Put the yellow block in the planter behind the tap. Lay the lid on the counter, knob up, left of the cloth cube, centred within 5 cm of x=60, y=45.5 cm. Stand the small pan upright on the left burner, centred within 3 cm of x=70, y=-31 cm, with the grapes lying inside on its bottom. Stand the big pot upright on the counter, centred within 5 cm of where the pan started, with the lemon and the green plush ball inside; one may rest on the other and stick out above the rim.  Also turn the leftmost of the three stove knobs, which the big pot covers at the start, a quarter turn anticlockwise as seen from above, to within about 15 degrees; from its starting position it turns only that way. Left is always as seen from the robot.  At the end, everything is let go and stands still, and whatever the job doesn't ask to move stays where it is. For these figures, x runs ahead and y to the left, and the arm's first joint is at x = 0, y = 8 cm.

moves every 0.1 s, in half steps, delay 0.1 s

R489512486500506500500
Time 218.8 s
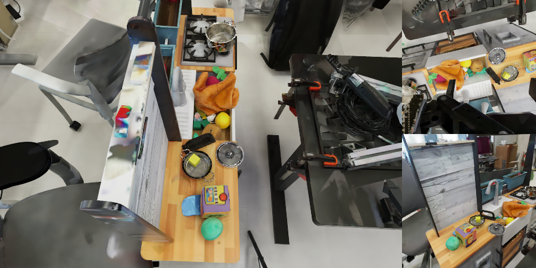C563 R583584370484599494476490403090e711516344

R481524472499512498500
R462544448499522498500
R449562428498528497500
R433584405498538494500
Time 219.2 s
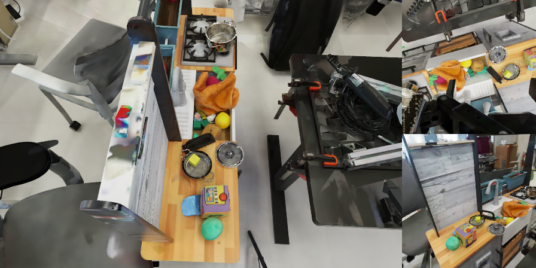C563 R579588365484599495468490406090e707514343

R421598389497544492500
R413608378495550491500
R407614374495552491500
R406616373495554491500
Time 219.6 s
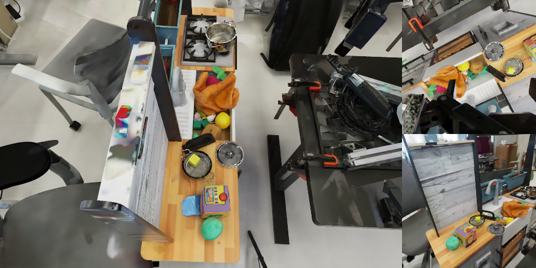C563 R568603348485599499447491416090e693507342

R402612371493554491500
R398610372493556491500
R395608374490556490500
R390610378491556489500
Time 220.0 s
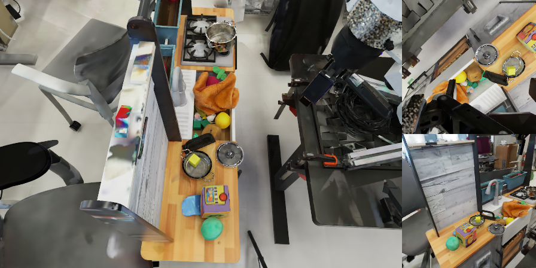C563 R556619329488599501426492434090e669502342

R390612378491556489500
R387614375491556489500
R388616372491556489500
R386618370490556490500
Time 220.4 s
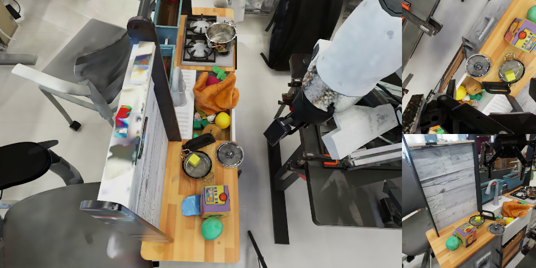C563 R543634312492600502410494456090e641505344

R386620366490556490500
R388624366493558491500
R392628371495558491500
R396638389500548490500
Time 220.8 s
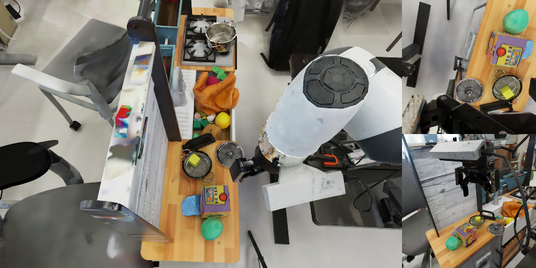C563 R529650292495600498402495483090e614518345

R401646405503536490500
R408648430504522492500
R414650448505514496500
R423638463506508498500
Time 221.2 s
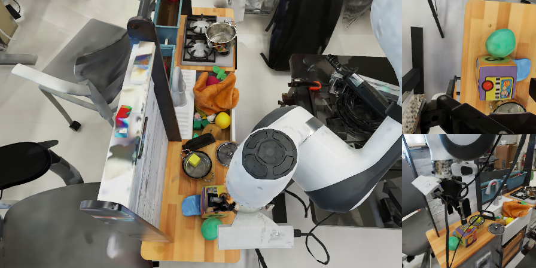C563 R518670280499600497400499497090e597536337

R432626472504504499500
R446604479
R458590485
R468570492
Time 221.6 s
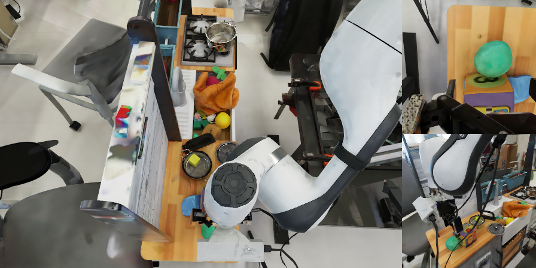C563 R511687276500600497400500499090e589552332

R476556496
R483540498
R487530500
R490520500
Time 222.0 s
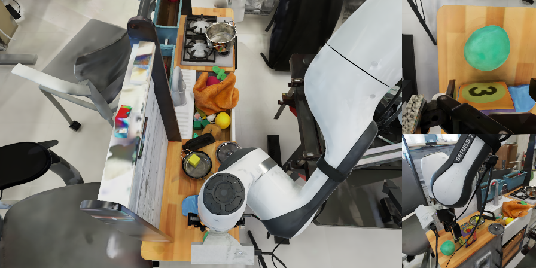C563 R509694275500600497400500500090e587559331

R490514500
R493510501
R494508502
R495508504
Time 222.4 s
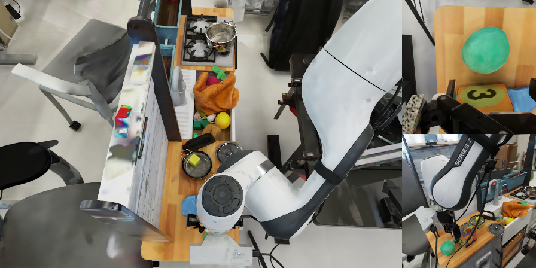C563 R509695275500600497400500500090e587560330

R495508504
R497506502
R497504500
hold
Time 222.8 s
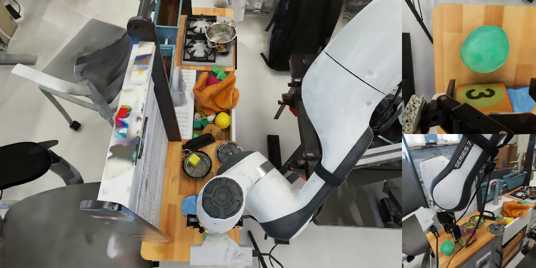C563 R508696275499600499400499499090e587561329

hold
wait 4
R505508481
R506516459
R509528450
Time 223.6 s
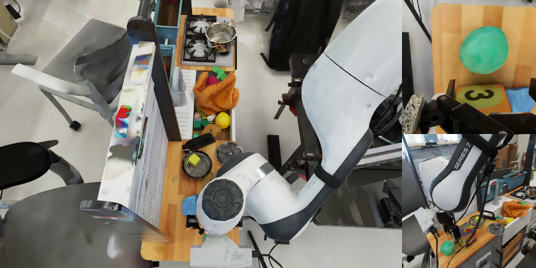C563 R508696274499600499400499499090e587562328

R509538447
R505544464
R500546480
R497538492502506499500
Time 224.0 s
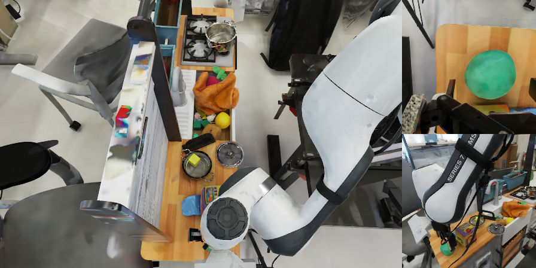C563 R510702267499600499400499496090e587567324

R494528499502506499500
R494518499500506500500
R498510497
R499504496
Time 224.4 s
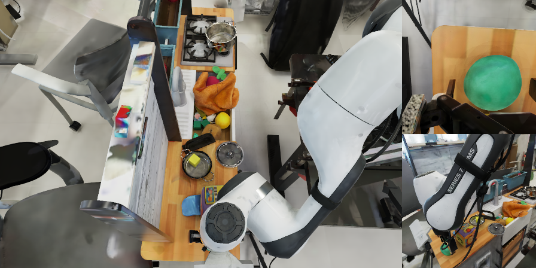C563 R509706268499600499400499497090e587570323

R499500496
R499500496
hold
hold
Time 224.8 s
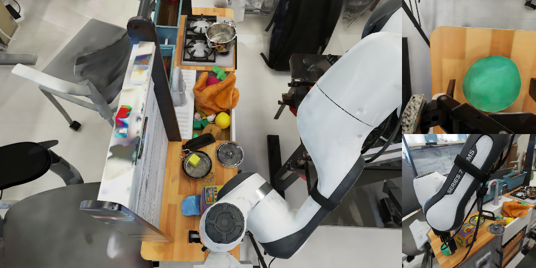C563 R509706268499600499400499498090e587571323

hold
hold
hold
hold
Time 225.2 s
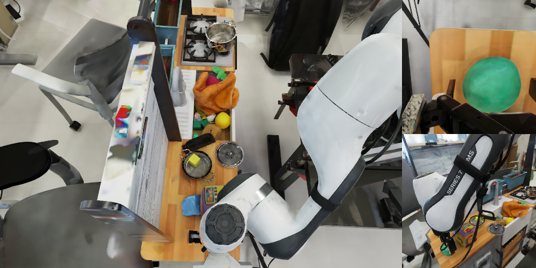C563 R509706267499600499400499499090e587571323

hold
R500500500500500500460
R500500500500500500460
R500500500500500500460
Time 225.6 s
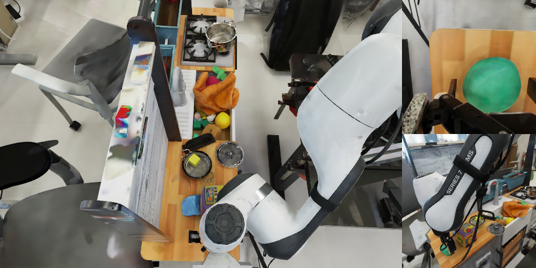C563 R509706267499600499400499499076e587571323

R500500500500500500460
R500500500500500500460
R501500502500500500460
R501500502500500500460
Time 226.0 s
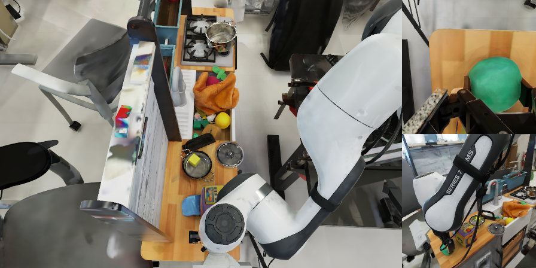C563 R509706267499600499400499500057e587571323

R501500502500500500460
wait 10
R502478499
R502456499
R502422499
R504390502
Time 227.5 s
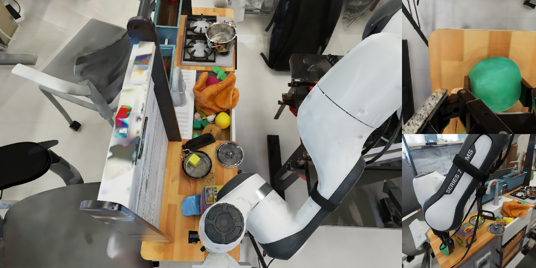C563 R508704267498600498400498500057e587568323

R511352511500494497490
R520324522504490495490
R530350578504484492490
R538386630504482492490
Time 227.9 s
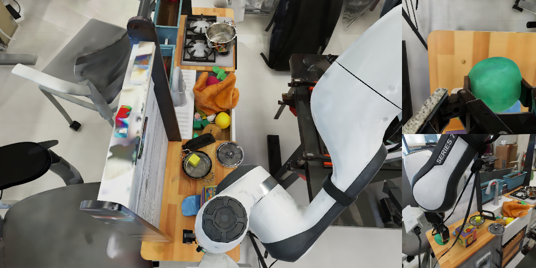C563 R505685267496600498400496498057e589557326

R544436676502482493490
R545468698501484492490
R543482695498484494490
R541484686498484497490
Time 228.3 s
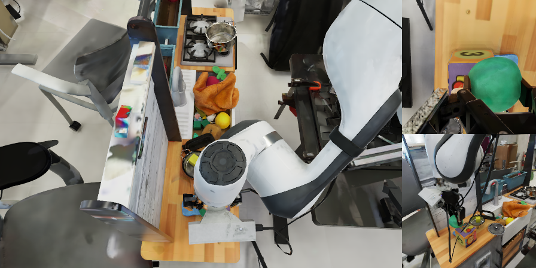C563 R507679294499600500400499492057e592545337

R539480677499482498490
R537476671499482498490
R536474670497482500490
R530474669498482501490
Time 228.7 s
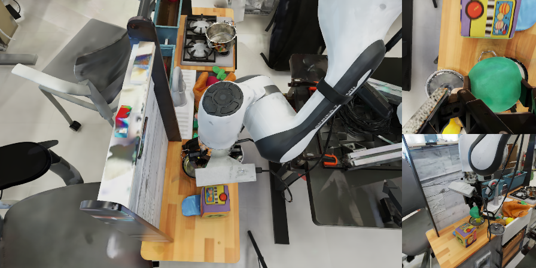C563 R509680322500600500401500487057e594539350

R529474670498482501490
R529476670498482501490
R526478667498482501490
R523478667498480501490
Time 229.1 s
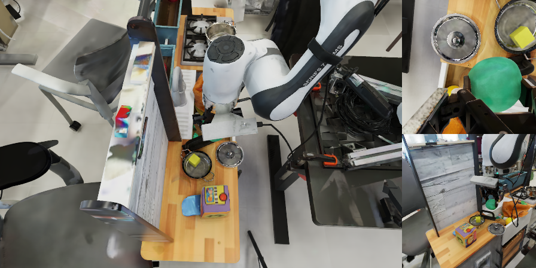C563 R511679350499600499402499481057e597536362

R522480665497480500490
R519480665497480500490
R518480663500482500490
R514480664500482500490
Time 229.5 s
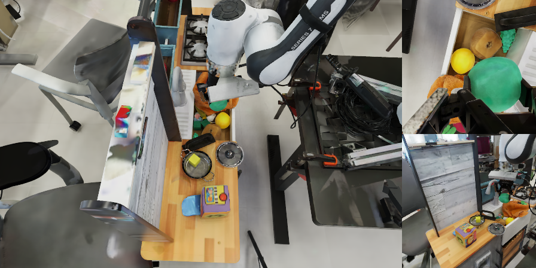C563 R514679378500600499403499475057e601535373

R508482663500482500490
R504484664497482500490
R501492667499482498490
R499500668498482497490
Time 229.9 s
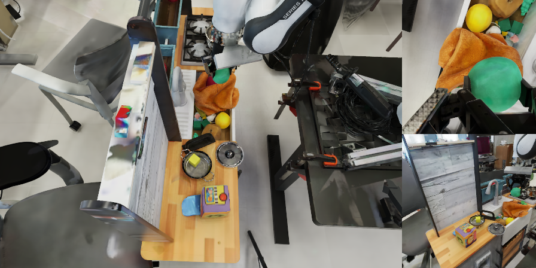C563 R517677404498600500405498469057e604536382

R496510668498480497490
R495514669495480496490
R493516667495482496490
R492518669496482498490
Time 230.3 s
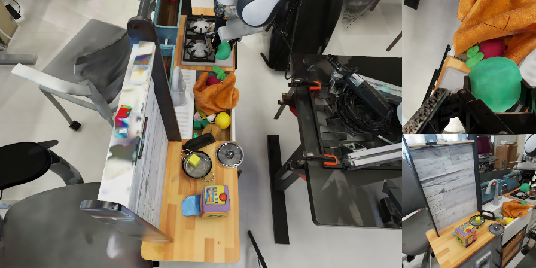C563 R519677431499600500407499463057e606542392

R491520661496484498490
R490522653496484498490
R487536624496486498490
R485552601496488498490
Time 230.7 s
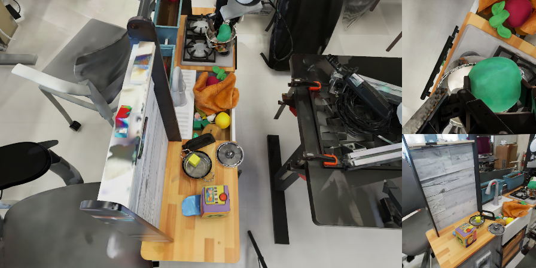C563 R520679454499600500409499458057e606552400

R485566565496490498490
R485576539496492498490
R487568523496494498490
R490556513
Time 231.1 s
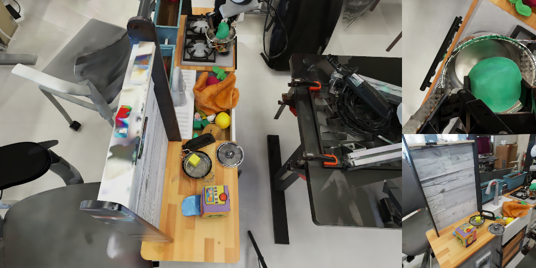C563 R519690461499600499410499455057e605563404

R491538512
R492524509
R492512509
R493506508
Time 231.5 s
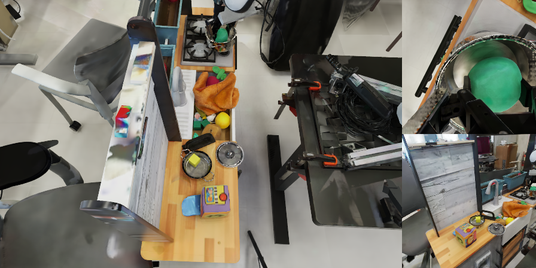C563 R519695462499600499410499455057e604569405

R495502506
R496500505
R499500506
R501498504
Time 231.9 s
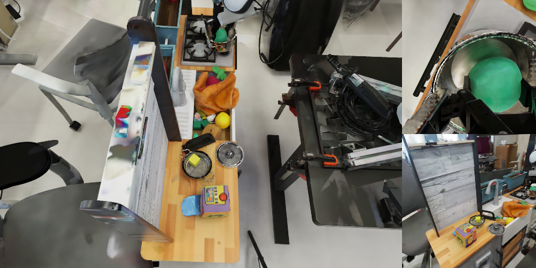C563 R518695462499600499411499455057e604570405

hold
hold
hold
hold
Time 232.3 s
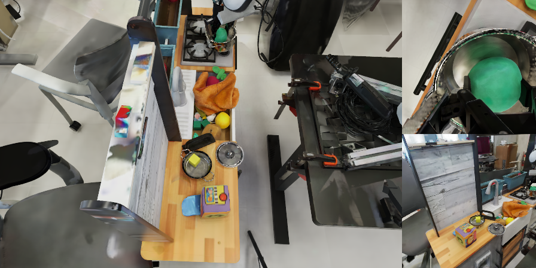C563 R518695463500600499411499454057e604571405

hold
hold
hold
R499500498500500500514
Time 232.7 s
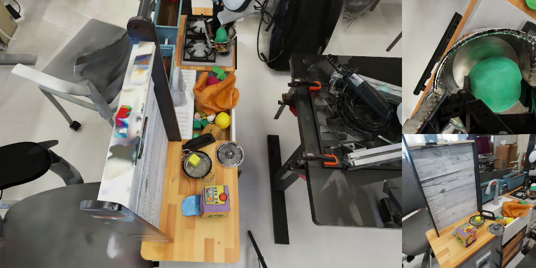C563 R518695463500600498411499454057e603571405

R499500498500500500512
R499500498500500500512
R500500500500500500506
hold
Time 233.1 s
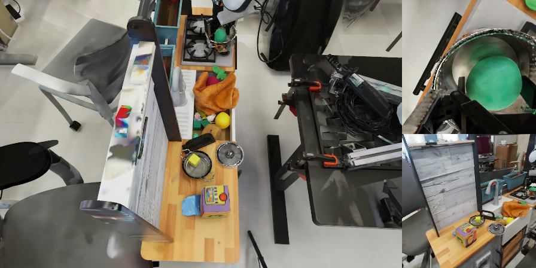C563 R518695463500600498411499454069e603571404

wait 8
R500478500
R500456500
R508432478500504500500
R517414454
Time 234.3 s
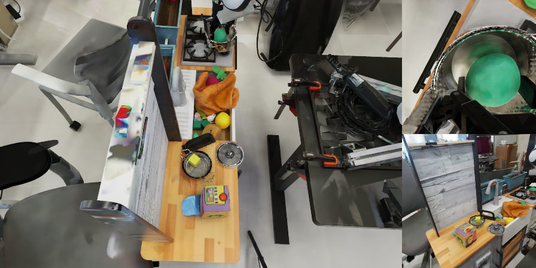C563 R517693464499600499411499454069e604569404

R538430399499512498500
R560454352499520498500
R574478318500524497500
R586492304502526499500
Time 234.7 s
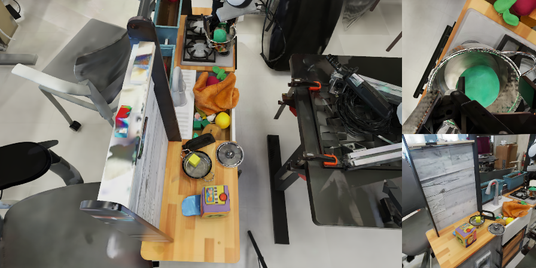C563 R518687449499600497409498459069e604557400

R587494303503528498500
R587492308504528499500
R576488314504528499500
R566486314504528502500
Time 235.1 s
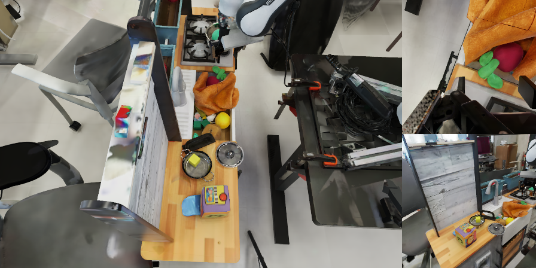C563 R525691420500600497405499470069e602546390

R555486317504528502500
R547486319504528502500
R539488322504528502500
R530488324505530504500
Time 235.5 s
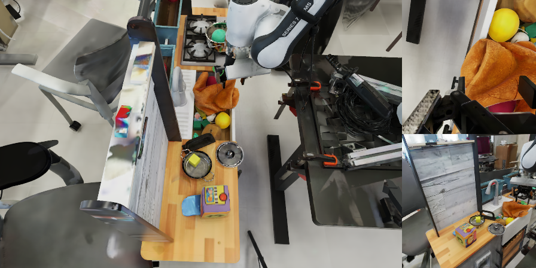C563 R529693391501600497402500481069e599540376

R520490327505530504500
R510490330505528504500
R500490340505526504500
R490492351504526505500
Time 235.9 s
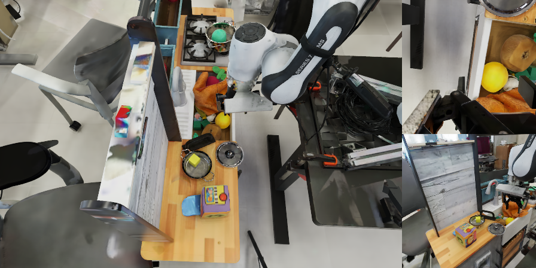C563 R528695363501600497400501493069e596538361

R486494371504524505500
R484498388504522505500
R485512418504520505500
R483526439502516503500
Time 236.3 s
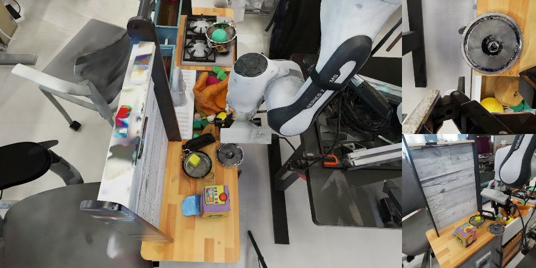C563 R527694342500600498400500503069e594539349

R488538469502512503500
R490544490502508503500
R491538505502506503500
R491530507502506506500
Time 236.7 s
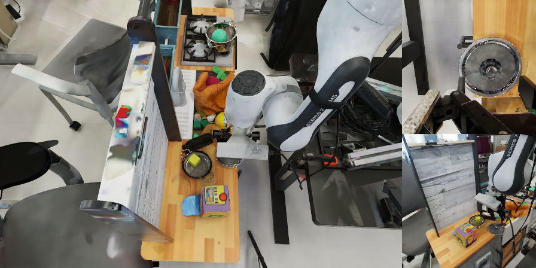C563 R526700337501600498400502506069e592542345

R491518505502506506500
R491510502502506506500
R493504501501504504500
R493500501501504504500
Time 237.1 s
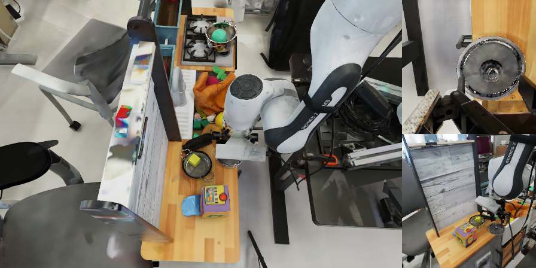C563 R526702338501600499400501506069e591545344

R496500501501504504500
hold
hold
hold
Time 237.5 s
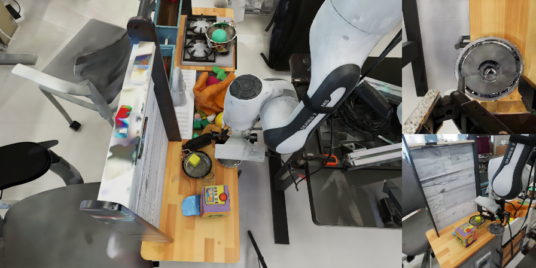C563 R525703338500600498400500507069e591545344

R500504500502502503467
R502510499501502502467
R503516498501500502471
R502518499500500500481
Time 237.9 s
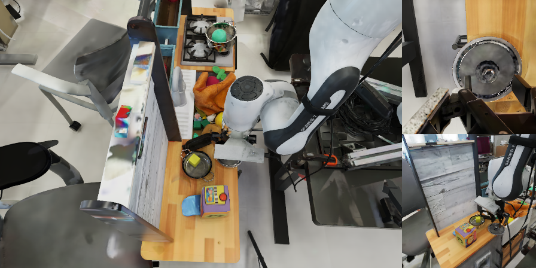C563 R525704338499600499400499508046e590546343

R500516500500500500491
R496516501
R493518501
R493516501
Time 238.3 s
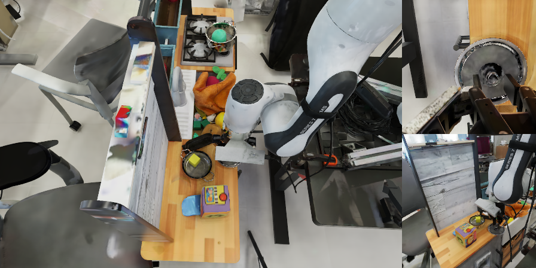C563 R525706338499600499400499508036e589548343

R494514499
R494510499
R494506499
R494504499
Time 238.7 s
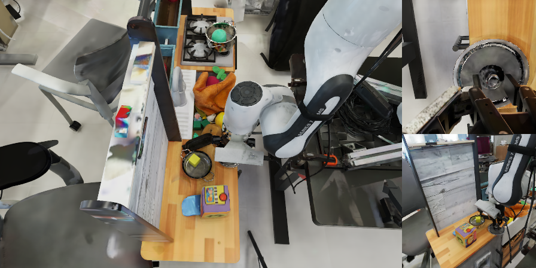C563 R525708338499600499400499508036e589549343

R494502499
hold
hold
hold
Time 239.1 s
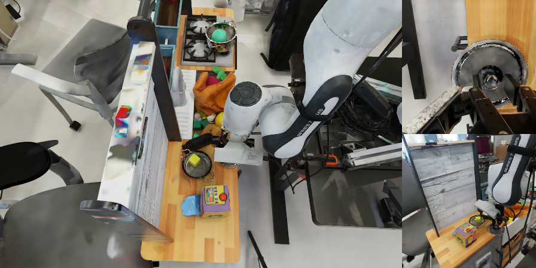C563 R524708338499600499400499508036e589550343

hold
hold
hold
R503500500500500500464
R503500500500500500464
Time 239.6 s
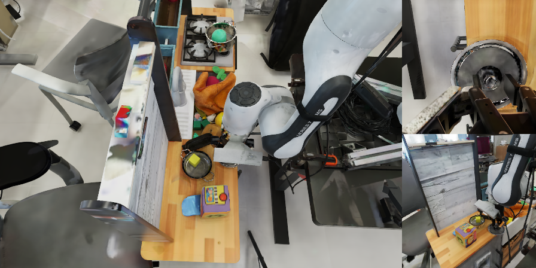C563 R524708338499600499400499508033e588550343

R503498500500500500467
R502498499500500500477
R502498499500500500483
R502498499500500500483
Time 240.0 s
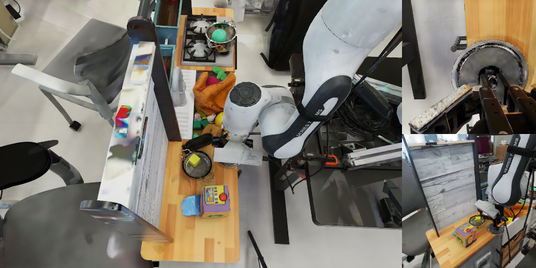C563 R524708338499600499400499508017e589549343

R502498499500500500483
R502498499
R502498499
R501498502
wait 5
R500476500
R502454499
R494422489
R493392478
R483364449
R475346426
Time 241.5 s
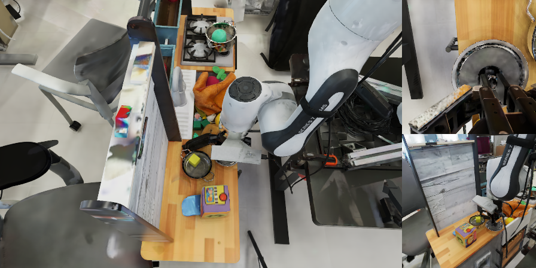C563 R520698335497600499400497508017e592543342

R467340406
R463342397
R458368381
R454398369
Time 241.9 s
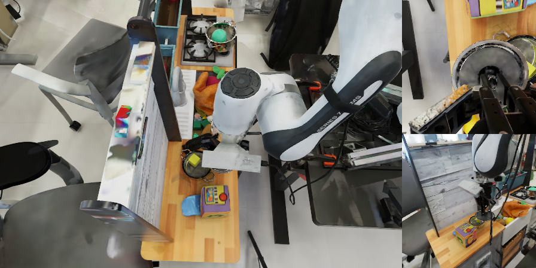C563 R513675319497600498400497507017e599534336

R456442352
R459480340
R467512333
R470538328
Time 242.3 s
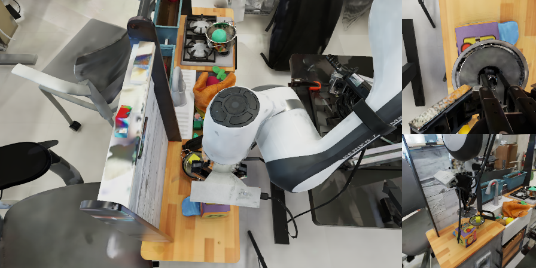C563 R509666294497600498400497507017e601534327

R477562333
R481576335
R483608381
R483634422
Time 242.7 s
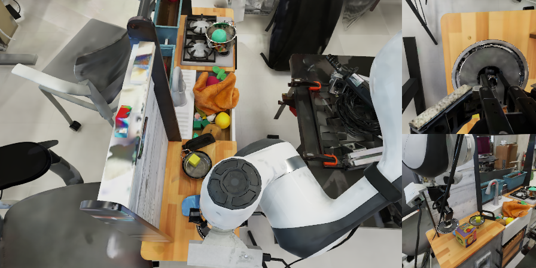C563 R509674269498600498400498507017e599545316

R479646473
R475644504
R471624512
R472604509
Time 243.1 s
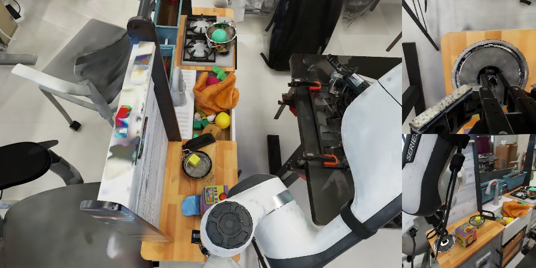C563 R510694266500600500400500507017e595560311

R474578502
R476560498
R478542497
R480532498
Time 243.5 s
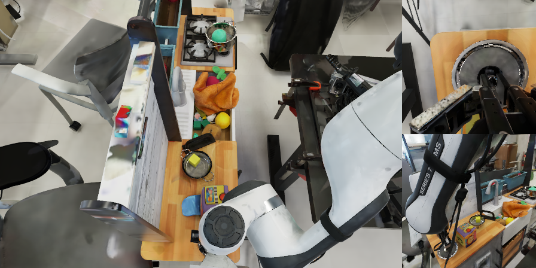C563 R509704267499600500400499508017e593568310

R482524499
R483518501
R486514501
R487512503
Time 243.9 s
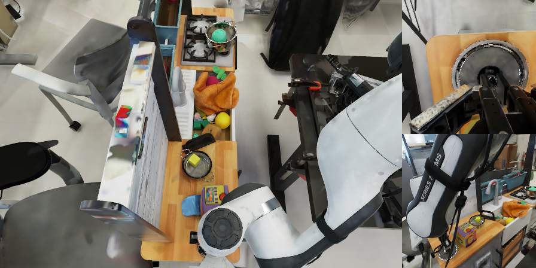C563 R508706266499600500400499508017e593571310

R487510503
R488510504
R490510503
R494508502
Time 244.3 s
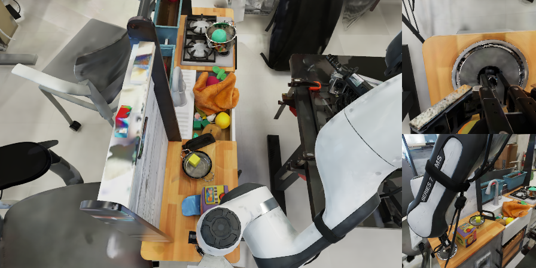C563 R507707267499600500400499508017e592572310

R499504498
R502502496
R504498495
R504498495
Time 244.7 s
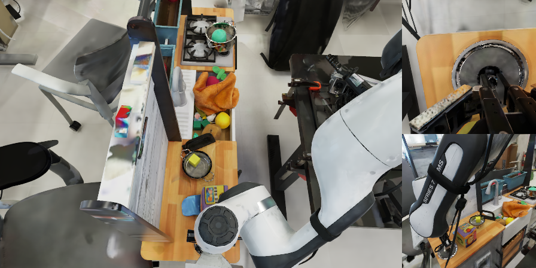C563 R506708267498600500400499509017e592573311

R503498498
hold
R502498503
R502498503
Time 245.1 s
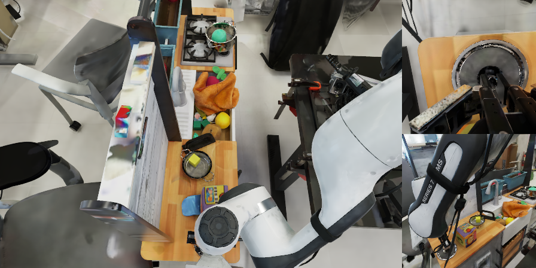C563 R507708266499600499400499508017e592573311

hold
hold
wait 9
R501498502500500500529
R501498502500500500529
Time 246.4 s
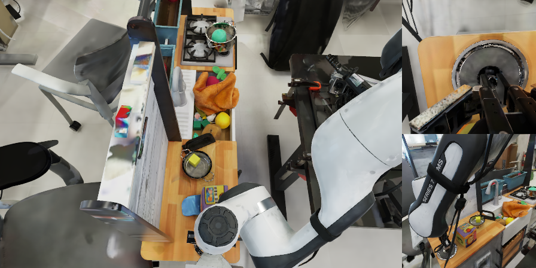C563 R507708266499600499400499508017e592573311

R501498502500500500529
R501498502500500500519
R501498502500500500510
hold
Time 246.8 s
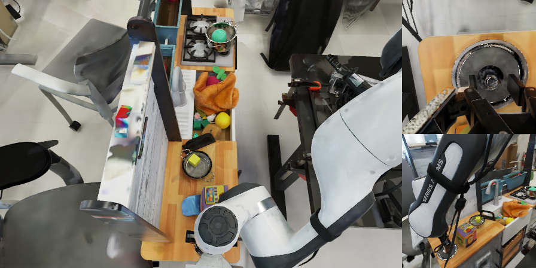C563 R507708266499600499400499508046e592573311

hold
hold
hold
hold
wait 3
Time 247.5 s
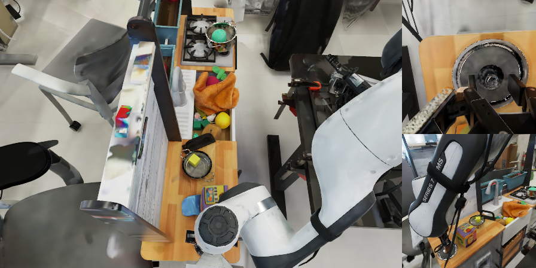C563 R507707267499600499400499508046e592572311

hold
R500480500
R500458500
R500426500500494500500
R501400502500490500500
R503370513502470499500
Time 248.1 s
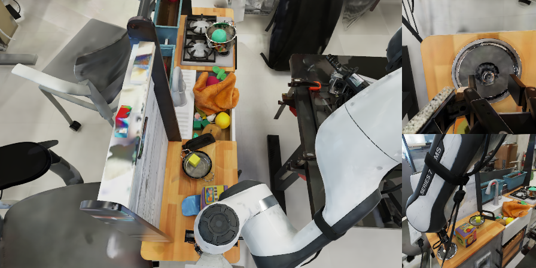C563 R506700266498600498400498506046e593566312

R505350526503454498500
R499380580503444498500
R493416627503438498500
R485462666503438498500
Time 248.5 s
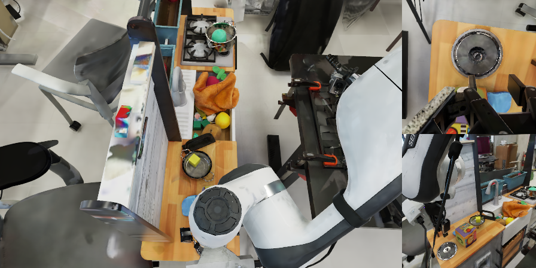C563 R504681273499600498402498481046e594554318

R481492684502438499500
R476510678501438502500
R472516666500440503500
R471532645501442504500
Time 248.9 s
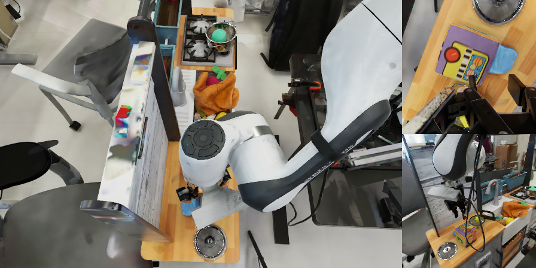C563 R501680302502600498412501452046e592547331

R470546627499444506500
R469560603499450506500
R468572586499454506500
R466576564501462507500
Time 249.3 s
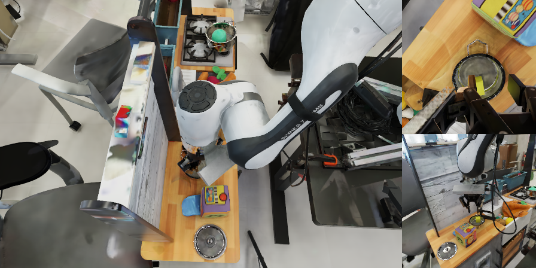C563 R500686322503600498428501431046e589549341

R464576548501468507500
R462568527501480507500
R460560514501488507500
R460550504502494506500
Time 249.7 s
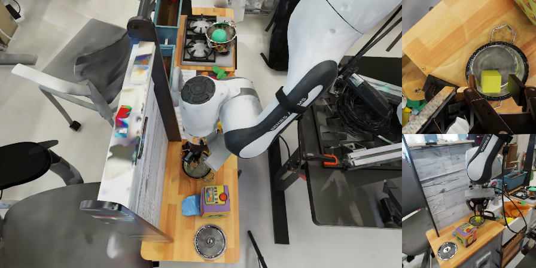C563 R500694328503600498437500423046e587553345

R460542498502496506500
R460534498502498506500
R462528499502498506500
R466524501503498508500
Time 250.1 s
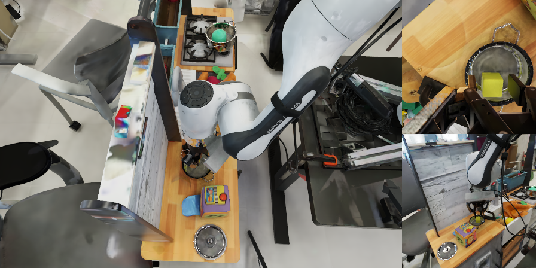C563 R499697328503600498437500422046e586556345

R467520503503500508500
R468520502502500506500
R468520502502500506500
R468520502502500506500
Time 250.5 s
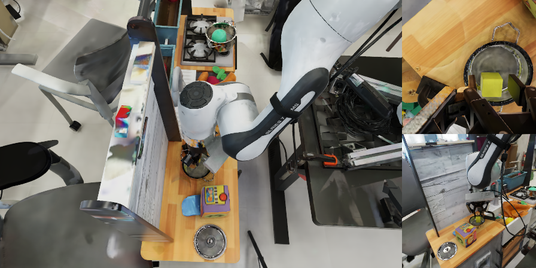C563 R499697328503600498438500422046e585557345

R470518501502500506500
R474512500
R480504500
R488498501
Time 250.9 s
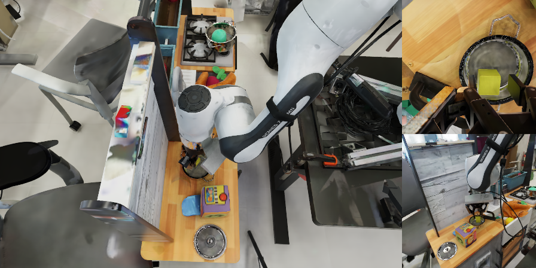C563 R496700328501600499438499421046e585560345

R496494501
R503494500
R506496501
R507496499
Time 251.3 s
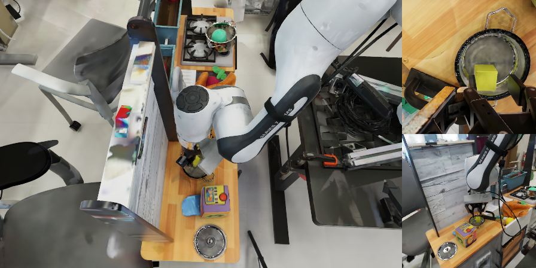C563 R494700328500600499438499422046e584561345

R507496499
R507496499
R507496499
R506496501
R507496502
R507496502
R507496502
R507496502
R506496501
R504496502
R503496500
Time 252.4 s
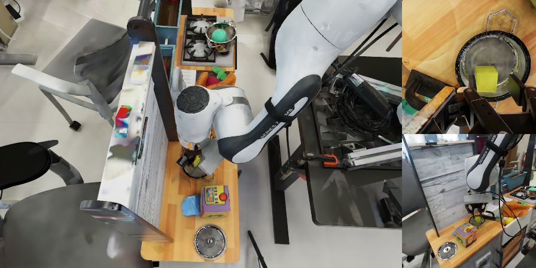C563 R495700328500600499438499422046e584561345

R501496502
hold
hold
hold
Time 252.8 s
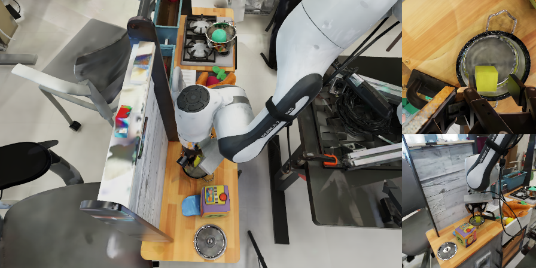C563 R495699328500600499438499422046e584560345

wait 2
R498506501
R496512501
R493518501
R491520502500502500500
R490526500
R488532501
R487536500
R484534499
R480532498
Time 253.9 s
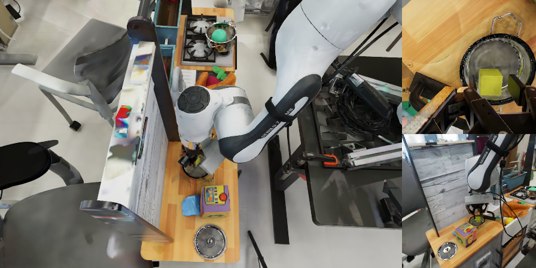C563 R497702329502600499438500422046e584561345

R476532498
R476530498
R476528498
R476524498
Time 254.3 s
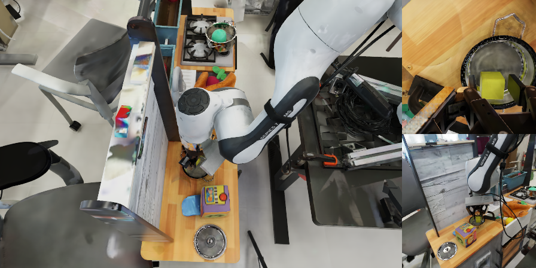C563 R497703329502600499438500422046e584562345

R476522498
R476520498
R476520498
R478518497
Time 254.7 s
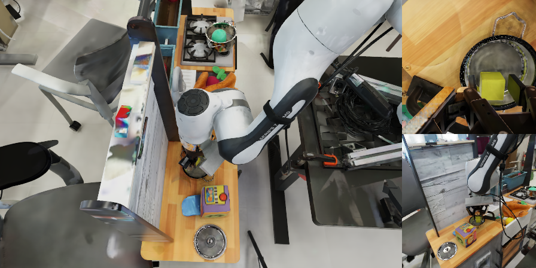C563 R496704329502600499437500422046e584564345

R482514499
R486506498
R492500499
R496496498
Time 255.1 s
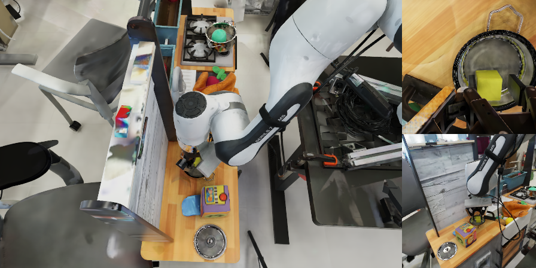C563 R494707329501600498437499422046e583567345

R499496498
R503496498
R504498499
R504498499
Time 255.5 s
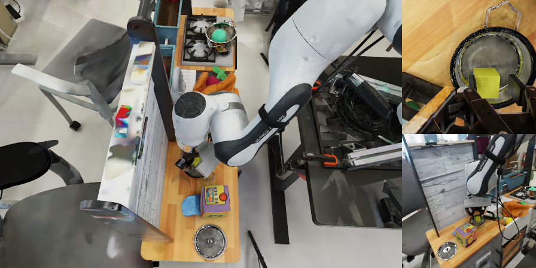C563 R493706329500600499437499422046e583567345

R504498499
R504496499
R504496499
R506498501
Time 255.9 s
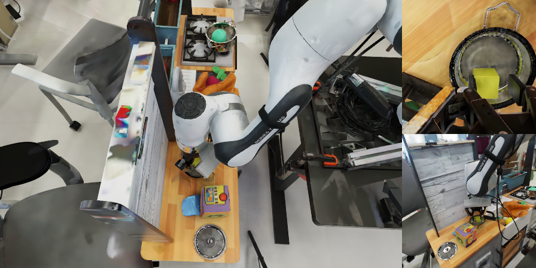C563 R493706328500600499437499422046e583567345

R506498501
R506498501
R506498501
R506496501
R503496500
R503494500
R501494502
R501494502
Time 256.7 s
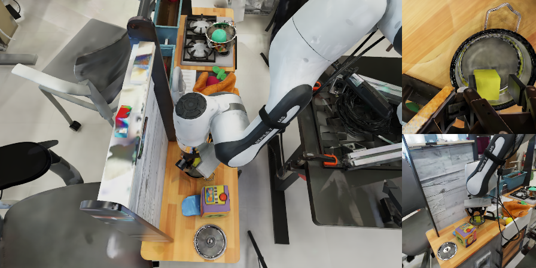C563 R493706328500600499437499422046e583567345

hold
hold
hold
hold
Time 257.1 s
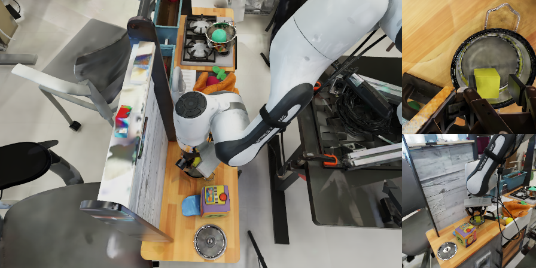C563 R494706329500600499437499422046e583566345

hold
R500502500500500500460
R500502500500500500460
R500502500500500500460
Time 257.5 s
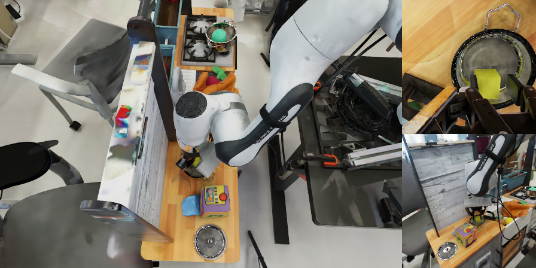C563 R494706329500600499437499422033e583566345

R500502500500500500468
R500502500500500500471
R500502500500500500471
R500502500500500500471
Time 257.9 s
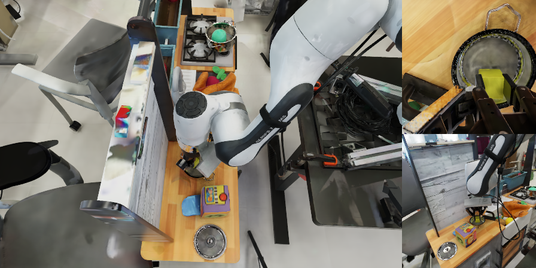C563 R494706329500600499437499422029e583565345

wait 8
R500480500
R500458500
R500422500498498501490
R502392499500494503490
R506352501498486507490
R513324500496480508490
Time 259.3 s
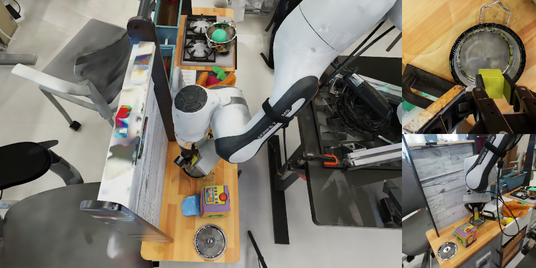C563 R491695329497600499438497421029e586558345

R517306499494476512490
R524298499493474513490
R528298503493470513490
R529302508491470515490
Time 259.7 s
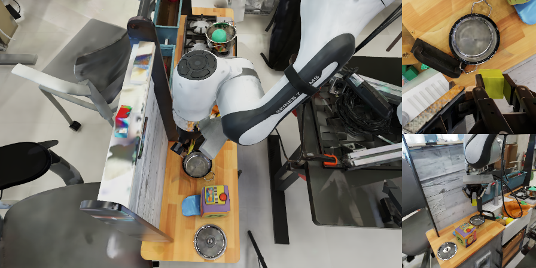C563 R490668328490599496448491415029e594540348

R536344556492468516490
R541384605492466516490
R527436649494468518490
R507470672494468518490
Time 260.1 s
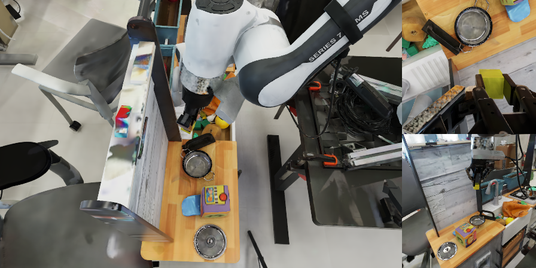C563 R493648340483598490463484409029e604527356

R476488671493470521490
R450492661493470521490
R418490645492470522490
R390492636492468522490
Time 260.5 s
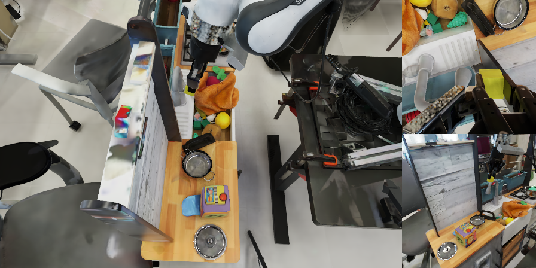C563 R492647368477596486477481405029e607527369

R364506621489468521490
R352522610489468521490
R363548574489476516490
R379568546490486510490
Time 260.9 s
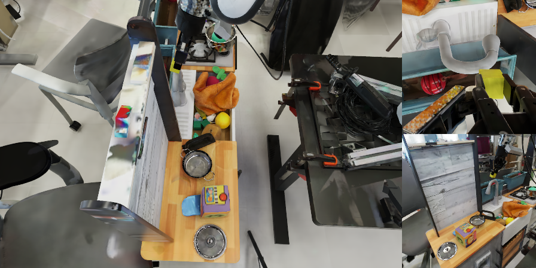C563 R478648385471594480493477403029e602537379

R401582513492492506490
R415586495494496505490
R429580490496496505490
R435572492
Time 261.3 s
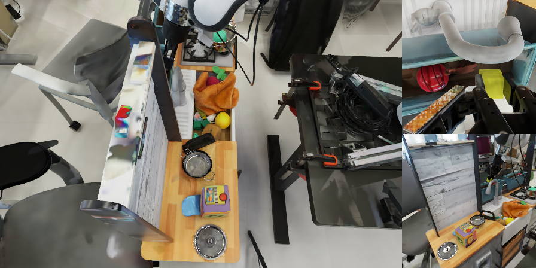C563 R469662384471592476495473404029e595552382

R446556502
R452544510
R459530516
R465522520
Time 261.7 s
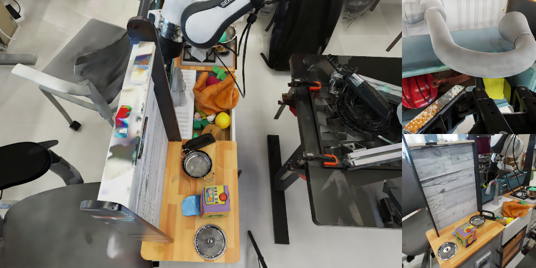C563 R465670381470592474496472404029e591560381

R469514522
R473508524
R477504523
R480502523
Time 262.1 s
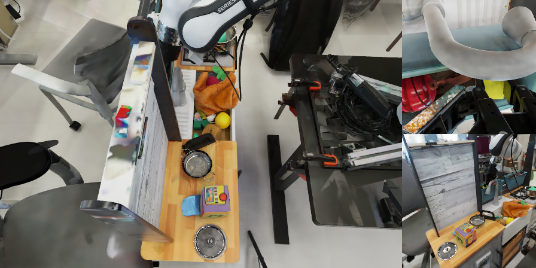C563 R463671381470592474496471404029e590563380

R483502524
R483502524
R485502519
R488498514
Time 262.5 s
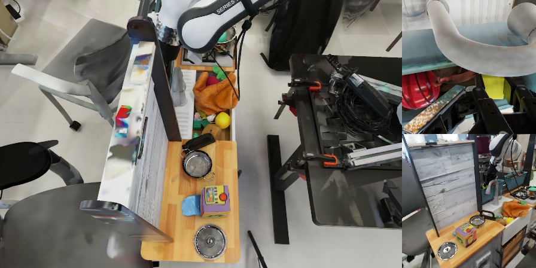C563 R462672383469592475497473404029e589565380

R491496507
R495496504
hold
hold
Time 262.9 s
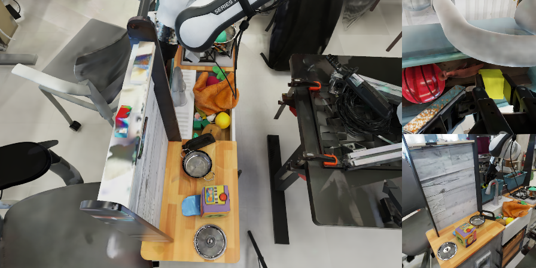C563 R461672384469592476497474404029e589567380

hold
R504500499
R504500499
hold
hold
R503500498
R503500498
R503500498
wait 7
R501496502500502500515
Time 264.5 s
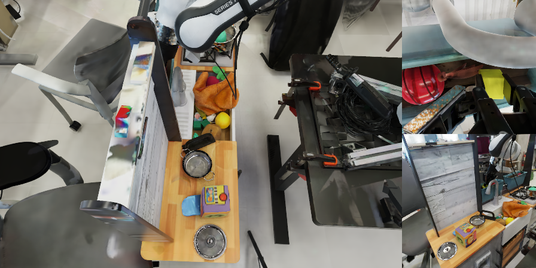C563 R461672384469592476497474404029e589567380

R501496502500502500515
R501496502500500500515
R501496502502500499508
hold
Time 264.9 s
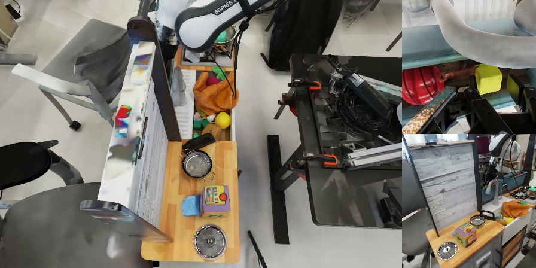C563 R461672384469592476497473404045e589567380

hold
hold
hold
hold
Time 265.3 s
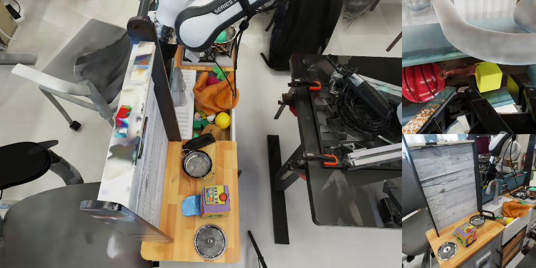C563 R461671384469592476496474404045e589566380

hold
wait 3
R508480504
R515458509
R525428516
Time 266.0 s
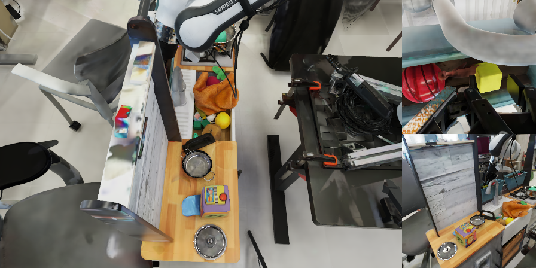C563 R461670384469592477496475403045e590564380

R537406522
R559398517
R576400507
R607430475492526493500
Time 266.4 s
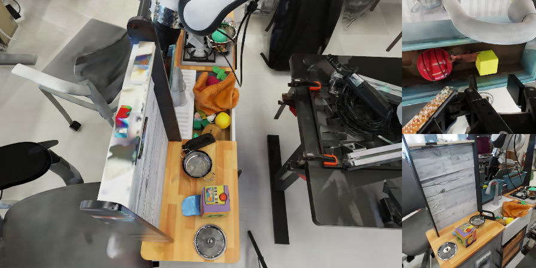C563 R466657389470593479496477403045e594552380

R629458448492552486500
R646500417494570482500
R658530400495576481500
R651552385497580480500
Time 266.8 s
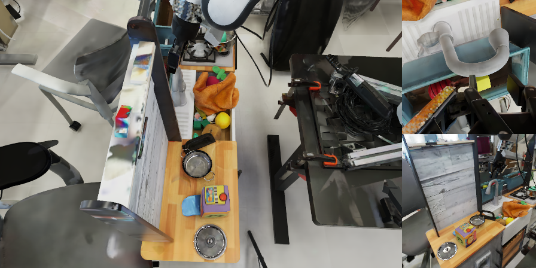C563 R484655381474595484466475409045e601536375

R643560378498582481500
R623568371498582481500
R605572365498580484500
R582578358498580484500
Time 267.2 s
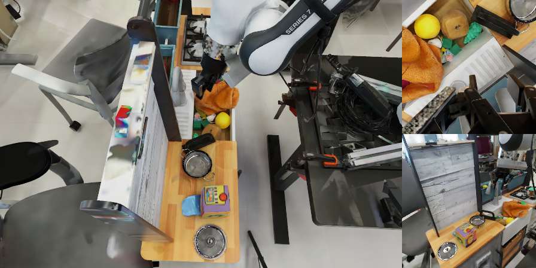C563 R506667364483598494428483433045e603528359

R563586352498580484500
R524590355498578484500
R489600356499574486500
R459602372499564486500
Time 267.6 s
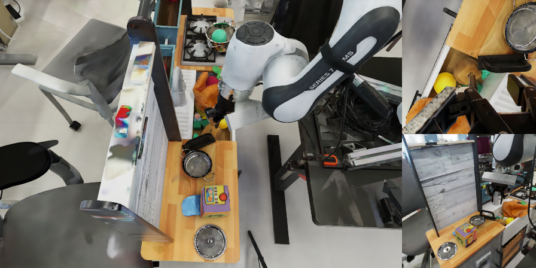C563 R517677343491600499405491469045e601531343

R436602385497556487500
R430598410497544490500
R435598429495532491500
R448590449498518494500
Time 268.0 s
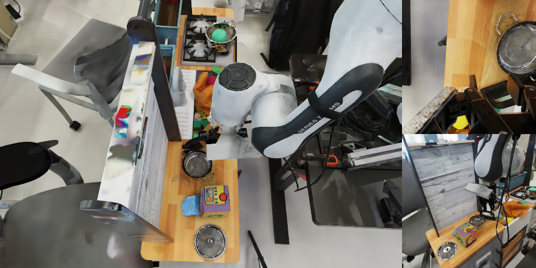C563 R513688331498600500400498496045e596540332

R459584461498508497500
R469568466
R474556467
R476544466
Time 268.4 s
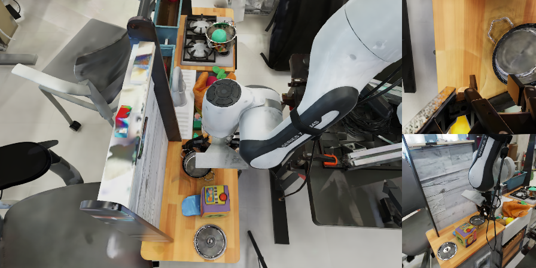C563 R510695330499600501400499501045e592547330

R479536466496496501500
R481532466496496501500
R481528466494496499500
R481528466494496499500
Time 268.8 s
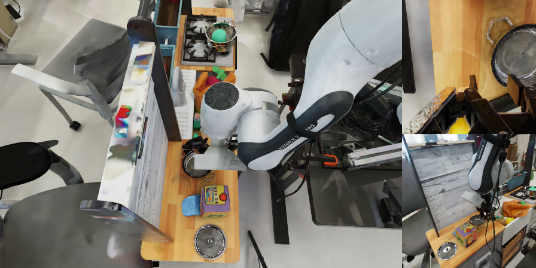C563 R510697330499600501400499501045e591549330

R483528468494496499500
R484528467494496499500
R485526468496496501500
R488518474496496501500
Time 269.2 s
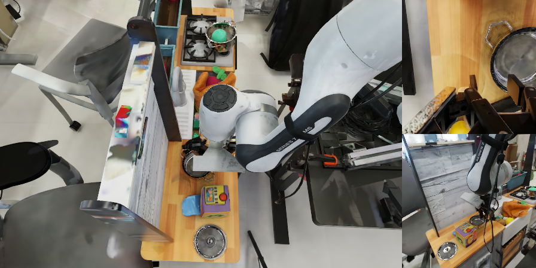C563 R509699328500600500400500501045e590551330

R488508484
R491498495
R496494501
R501492504
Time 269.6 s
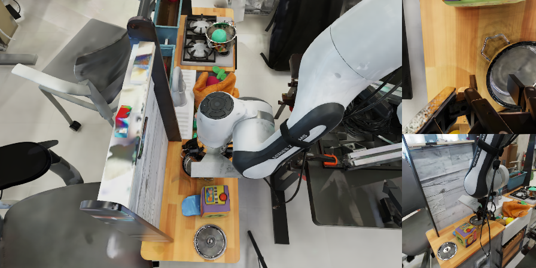C563 R507701326499600499400499500045e590554329

R504494505
R506494505
R505494504
R505494504
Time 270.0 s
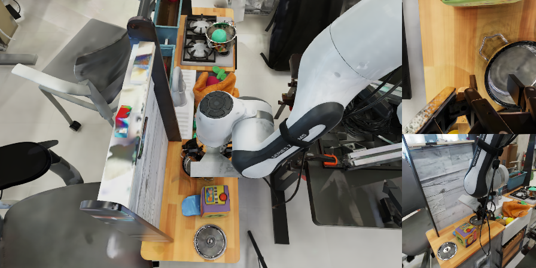C563 R507701326499600499400499500045e589554329

R506494501
R504494499
R506494498
R506494498
R506496498
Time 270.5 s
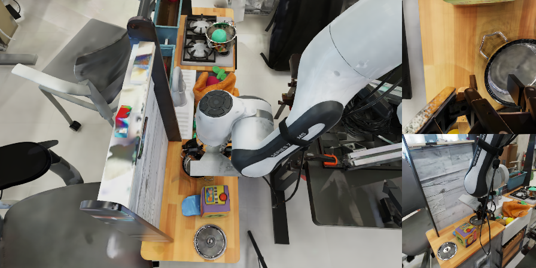C563 R507700326499600499400499500045e589553329

R507496499
R506498501
R504500502
hold
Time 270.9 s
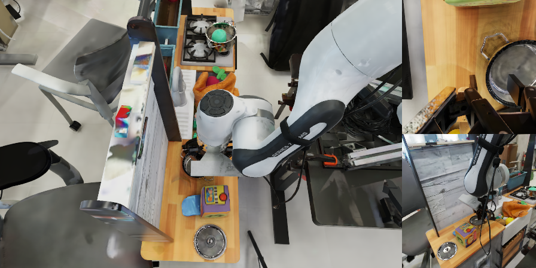C563 R508700326500600499400500500045e590553329

hold
hold
hold
R497506500501498502490
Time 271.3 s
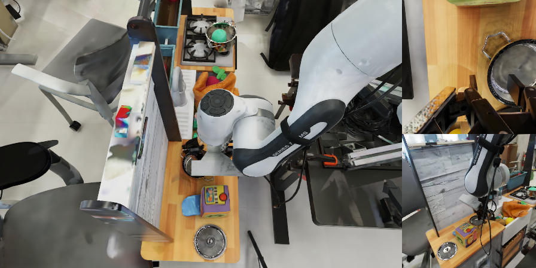C563 R508700326500600499400500500045e590553329

R498512501501498502490
R497518502501500502493
R495524504
R492528503
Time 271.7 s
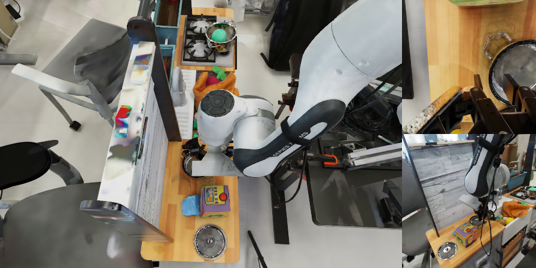C563 R509700326500600499400500500034e590553329

R492532503
R490536503
R487538503
R483540501
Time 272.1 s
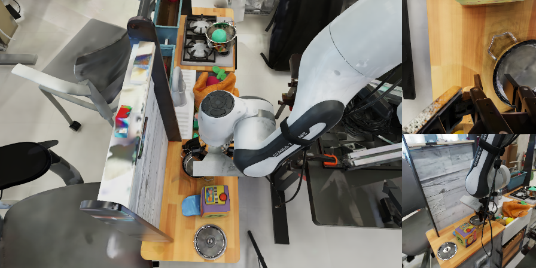C563 R510702326501600499400501500034e589554330

R480540500
R477536500
R474532500
R474528500
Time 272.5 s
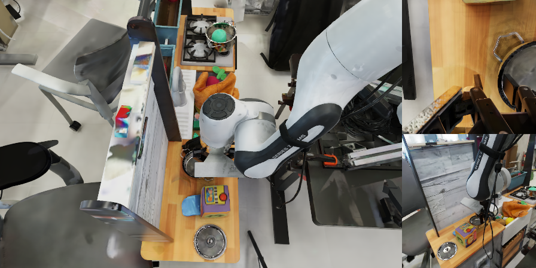C563 R511704327501600499400501500034e589555330

R474524500
R474522500
R474522500
R476522498
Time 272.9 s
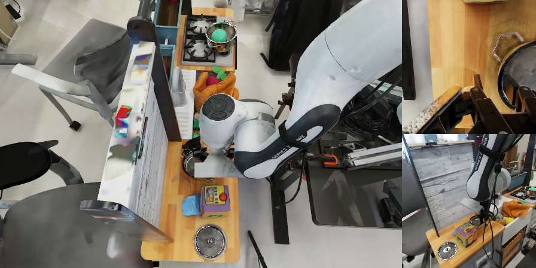C563 R510705327501600499400501500034e588556329

R479522499
R486518498
R492510499
R496502501
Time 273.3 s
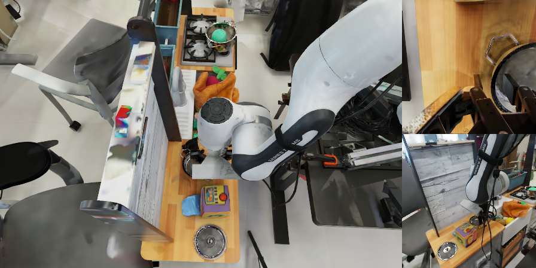C563 R508708326499600499400499499034e588559329

R498496501
R501492502
R503494500
R506494501
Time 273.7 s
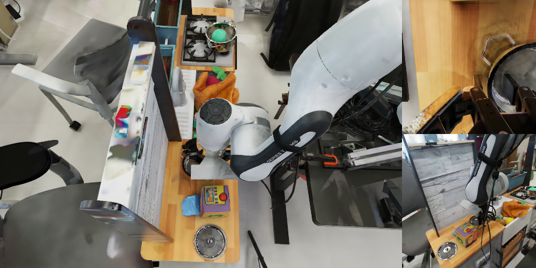C563 R507708327499600499400499499034e587560329

R506494501
R506494501
R506494501
R506494501
R506494501
R506494501
R506496501
R507496499
R507498499
R507498499
R504498499
hold
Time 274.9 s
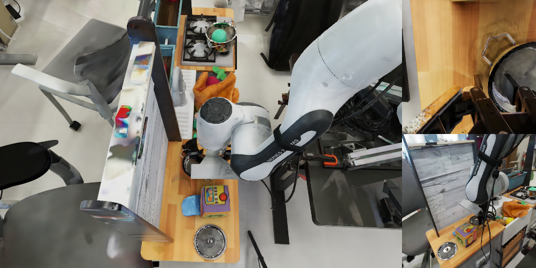C563 R507708327499600499400499500034e587559329

hold
hold
hold
R502500499500498500466
R502500499500498500466
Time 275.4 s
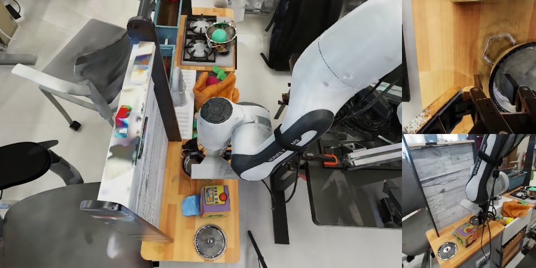C563 R507707326499600499400499500031e588559329

R500500500500498500469
R500500500500500500480
R498500501500500500489
R501502502500500500491
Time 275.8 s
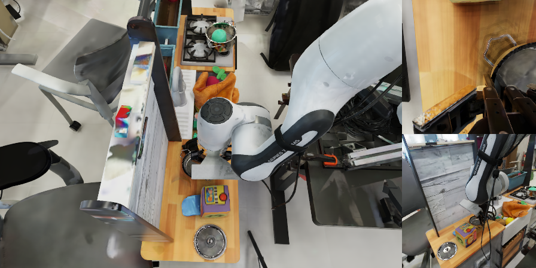C563 R507707326499600499400499500009e588559329

R501502502500500500491
R501502502500500500491
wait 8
R510498497
R521494491
R527468489
R529444488
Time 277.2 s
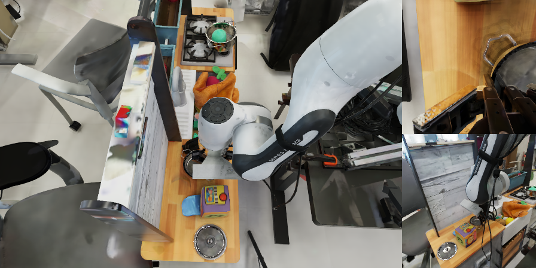C563 R510707326500600499400500500009e589556329

R555426493500508503491
R582416502500518503491
R606440509501524504491
R619466513501526504491
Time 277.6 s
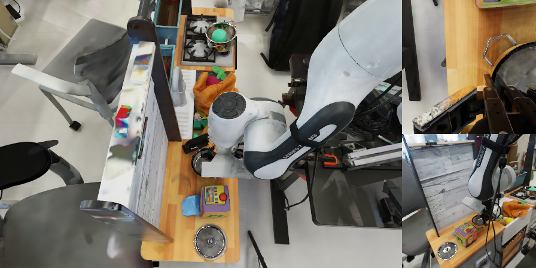C563 R519699326501600498400501506009e592548328

R603500511501522504491
R580524509501518504491
R540532502501512507491
R509534495501508507491
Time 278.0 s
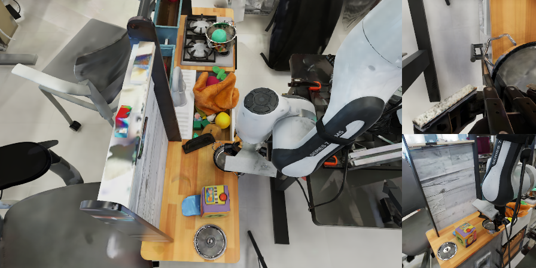C563 R536702329502600500401502515009e596542328

R487530493501504507491
R475528491498504507491
R470524491498504507491
R467520490498502507491
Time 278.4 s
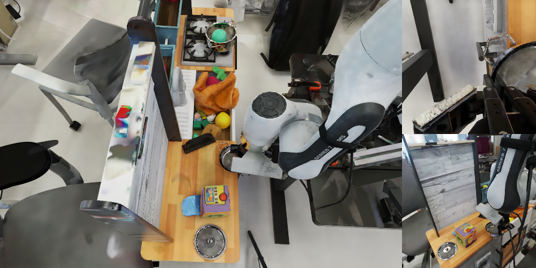C563 R539705329502600500401502516009e595543327

R464516490498502507491
R463512488498502507491
R461512489498502507491
R461510489498502507491
R463510488498502507491
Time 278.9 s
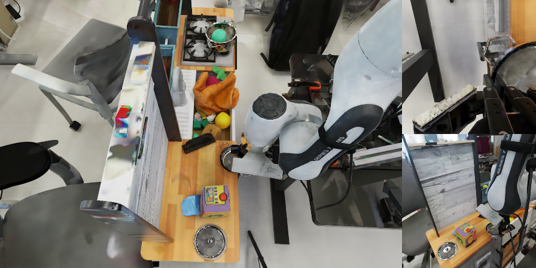C563 R538705329502600500401502516009e594544327

R467512490498502507491
R478510494
R489508499
R497504500
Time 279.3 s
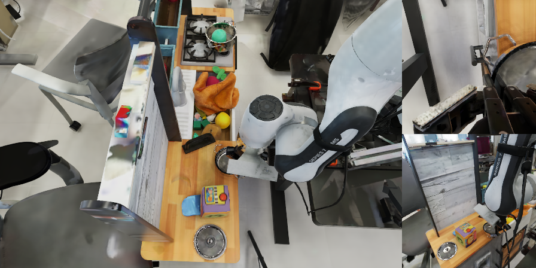C563 R534707328499600499401499517009e593546328

hold
R502496499
R504496499
R503496500
R503496500
R503496500
R503496500
R503496500
R503496500
R503496500
R503496500
R503496500
R503496500
R503496500
R503496500
R503496500
R503496500500500500517
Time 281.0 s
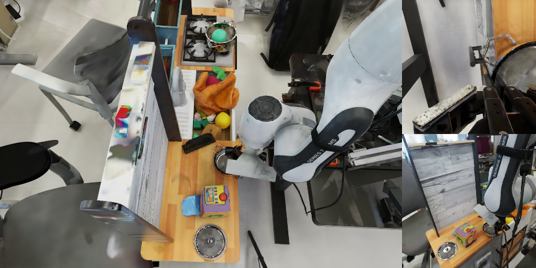C563 R534707328499600499401499517009e593547328

R504496499500500500517
R506496501500500500517
R503498500500500500507
hold
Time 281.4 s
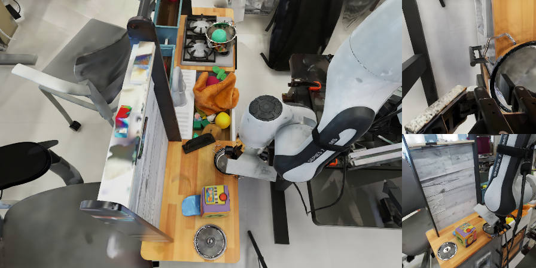C563 R534707328499600499401499517026e593546328

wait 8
R500480500
R500460503
R500438526
R502422552500498497500
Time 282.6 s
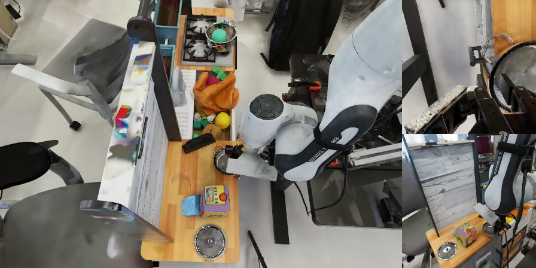C563 R534704328498600499401498517026e594543329

R506428602499496496500
R511440641499492493500
R512454671497492492500
R511462684497490492500
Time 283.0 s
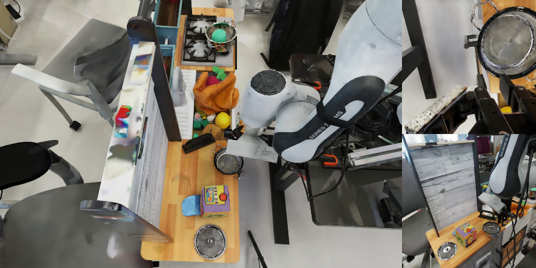C563 R533695344498600499401498516026e597537336

R510466685497490492500
R508466679497490492500
R506466670495488494500
R501466667495488494500
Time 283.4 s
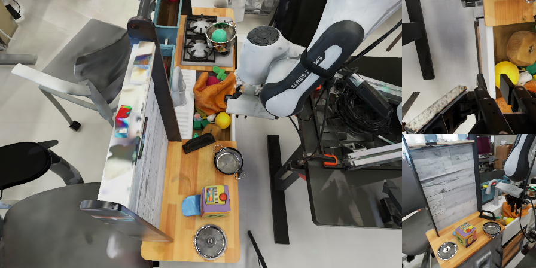C563 R535691372500600499401500513026e597534351

R495468669495488494500
R490468673495488494500
R490470675495490494500
R488472677495490494500
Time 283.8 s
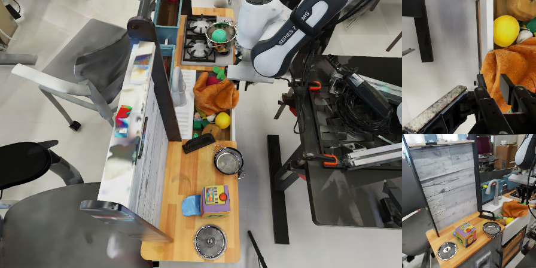C563 R535686398501600497400502510026e599533363

R489476678496488495500
R488482679496488495500
R486488681498488494500
R486494681497488492500
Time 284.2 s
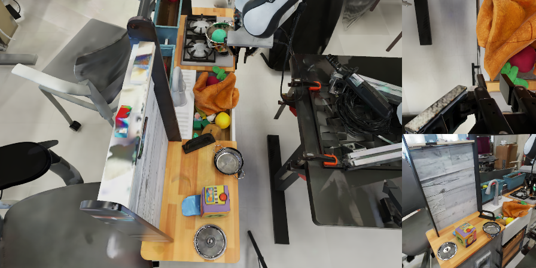C563 R535679424502600496400502507026e602535374

R486498673497488492500
R485502669497488492500
R485506653498490494500
R486508638499490493500
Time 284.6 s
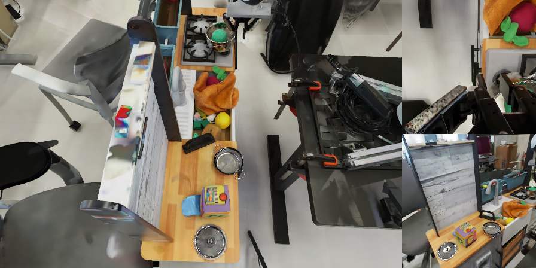C563 R535675447503600494400503504026e602540384

R486524612499490493500
R488538593499492493500
R491552563501492494500
R494560541501494494500
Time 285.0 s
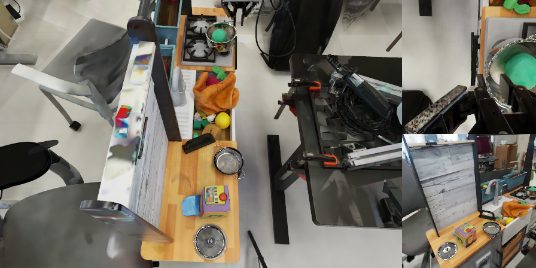C563 R534676461504600494400504502026e601547390

R496554524499494496500
R497546515499494496500
R497534515499494496500
R497524515
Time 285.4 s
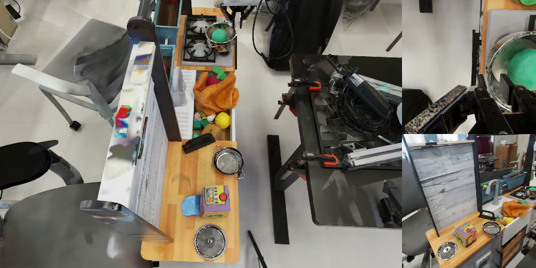C563 R534681462505600494400505501026e600552392

R497520515
R498518514
R500516513
R501516512
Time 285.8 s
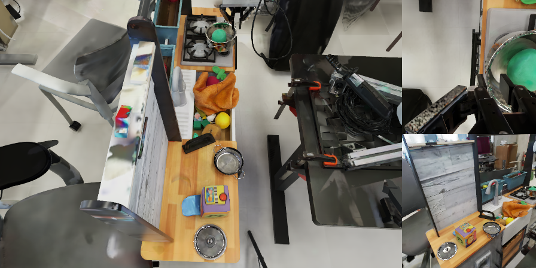C563 R533682462506600494400506500026e599554392

R500512510
R499506506
hold
R498496497
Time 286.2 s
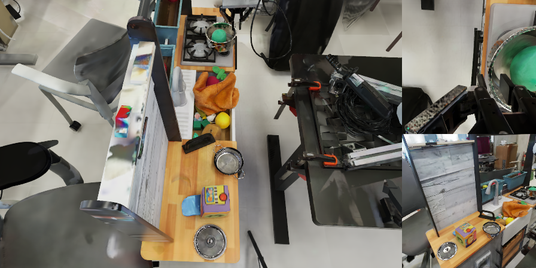C563 R534684464507600494400507499026e599556393

R499496496
R499496496
R502498496
R502498496
R502498496
R503498498
R503498498
R504502499501502502510
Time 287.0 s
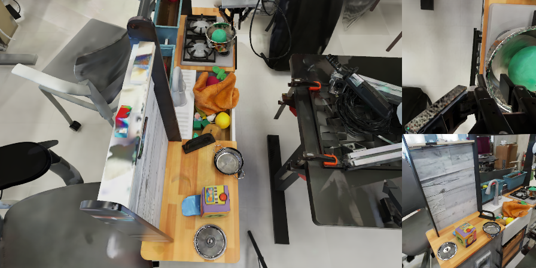C563 R533684464507600494400507499026e599557393

R504508499502502503510
R507514499504502505508
R506520501506502508500
R506518501506502508500
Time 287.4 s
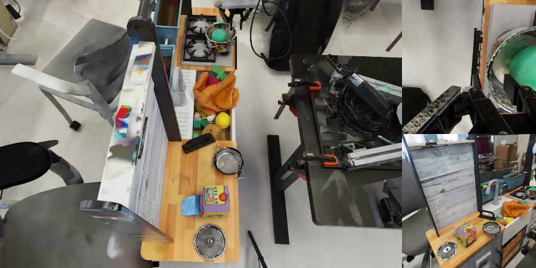C563 R534685464506600495400506499036e599557393

R504520499503500508500
R502518499502500506500
R500520500
R500522503
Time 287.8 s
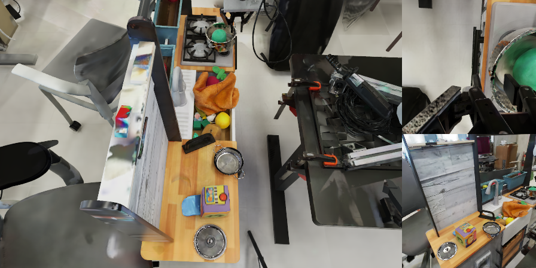C563 R534687463505600495400505499036e599557394

R498522504
R498524504
R496526505
R495524506
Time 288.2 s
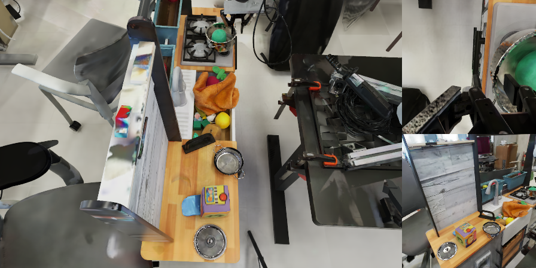C563 R535689463505600495400505499036e599558394

R495522506
R493518508
R493514508
R491512507
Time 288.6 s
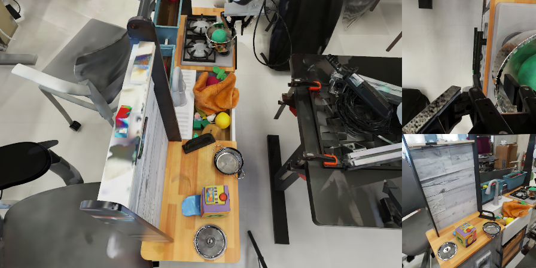C563 R535691463506600495400506499036e599558394

R491510507
R491510507
R492510509
R495510506
R495508504
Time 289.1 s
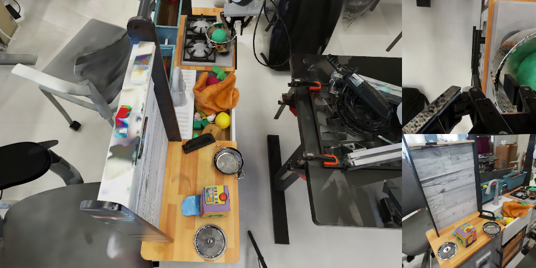C563 R535692464504600496400504499036e599559394

R497504502
hold
hold
hold
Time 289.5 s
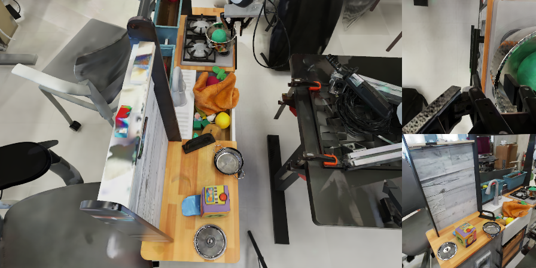C563 R535692464503600496400503499036e599559394

hold
R497498500500500500464
R499498498500500500464
R500500500500500500468
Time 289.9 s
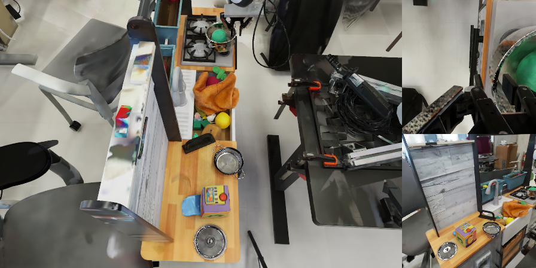C563 R534692464503600497400503499023e599559394

R502500499500500500478
R502500499500500500488
R502500499499500498492
R502500499499500498492
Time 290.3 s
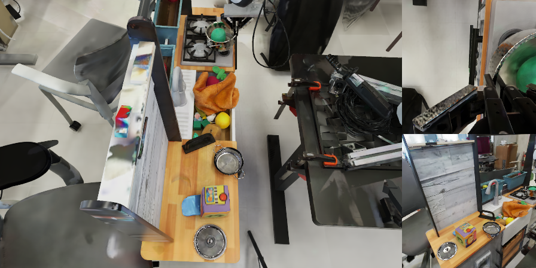C563 R534692464503600497400503499008e599559394

R502500499499500498492
hold
hold
hold
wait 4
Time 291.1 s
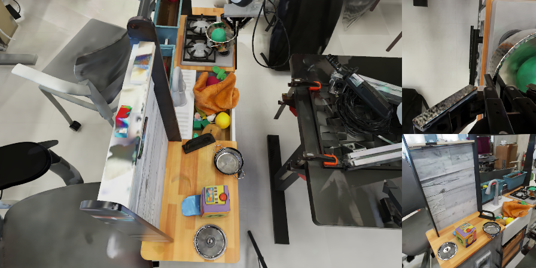C563 R534692464503600496400503499008e599559394

hold
R500478503
R500458503
R503434490
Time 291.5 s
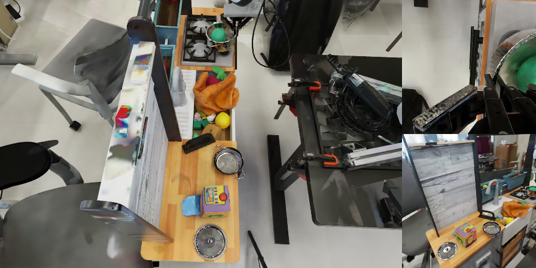C563 R534692464503600496400503499008e599558394

R509412475
R527422421
R545442366502500499492
R562462322
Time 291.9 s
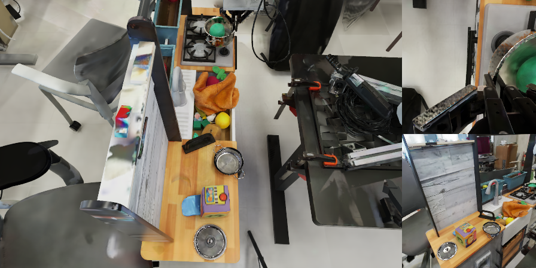C563 R533684459503600495400502498008e600552391

R569474302506502501492
R570476293507504502492
R565472294505504504492
R552468297504506505492
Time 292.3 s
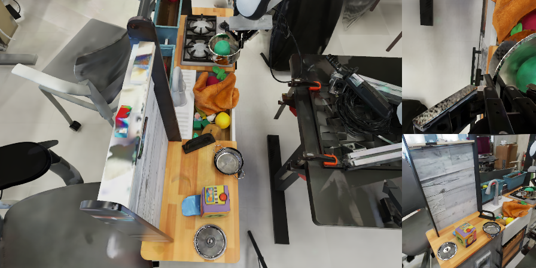C563 R538685432504600496400504497008e600540379

R538464301504506505492
R518464306505506506492
R504466310505504506492
R493470312503504508492
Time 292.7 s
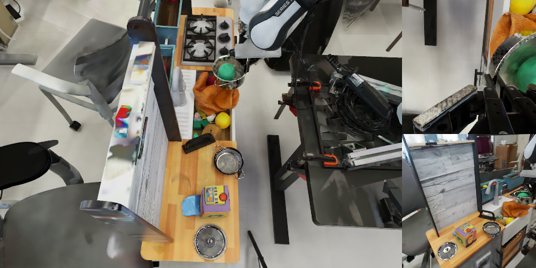C563 R539684403504600496400504497008e601532366

R489472316503506508492
R481474322503506508492
R474474327505506506492
R461474333503506508492
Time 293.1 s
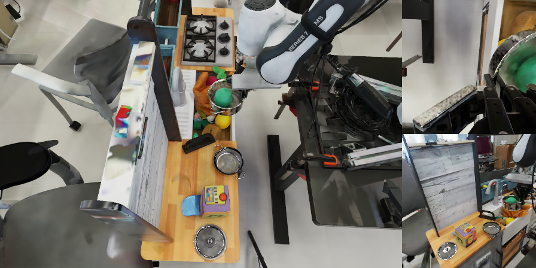C563 R535683375504600497400504497008e601529353

R449476337503506508492
R431478346503504508492
R414482354503504508492
R405490358504504505492
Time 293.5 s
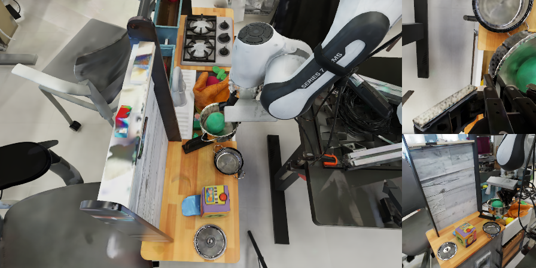C563 R526681349501600497400501497008e601530341

R400498365504504502492
R405522381504504502492
R412542396507504502492
R433566430507504502492
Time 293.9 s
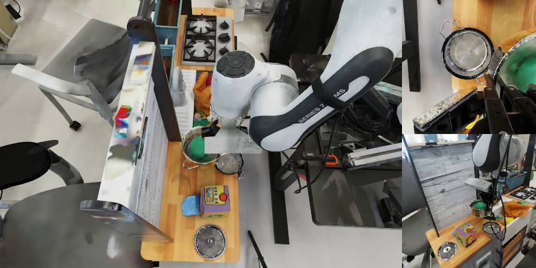C563 R513681328500600496400500498008e598537333

R450582455506502501492
R467588480
R477584493
R482568496
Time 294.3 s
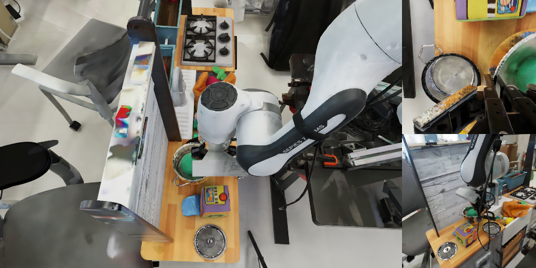C563 R509693322501600498400501498008e593548328

R482552496501504504492
R482534496501504507492
R482522496501504507492
R485512497499504506492
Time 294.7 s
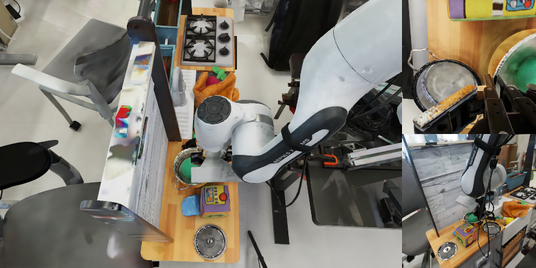C563 R508701322501600499400501497008e590554327

R489510496499504506492
R493508498499504506492
R496508498
R498508497
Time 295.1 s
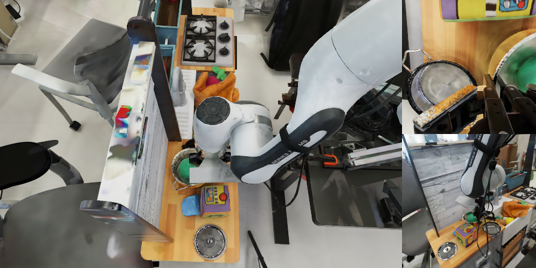C563 R507701322501600499400501497008e590555327

R498508497
R499508498
R502506499
R506504501
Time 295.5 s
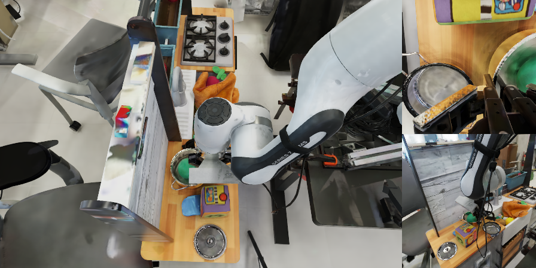C563 R506701322498600499400498499008e589555327

R507502502
R507502502
R507502502500500497518
R507502502500500497518
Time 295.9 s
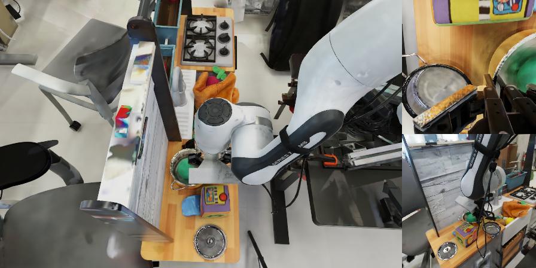C563 R506701321498600499400498499009e589556327

R507502502500500497517
R503498500502500499508
R497490500
R496488498
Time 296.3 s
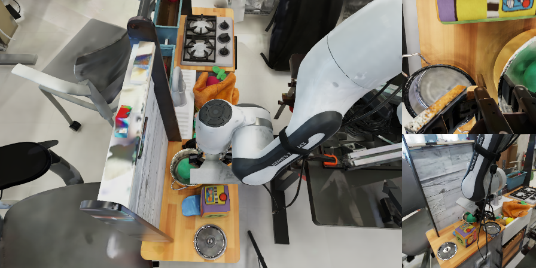C563 R507703322499600499400499500026e589556327

R496488498
R496488498
R497488500
R500490500
R503494500
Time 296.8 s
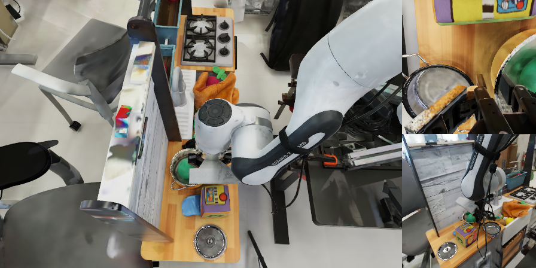C563 R506702322499600499400499500026e589556327

R506498501
R507500502
R507478502
R505456504
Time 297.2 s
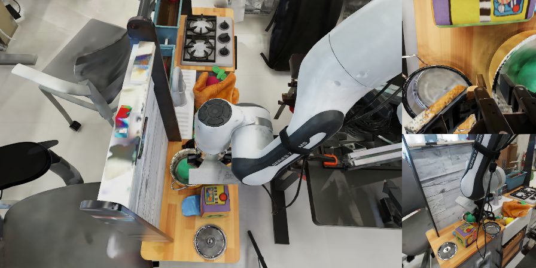C563 R506702321499600499400499499026e590554327

R525432509500504500500
R547414512499508498500
R596424522499514498500
R633440528499520498500
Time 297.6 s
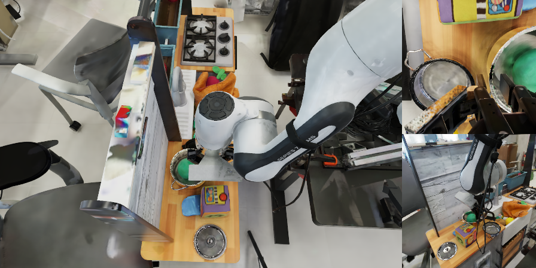C563 R508693322499600499400499502026e593547327

R647474530499522498500
R643500528498522501500
R612524524500518503500
R582540517499516506500
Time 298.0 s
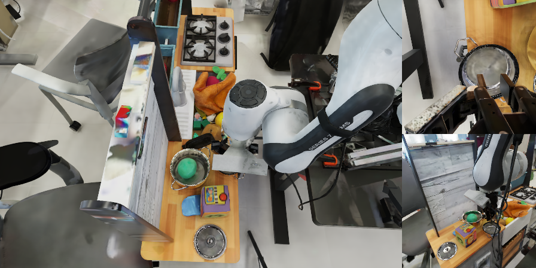C563 R528691327502600500401502512026e598538328

R543542507498510507500
R518540501498508507500
R499536498498504507500
R489534499496504505500
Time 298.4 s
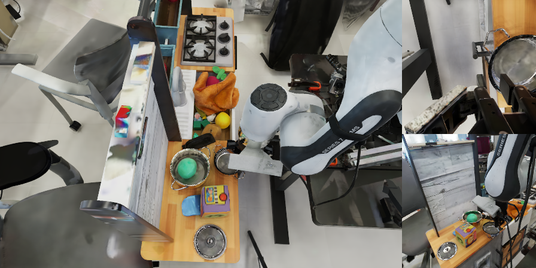C563 R536696328501600500401501515026e599537327

R486528498496504505500
R483524498496504505500
R480518498496502505500
R479516499496502505500
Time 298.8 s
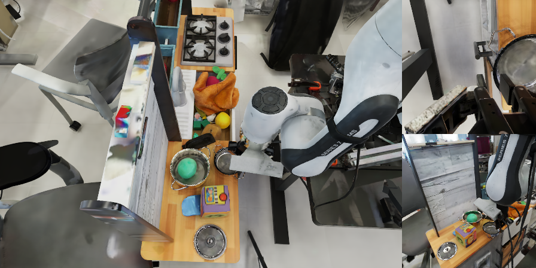C563 R537698328502600501401502516026e598539327

R478514497496502505500
R478514497496502505500
R480514498496502505500
R487512500
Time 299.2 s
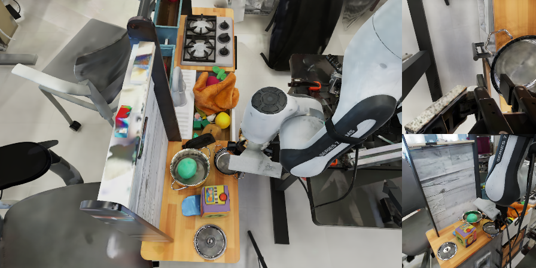C563 R535699328500600500402500517026e597540328

R493508501
R497504500
hold
hold
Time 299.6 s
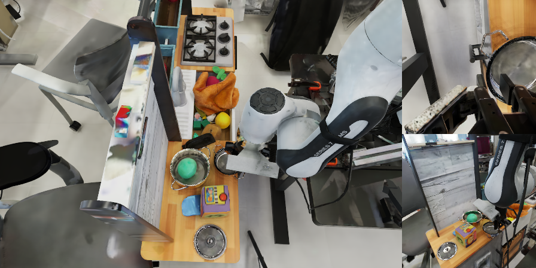C563 R534700328499600499401499517026e596541328

R502496499
R503496500
R503496500
R503496500
R503496500
R503496500
R503496500
R503496500
R503496500
R503496500
R503496500
R503496500
R503496500
R503496500
R503496500
R504498502
R504498502
R504500502
R503506500500500500508
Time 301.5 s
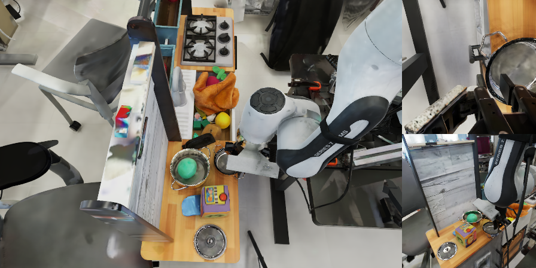C563 R534700328499600499401499517026e596541328

R500512500500500500508
R499518498500500500506
R498522497
R498528497
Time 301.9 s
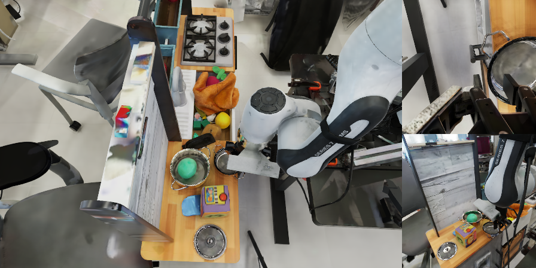C563 R535700328499600499401500517034e596541328

R495534496
R495538496
R490540497
R488542497
R485542497
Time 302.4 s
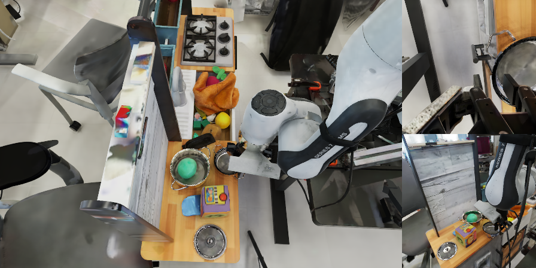C563 R536702328500600499401500517034e595542328

R482538496
R500500500500500500500
R500500500
hold
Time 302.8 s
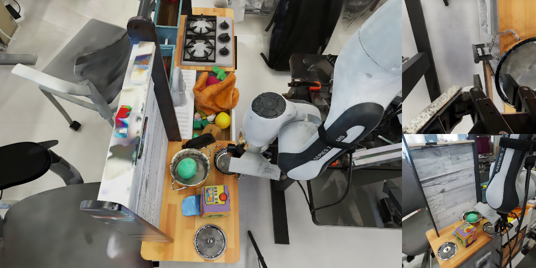C563 R536704328500600499401500517034e595543328

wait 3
R496504498
R490508497
R486512495
R482516494500498503500
R482516494
R481522495
R482528494
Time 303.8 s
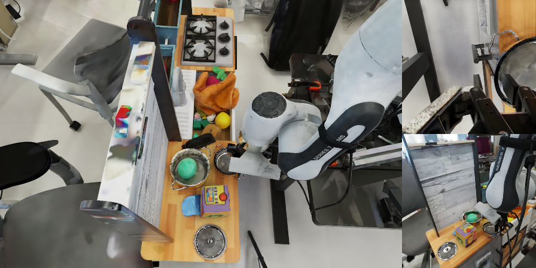C563 R536703328500600499401500517034e595543328

R482530494
R482532494
R482532494
R481528495
R481526495
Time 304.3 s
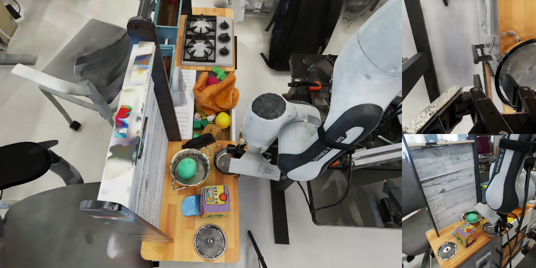C563 R536705328500600500401500516034e595544327

R482524496
R482524496
R485522497
R490518497
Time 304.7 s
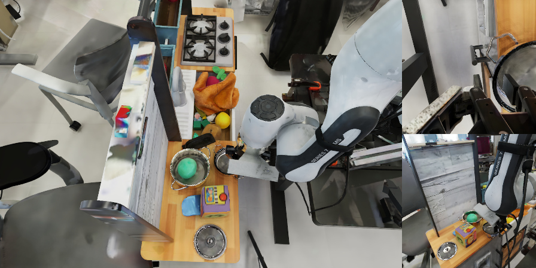C563 R535706327499600500401499516034e594546327

R494510499
hold
R498496501
R500494500
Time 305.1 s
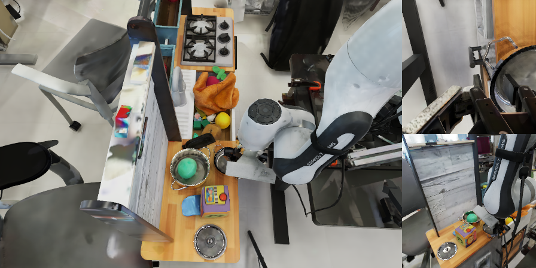C563 R534708327498600500401499516034e593548327

R503494500
R504494499
R504494499
R504494499
R504494499
R504494499
R504494499
R504494502
R504494502
R506494501
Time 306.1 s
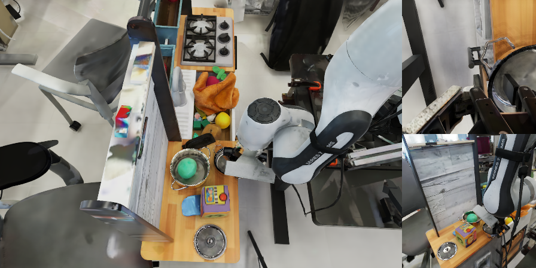C563 R533708327498600499401498516034e593548327

R506496501
R507498502
R506498501
hold
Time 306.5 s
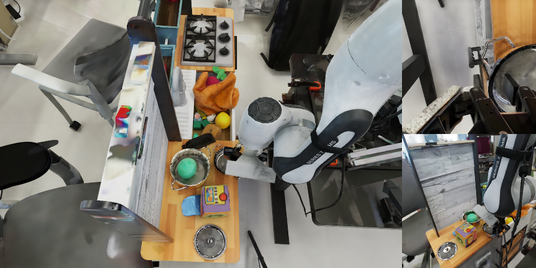C563 R534708327498600499401499516034e593547327

hold
hold
hold
R500502500500500500466
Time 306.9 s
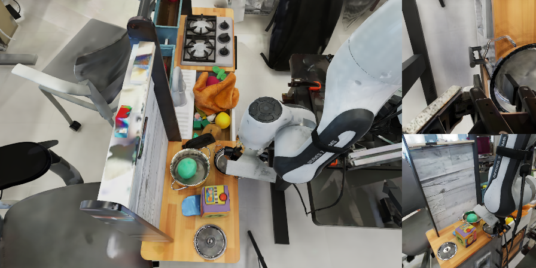C563 R534707327498600499401499516034e593547327

R500502500500500500466
R500502500500500500469
R500502500500500500479
R500502500500500500489
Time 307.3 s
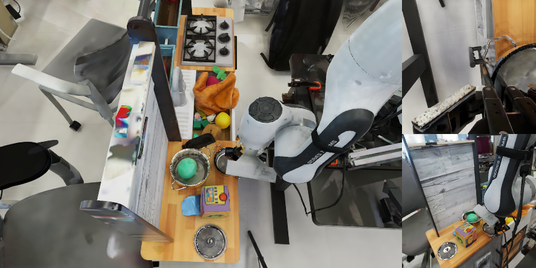C563 R534707327498600499401499516010e593547327

R500502500500500500491
R500502500500500500491
R500502500500500500491
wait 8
R508482501
R516462505
R524426504500502500491
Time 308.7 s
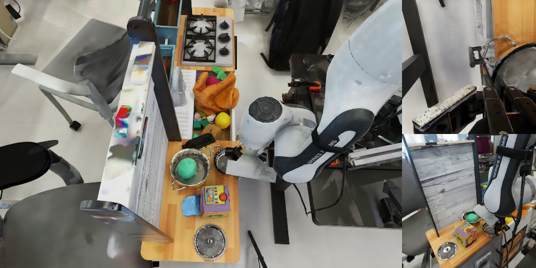C563 R534707327499600499401499516009e594545328

R528394506
R513372536500508500491
R502362567502512499491
R484394616502514499491
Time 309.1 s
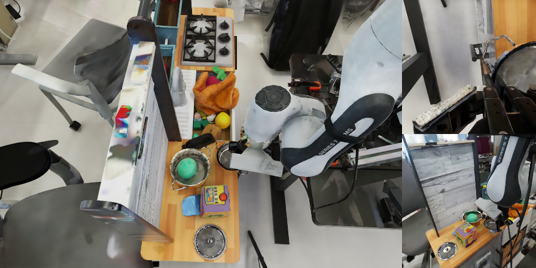C563 R535694331498600499402499519009e598537330

R473432651502514499491
R467466673500514497491
R461488685500514497491
R452496682500512500491
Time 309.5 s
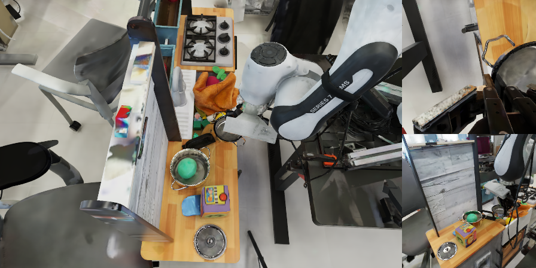C563 R533686354499600499404499526009e601531339

R439498679500512500491
R434502676502512499491
R431508675502512499491
R428510678503510500491
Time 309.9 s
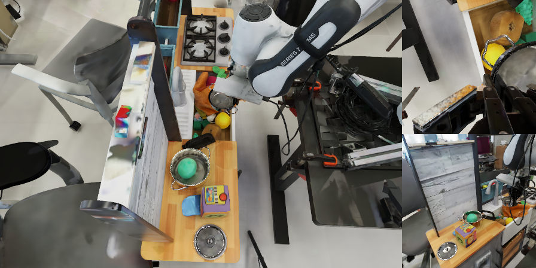C563 R527684381499600498406499534009e598533352

R429514679503510500491
R429516682503510498491
R429520685503510498491
R427524686503510498491
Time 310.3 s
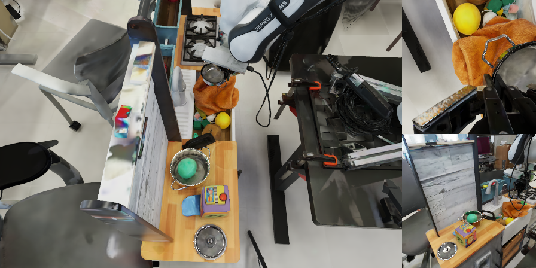C563 R520684407498600498408499540009e594541363

R427528686504510499491
R429532679504510499491
R432534672504508499491
R435538654505508496491
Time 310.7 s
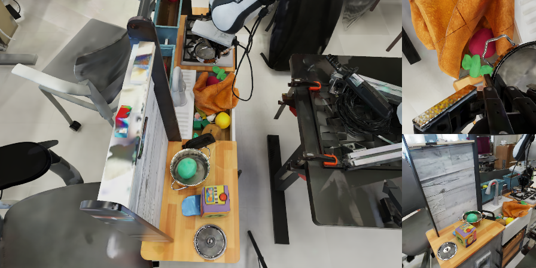C563 R513685433497600497411499546009e592553375

R440540641505506496491
R448554606505504496491
R455568578506502498491
R464572545508502497491
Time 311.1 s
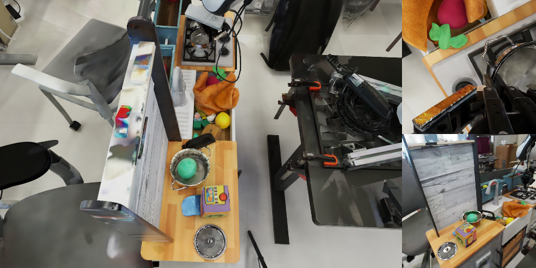C563 R509689450498600497413500549009e591567384

R470570523508502497491
R476556511506502498491
R479542509506500498491
R483526508
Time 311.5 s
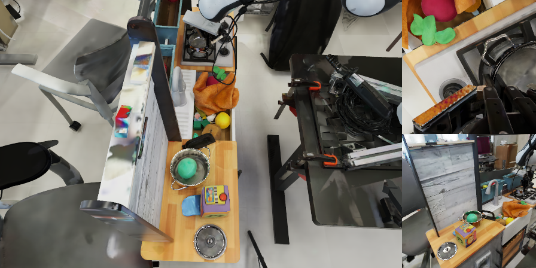C563 R506698452498600498413499548009e590577387

R486516508
R491512507
R492510506
R494508505
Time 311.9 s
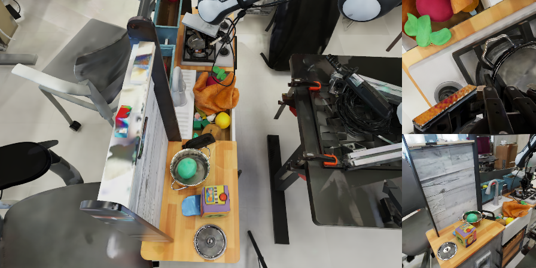C563 R506698453497600498412498548009e590580387

R494510505
R494510505
R495510504
R495508504
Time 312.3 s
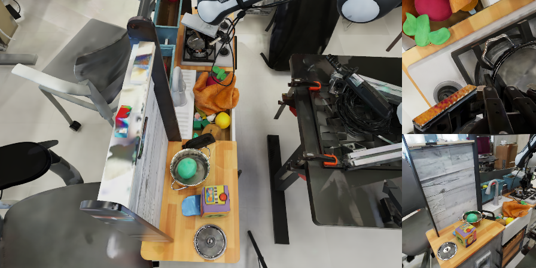C563 R505699453498600499413499549009e591581387

R498506501
R501506502
R503504500
R504504499
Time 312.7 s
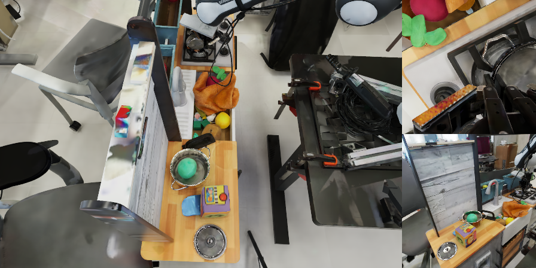C563 R504699454498600500413499549009e591583387

R504504499
R504504499
R504504499499500498535
R504504499499500498535
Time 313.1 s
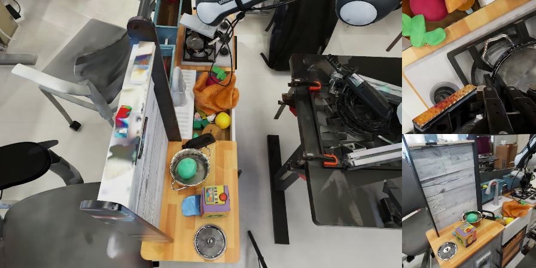C563 R504699454498600500413499549010e591583388

R504504499499500498534
R498496501501500502524
R492488503501500502515
R492484503501500502505
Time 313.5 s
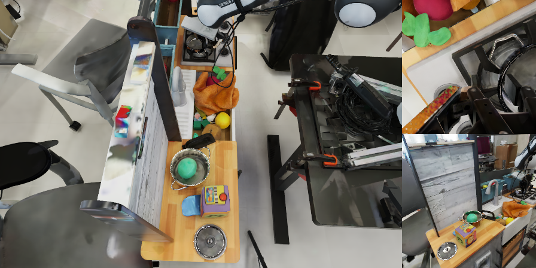C563 R506701453500600499413500549044e591584388

R494486502
R497492500
R500496497
R502496496
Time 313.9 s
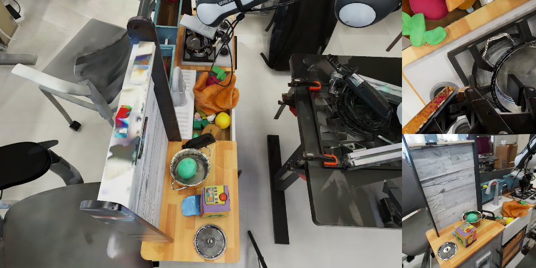C563 R504700454499600500413499549044e591584388

R502498496
R503498498
R502498496
R502498496
R503496498
R506476498
R509454498
R544456501500478500500
R581464500499456498500
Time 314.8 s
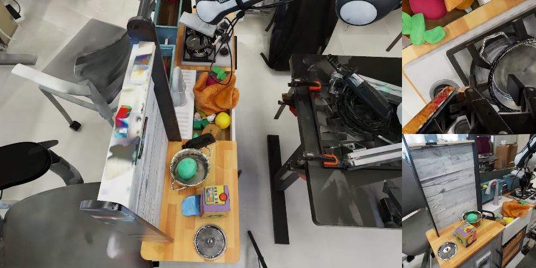C563 R505696455499600500412499548044e591580388

R610486498499440498500
R625504494498432501500
R594530487497442502500
R563546484498454504500
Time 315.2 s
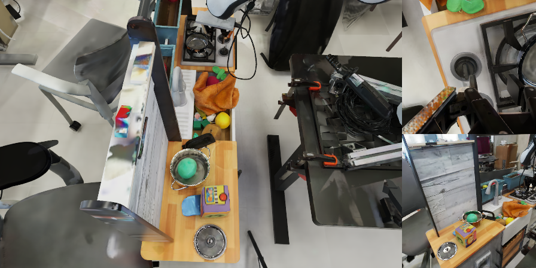C563 R519696457501600500402501521044e592570388

R529548485499470506500
R509548488499482506500
R499538496502490506500
R494534505502492506500
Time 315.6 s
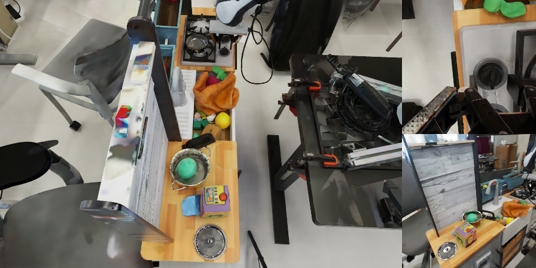C563 R524702454502600498401502510044e593568389

R493528511502494506500
R493524513502494506500
R491520515503496508500
R489518516503496508500
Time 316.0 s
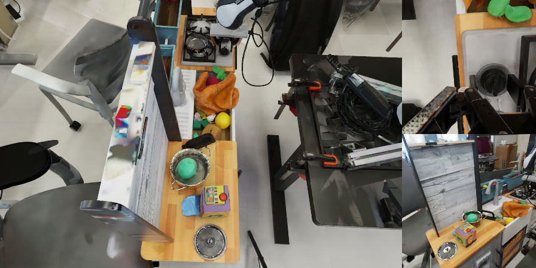C563 R524703453502600498400503509044e593569389

R489516516503496508500
R489516516503496508500
R493516513502496506500
R495512509
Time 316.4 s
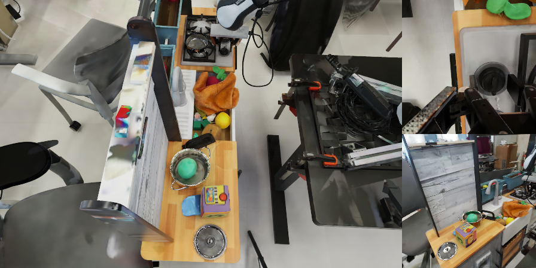C563 R524705454500600499400500508044e593569390

R494506505
R492500503
R493498501
R496498498
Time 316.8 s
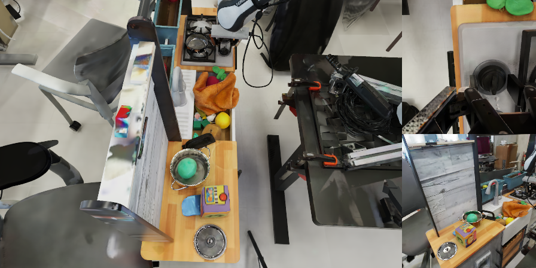C563 R523706455499600499400499507044e593571391

hold
hold
hold
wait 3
R502498499499502498460
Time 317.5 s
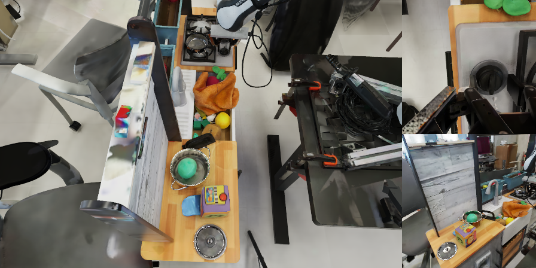C563 R523706455499600499400499507044e593571391

R502498499499502498460
R502498499499502498460
R500498500500502500467
R500498500500502500467
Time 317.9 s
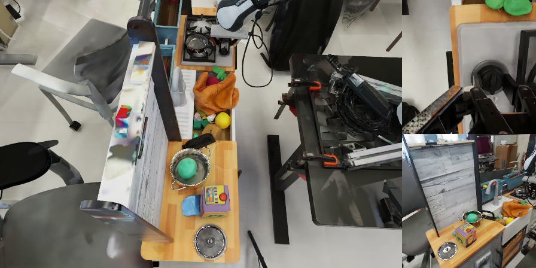C563 R523706455499600499400499507034e593571391

R500498500500502500467
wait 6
R500498500500478500490
R500498500500454500490
R500498500500410500490
R500498500500378500490
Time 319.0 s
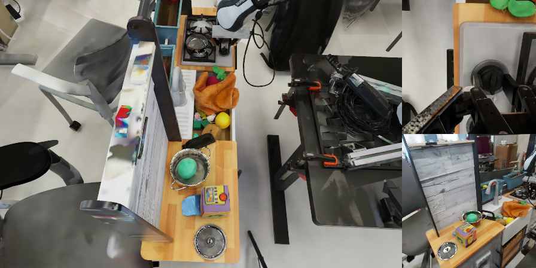C563 R523706455500600499400500491034e594571391

R500498500498356501490
R500500500498344501490
R500500500497346502490
R500500500497350502490
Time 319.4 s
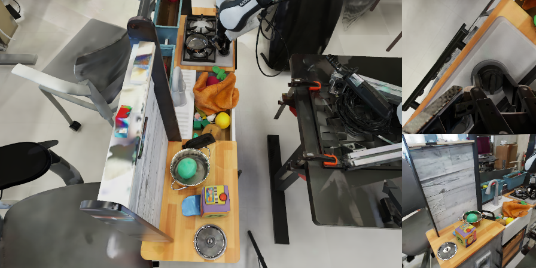C563 R523706455502600499432501427033e596570395

R500500500498374504490
R500500500498396504490
R500500500500428503490
R500500500500450503490
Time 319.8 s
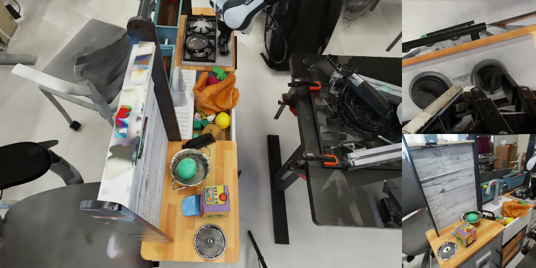C563 R523705455502600499479499402033e599570399

R500500500500468503490
R500500500500480503490
R500500500500486503490
R500500500500488503490
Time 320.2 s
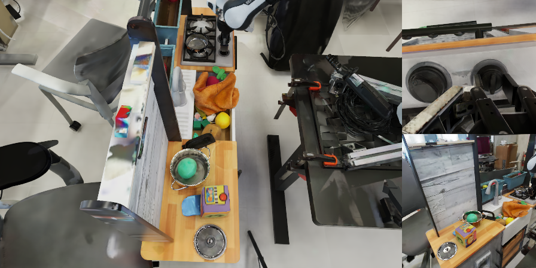C563 R523705455502600499487499401033e600570400

R500500500500490503490
R500500500500490503517
R500500500500492503517
R500500500500494503517
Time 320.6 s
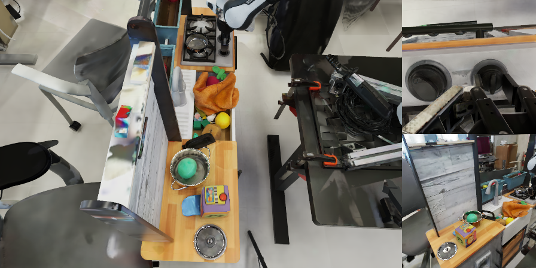C563 R523705455502600498491499400040e600570400

R500500500501498502510
hold
hold
hold
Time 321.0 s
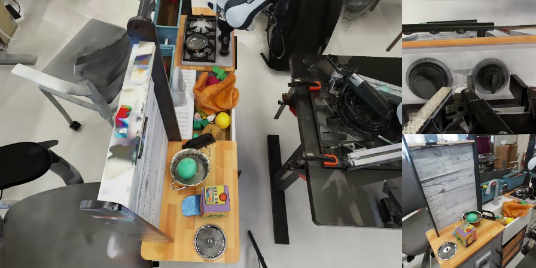C563 R523705455501600498492498400050e600570401

hold
hold
hold
hold
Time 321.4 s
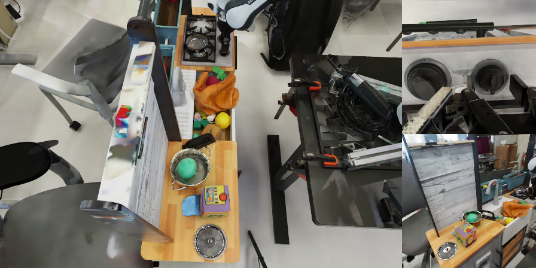C563 R523706455501600498492499400050e600570401

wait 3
R502476499
R502456499
R501432479503498498500
R504416456505498496500
R506420409511494494500
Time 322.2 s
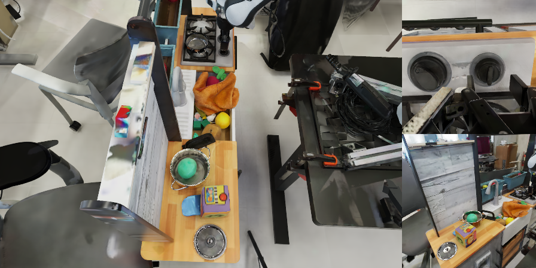C563 R521699453500600500493500400050e600564398

R507428373514492492500
R510444340518490491500
R512454326518490491500
R515466324519490492500
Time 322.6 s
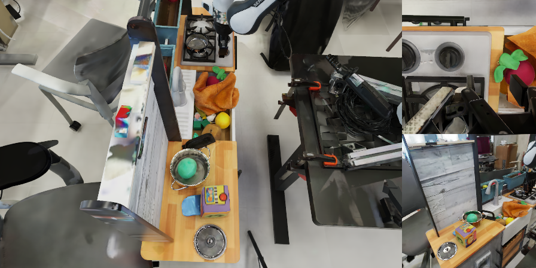C563 R519691433503600507498507400050e598552387

R515474331519490492500
R515490337522488493500
R510502343522488493500
R504524349521488494500
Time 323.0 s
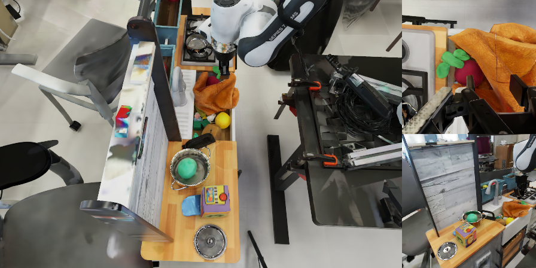C563 R520690405507598518505517402050e594544368

R499540356521490494500
R494558375519490495500
R489576392519490495500
R488594429518492496500
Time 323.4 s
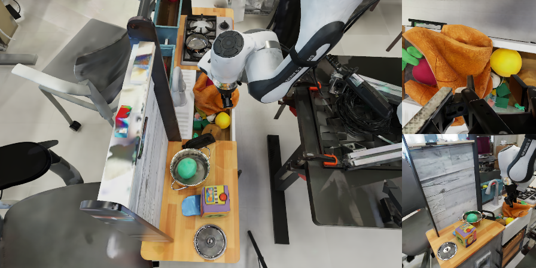C563 R521695381509596526511525404050e591545352

R482604458516492498500
R475602494510494500500
R472596517508496501500
R471582528504498502500
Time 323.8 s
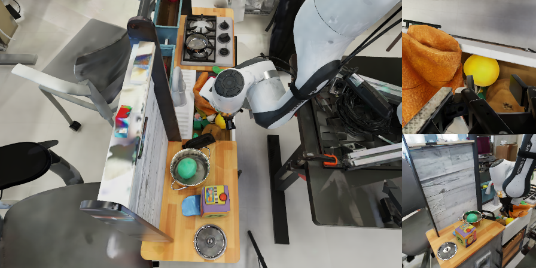C563 R523708374510594531514530406050e587553345

R471568528
R470552521
R471542515
R473532511
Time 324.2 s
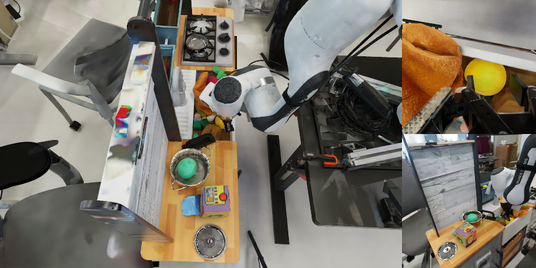C563 R523714377510594532514531406050e585560345

R475526507
R476524506
R476522506
R478520504
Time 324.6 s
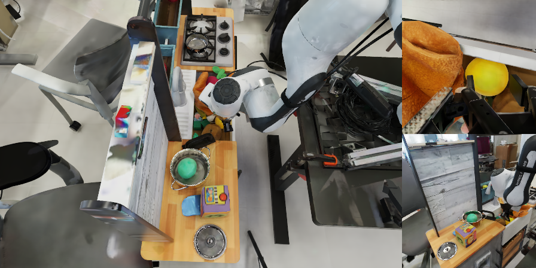C563 R522715378510594532514531406050e584561345

R479520506
R479520506
R481518505
R484514502
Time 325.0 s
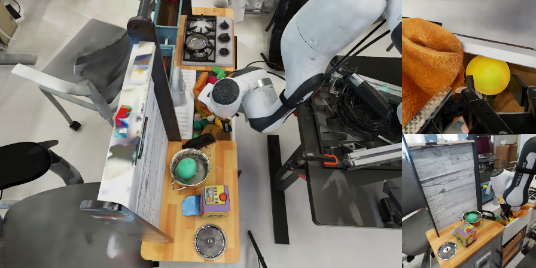C563 R521717378509594533514531406050e584563345

R489508499
R495502496
R501498494
R504496495
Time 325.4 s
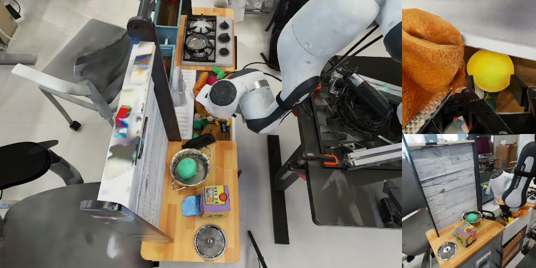C563 R519718379508594533514531406050e583565346

R506494498
R506494498
R506494501
R506494501
R506494501
R506494501
R504494499
R504494499
R504494499
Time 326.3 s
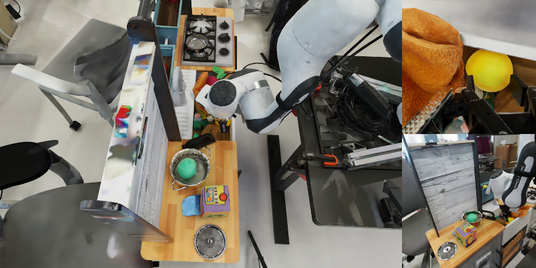C563 R519718378509594533514531406050e583565346

R504494499
R504496499
R504498499
R504498499
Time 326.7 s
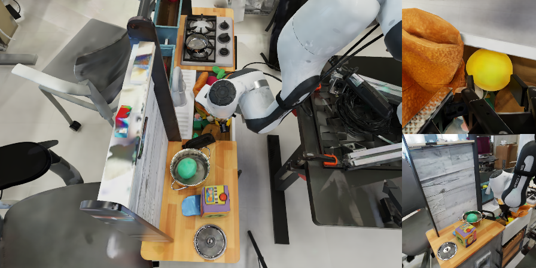C563 R519718378509594533514531406050e583565346

hold
hold
R500506500500500500521
R497512502500500500521
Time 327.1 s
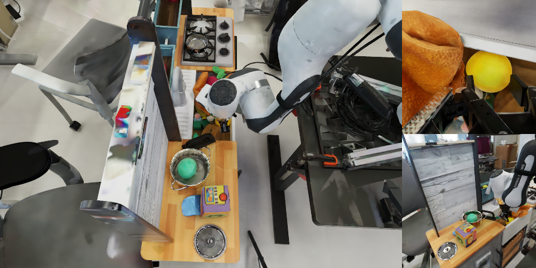C563 R520718378509594533514531406053e583564346

R495518504501500502518
R496524505501500502508
R496528508
R496534508
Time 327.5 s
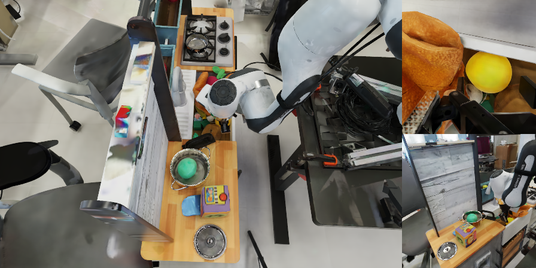C563 R520718378509594532514531406071e583565346

R495538509
R493540511
R487540510
R485542509
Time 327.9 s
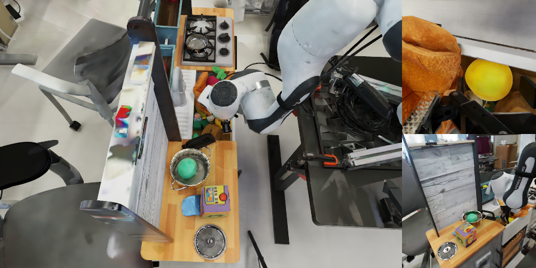C563 R523720379511594533514531406071e583566346

R483542511
R482542509
R483542511
R483542511
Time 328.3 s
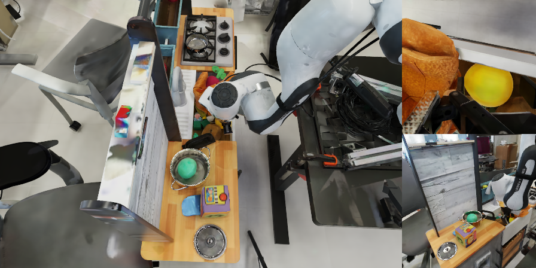C563 R523722379511594533515531406071e583567347

R483540514
R484542512
R484542512
R484542512
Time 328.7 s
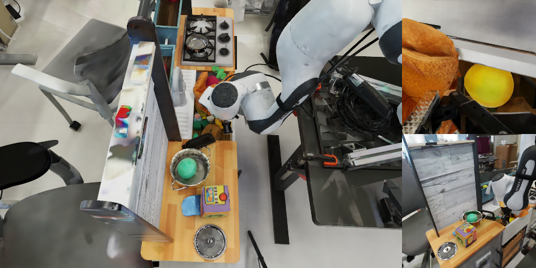C563 R523722380511594532514531406071e583567347

R484542512
R483542511
R483542511
R483542511
R483542511
R483542511
R485536509
R485530509
R483528508
R485522507
R485516507
R485514507
R484514505
R485514507
R485520507
R483526508
R485528509
R485534509
R485538509
R485540509
R483542511
R484542512
R483542511
R483542511
R486542511
R483542511
R484542512
R483542511
R485542509
R476518508
R469494506
R469494506
R472496507
R478506507
R481516508
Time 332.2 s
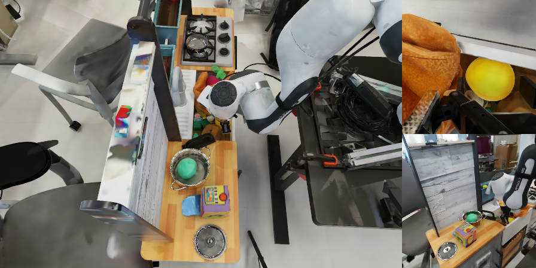C563 R521721380510594532514531406071e583567347

R482524506
R482530506
R485536507
R486540508
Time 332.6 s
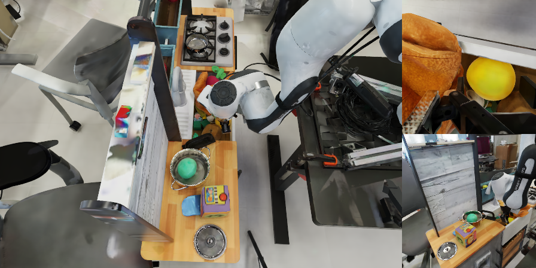C563 R521721380510594532514531406071e583567347

R486540508
R487542510
R490542510
R489540511
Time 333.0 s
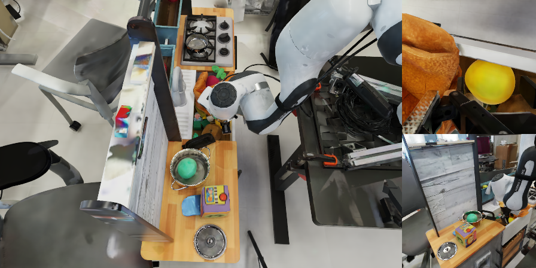C563 R522723380511594533515531406071e583568347

R486536511
R483532511
R480530510
R480530510
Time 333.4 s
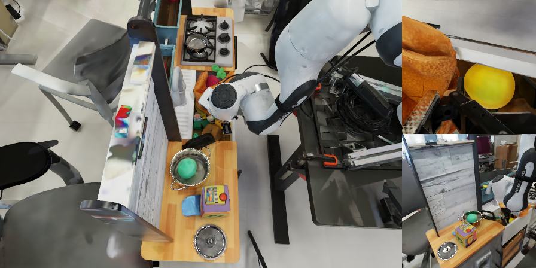C563 R522724380511594533515531406071e582570347

R483528508
R489522509
R493512508
R496502505
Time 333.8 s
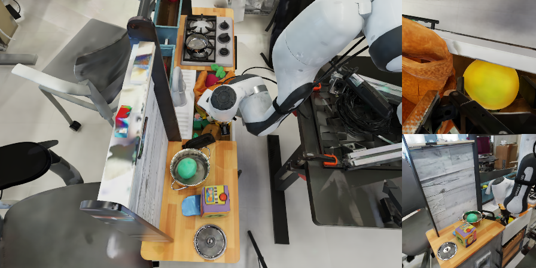C563 R521728381509594532515531406071e582573347

R498496504
R500492500
R502490499
R502492499
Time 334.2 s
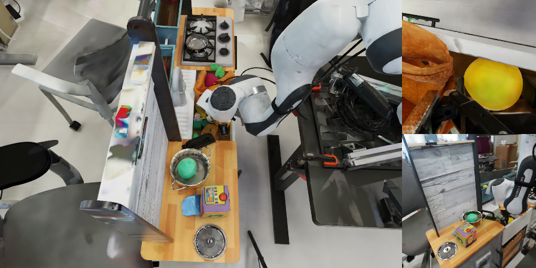C563 R520728381508594533514531406071e582574348

R504492499
R504492499
R504492499
R503492498
R503492498
R503492498
R506494498
R507494499
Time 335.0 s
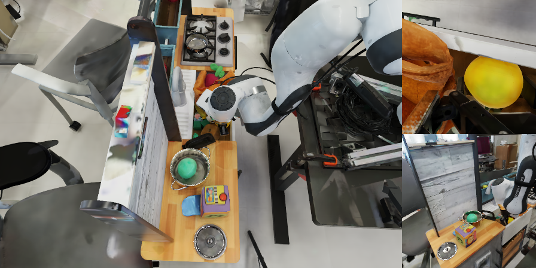C563 R519728381508594533514532406071e582574347

R507496499
R507496499
R504498499
R504500499
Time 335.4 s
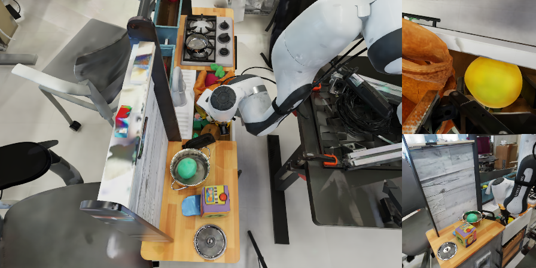C563 R520727381508594533514532406071e582573347

hold
hold
hold
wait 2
R500500500499500498460
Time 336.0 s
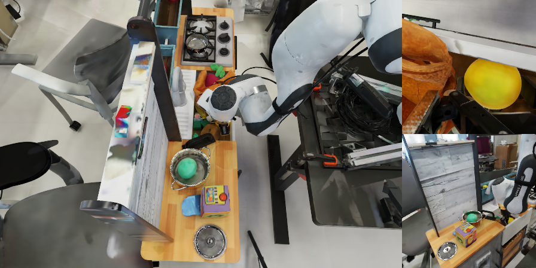C563 R520727381508594533514532406071e582573347

R500500500499500498460
R500500500500498500460
R499502498500498500460
R499502498500498500460
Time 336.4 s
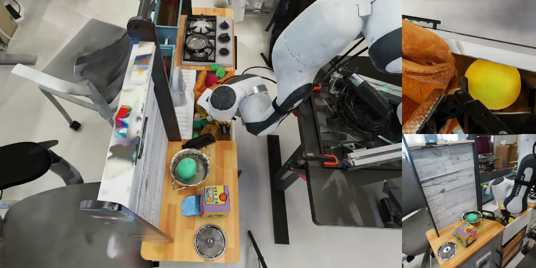C563 R521727381509594533514532406063e582573347

R499502498500498500460
hold
hold
hold
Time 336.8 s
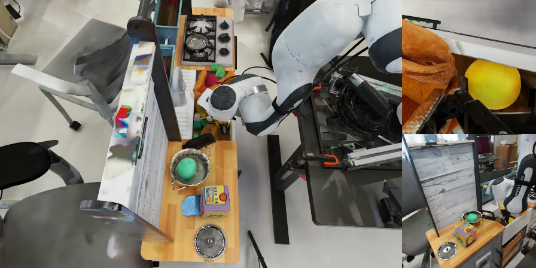C563 R521727381509594533514532406063e582572347

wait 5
R497482492
R495464486
R493432475
R494406469
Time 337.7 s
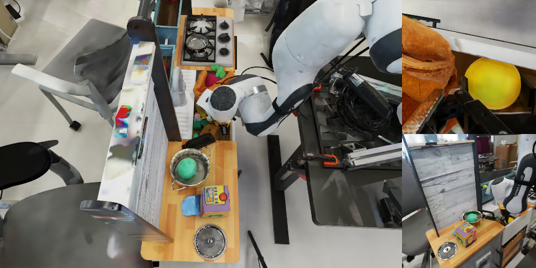C563 R519725380508594533515532406063e583570346

R501388459
R509380453
R537384431494506499490
R561390409488510501490
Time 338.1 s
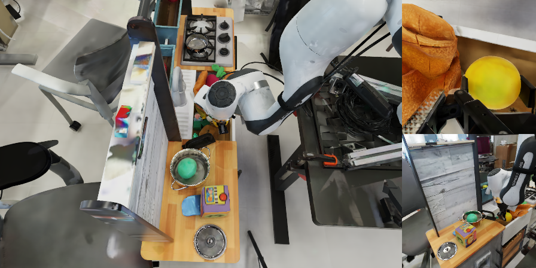C563 R517711373507594533516532406063e585559343

R576404380482514504490
R581416356476518506490
R541422341473520508490
R503424338472520509490
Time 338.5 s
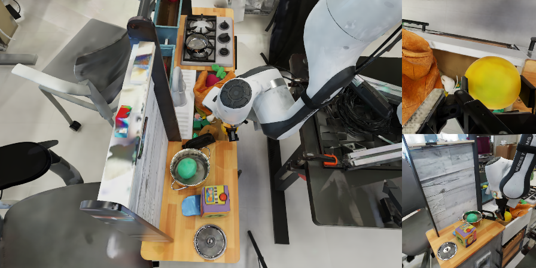C563 R526700355508597524510524403063e591546340

R451428353473520511490
R416434370475520510490
R392446397478520507490
R372456417478520507490
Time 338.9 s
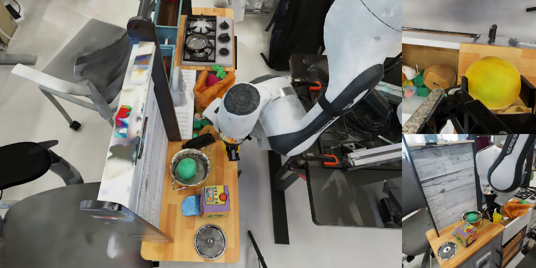C563 R519690333504599512503511401063e594540338

R371470438479520506490
R375484450481518505490
R394510461485514504490
R409530464487510503490
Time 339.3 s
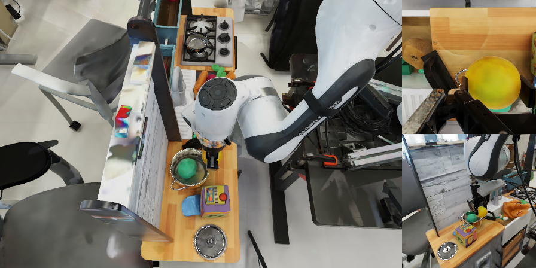C563 R504684324502600504496504400063e592543339

R435546475490508500490
R452552481492506499490
R465546491493506501490
R471534495494504499490
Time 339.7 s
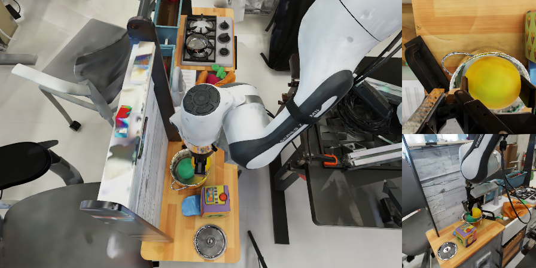C563 R499689322502600502494502400063e589550339

R475522497494504502490
R475512497494504502490
R476508496494504502490
R476506496494504502490
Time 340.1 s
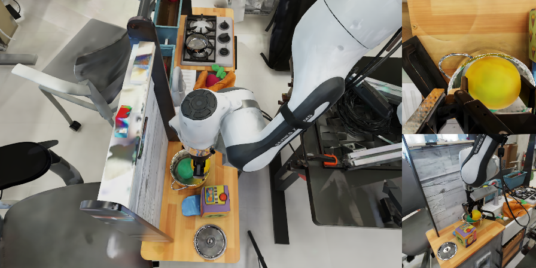C563 R499692322502600502494502400063e588553339

R476506496494504502490
R479506496494504502490
R479506496494504502490
R482506499
R487504500
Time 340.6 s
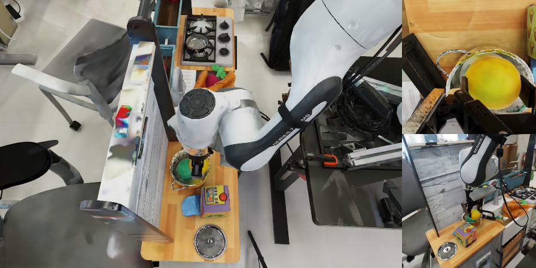C563 R497692321501600500493500400063e587554340

R492504499
hold
hold
R503498498
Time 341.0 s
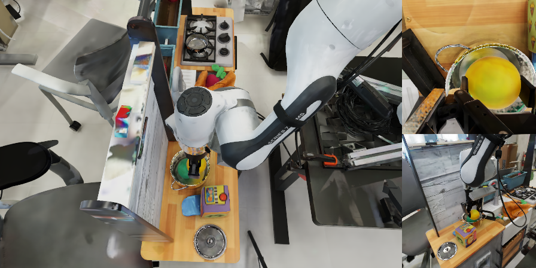C563 R495693321501600499492499400063e587555340

R503498500
R504498502
R504498502
R504498502
R504498502
R504498502
R504498502
R504498502
R504498502
R504498502
R504498502
R504498502
R504498502
R503496500
R501496502
R501496502
R498502501
R498508501
R497510500
R496516501
R493522501
R492524499
R492530499
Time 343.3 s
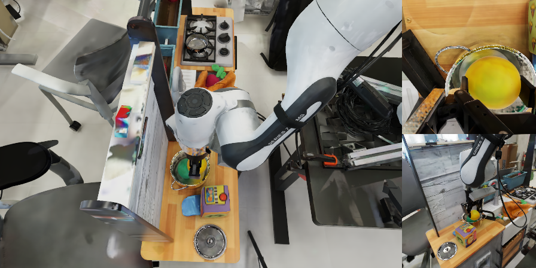C563 R496693322501600499492499400063e587556340

R490534497
R490534497
R488534497
R486534495
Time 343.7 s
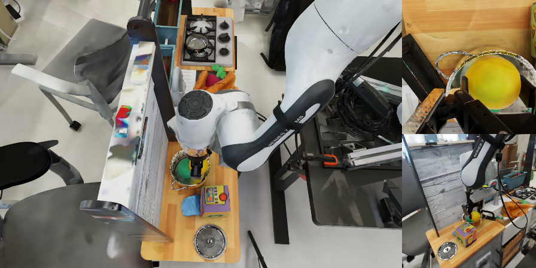C563 R497695322502600499492499400063e586556340

R485534497
R485536497
R485538497
R484536495
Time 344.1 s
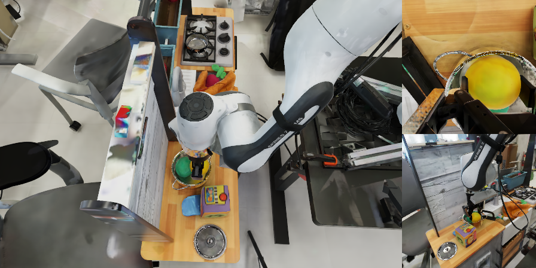C563 R498697322503600499492500400063e586557340

R481530495
R479526493
R478522494
R478520494
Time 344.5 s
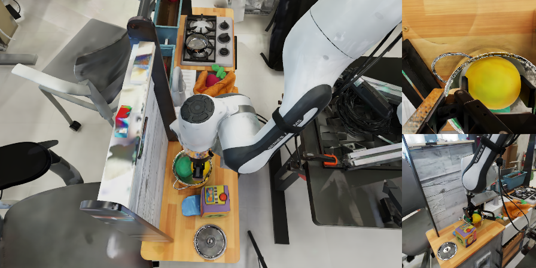C563 R499699322503600499492500400063e586558340

R478520494
R478520494
R479518496
R485514497
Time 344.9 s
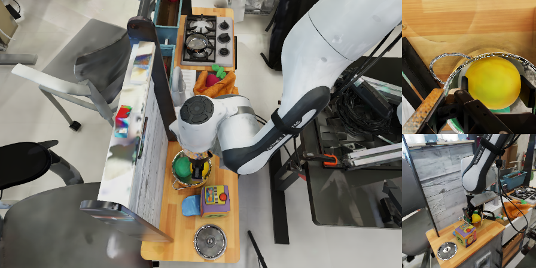C563 R497700321502600499492499400063e585560340

R489508499
R494502499
hold
R501494502
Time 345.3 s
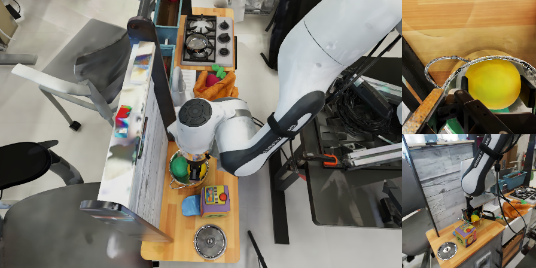C563 R495702321500600499492499400062e585562339

R503494500
R504496502
R506496501
R506496501
R506496501
R506496501
R506496501
R506496501
R506496501
R506496501
R506496501
R506496501
R506496501
R504496502
R503498500
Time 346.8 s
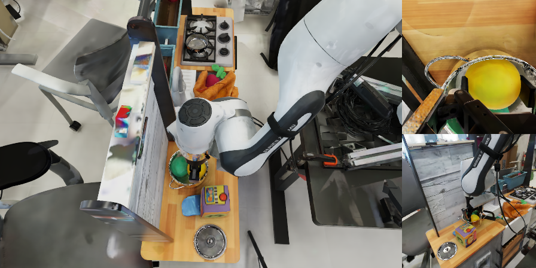C563 R496702321501600499492499400062e585562339

hold
hold
hold
hold
R500500500502500499514
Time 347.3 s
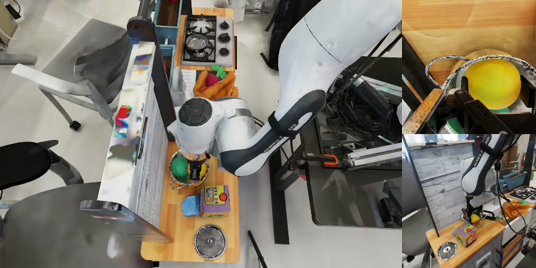C563 R496701321501600499492499400062e585562339

R500500500502500499511
R500500500502500499511
R500500500502500499505
hold
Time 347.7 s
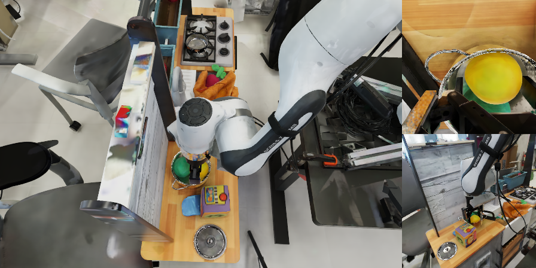C563 R496701321501600499493499400074e585562339

hold
hold
hold
hold
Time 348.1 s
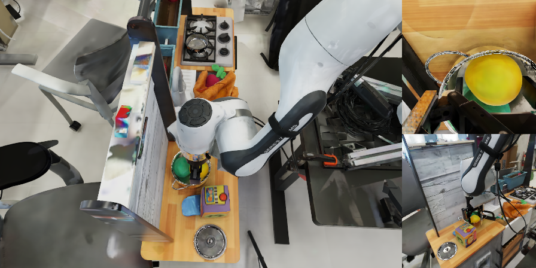C563 R496701321501600499493499400074e585561339

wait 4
R498480501
R500458503
R519444521491516502500
R542436541483532501500
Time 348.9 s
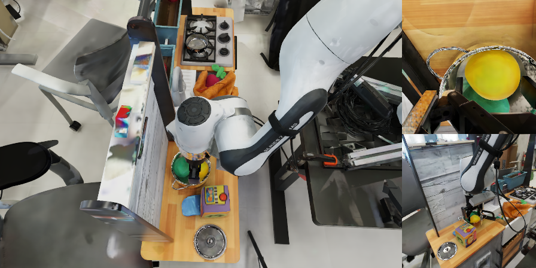C563 R495698321500600499491499400074e586558341

R574454572471554502500
R591472594462570504500
R593488613458580505500
R586494620457584506500
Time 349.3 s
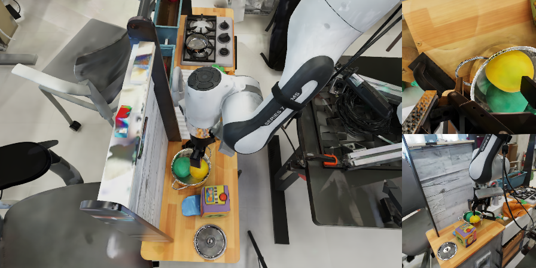C563 R503694334498599485460485409074e589550351

R561494625458584508500
R541492625459584509500
R507490623459582509500
R481490622460582511500
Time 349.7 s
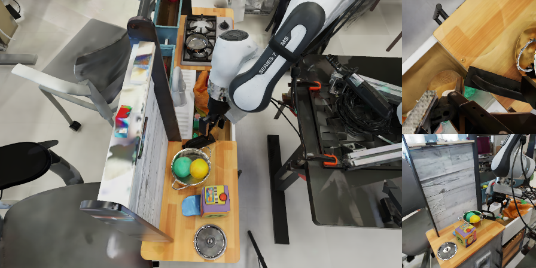C563 R510695355487594468426469441074e593548372

R462510598463576511500
R455536573467570510500
R456564534477548510500
R455580504487528510500
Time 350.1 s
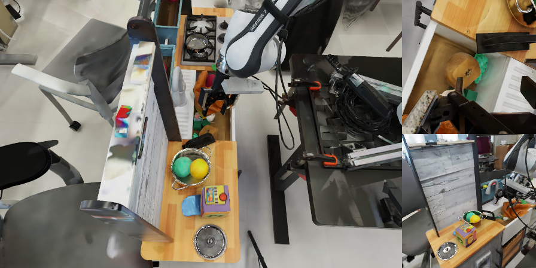C563 R509696369472587460411461476074e597552387

R457578490496514508500
R459566489499508508500
R462548497502506509500
R465534504502506509500
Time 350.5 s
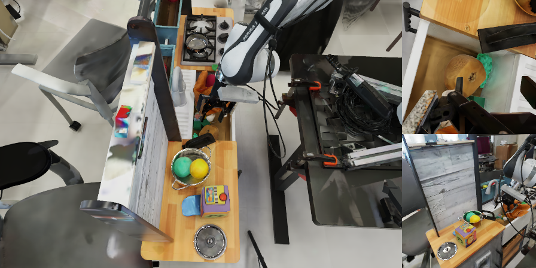C563 R506706366471586458410460481074e595561390

R472522509503504508500
R476514511503504508500
R479510512503504508500
R481508512503504508500
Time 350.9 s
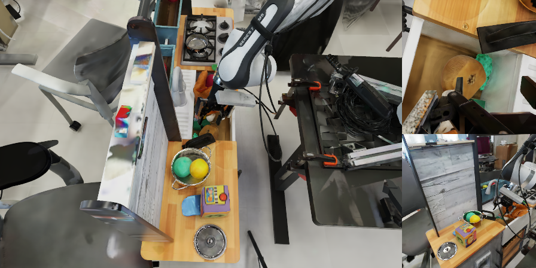C563 R505708365470586458410460482074e594564390

R481508512503504508500
R483508511503504508500
R486508508502504506500
R491506505
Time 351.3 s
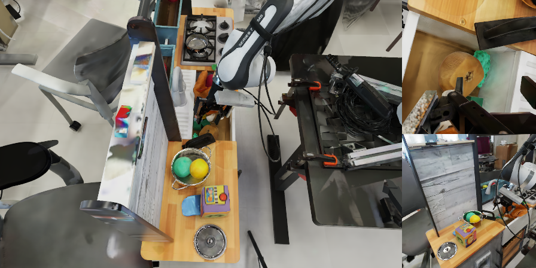C563 R504709366468586460411458482074e594566390

R495502504
R497498502
R500496503
R501496502
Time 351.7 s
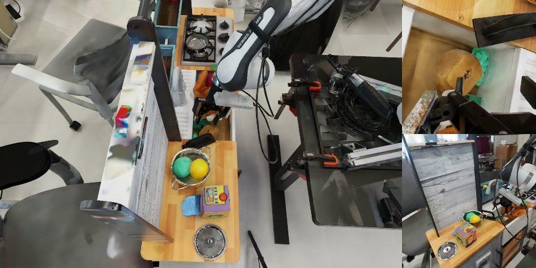C563 R503709367466585460411457483074e594567390

R503496500
hold
R503498498
R503500498
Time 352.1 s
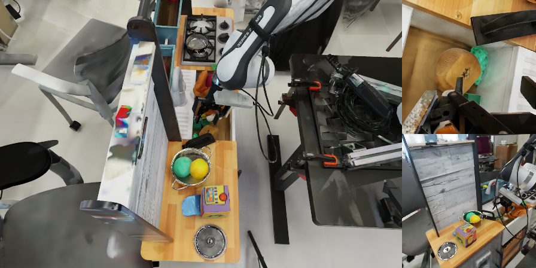C563 R503709367466585460411457483074e594567391

R503500498
R504500499
R504500499
R504500499
R504500499
R504500499
R504500499
R504500499
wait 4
R500498500500498500460
R500498500500498500460
R500498500500498500460
R501498502500500500460
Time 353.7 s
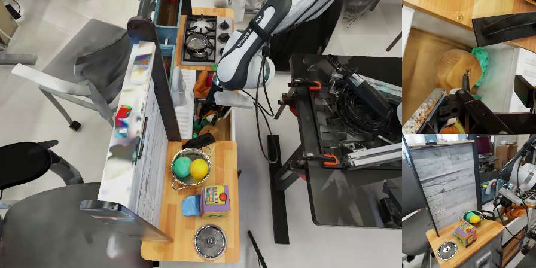C563 R503709367466585460411457483050e594567391

R501498502500500500460
R501498502500500500460
R501498502500500500470
R501498502500500500480
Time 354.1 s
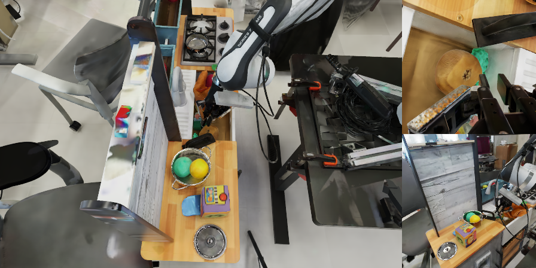C563 R503709367466585460411457483010e594567391

R501498502500500500490
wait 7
R491510482
R480524468
R469538453
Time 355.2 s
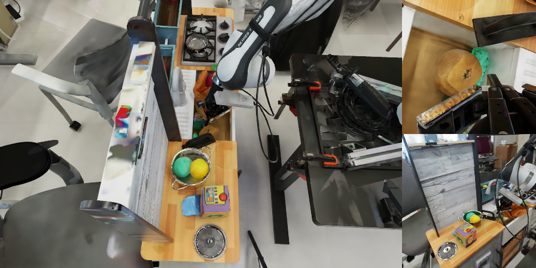C563 R503709366467585459412457482000e594567390

R457552445
R450564452
R447572465
R458574485503508498500
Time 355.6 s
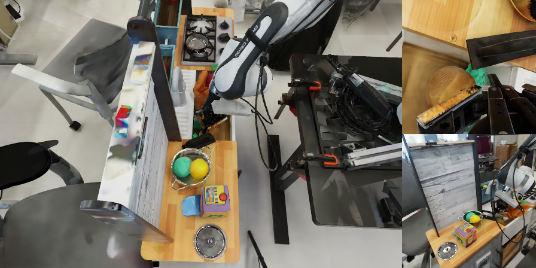C563 R500713358468585458412457480000e591571386

R468572497503508498500
R483562511506518485500
R494552518509528475500
R503542523511530471500
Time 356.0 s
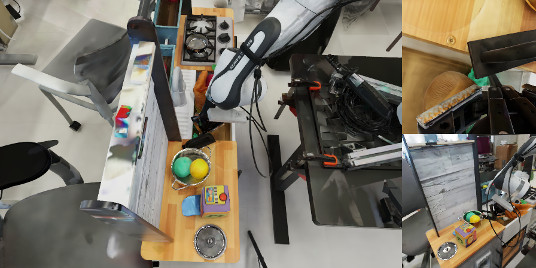C563 R500720358471587461409463485000e588575381

R506530521512530473500
R514522522510524477500
R525520529508522478500
R531522534505520481500
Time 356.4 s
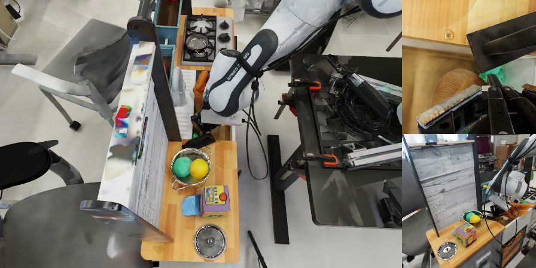C563 R501722361477592468404474494000e585574373

R536522533505518481500
R534520524505514484500
R529518515505512486500
R524516504504508489500
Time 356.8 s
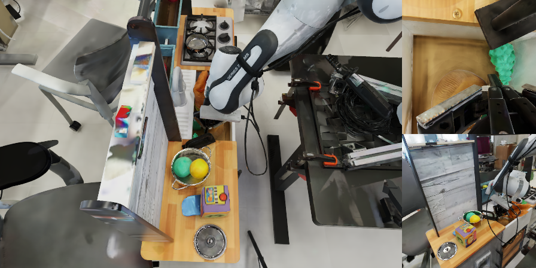C563 R504723367481594471402481501000e585573371

R521514501504506492500
R513508490496502508500
R504500479489498521500
R498494474486494534500
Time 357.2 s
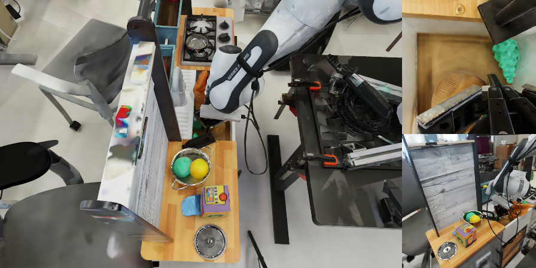C563 R505723366480593470402479501000e586573374

R493490475485492542500
R489494483488494540500
R487502487490498533500
R488510491496502524500
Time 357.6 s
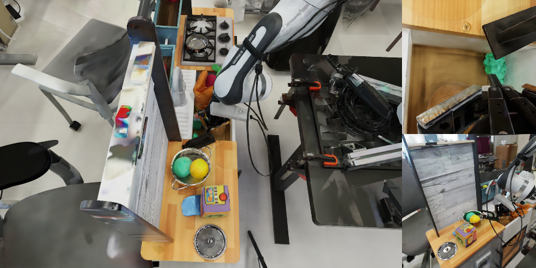C563 R504719363465585461408461499000e591574388

R487516490499502516500
R488518491502504509500
R488516491504504505500
R488516497504504505500
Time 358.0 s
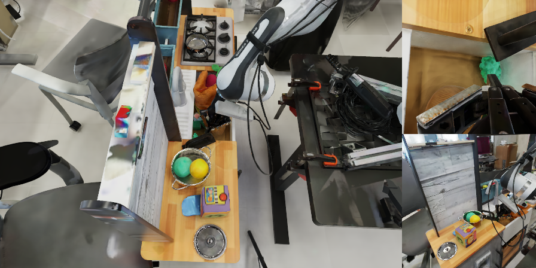C563 R504719362461582459410457499000e595578394

R490516500504504505500
R492518503505504504500
R492518503504504502500
R494516502
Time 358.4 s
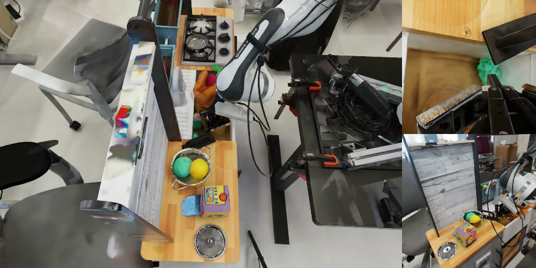C563 R504719361460582460410456499000e594578394

R492512503
R491508505
R491502505
R492500503
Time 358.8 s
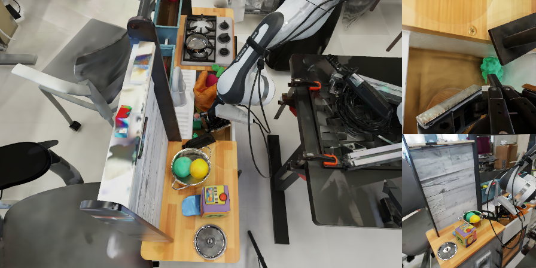C563 R503721362459583461410455499000e594580394

R496498501
hold
hold
hold
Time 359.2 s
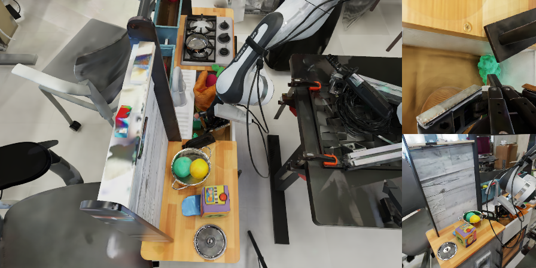C563 R503721362459582461411455499000e594581394

hold
R499504496496506498538
R494506492492510499538
R490508490489514499535
R485510491489518499525
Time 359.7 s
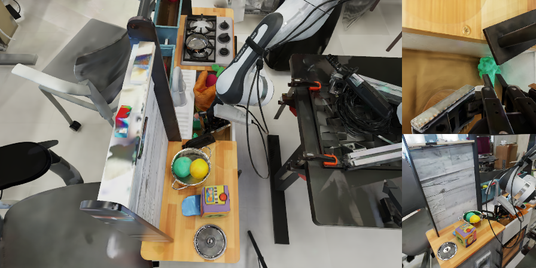C563 R502721361458582460410456503022e595582394

R484512492489520499516
R484514492489520499507
R484514492489520499500
R482514494488520497500
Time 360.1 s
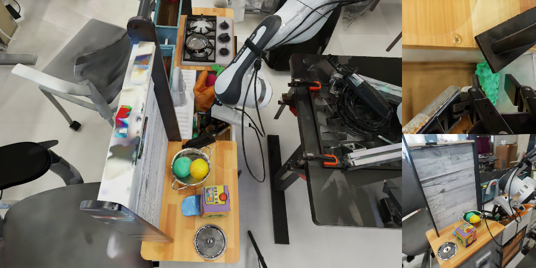C563 R500723359456580459411456512039e595586395

R484514495489520496500
R482512496490520497500
R482512494490520497500
R485512494492518499500
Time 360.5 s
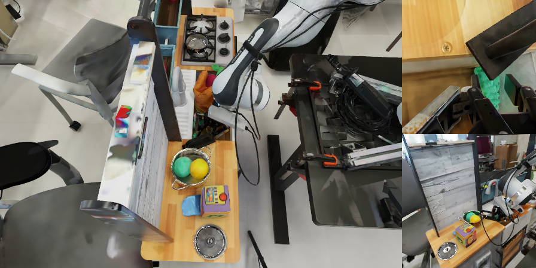C563 R498724358453578459412458521039e595589395

R488516497493514498500
R488518501496510498500
R490518503499506498500
R491518502
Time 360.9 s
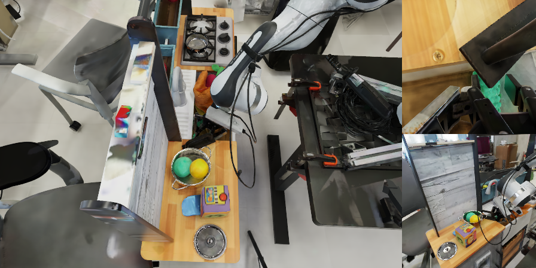C563 R497726358452577459413459526039e595592394

R500500500500500500500
R500500500
hold
hold
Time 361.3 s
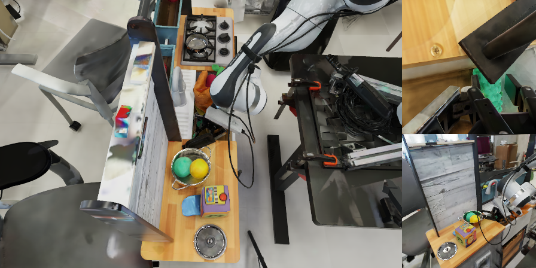C563 R497727358451577459413459527039e595594394

R499502498
R498506497500500500500
R495510496
R494516495
R495520494
R494522492
R494522492
R495522494
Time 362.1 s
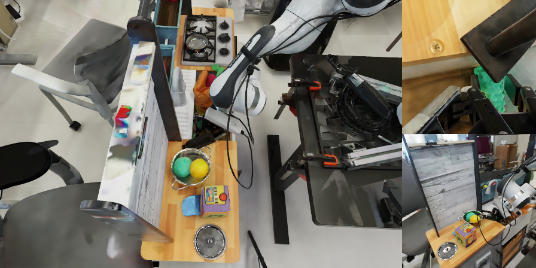C563 R497729358451577459413459528039e595595394

R495516494
R496512495
R496508495
R496508495
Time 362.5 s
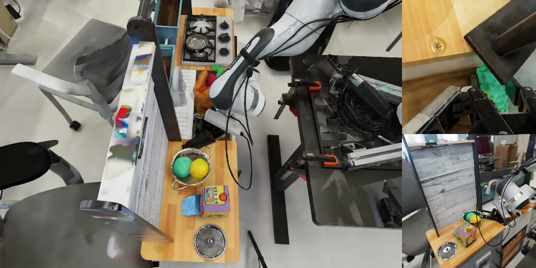C563 R496730358451577459413459528039e595597393

R498508497
R498508497
R498508497
R498506497
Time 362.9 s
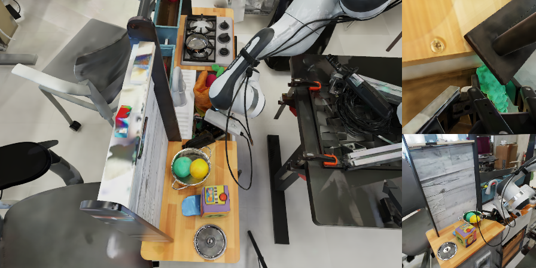C563 R496730358451577459413459528039e595597393

R498506497
R498506497499500498461
R498506497499500498461
R498508497500500497464
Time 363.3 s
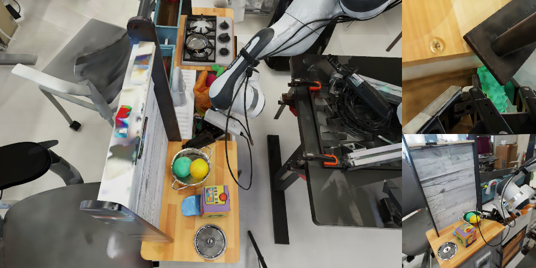C563 R496730358451577459413459528032e595597393

R503512498500500497469
R503512498500500497469
R503512498500500497469
R503512498
R503512498
R503512498
R503512498
R503512498
R503512498
R503512498
R503512498
R503512498
R503512498
R503512498
R503512498
R506500498
R509488498
R515470503
R523452510
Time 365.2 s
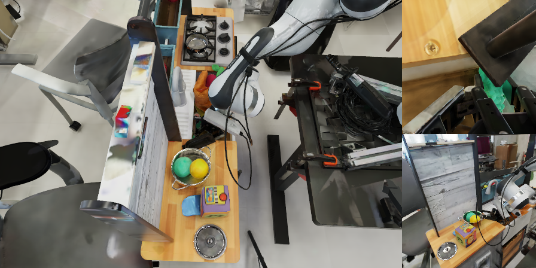C563 R496730358451577459413459528031e595595394

R537424525
R552400538500500497471
R555364554501506492472
R559338563500512487472
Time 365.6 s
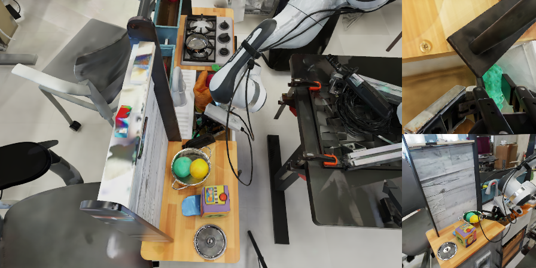C563 R496721362450576459414459529029e597587397

R553322575501520482490
R550314580500524477490
R547336606501526472490
R546362631499528470490
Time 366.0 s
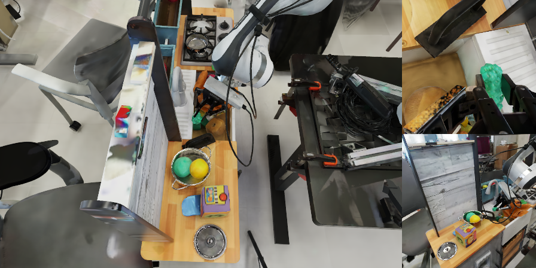C563 R497698374449578464416463539029e600567398

R540394656501530469490
R532416668501532472490
R524440671499532473490
R513458673499532473490
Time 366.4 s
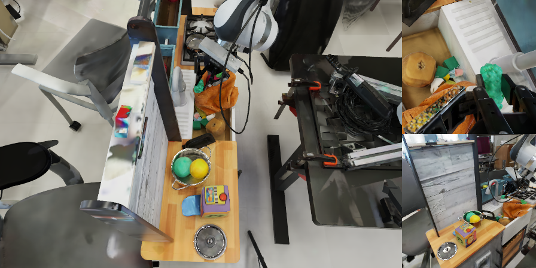C563 R498684399454584471419473551029e601550392

R501478674498532474490
R493492673499532476490
R484508665498530478490
R477524660497528480490
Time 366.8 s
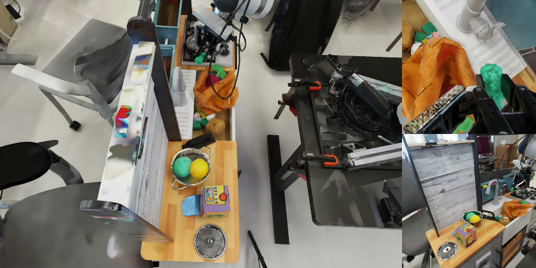C563 R498679426459589478425482563028e600551391

R476536645498526481490
R476540632499524483490
R478542611499520486490
R480540594500518487490
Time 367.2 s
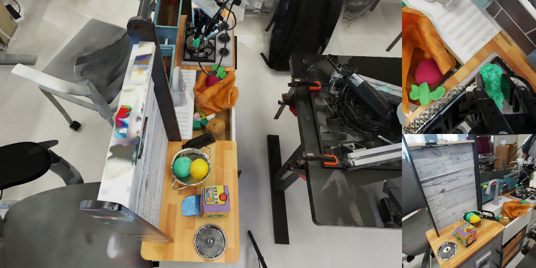C563 R495682446464591481431488572028e598562394

R483544566500514490490
R488548547499510493490
R494546528499506496490
R501540517499504496490
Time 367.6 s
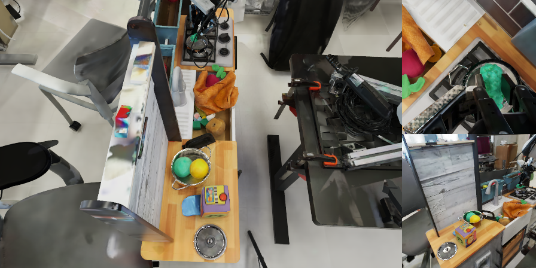C563 R493686453465592483434489575028e596573396

R505530514499504496490
R510520513499504496490
R510512513499504496490
R511508511498504494490
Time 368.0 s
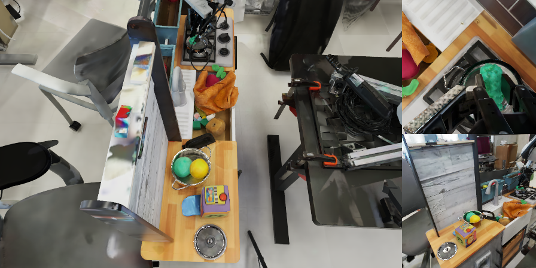C563 R492689454465592483434489575028e596578396

R513508510498504494490
R516508511498504494490
R516510511499504496490
R513510507
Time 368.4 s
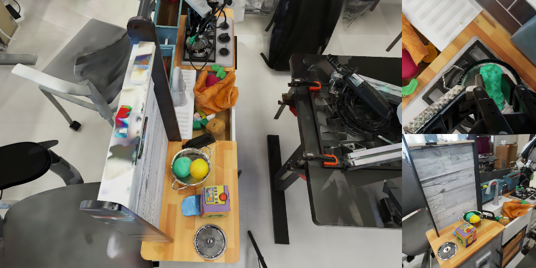C563 R492689455466593483435490575028e596578396

R509506505
R505502504
hold
hold
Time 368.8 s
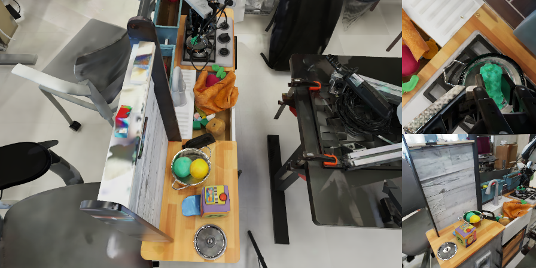C563 R493690455467593484436490576028e596579396

hold
hold
R499498496
R499498496
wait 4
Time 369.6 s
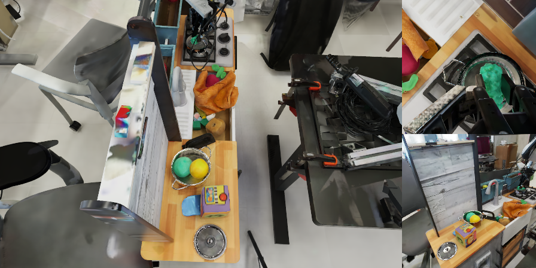C563 R493690455467593483436491576028e596579396

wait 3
R502506499
R500512500
R500516500
R499522498
R500526500
R498528501
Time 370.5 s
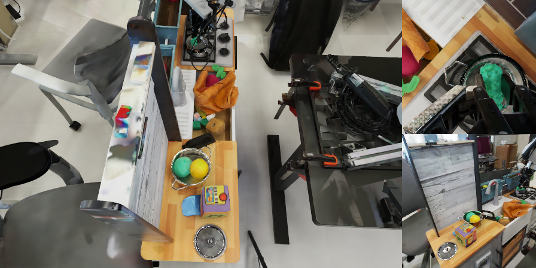C563 R494692454467593483435491576028e596580396

R495530504
R492528506
R492528509
R492526509
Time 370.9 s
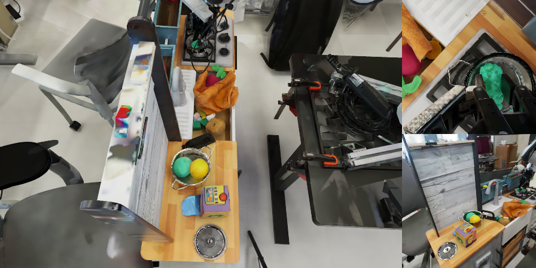C563 R494695454468593482435492576028e596581396

R492522509
R492518509
R491514507
R492514506
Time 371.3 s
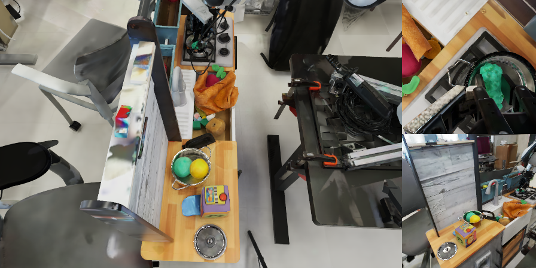C563 R494696454467593482435492576028e596583397

R492514506
R494514505
R495514506
R498514504
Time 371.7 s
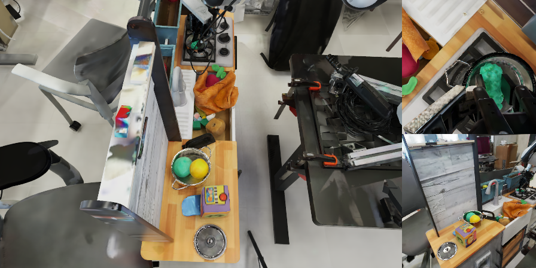C563 R493696455467593483435491576028e596584397

R500514503
R500500500
R500500500
hold
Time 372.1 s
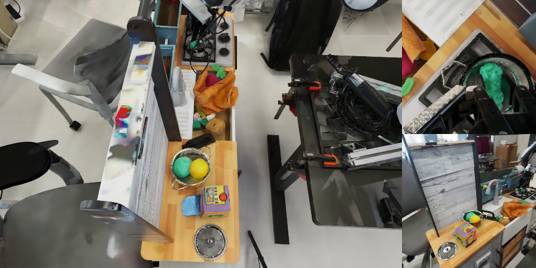C563 R492696455466593483435490576028e596585397

hold
R502500499500500500514
R502500499500500500508
R502500499500500500508
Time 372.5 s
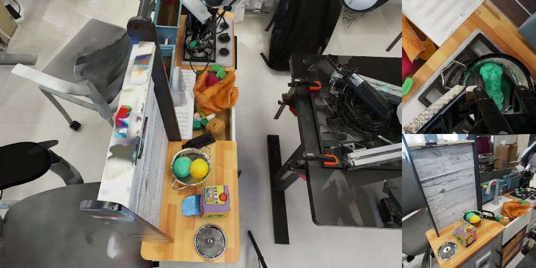C563 R492696455466593483435490576035e596585397

hold
R498492501
R497490502
R498490501
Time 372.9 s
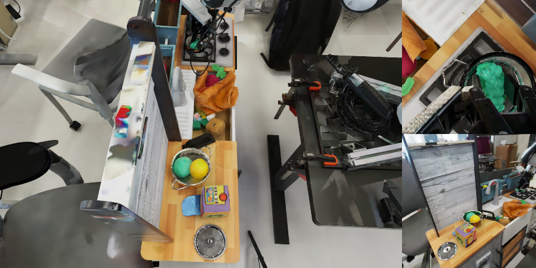C563 R493697455466593483435490576036e596586397

R498492501
R500492500
R500494500
R500494497
R500496497
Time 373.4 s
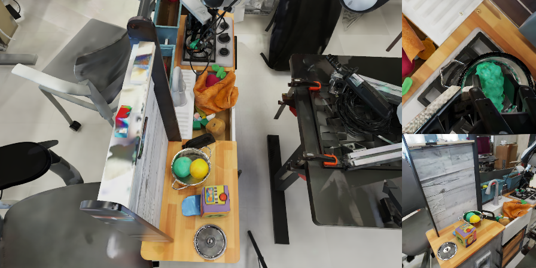C563 R492696455466593484435490576036e596585397

R510478500
R517460502
R531444481502492496500
R544432458504486492500
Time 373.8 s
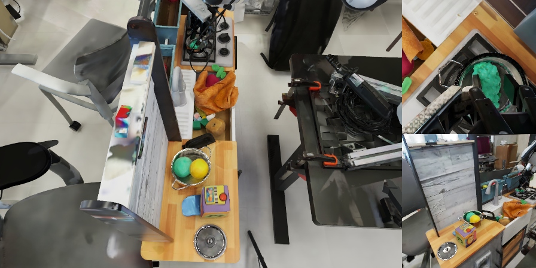C563 R492692456466593484435489575036e596581396

R552452407509472485500
R554474361514460479500
R557496326519452475500
R562508312522448473500
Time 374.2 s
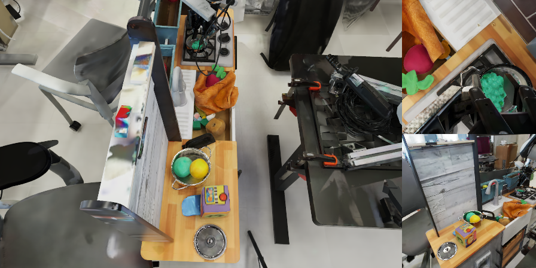C563 R495687441474595483423490563036e594567390

R568510318525448473500
R571506328526448475500
R571502341524448476500
R569498348524450476500
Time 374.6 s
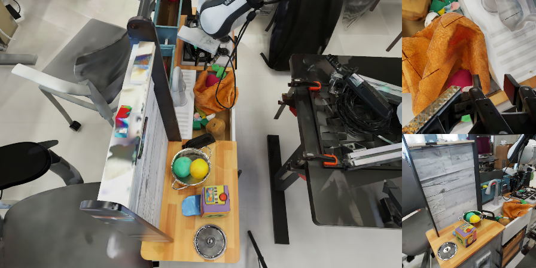C563 R500690411490599488408495539036e590556375

R563498362524452479500
R556496370522456480500
R547508395522462483500
R539518414519466485500
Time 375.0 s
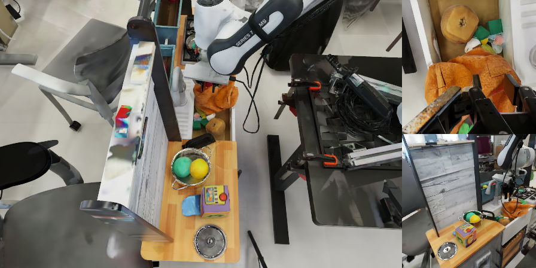C563 R507692387503600497401503514036e589550361

R529536452515478491500
R518548481512490496500
R509552508509498498500
R502552522507502499500
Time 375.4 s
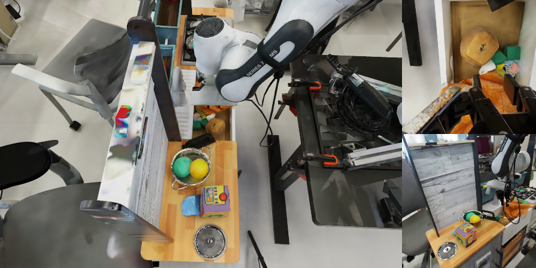C563 R511697377507600501400507504036e588551354

R496544524506502501500
R489536521507502502500
R482526519
R481518518
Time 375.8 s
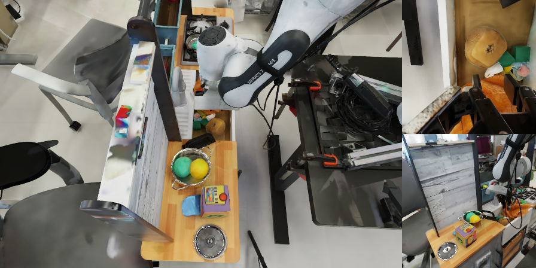C563 R513701378507600502400507504036e587553354

R481514518
R481512518
R482512516
R482512516
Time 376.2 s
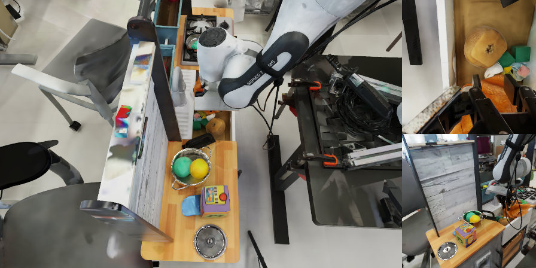C563 R512702379507600502400507504036e586554354

R485510514
R489508509
R492506503
hold
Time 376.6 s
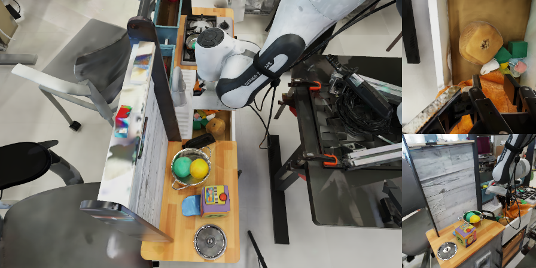C563 R511703381506600504400506505036e586556353

hold
R502496499
R503496500
R504496502
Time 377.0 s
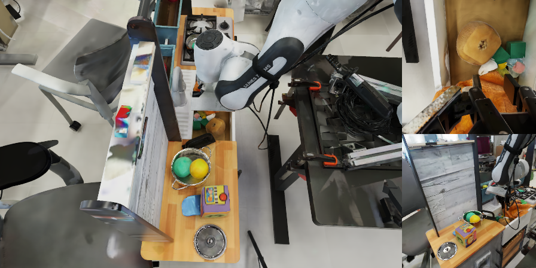C563 R510704380506600504400506505036e586557353

R504496502
R504496499
R504496499
R503496498
R503496498
R503496498
R503496498
R503496498
R503496498
R503496498
R503496498
R503498498
R506498498
R506498498
R506498498
R503498498
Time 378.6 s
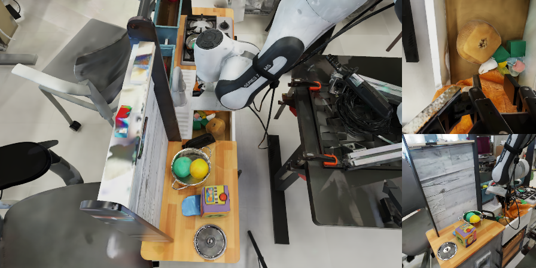C563 R510703381506600504400506505036e586556353

hold
hold
hold
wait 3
R502520509499500498464
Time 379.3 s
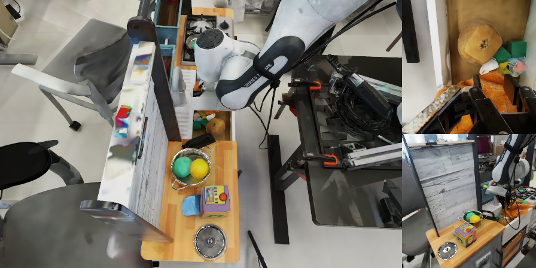C563 R511703380506600504400506505036e586556353

R505540516499500498464
R506558524500500500467
R502574529498498501478
R495580529500498503488
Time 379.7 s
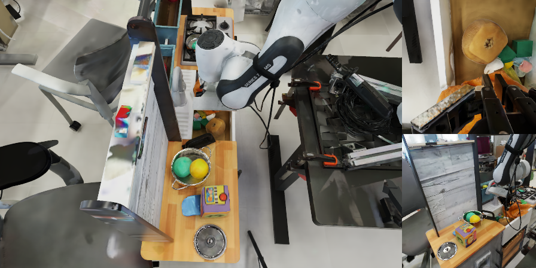C563 R514706382509600503401509506003e585558354

R484580528
R476576524502498506500
R472572519501498507500
R471568515501496507500
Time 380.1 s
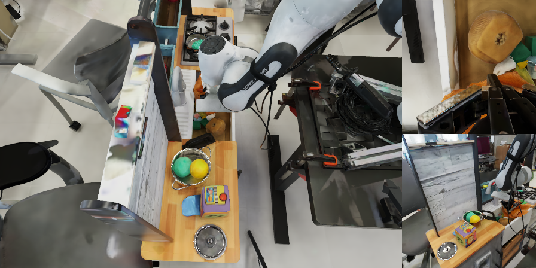C563 R515714385510599503401509506000e584564356

R471564512501496507500
R473560511501498507500
R475558510501498507500
R478554502501498507500
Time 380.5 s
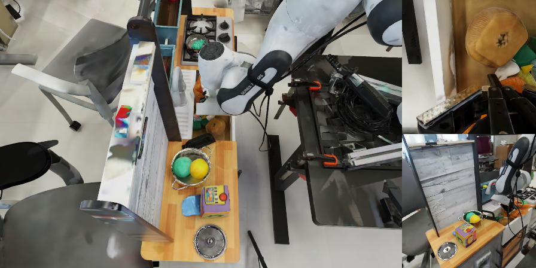C563 R515720385509600503401509506000e583569357

R479550493499498508500
R481542482499498511500
R482536474497498512500
R484530469495500514500
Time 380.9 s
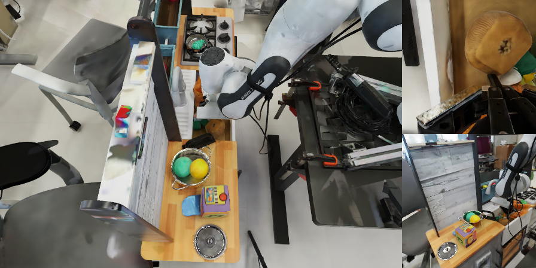C563 R514723383507600503400507505000e582571357

R491528466494500512500
R495526474496500511500
R497522480496500508500
R497520490498502507500
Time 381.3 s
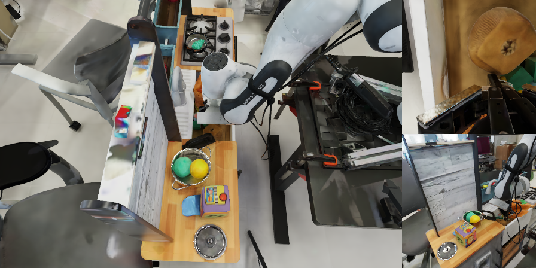C563 R514724378504600501400504504000e582571357

R497518492498502507500
R497508502498502507500
R497500510499502506500
R496474511
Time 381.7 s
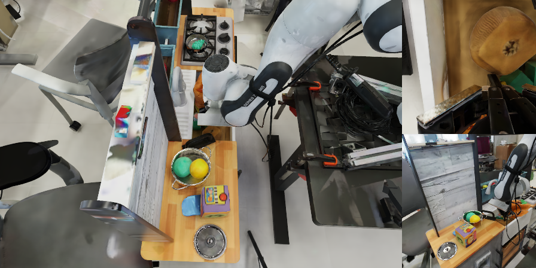C563 R514725377503600501400503504000e583570356

R496450508
R498412507
R502384506
R509406505
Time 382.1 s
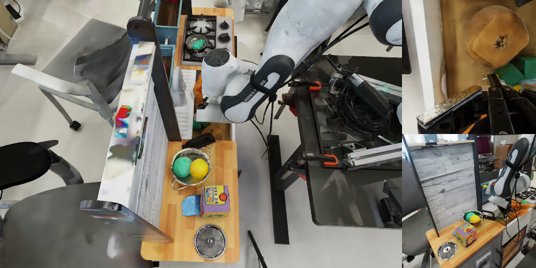C563 R511716378501600500400501505000e584565357

R515438503
R520474502
R518498504
R514508505
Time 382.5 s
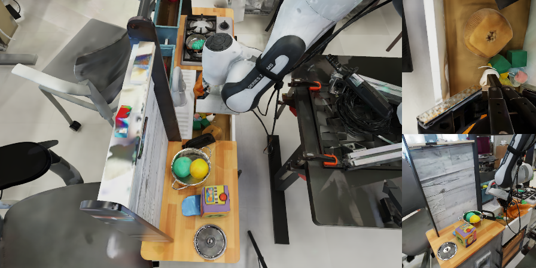C563 R512707378501600499400501505000e586557357

R506508505
R499504506
R495504504
R494504502
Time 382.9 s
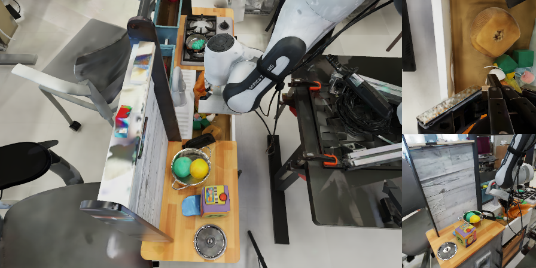C563 R514708378502600500400502505000e586556356

R494504502
R495504504
R495506504
R497506502
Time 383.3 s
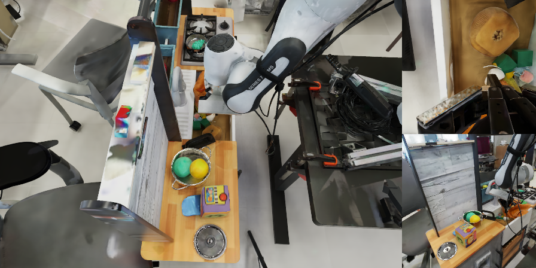C563 R514708378502600500400502505000e586556355

R496506501
R496504501
R496504501
R494502499
R494502499
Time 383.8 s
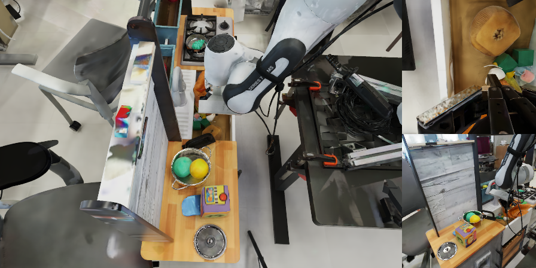C563 R514708378502600501400502505000e586557355

R494500499
R494500499
hold
hold
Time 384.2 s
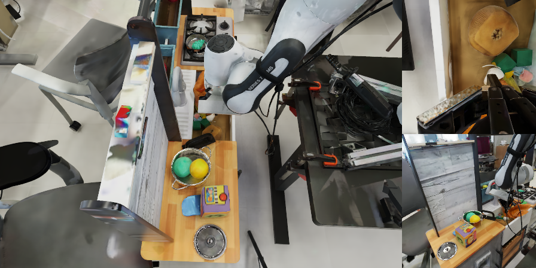C563 R513708378501600501400501505000e586557355

hold
hold
hold
R502480499500500500540
R502458499500500500540
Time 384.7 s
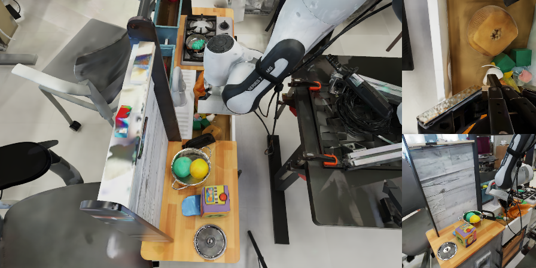C563 R513708378501600501400501505003e586557355

R506426498500500500540
R510394497499500498540
R538360491499496498540
R566336484499490496540
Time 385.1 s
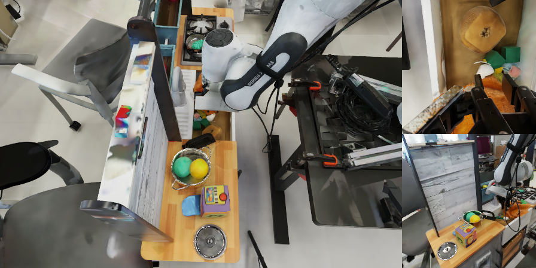C563 R509700379498600501400498505041e588551355

R606334473498482494540
R636340463498474494538
R655358458498470494529
R663374459501468494520
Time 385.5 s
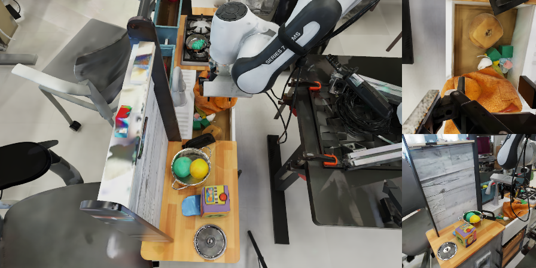C563 R518680375498600499400498495079e598534353

R651390463500472497510
R637402467502474499500
R616416473500478500500
R600426478501480502500
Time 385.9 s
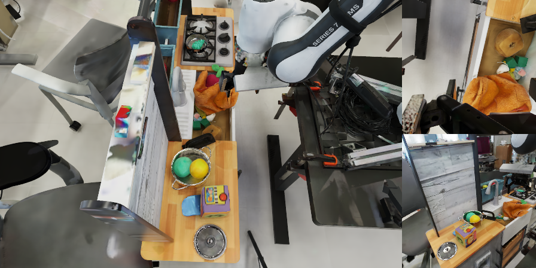C563 R535667370500600498402500482090e612519353

R582440485501484502500
R567450488501486502500
R554460491501490502500
R543468494501492502500
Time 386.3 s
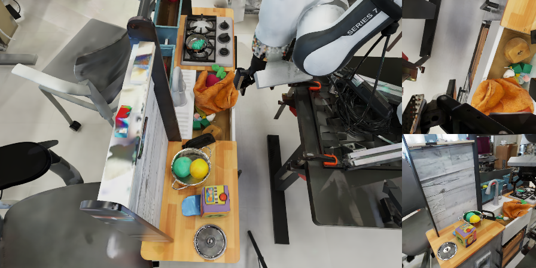C563 R542661368500600497403500477090e620513353

R535474496504494502500
R530476497504494502500
R526480498
R522482498
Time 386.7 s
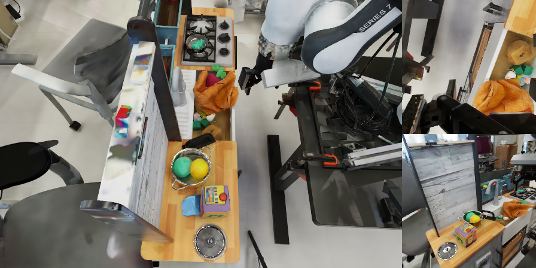C563 R544660368500600498403500474090e623512353

R520482500
R518484501
R518484501
R517484499
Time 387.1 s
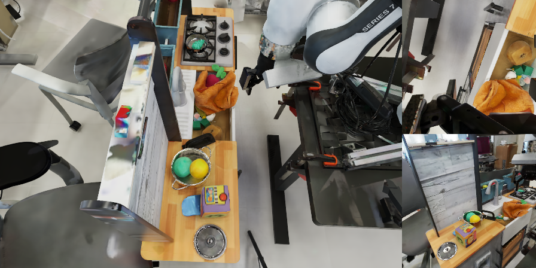C563 R545660368500600499404500473090e624511353

R512486499
R506492498
hold
hold
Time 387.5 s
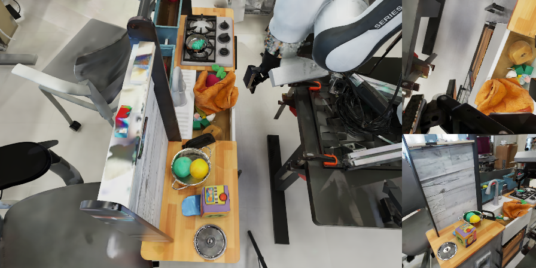C563 R547657368499600499404499473090e627509353

R496504501
R496504501
R496504501
R496504501
R496504501
R496504501
R496504501
R496504501
R496504501
R496504501
R494504502
R496502501
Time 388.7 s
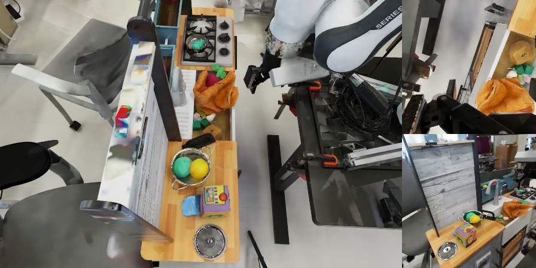C563 R547658368499600499404499473090e627509353

R497502502
hold
hold
hold
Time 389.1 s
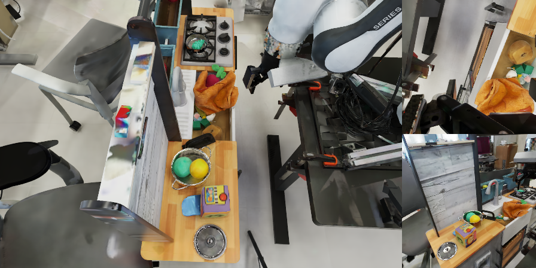C563 R547658368499600499404499473090e626510353

hold
hold
hold
hold
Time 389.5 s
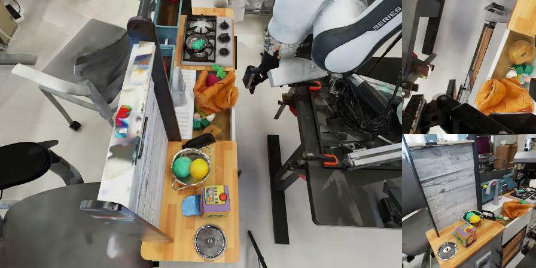C563 R547658368499600499404499473090e626510353

hold
hold
hold
hold
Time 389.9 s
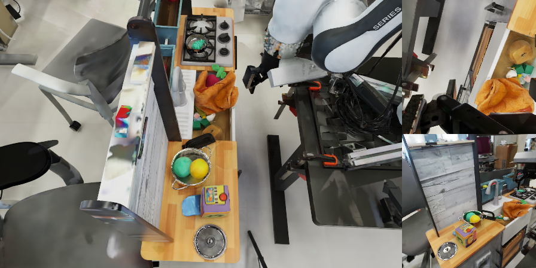C563 R547658368499600499404499474090e626510353

hold
hold
hold
hold
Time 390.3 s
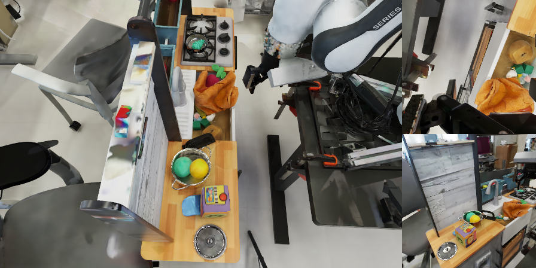C563 R547658368499600499404499474090e626510353

done
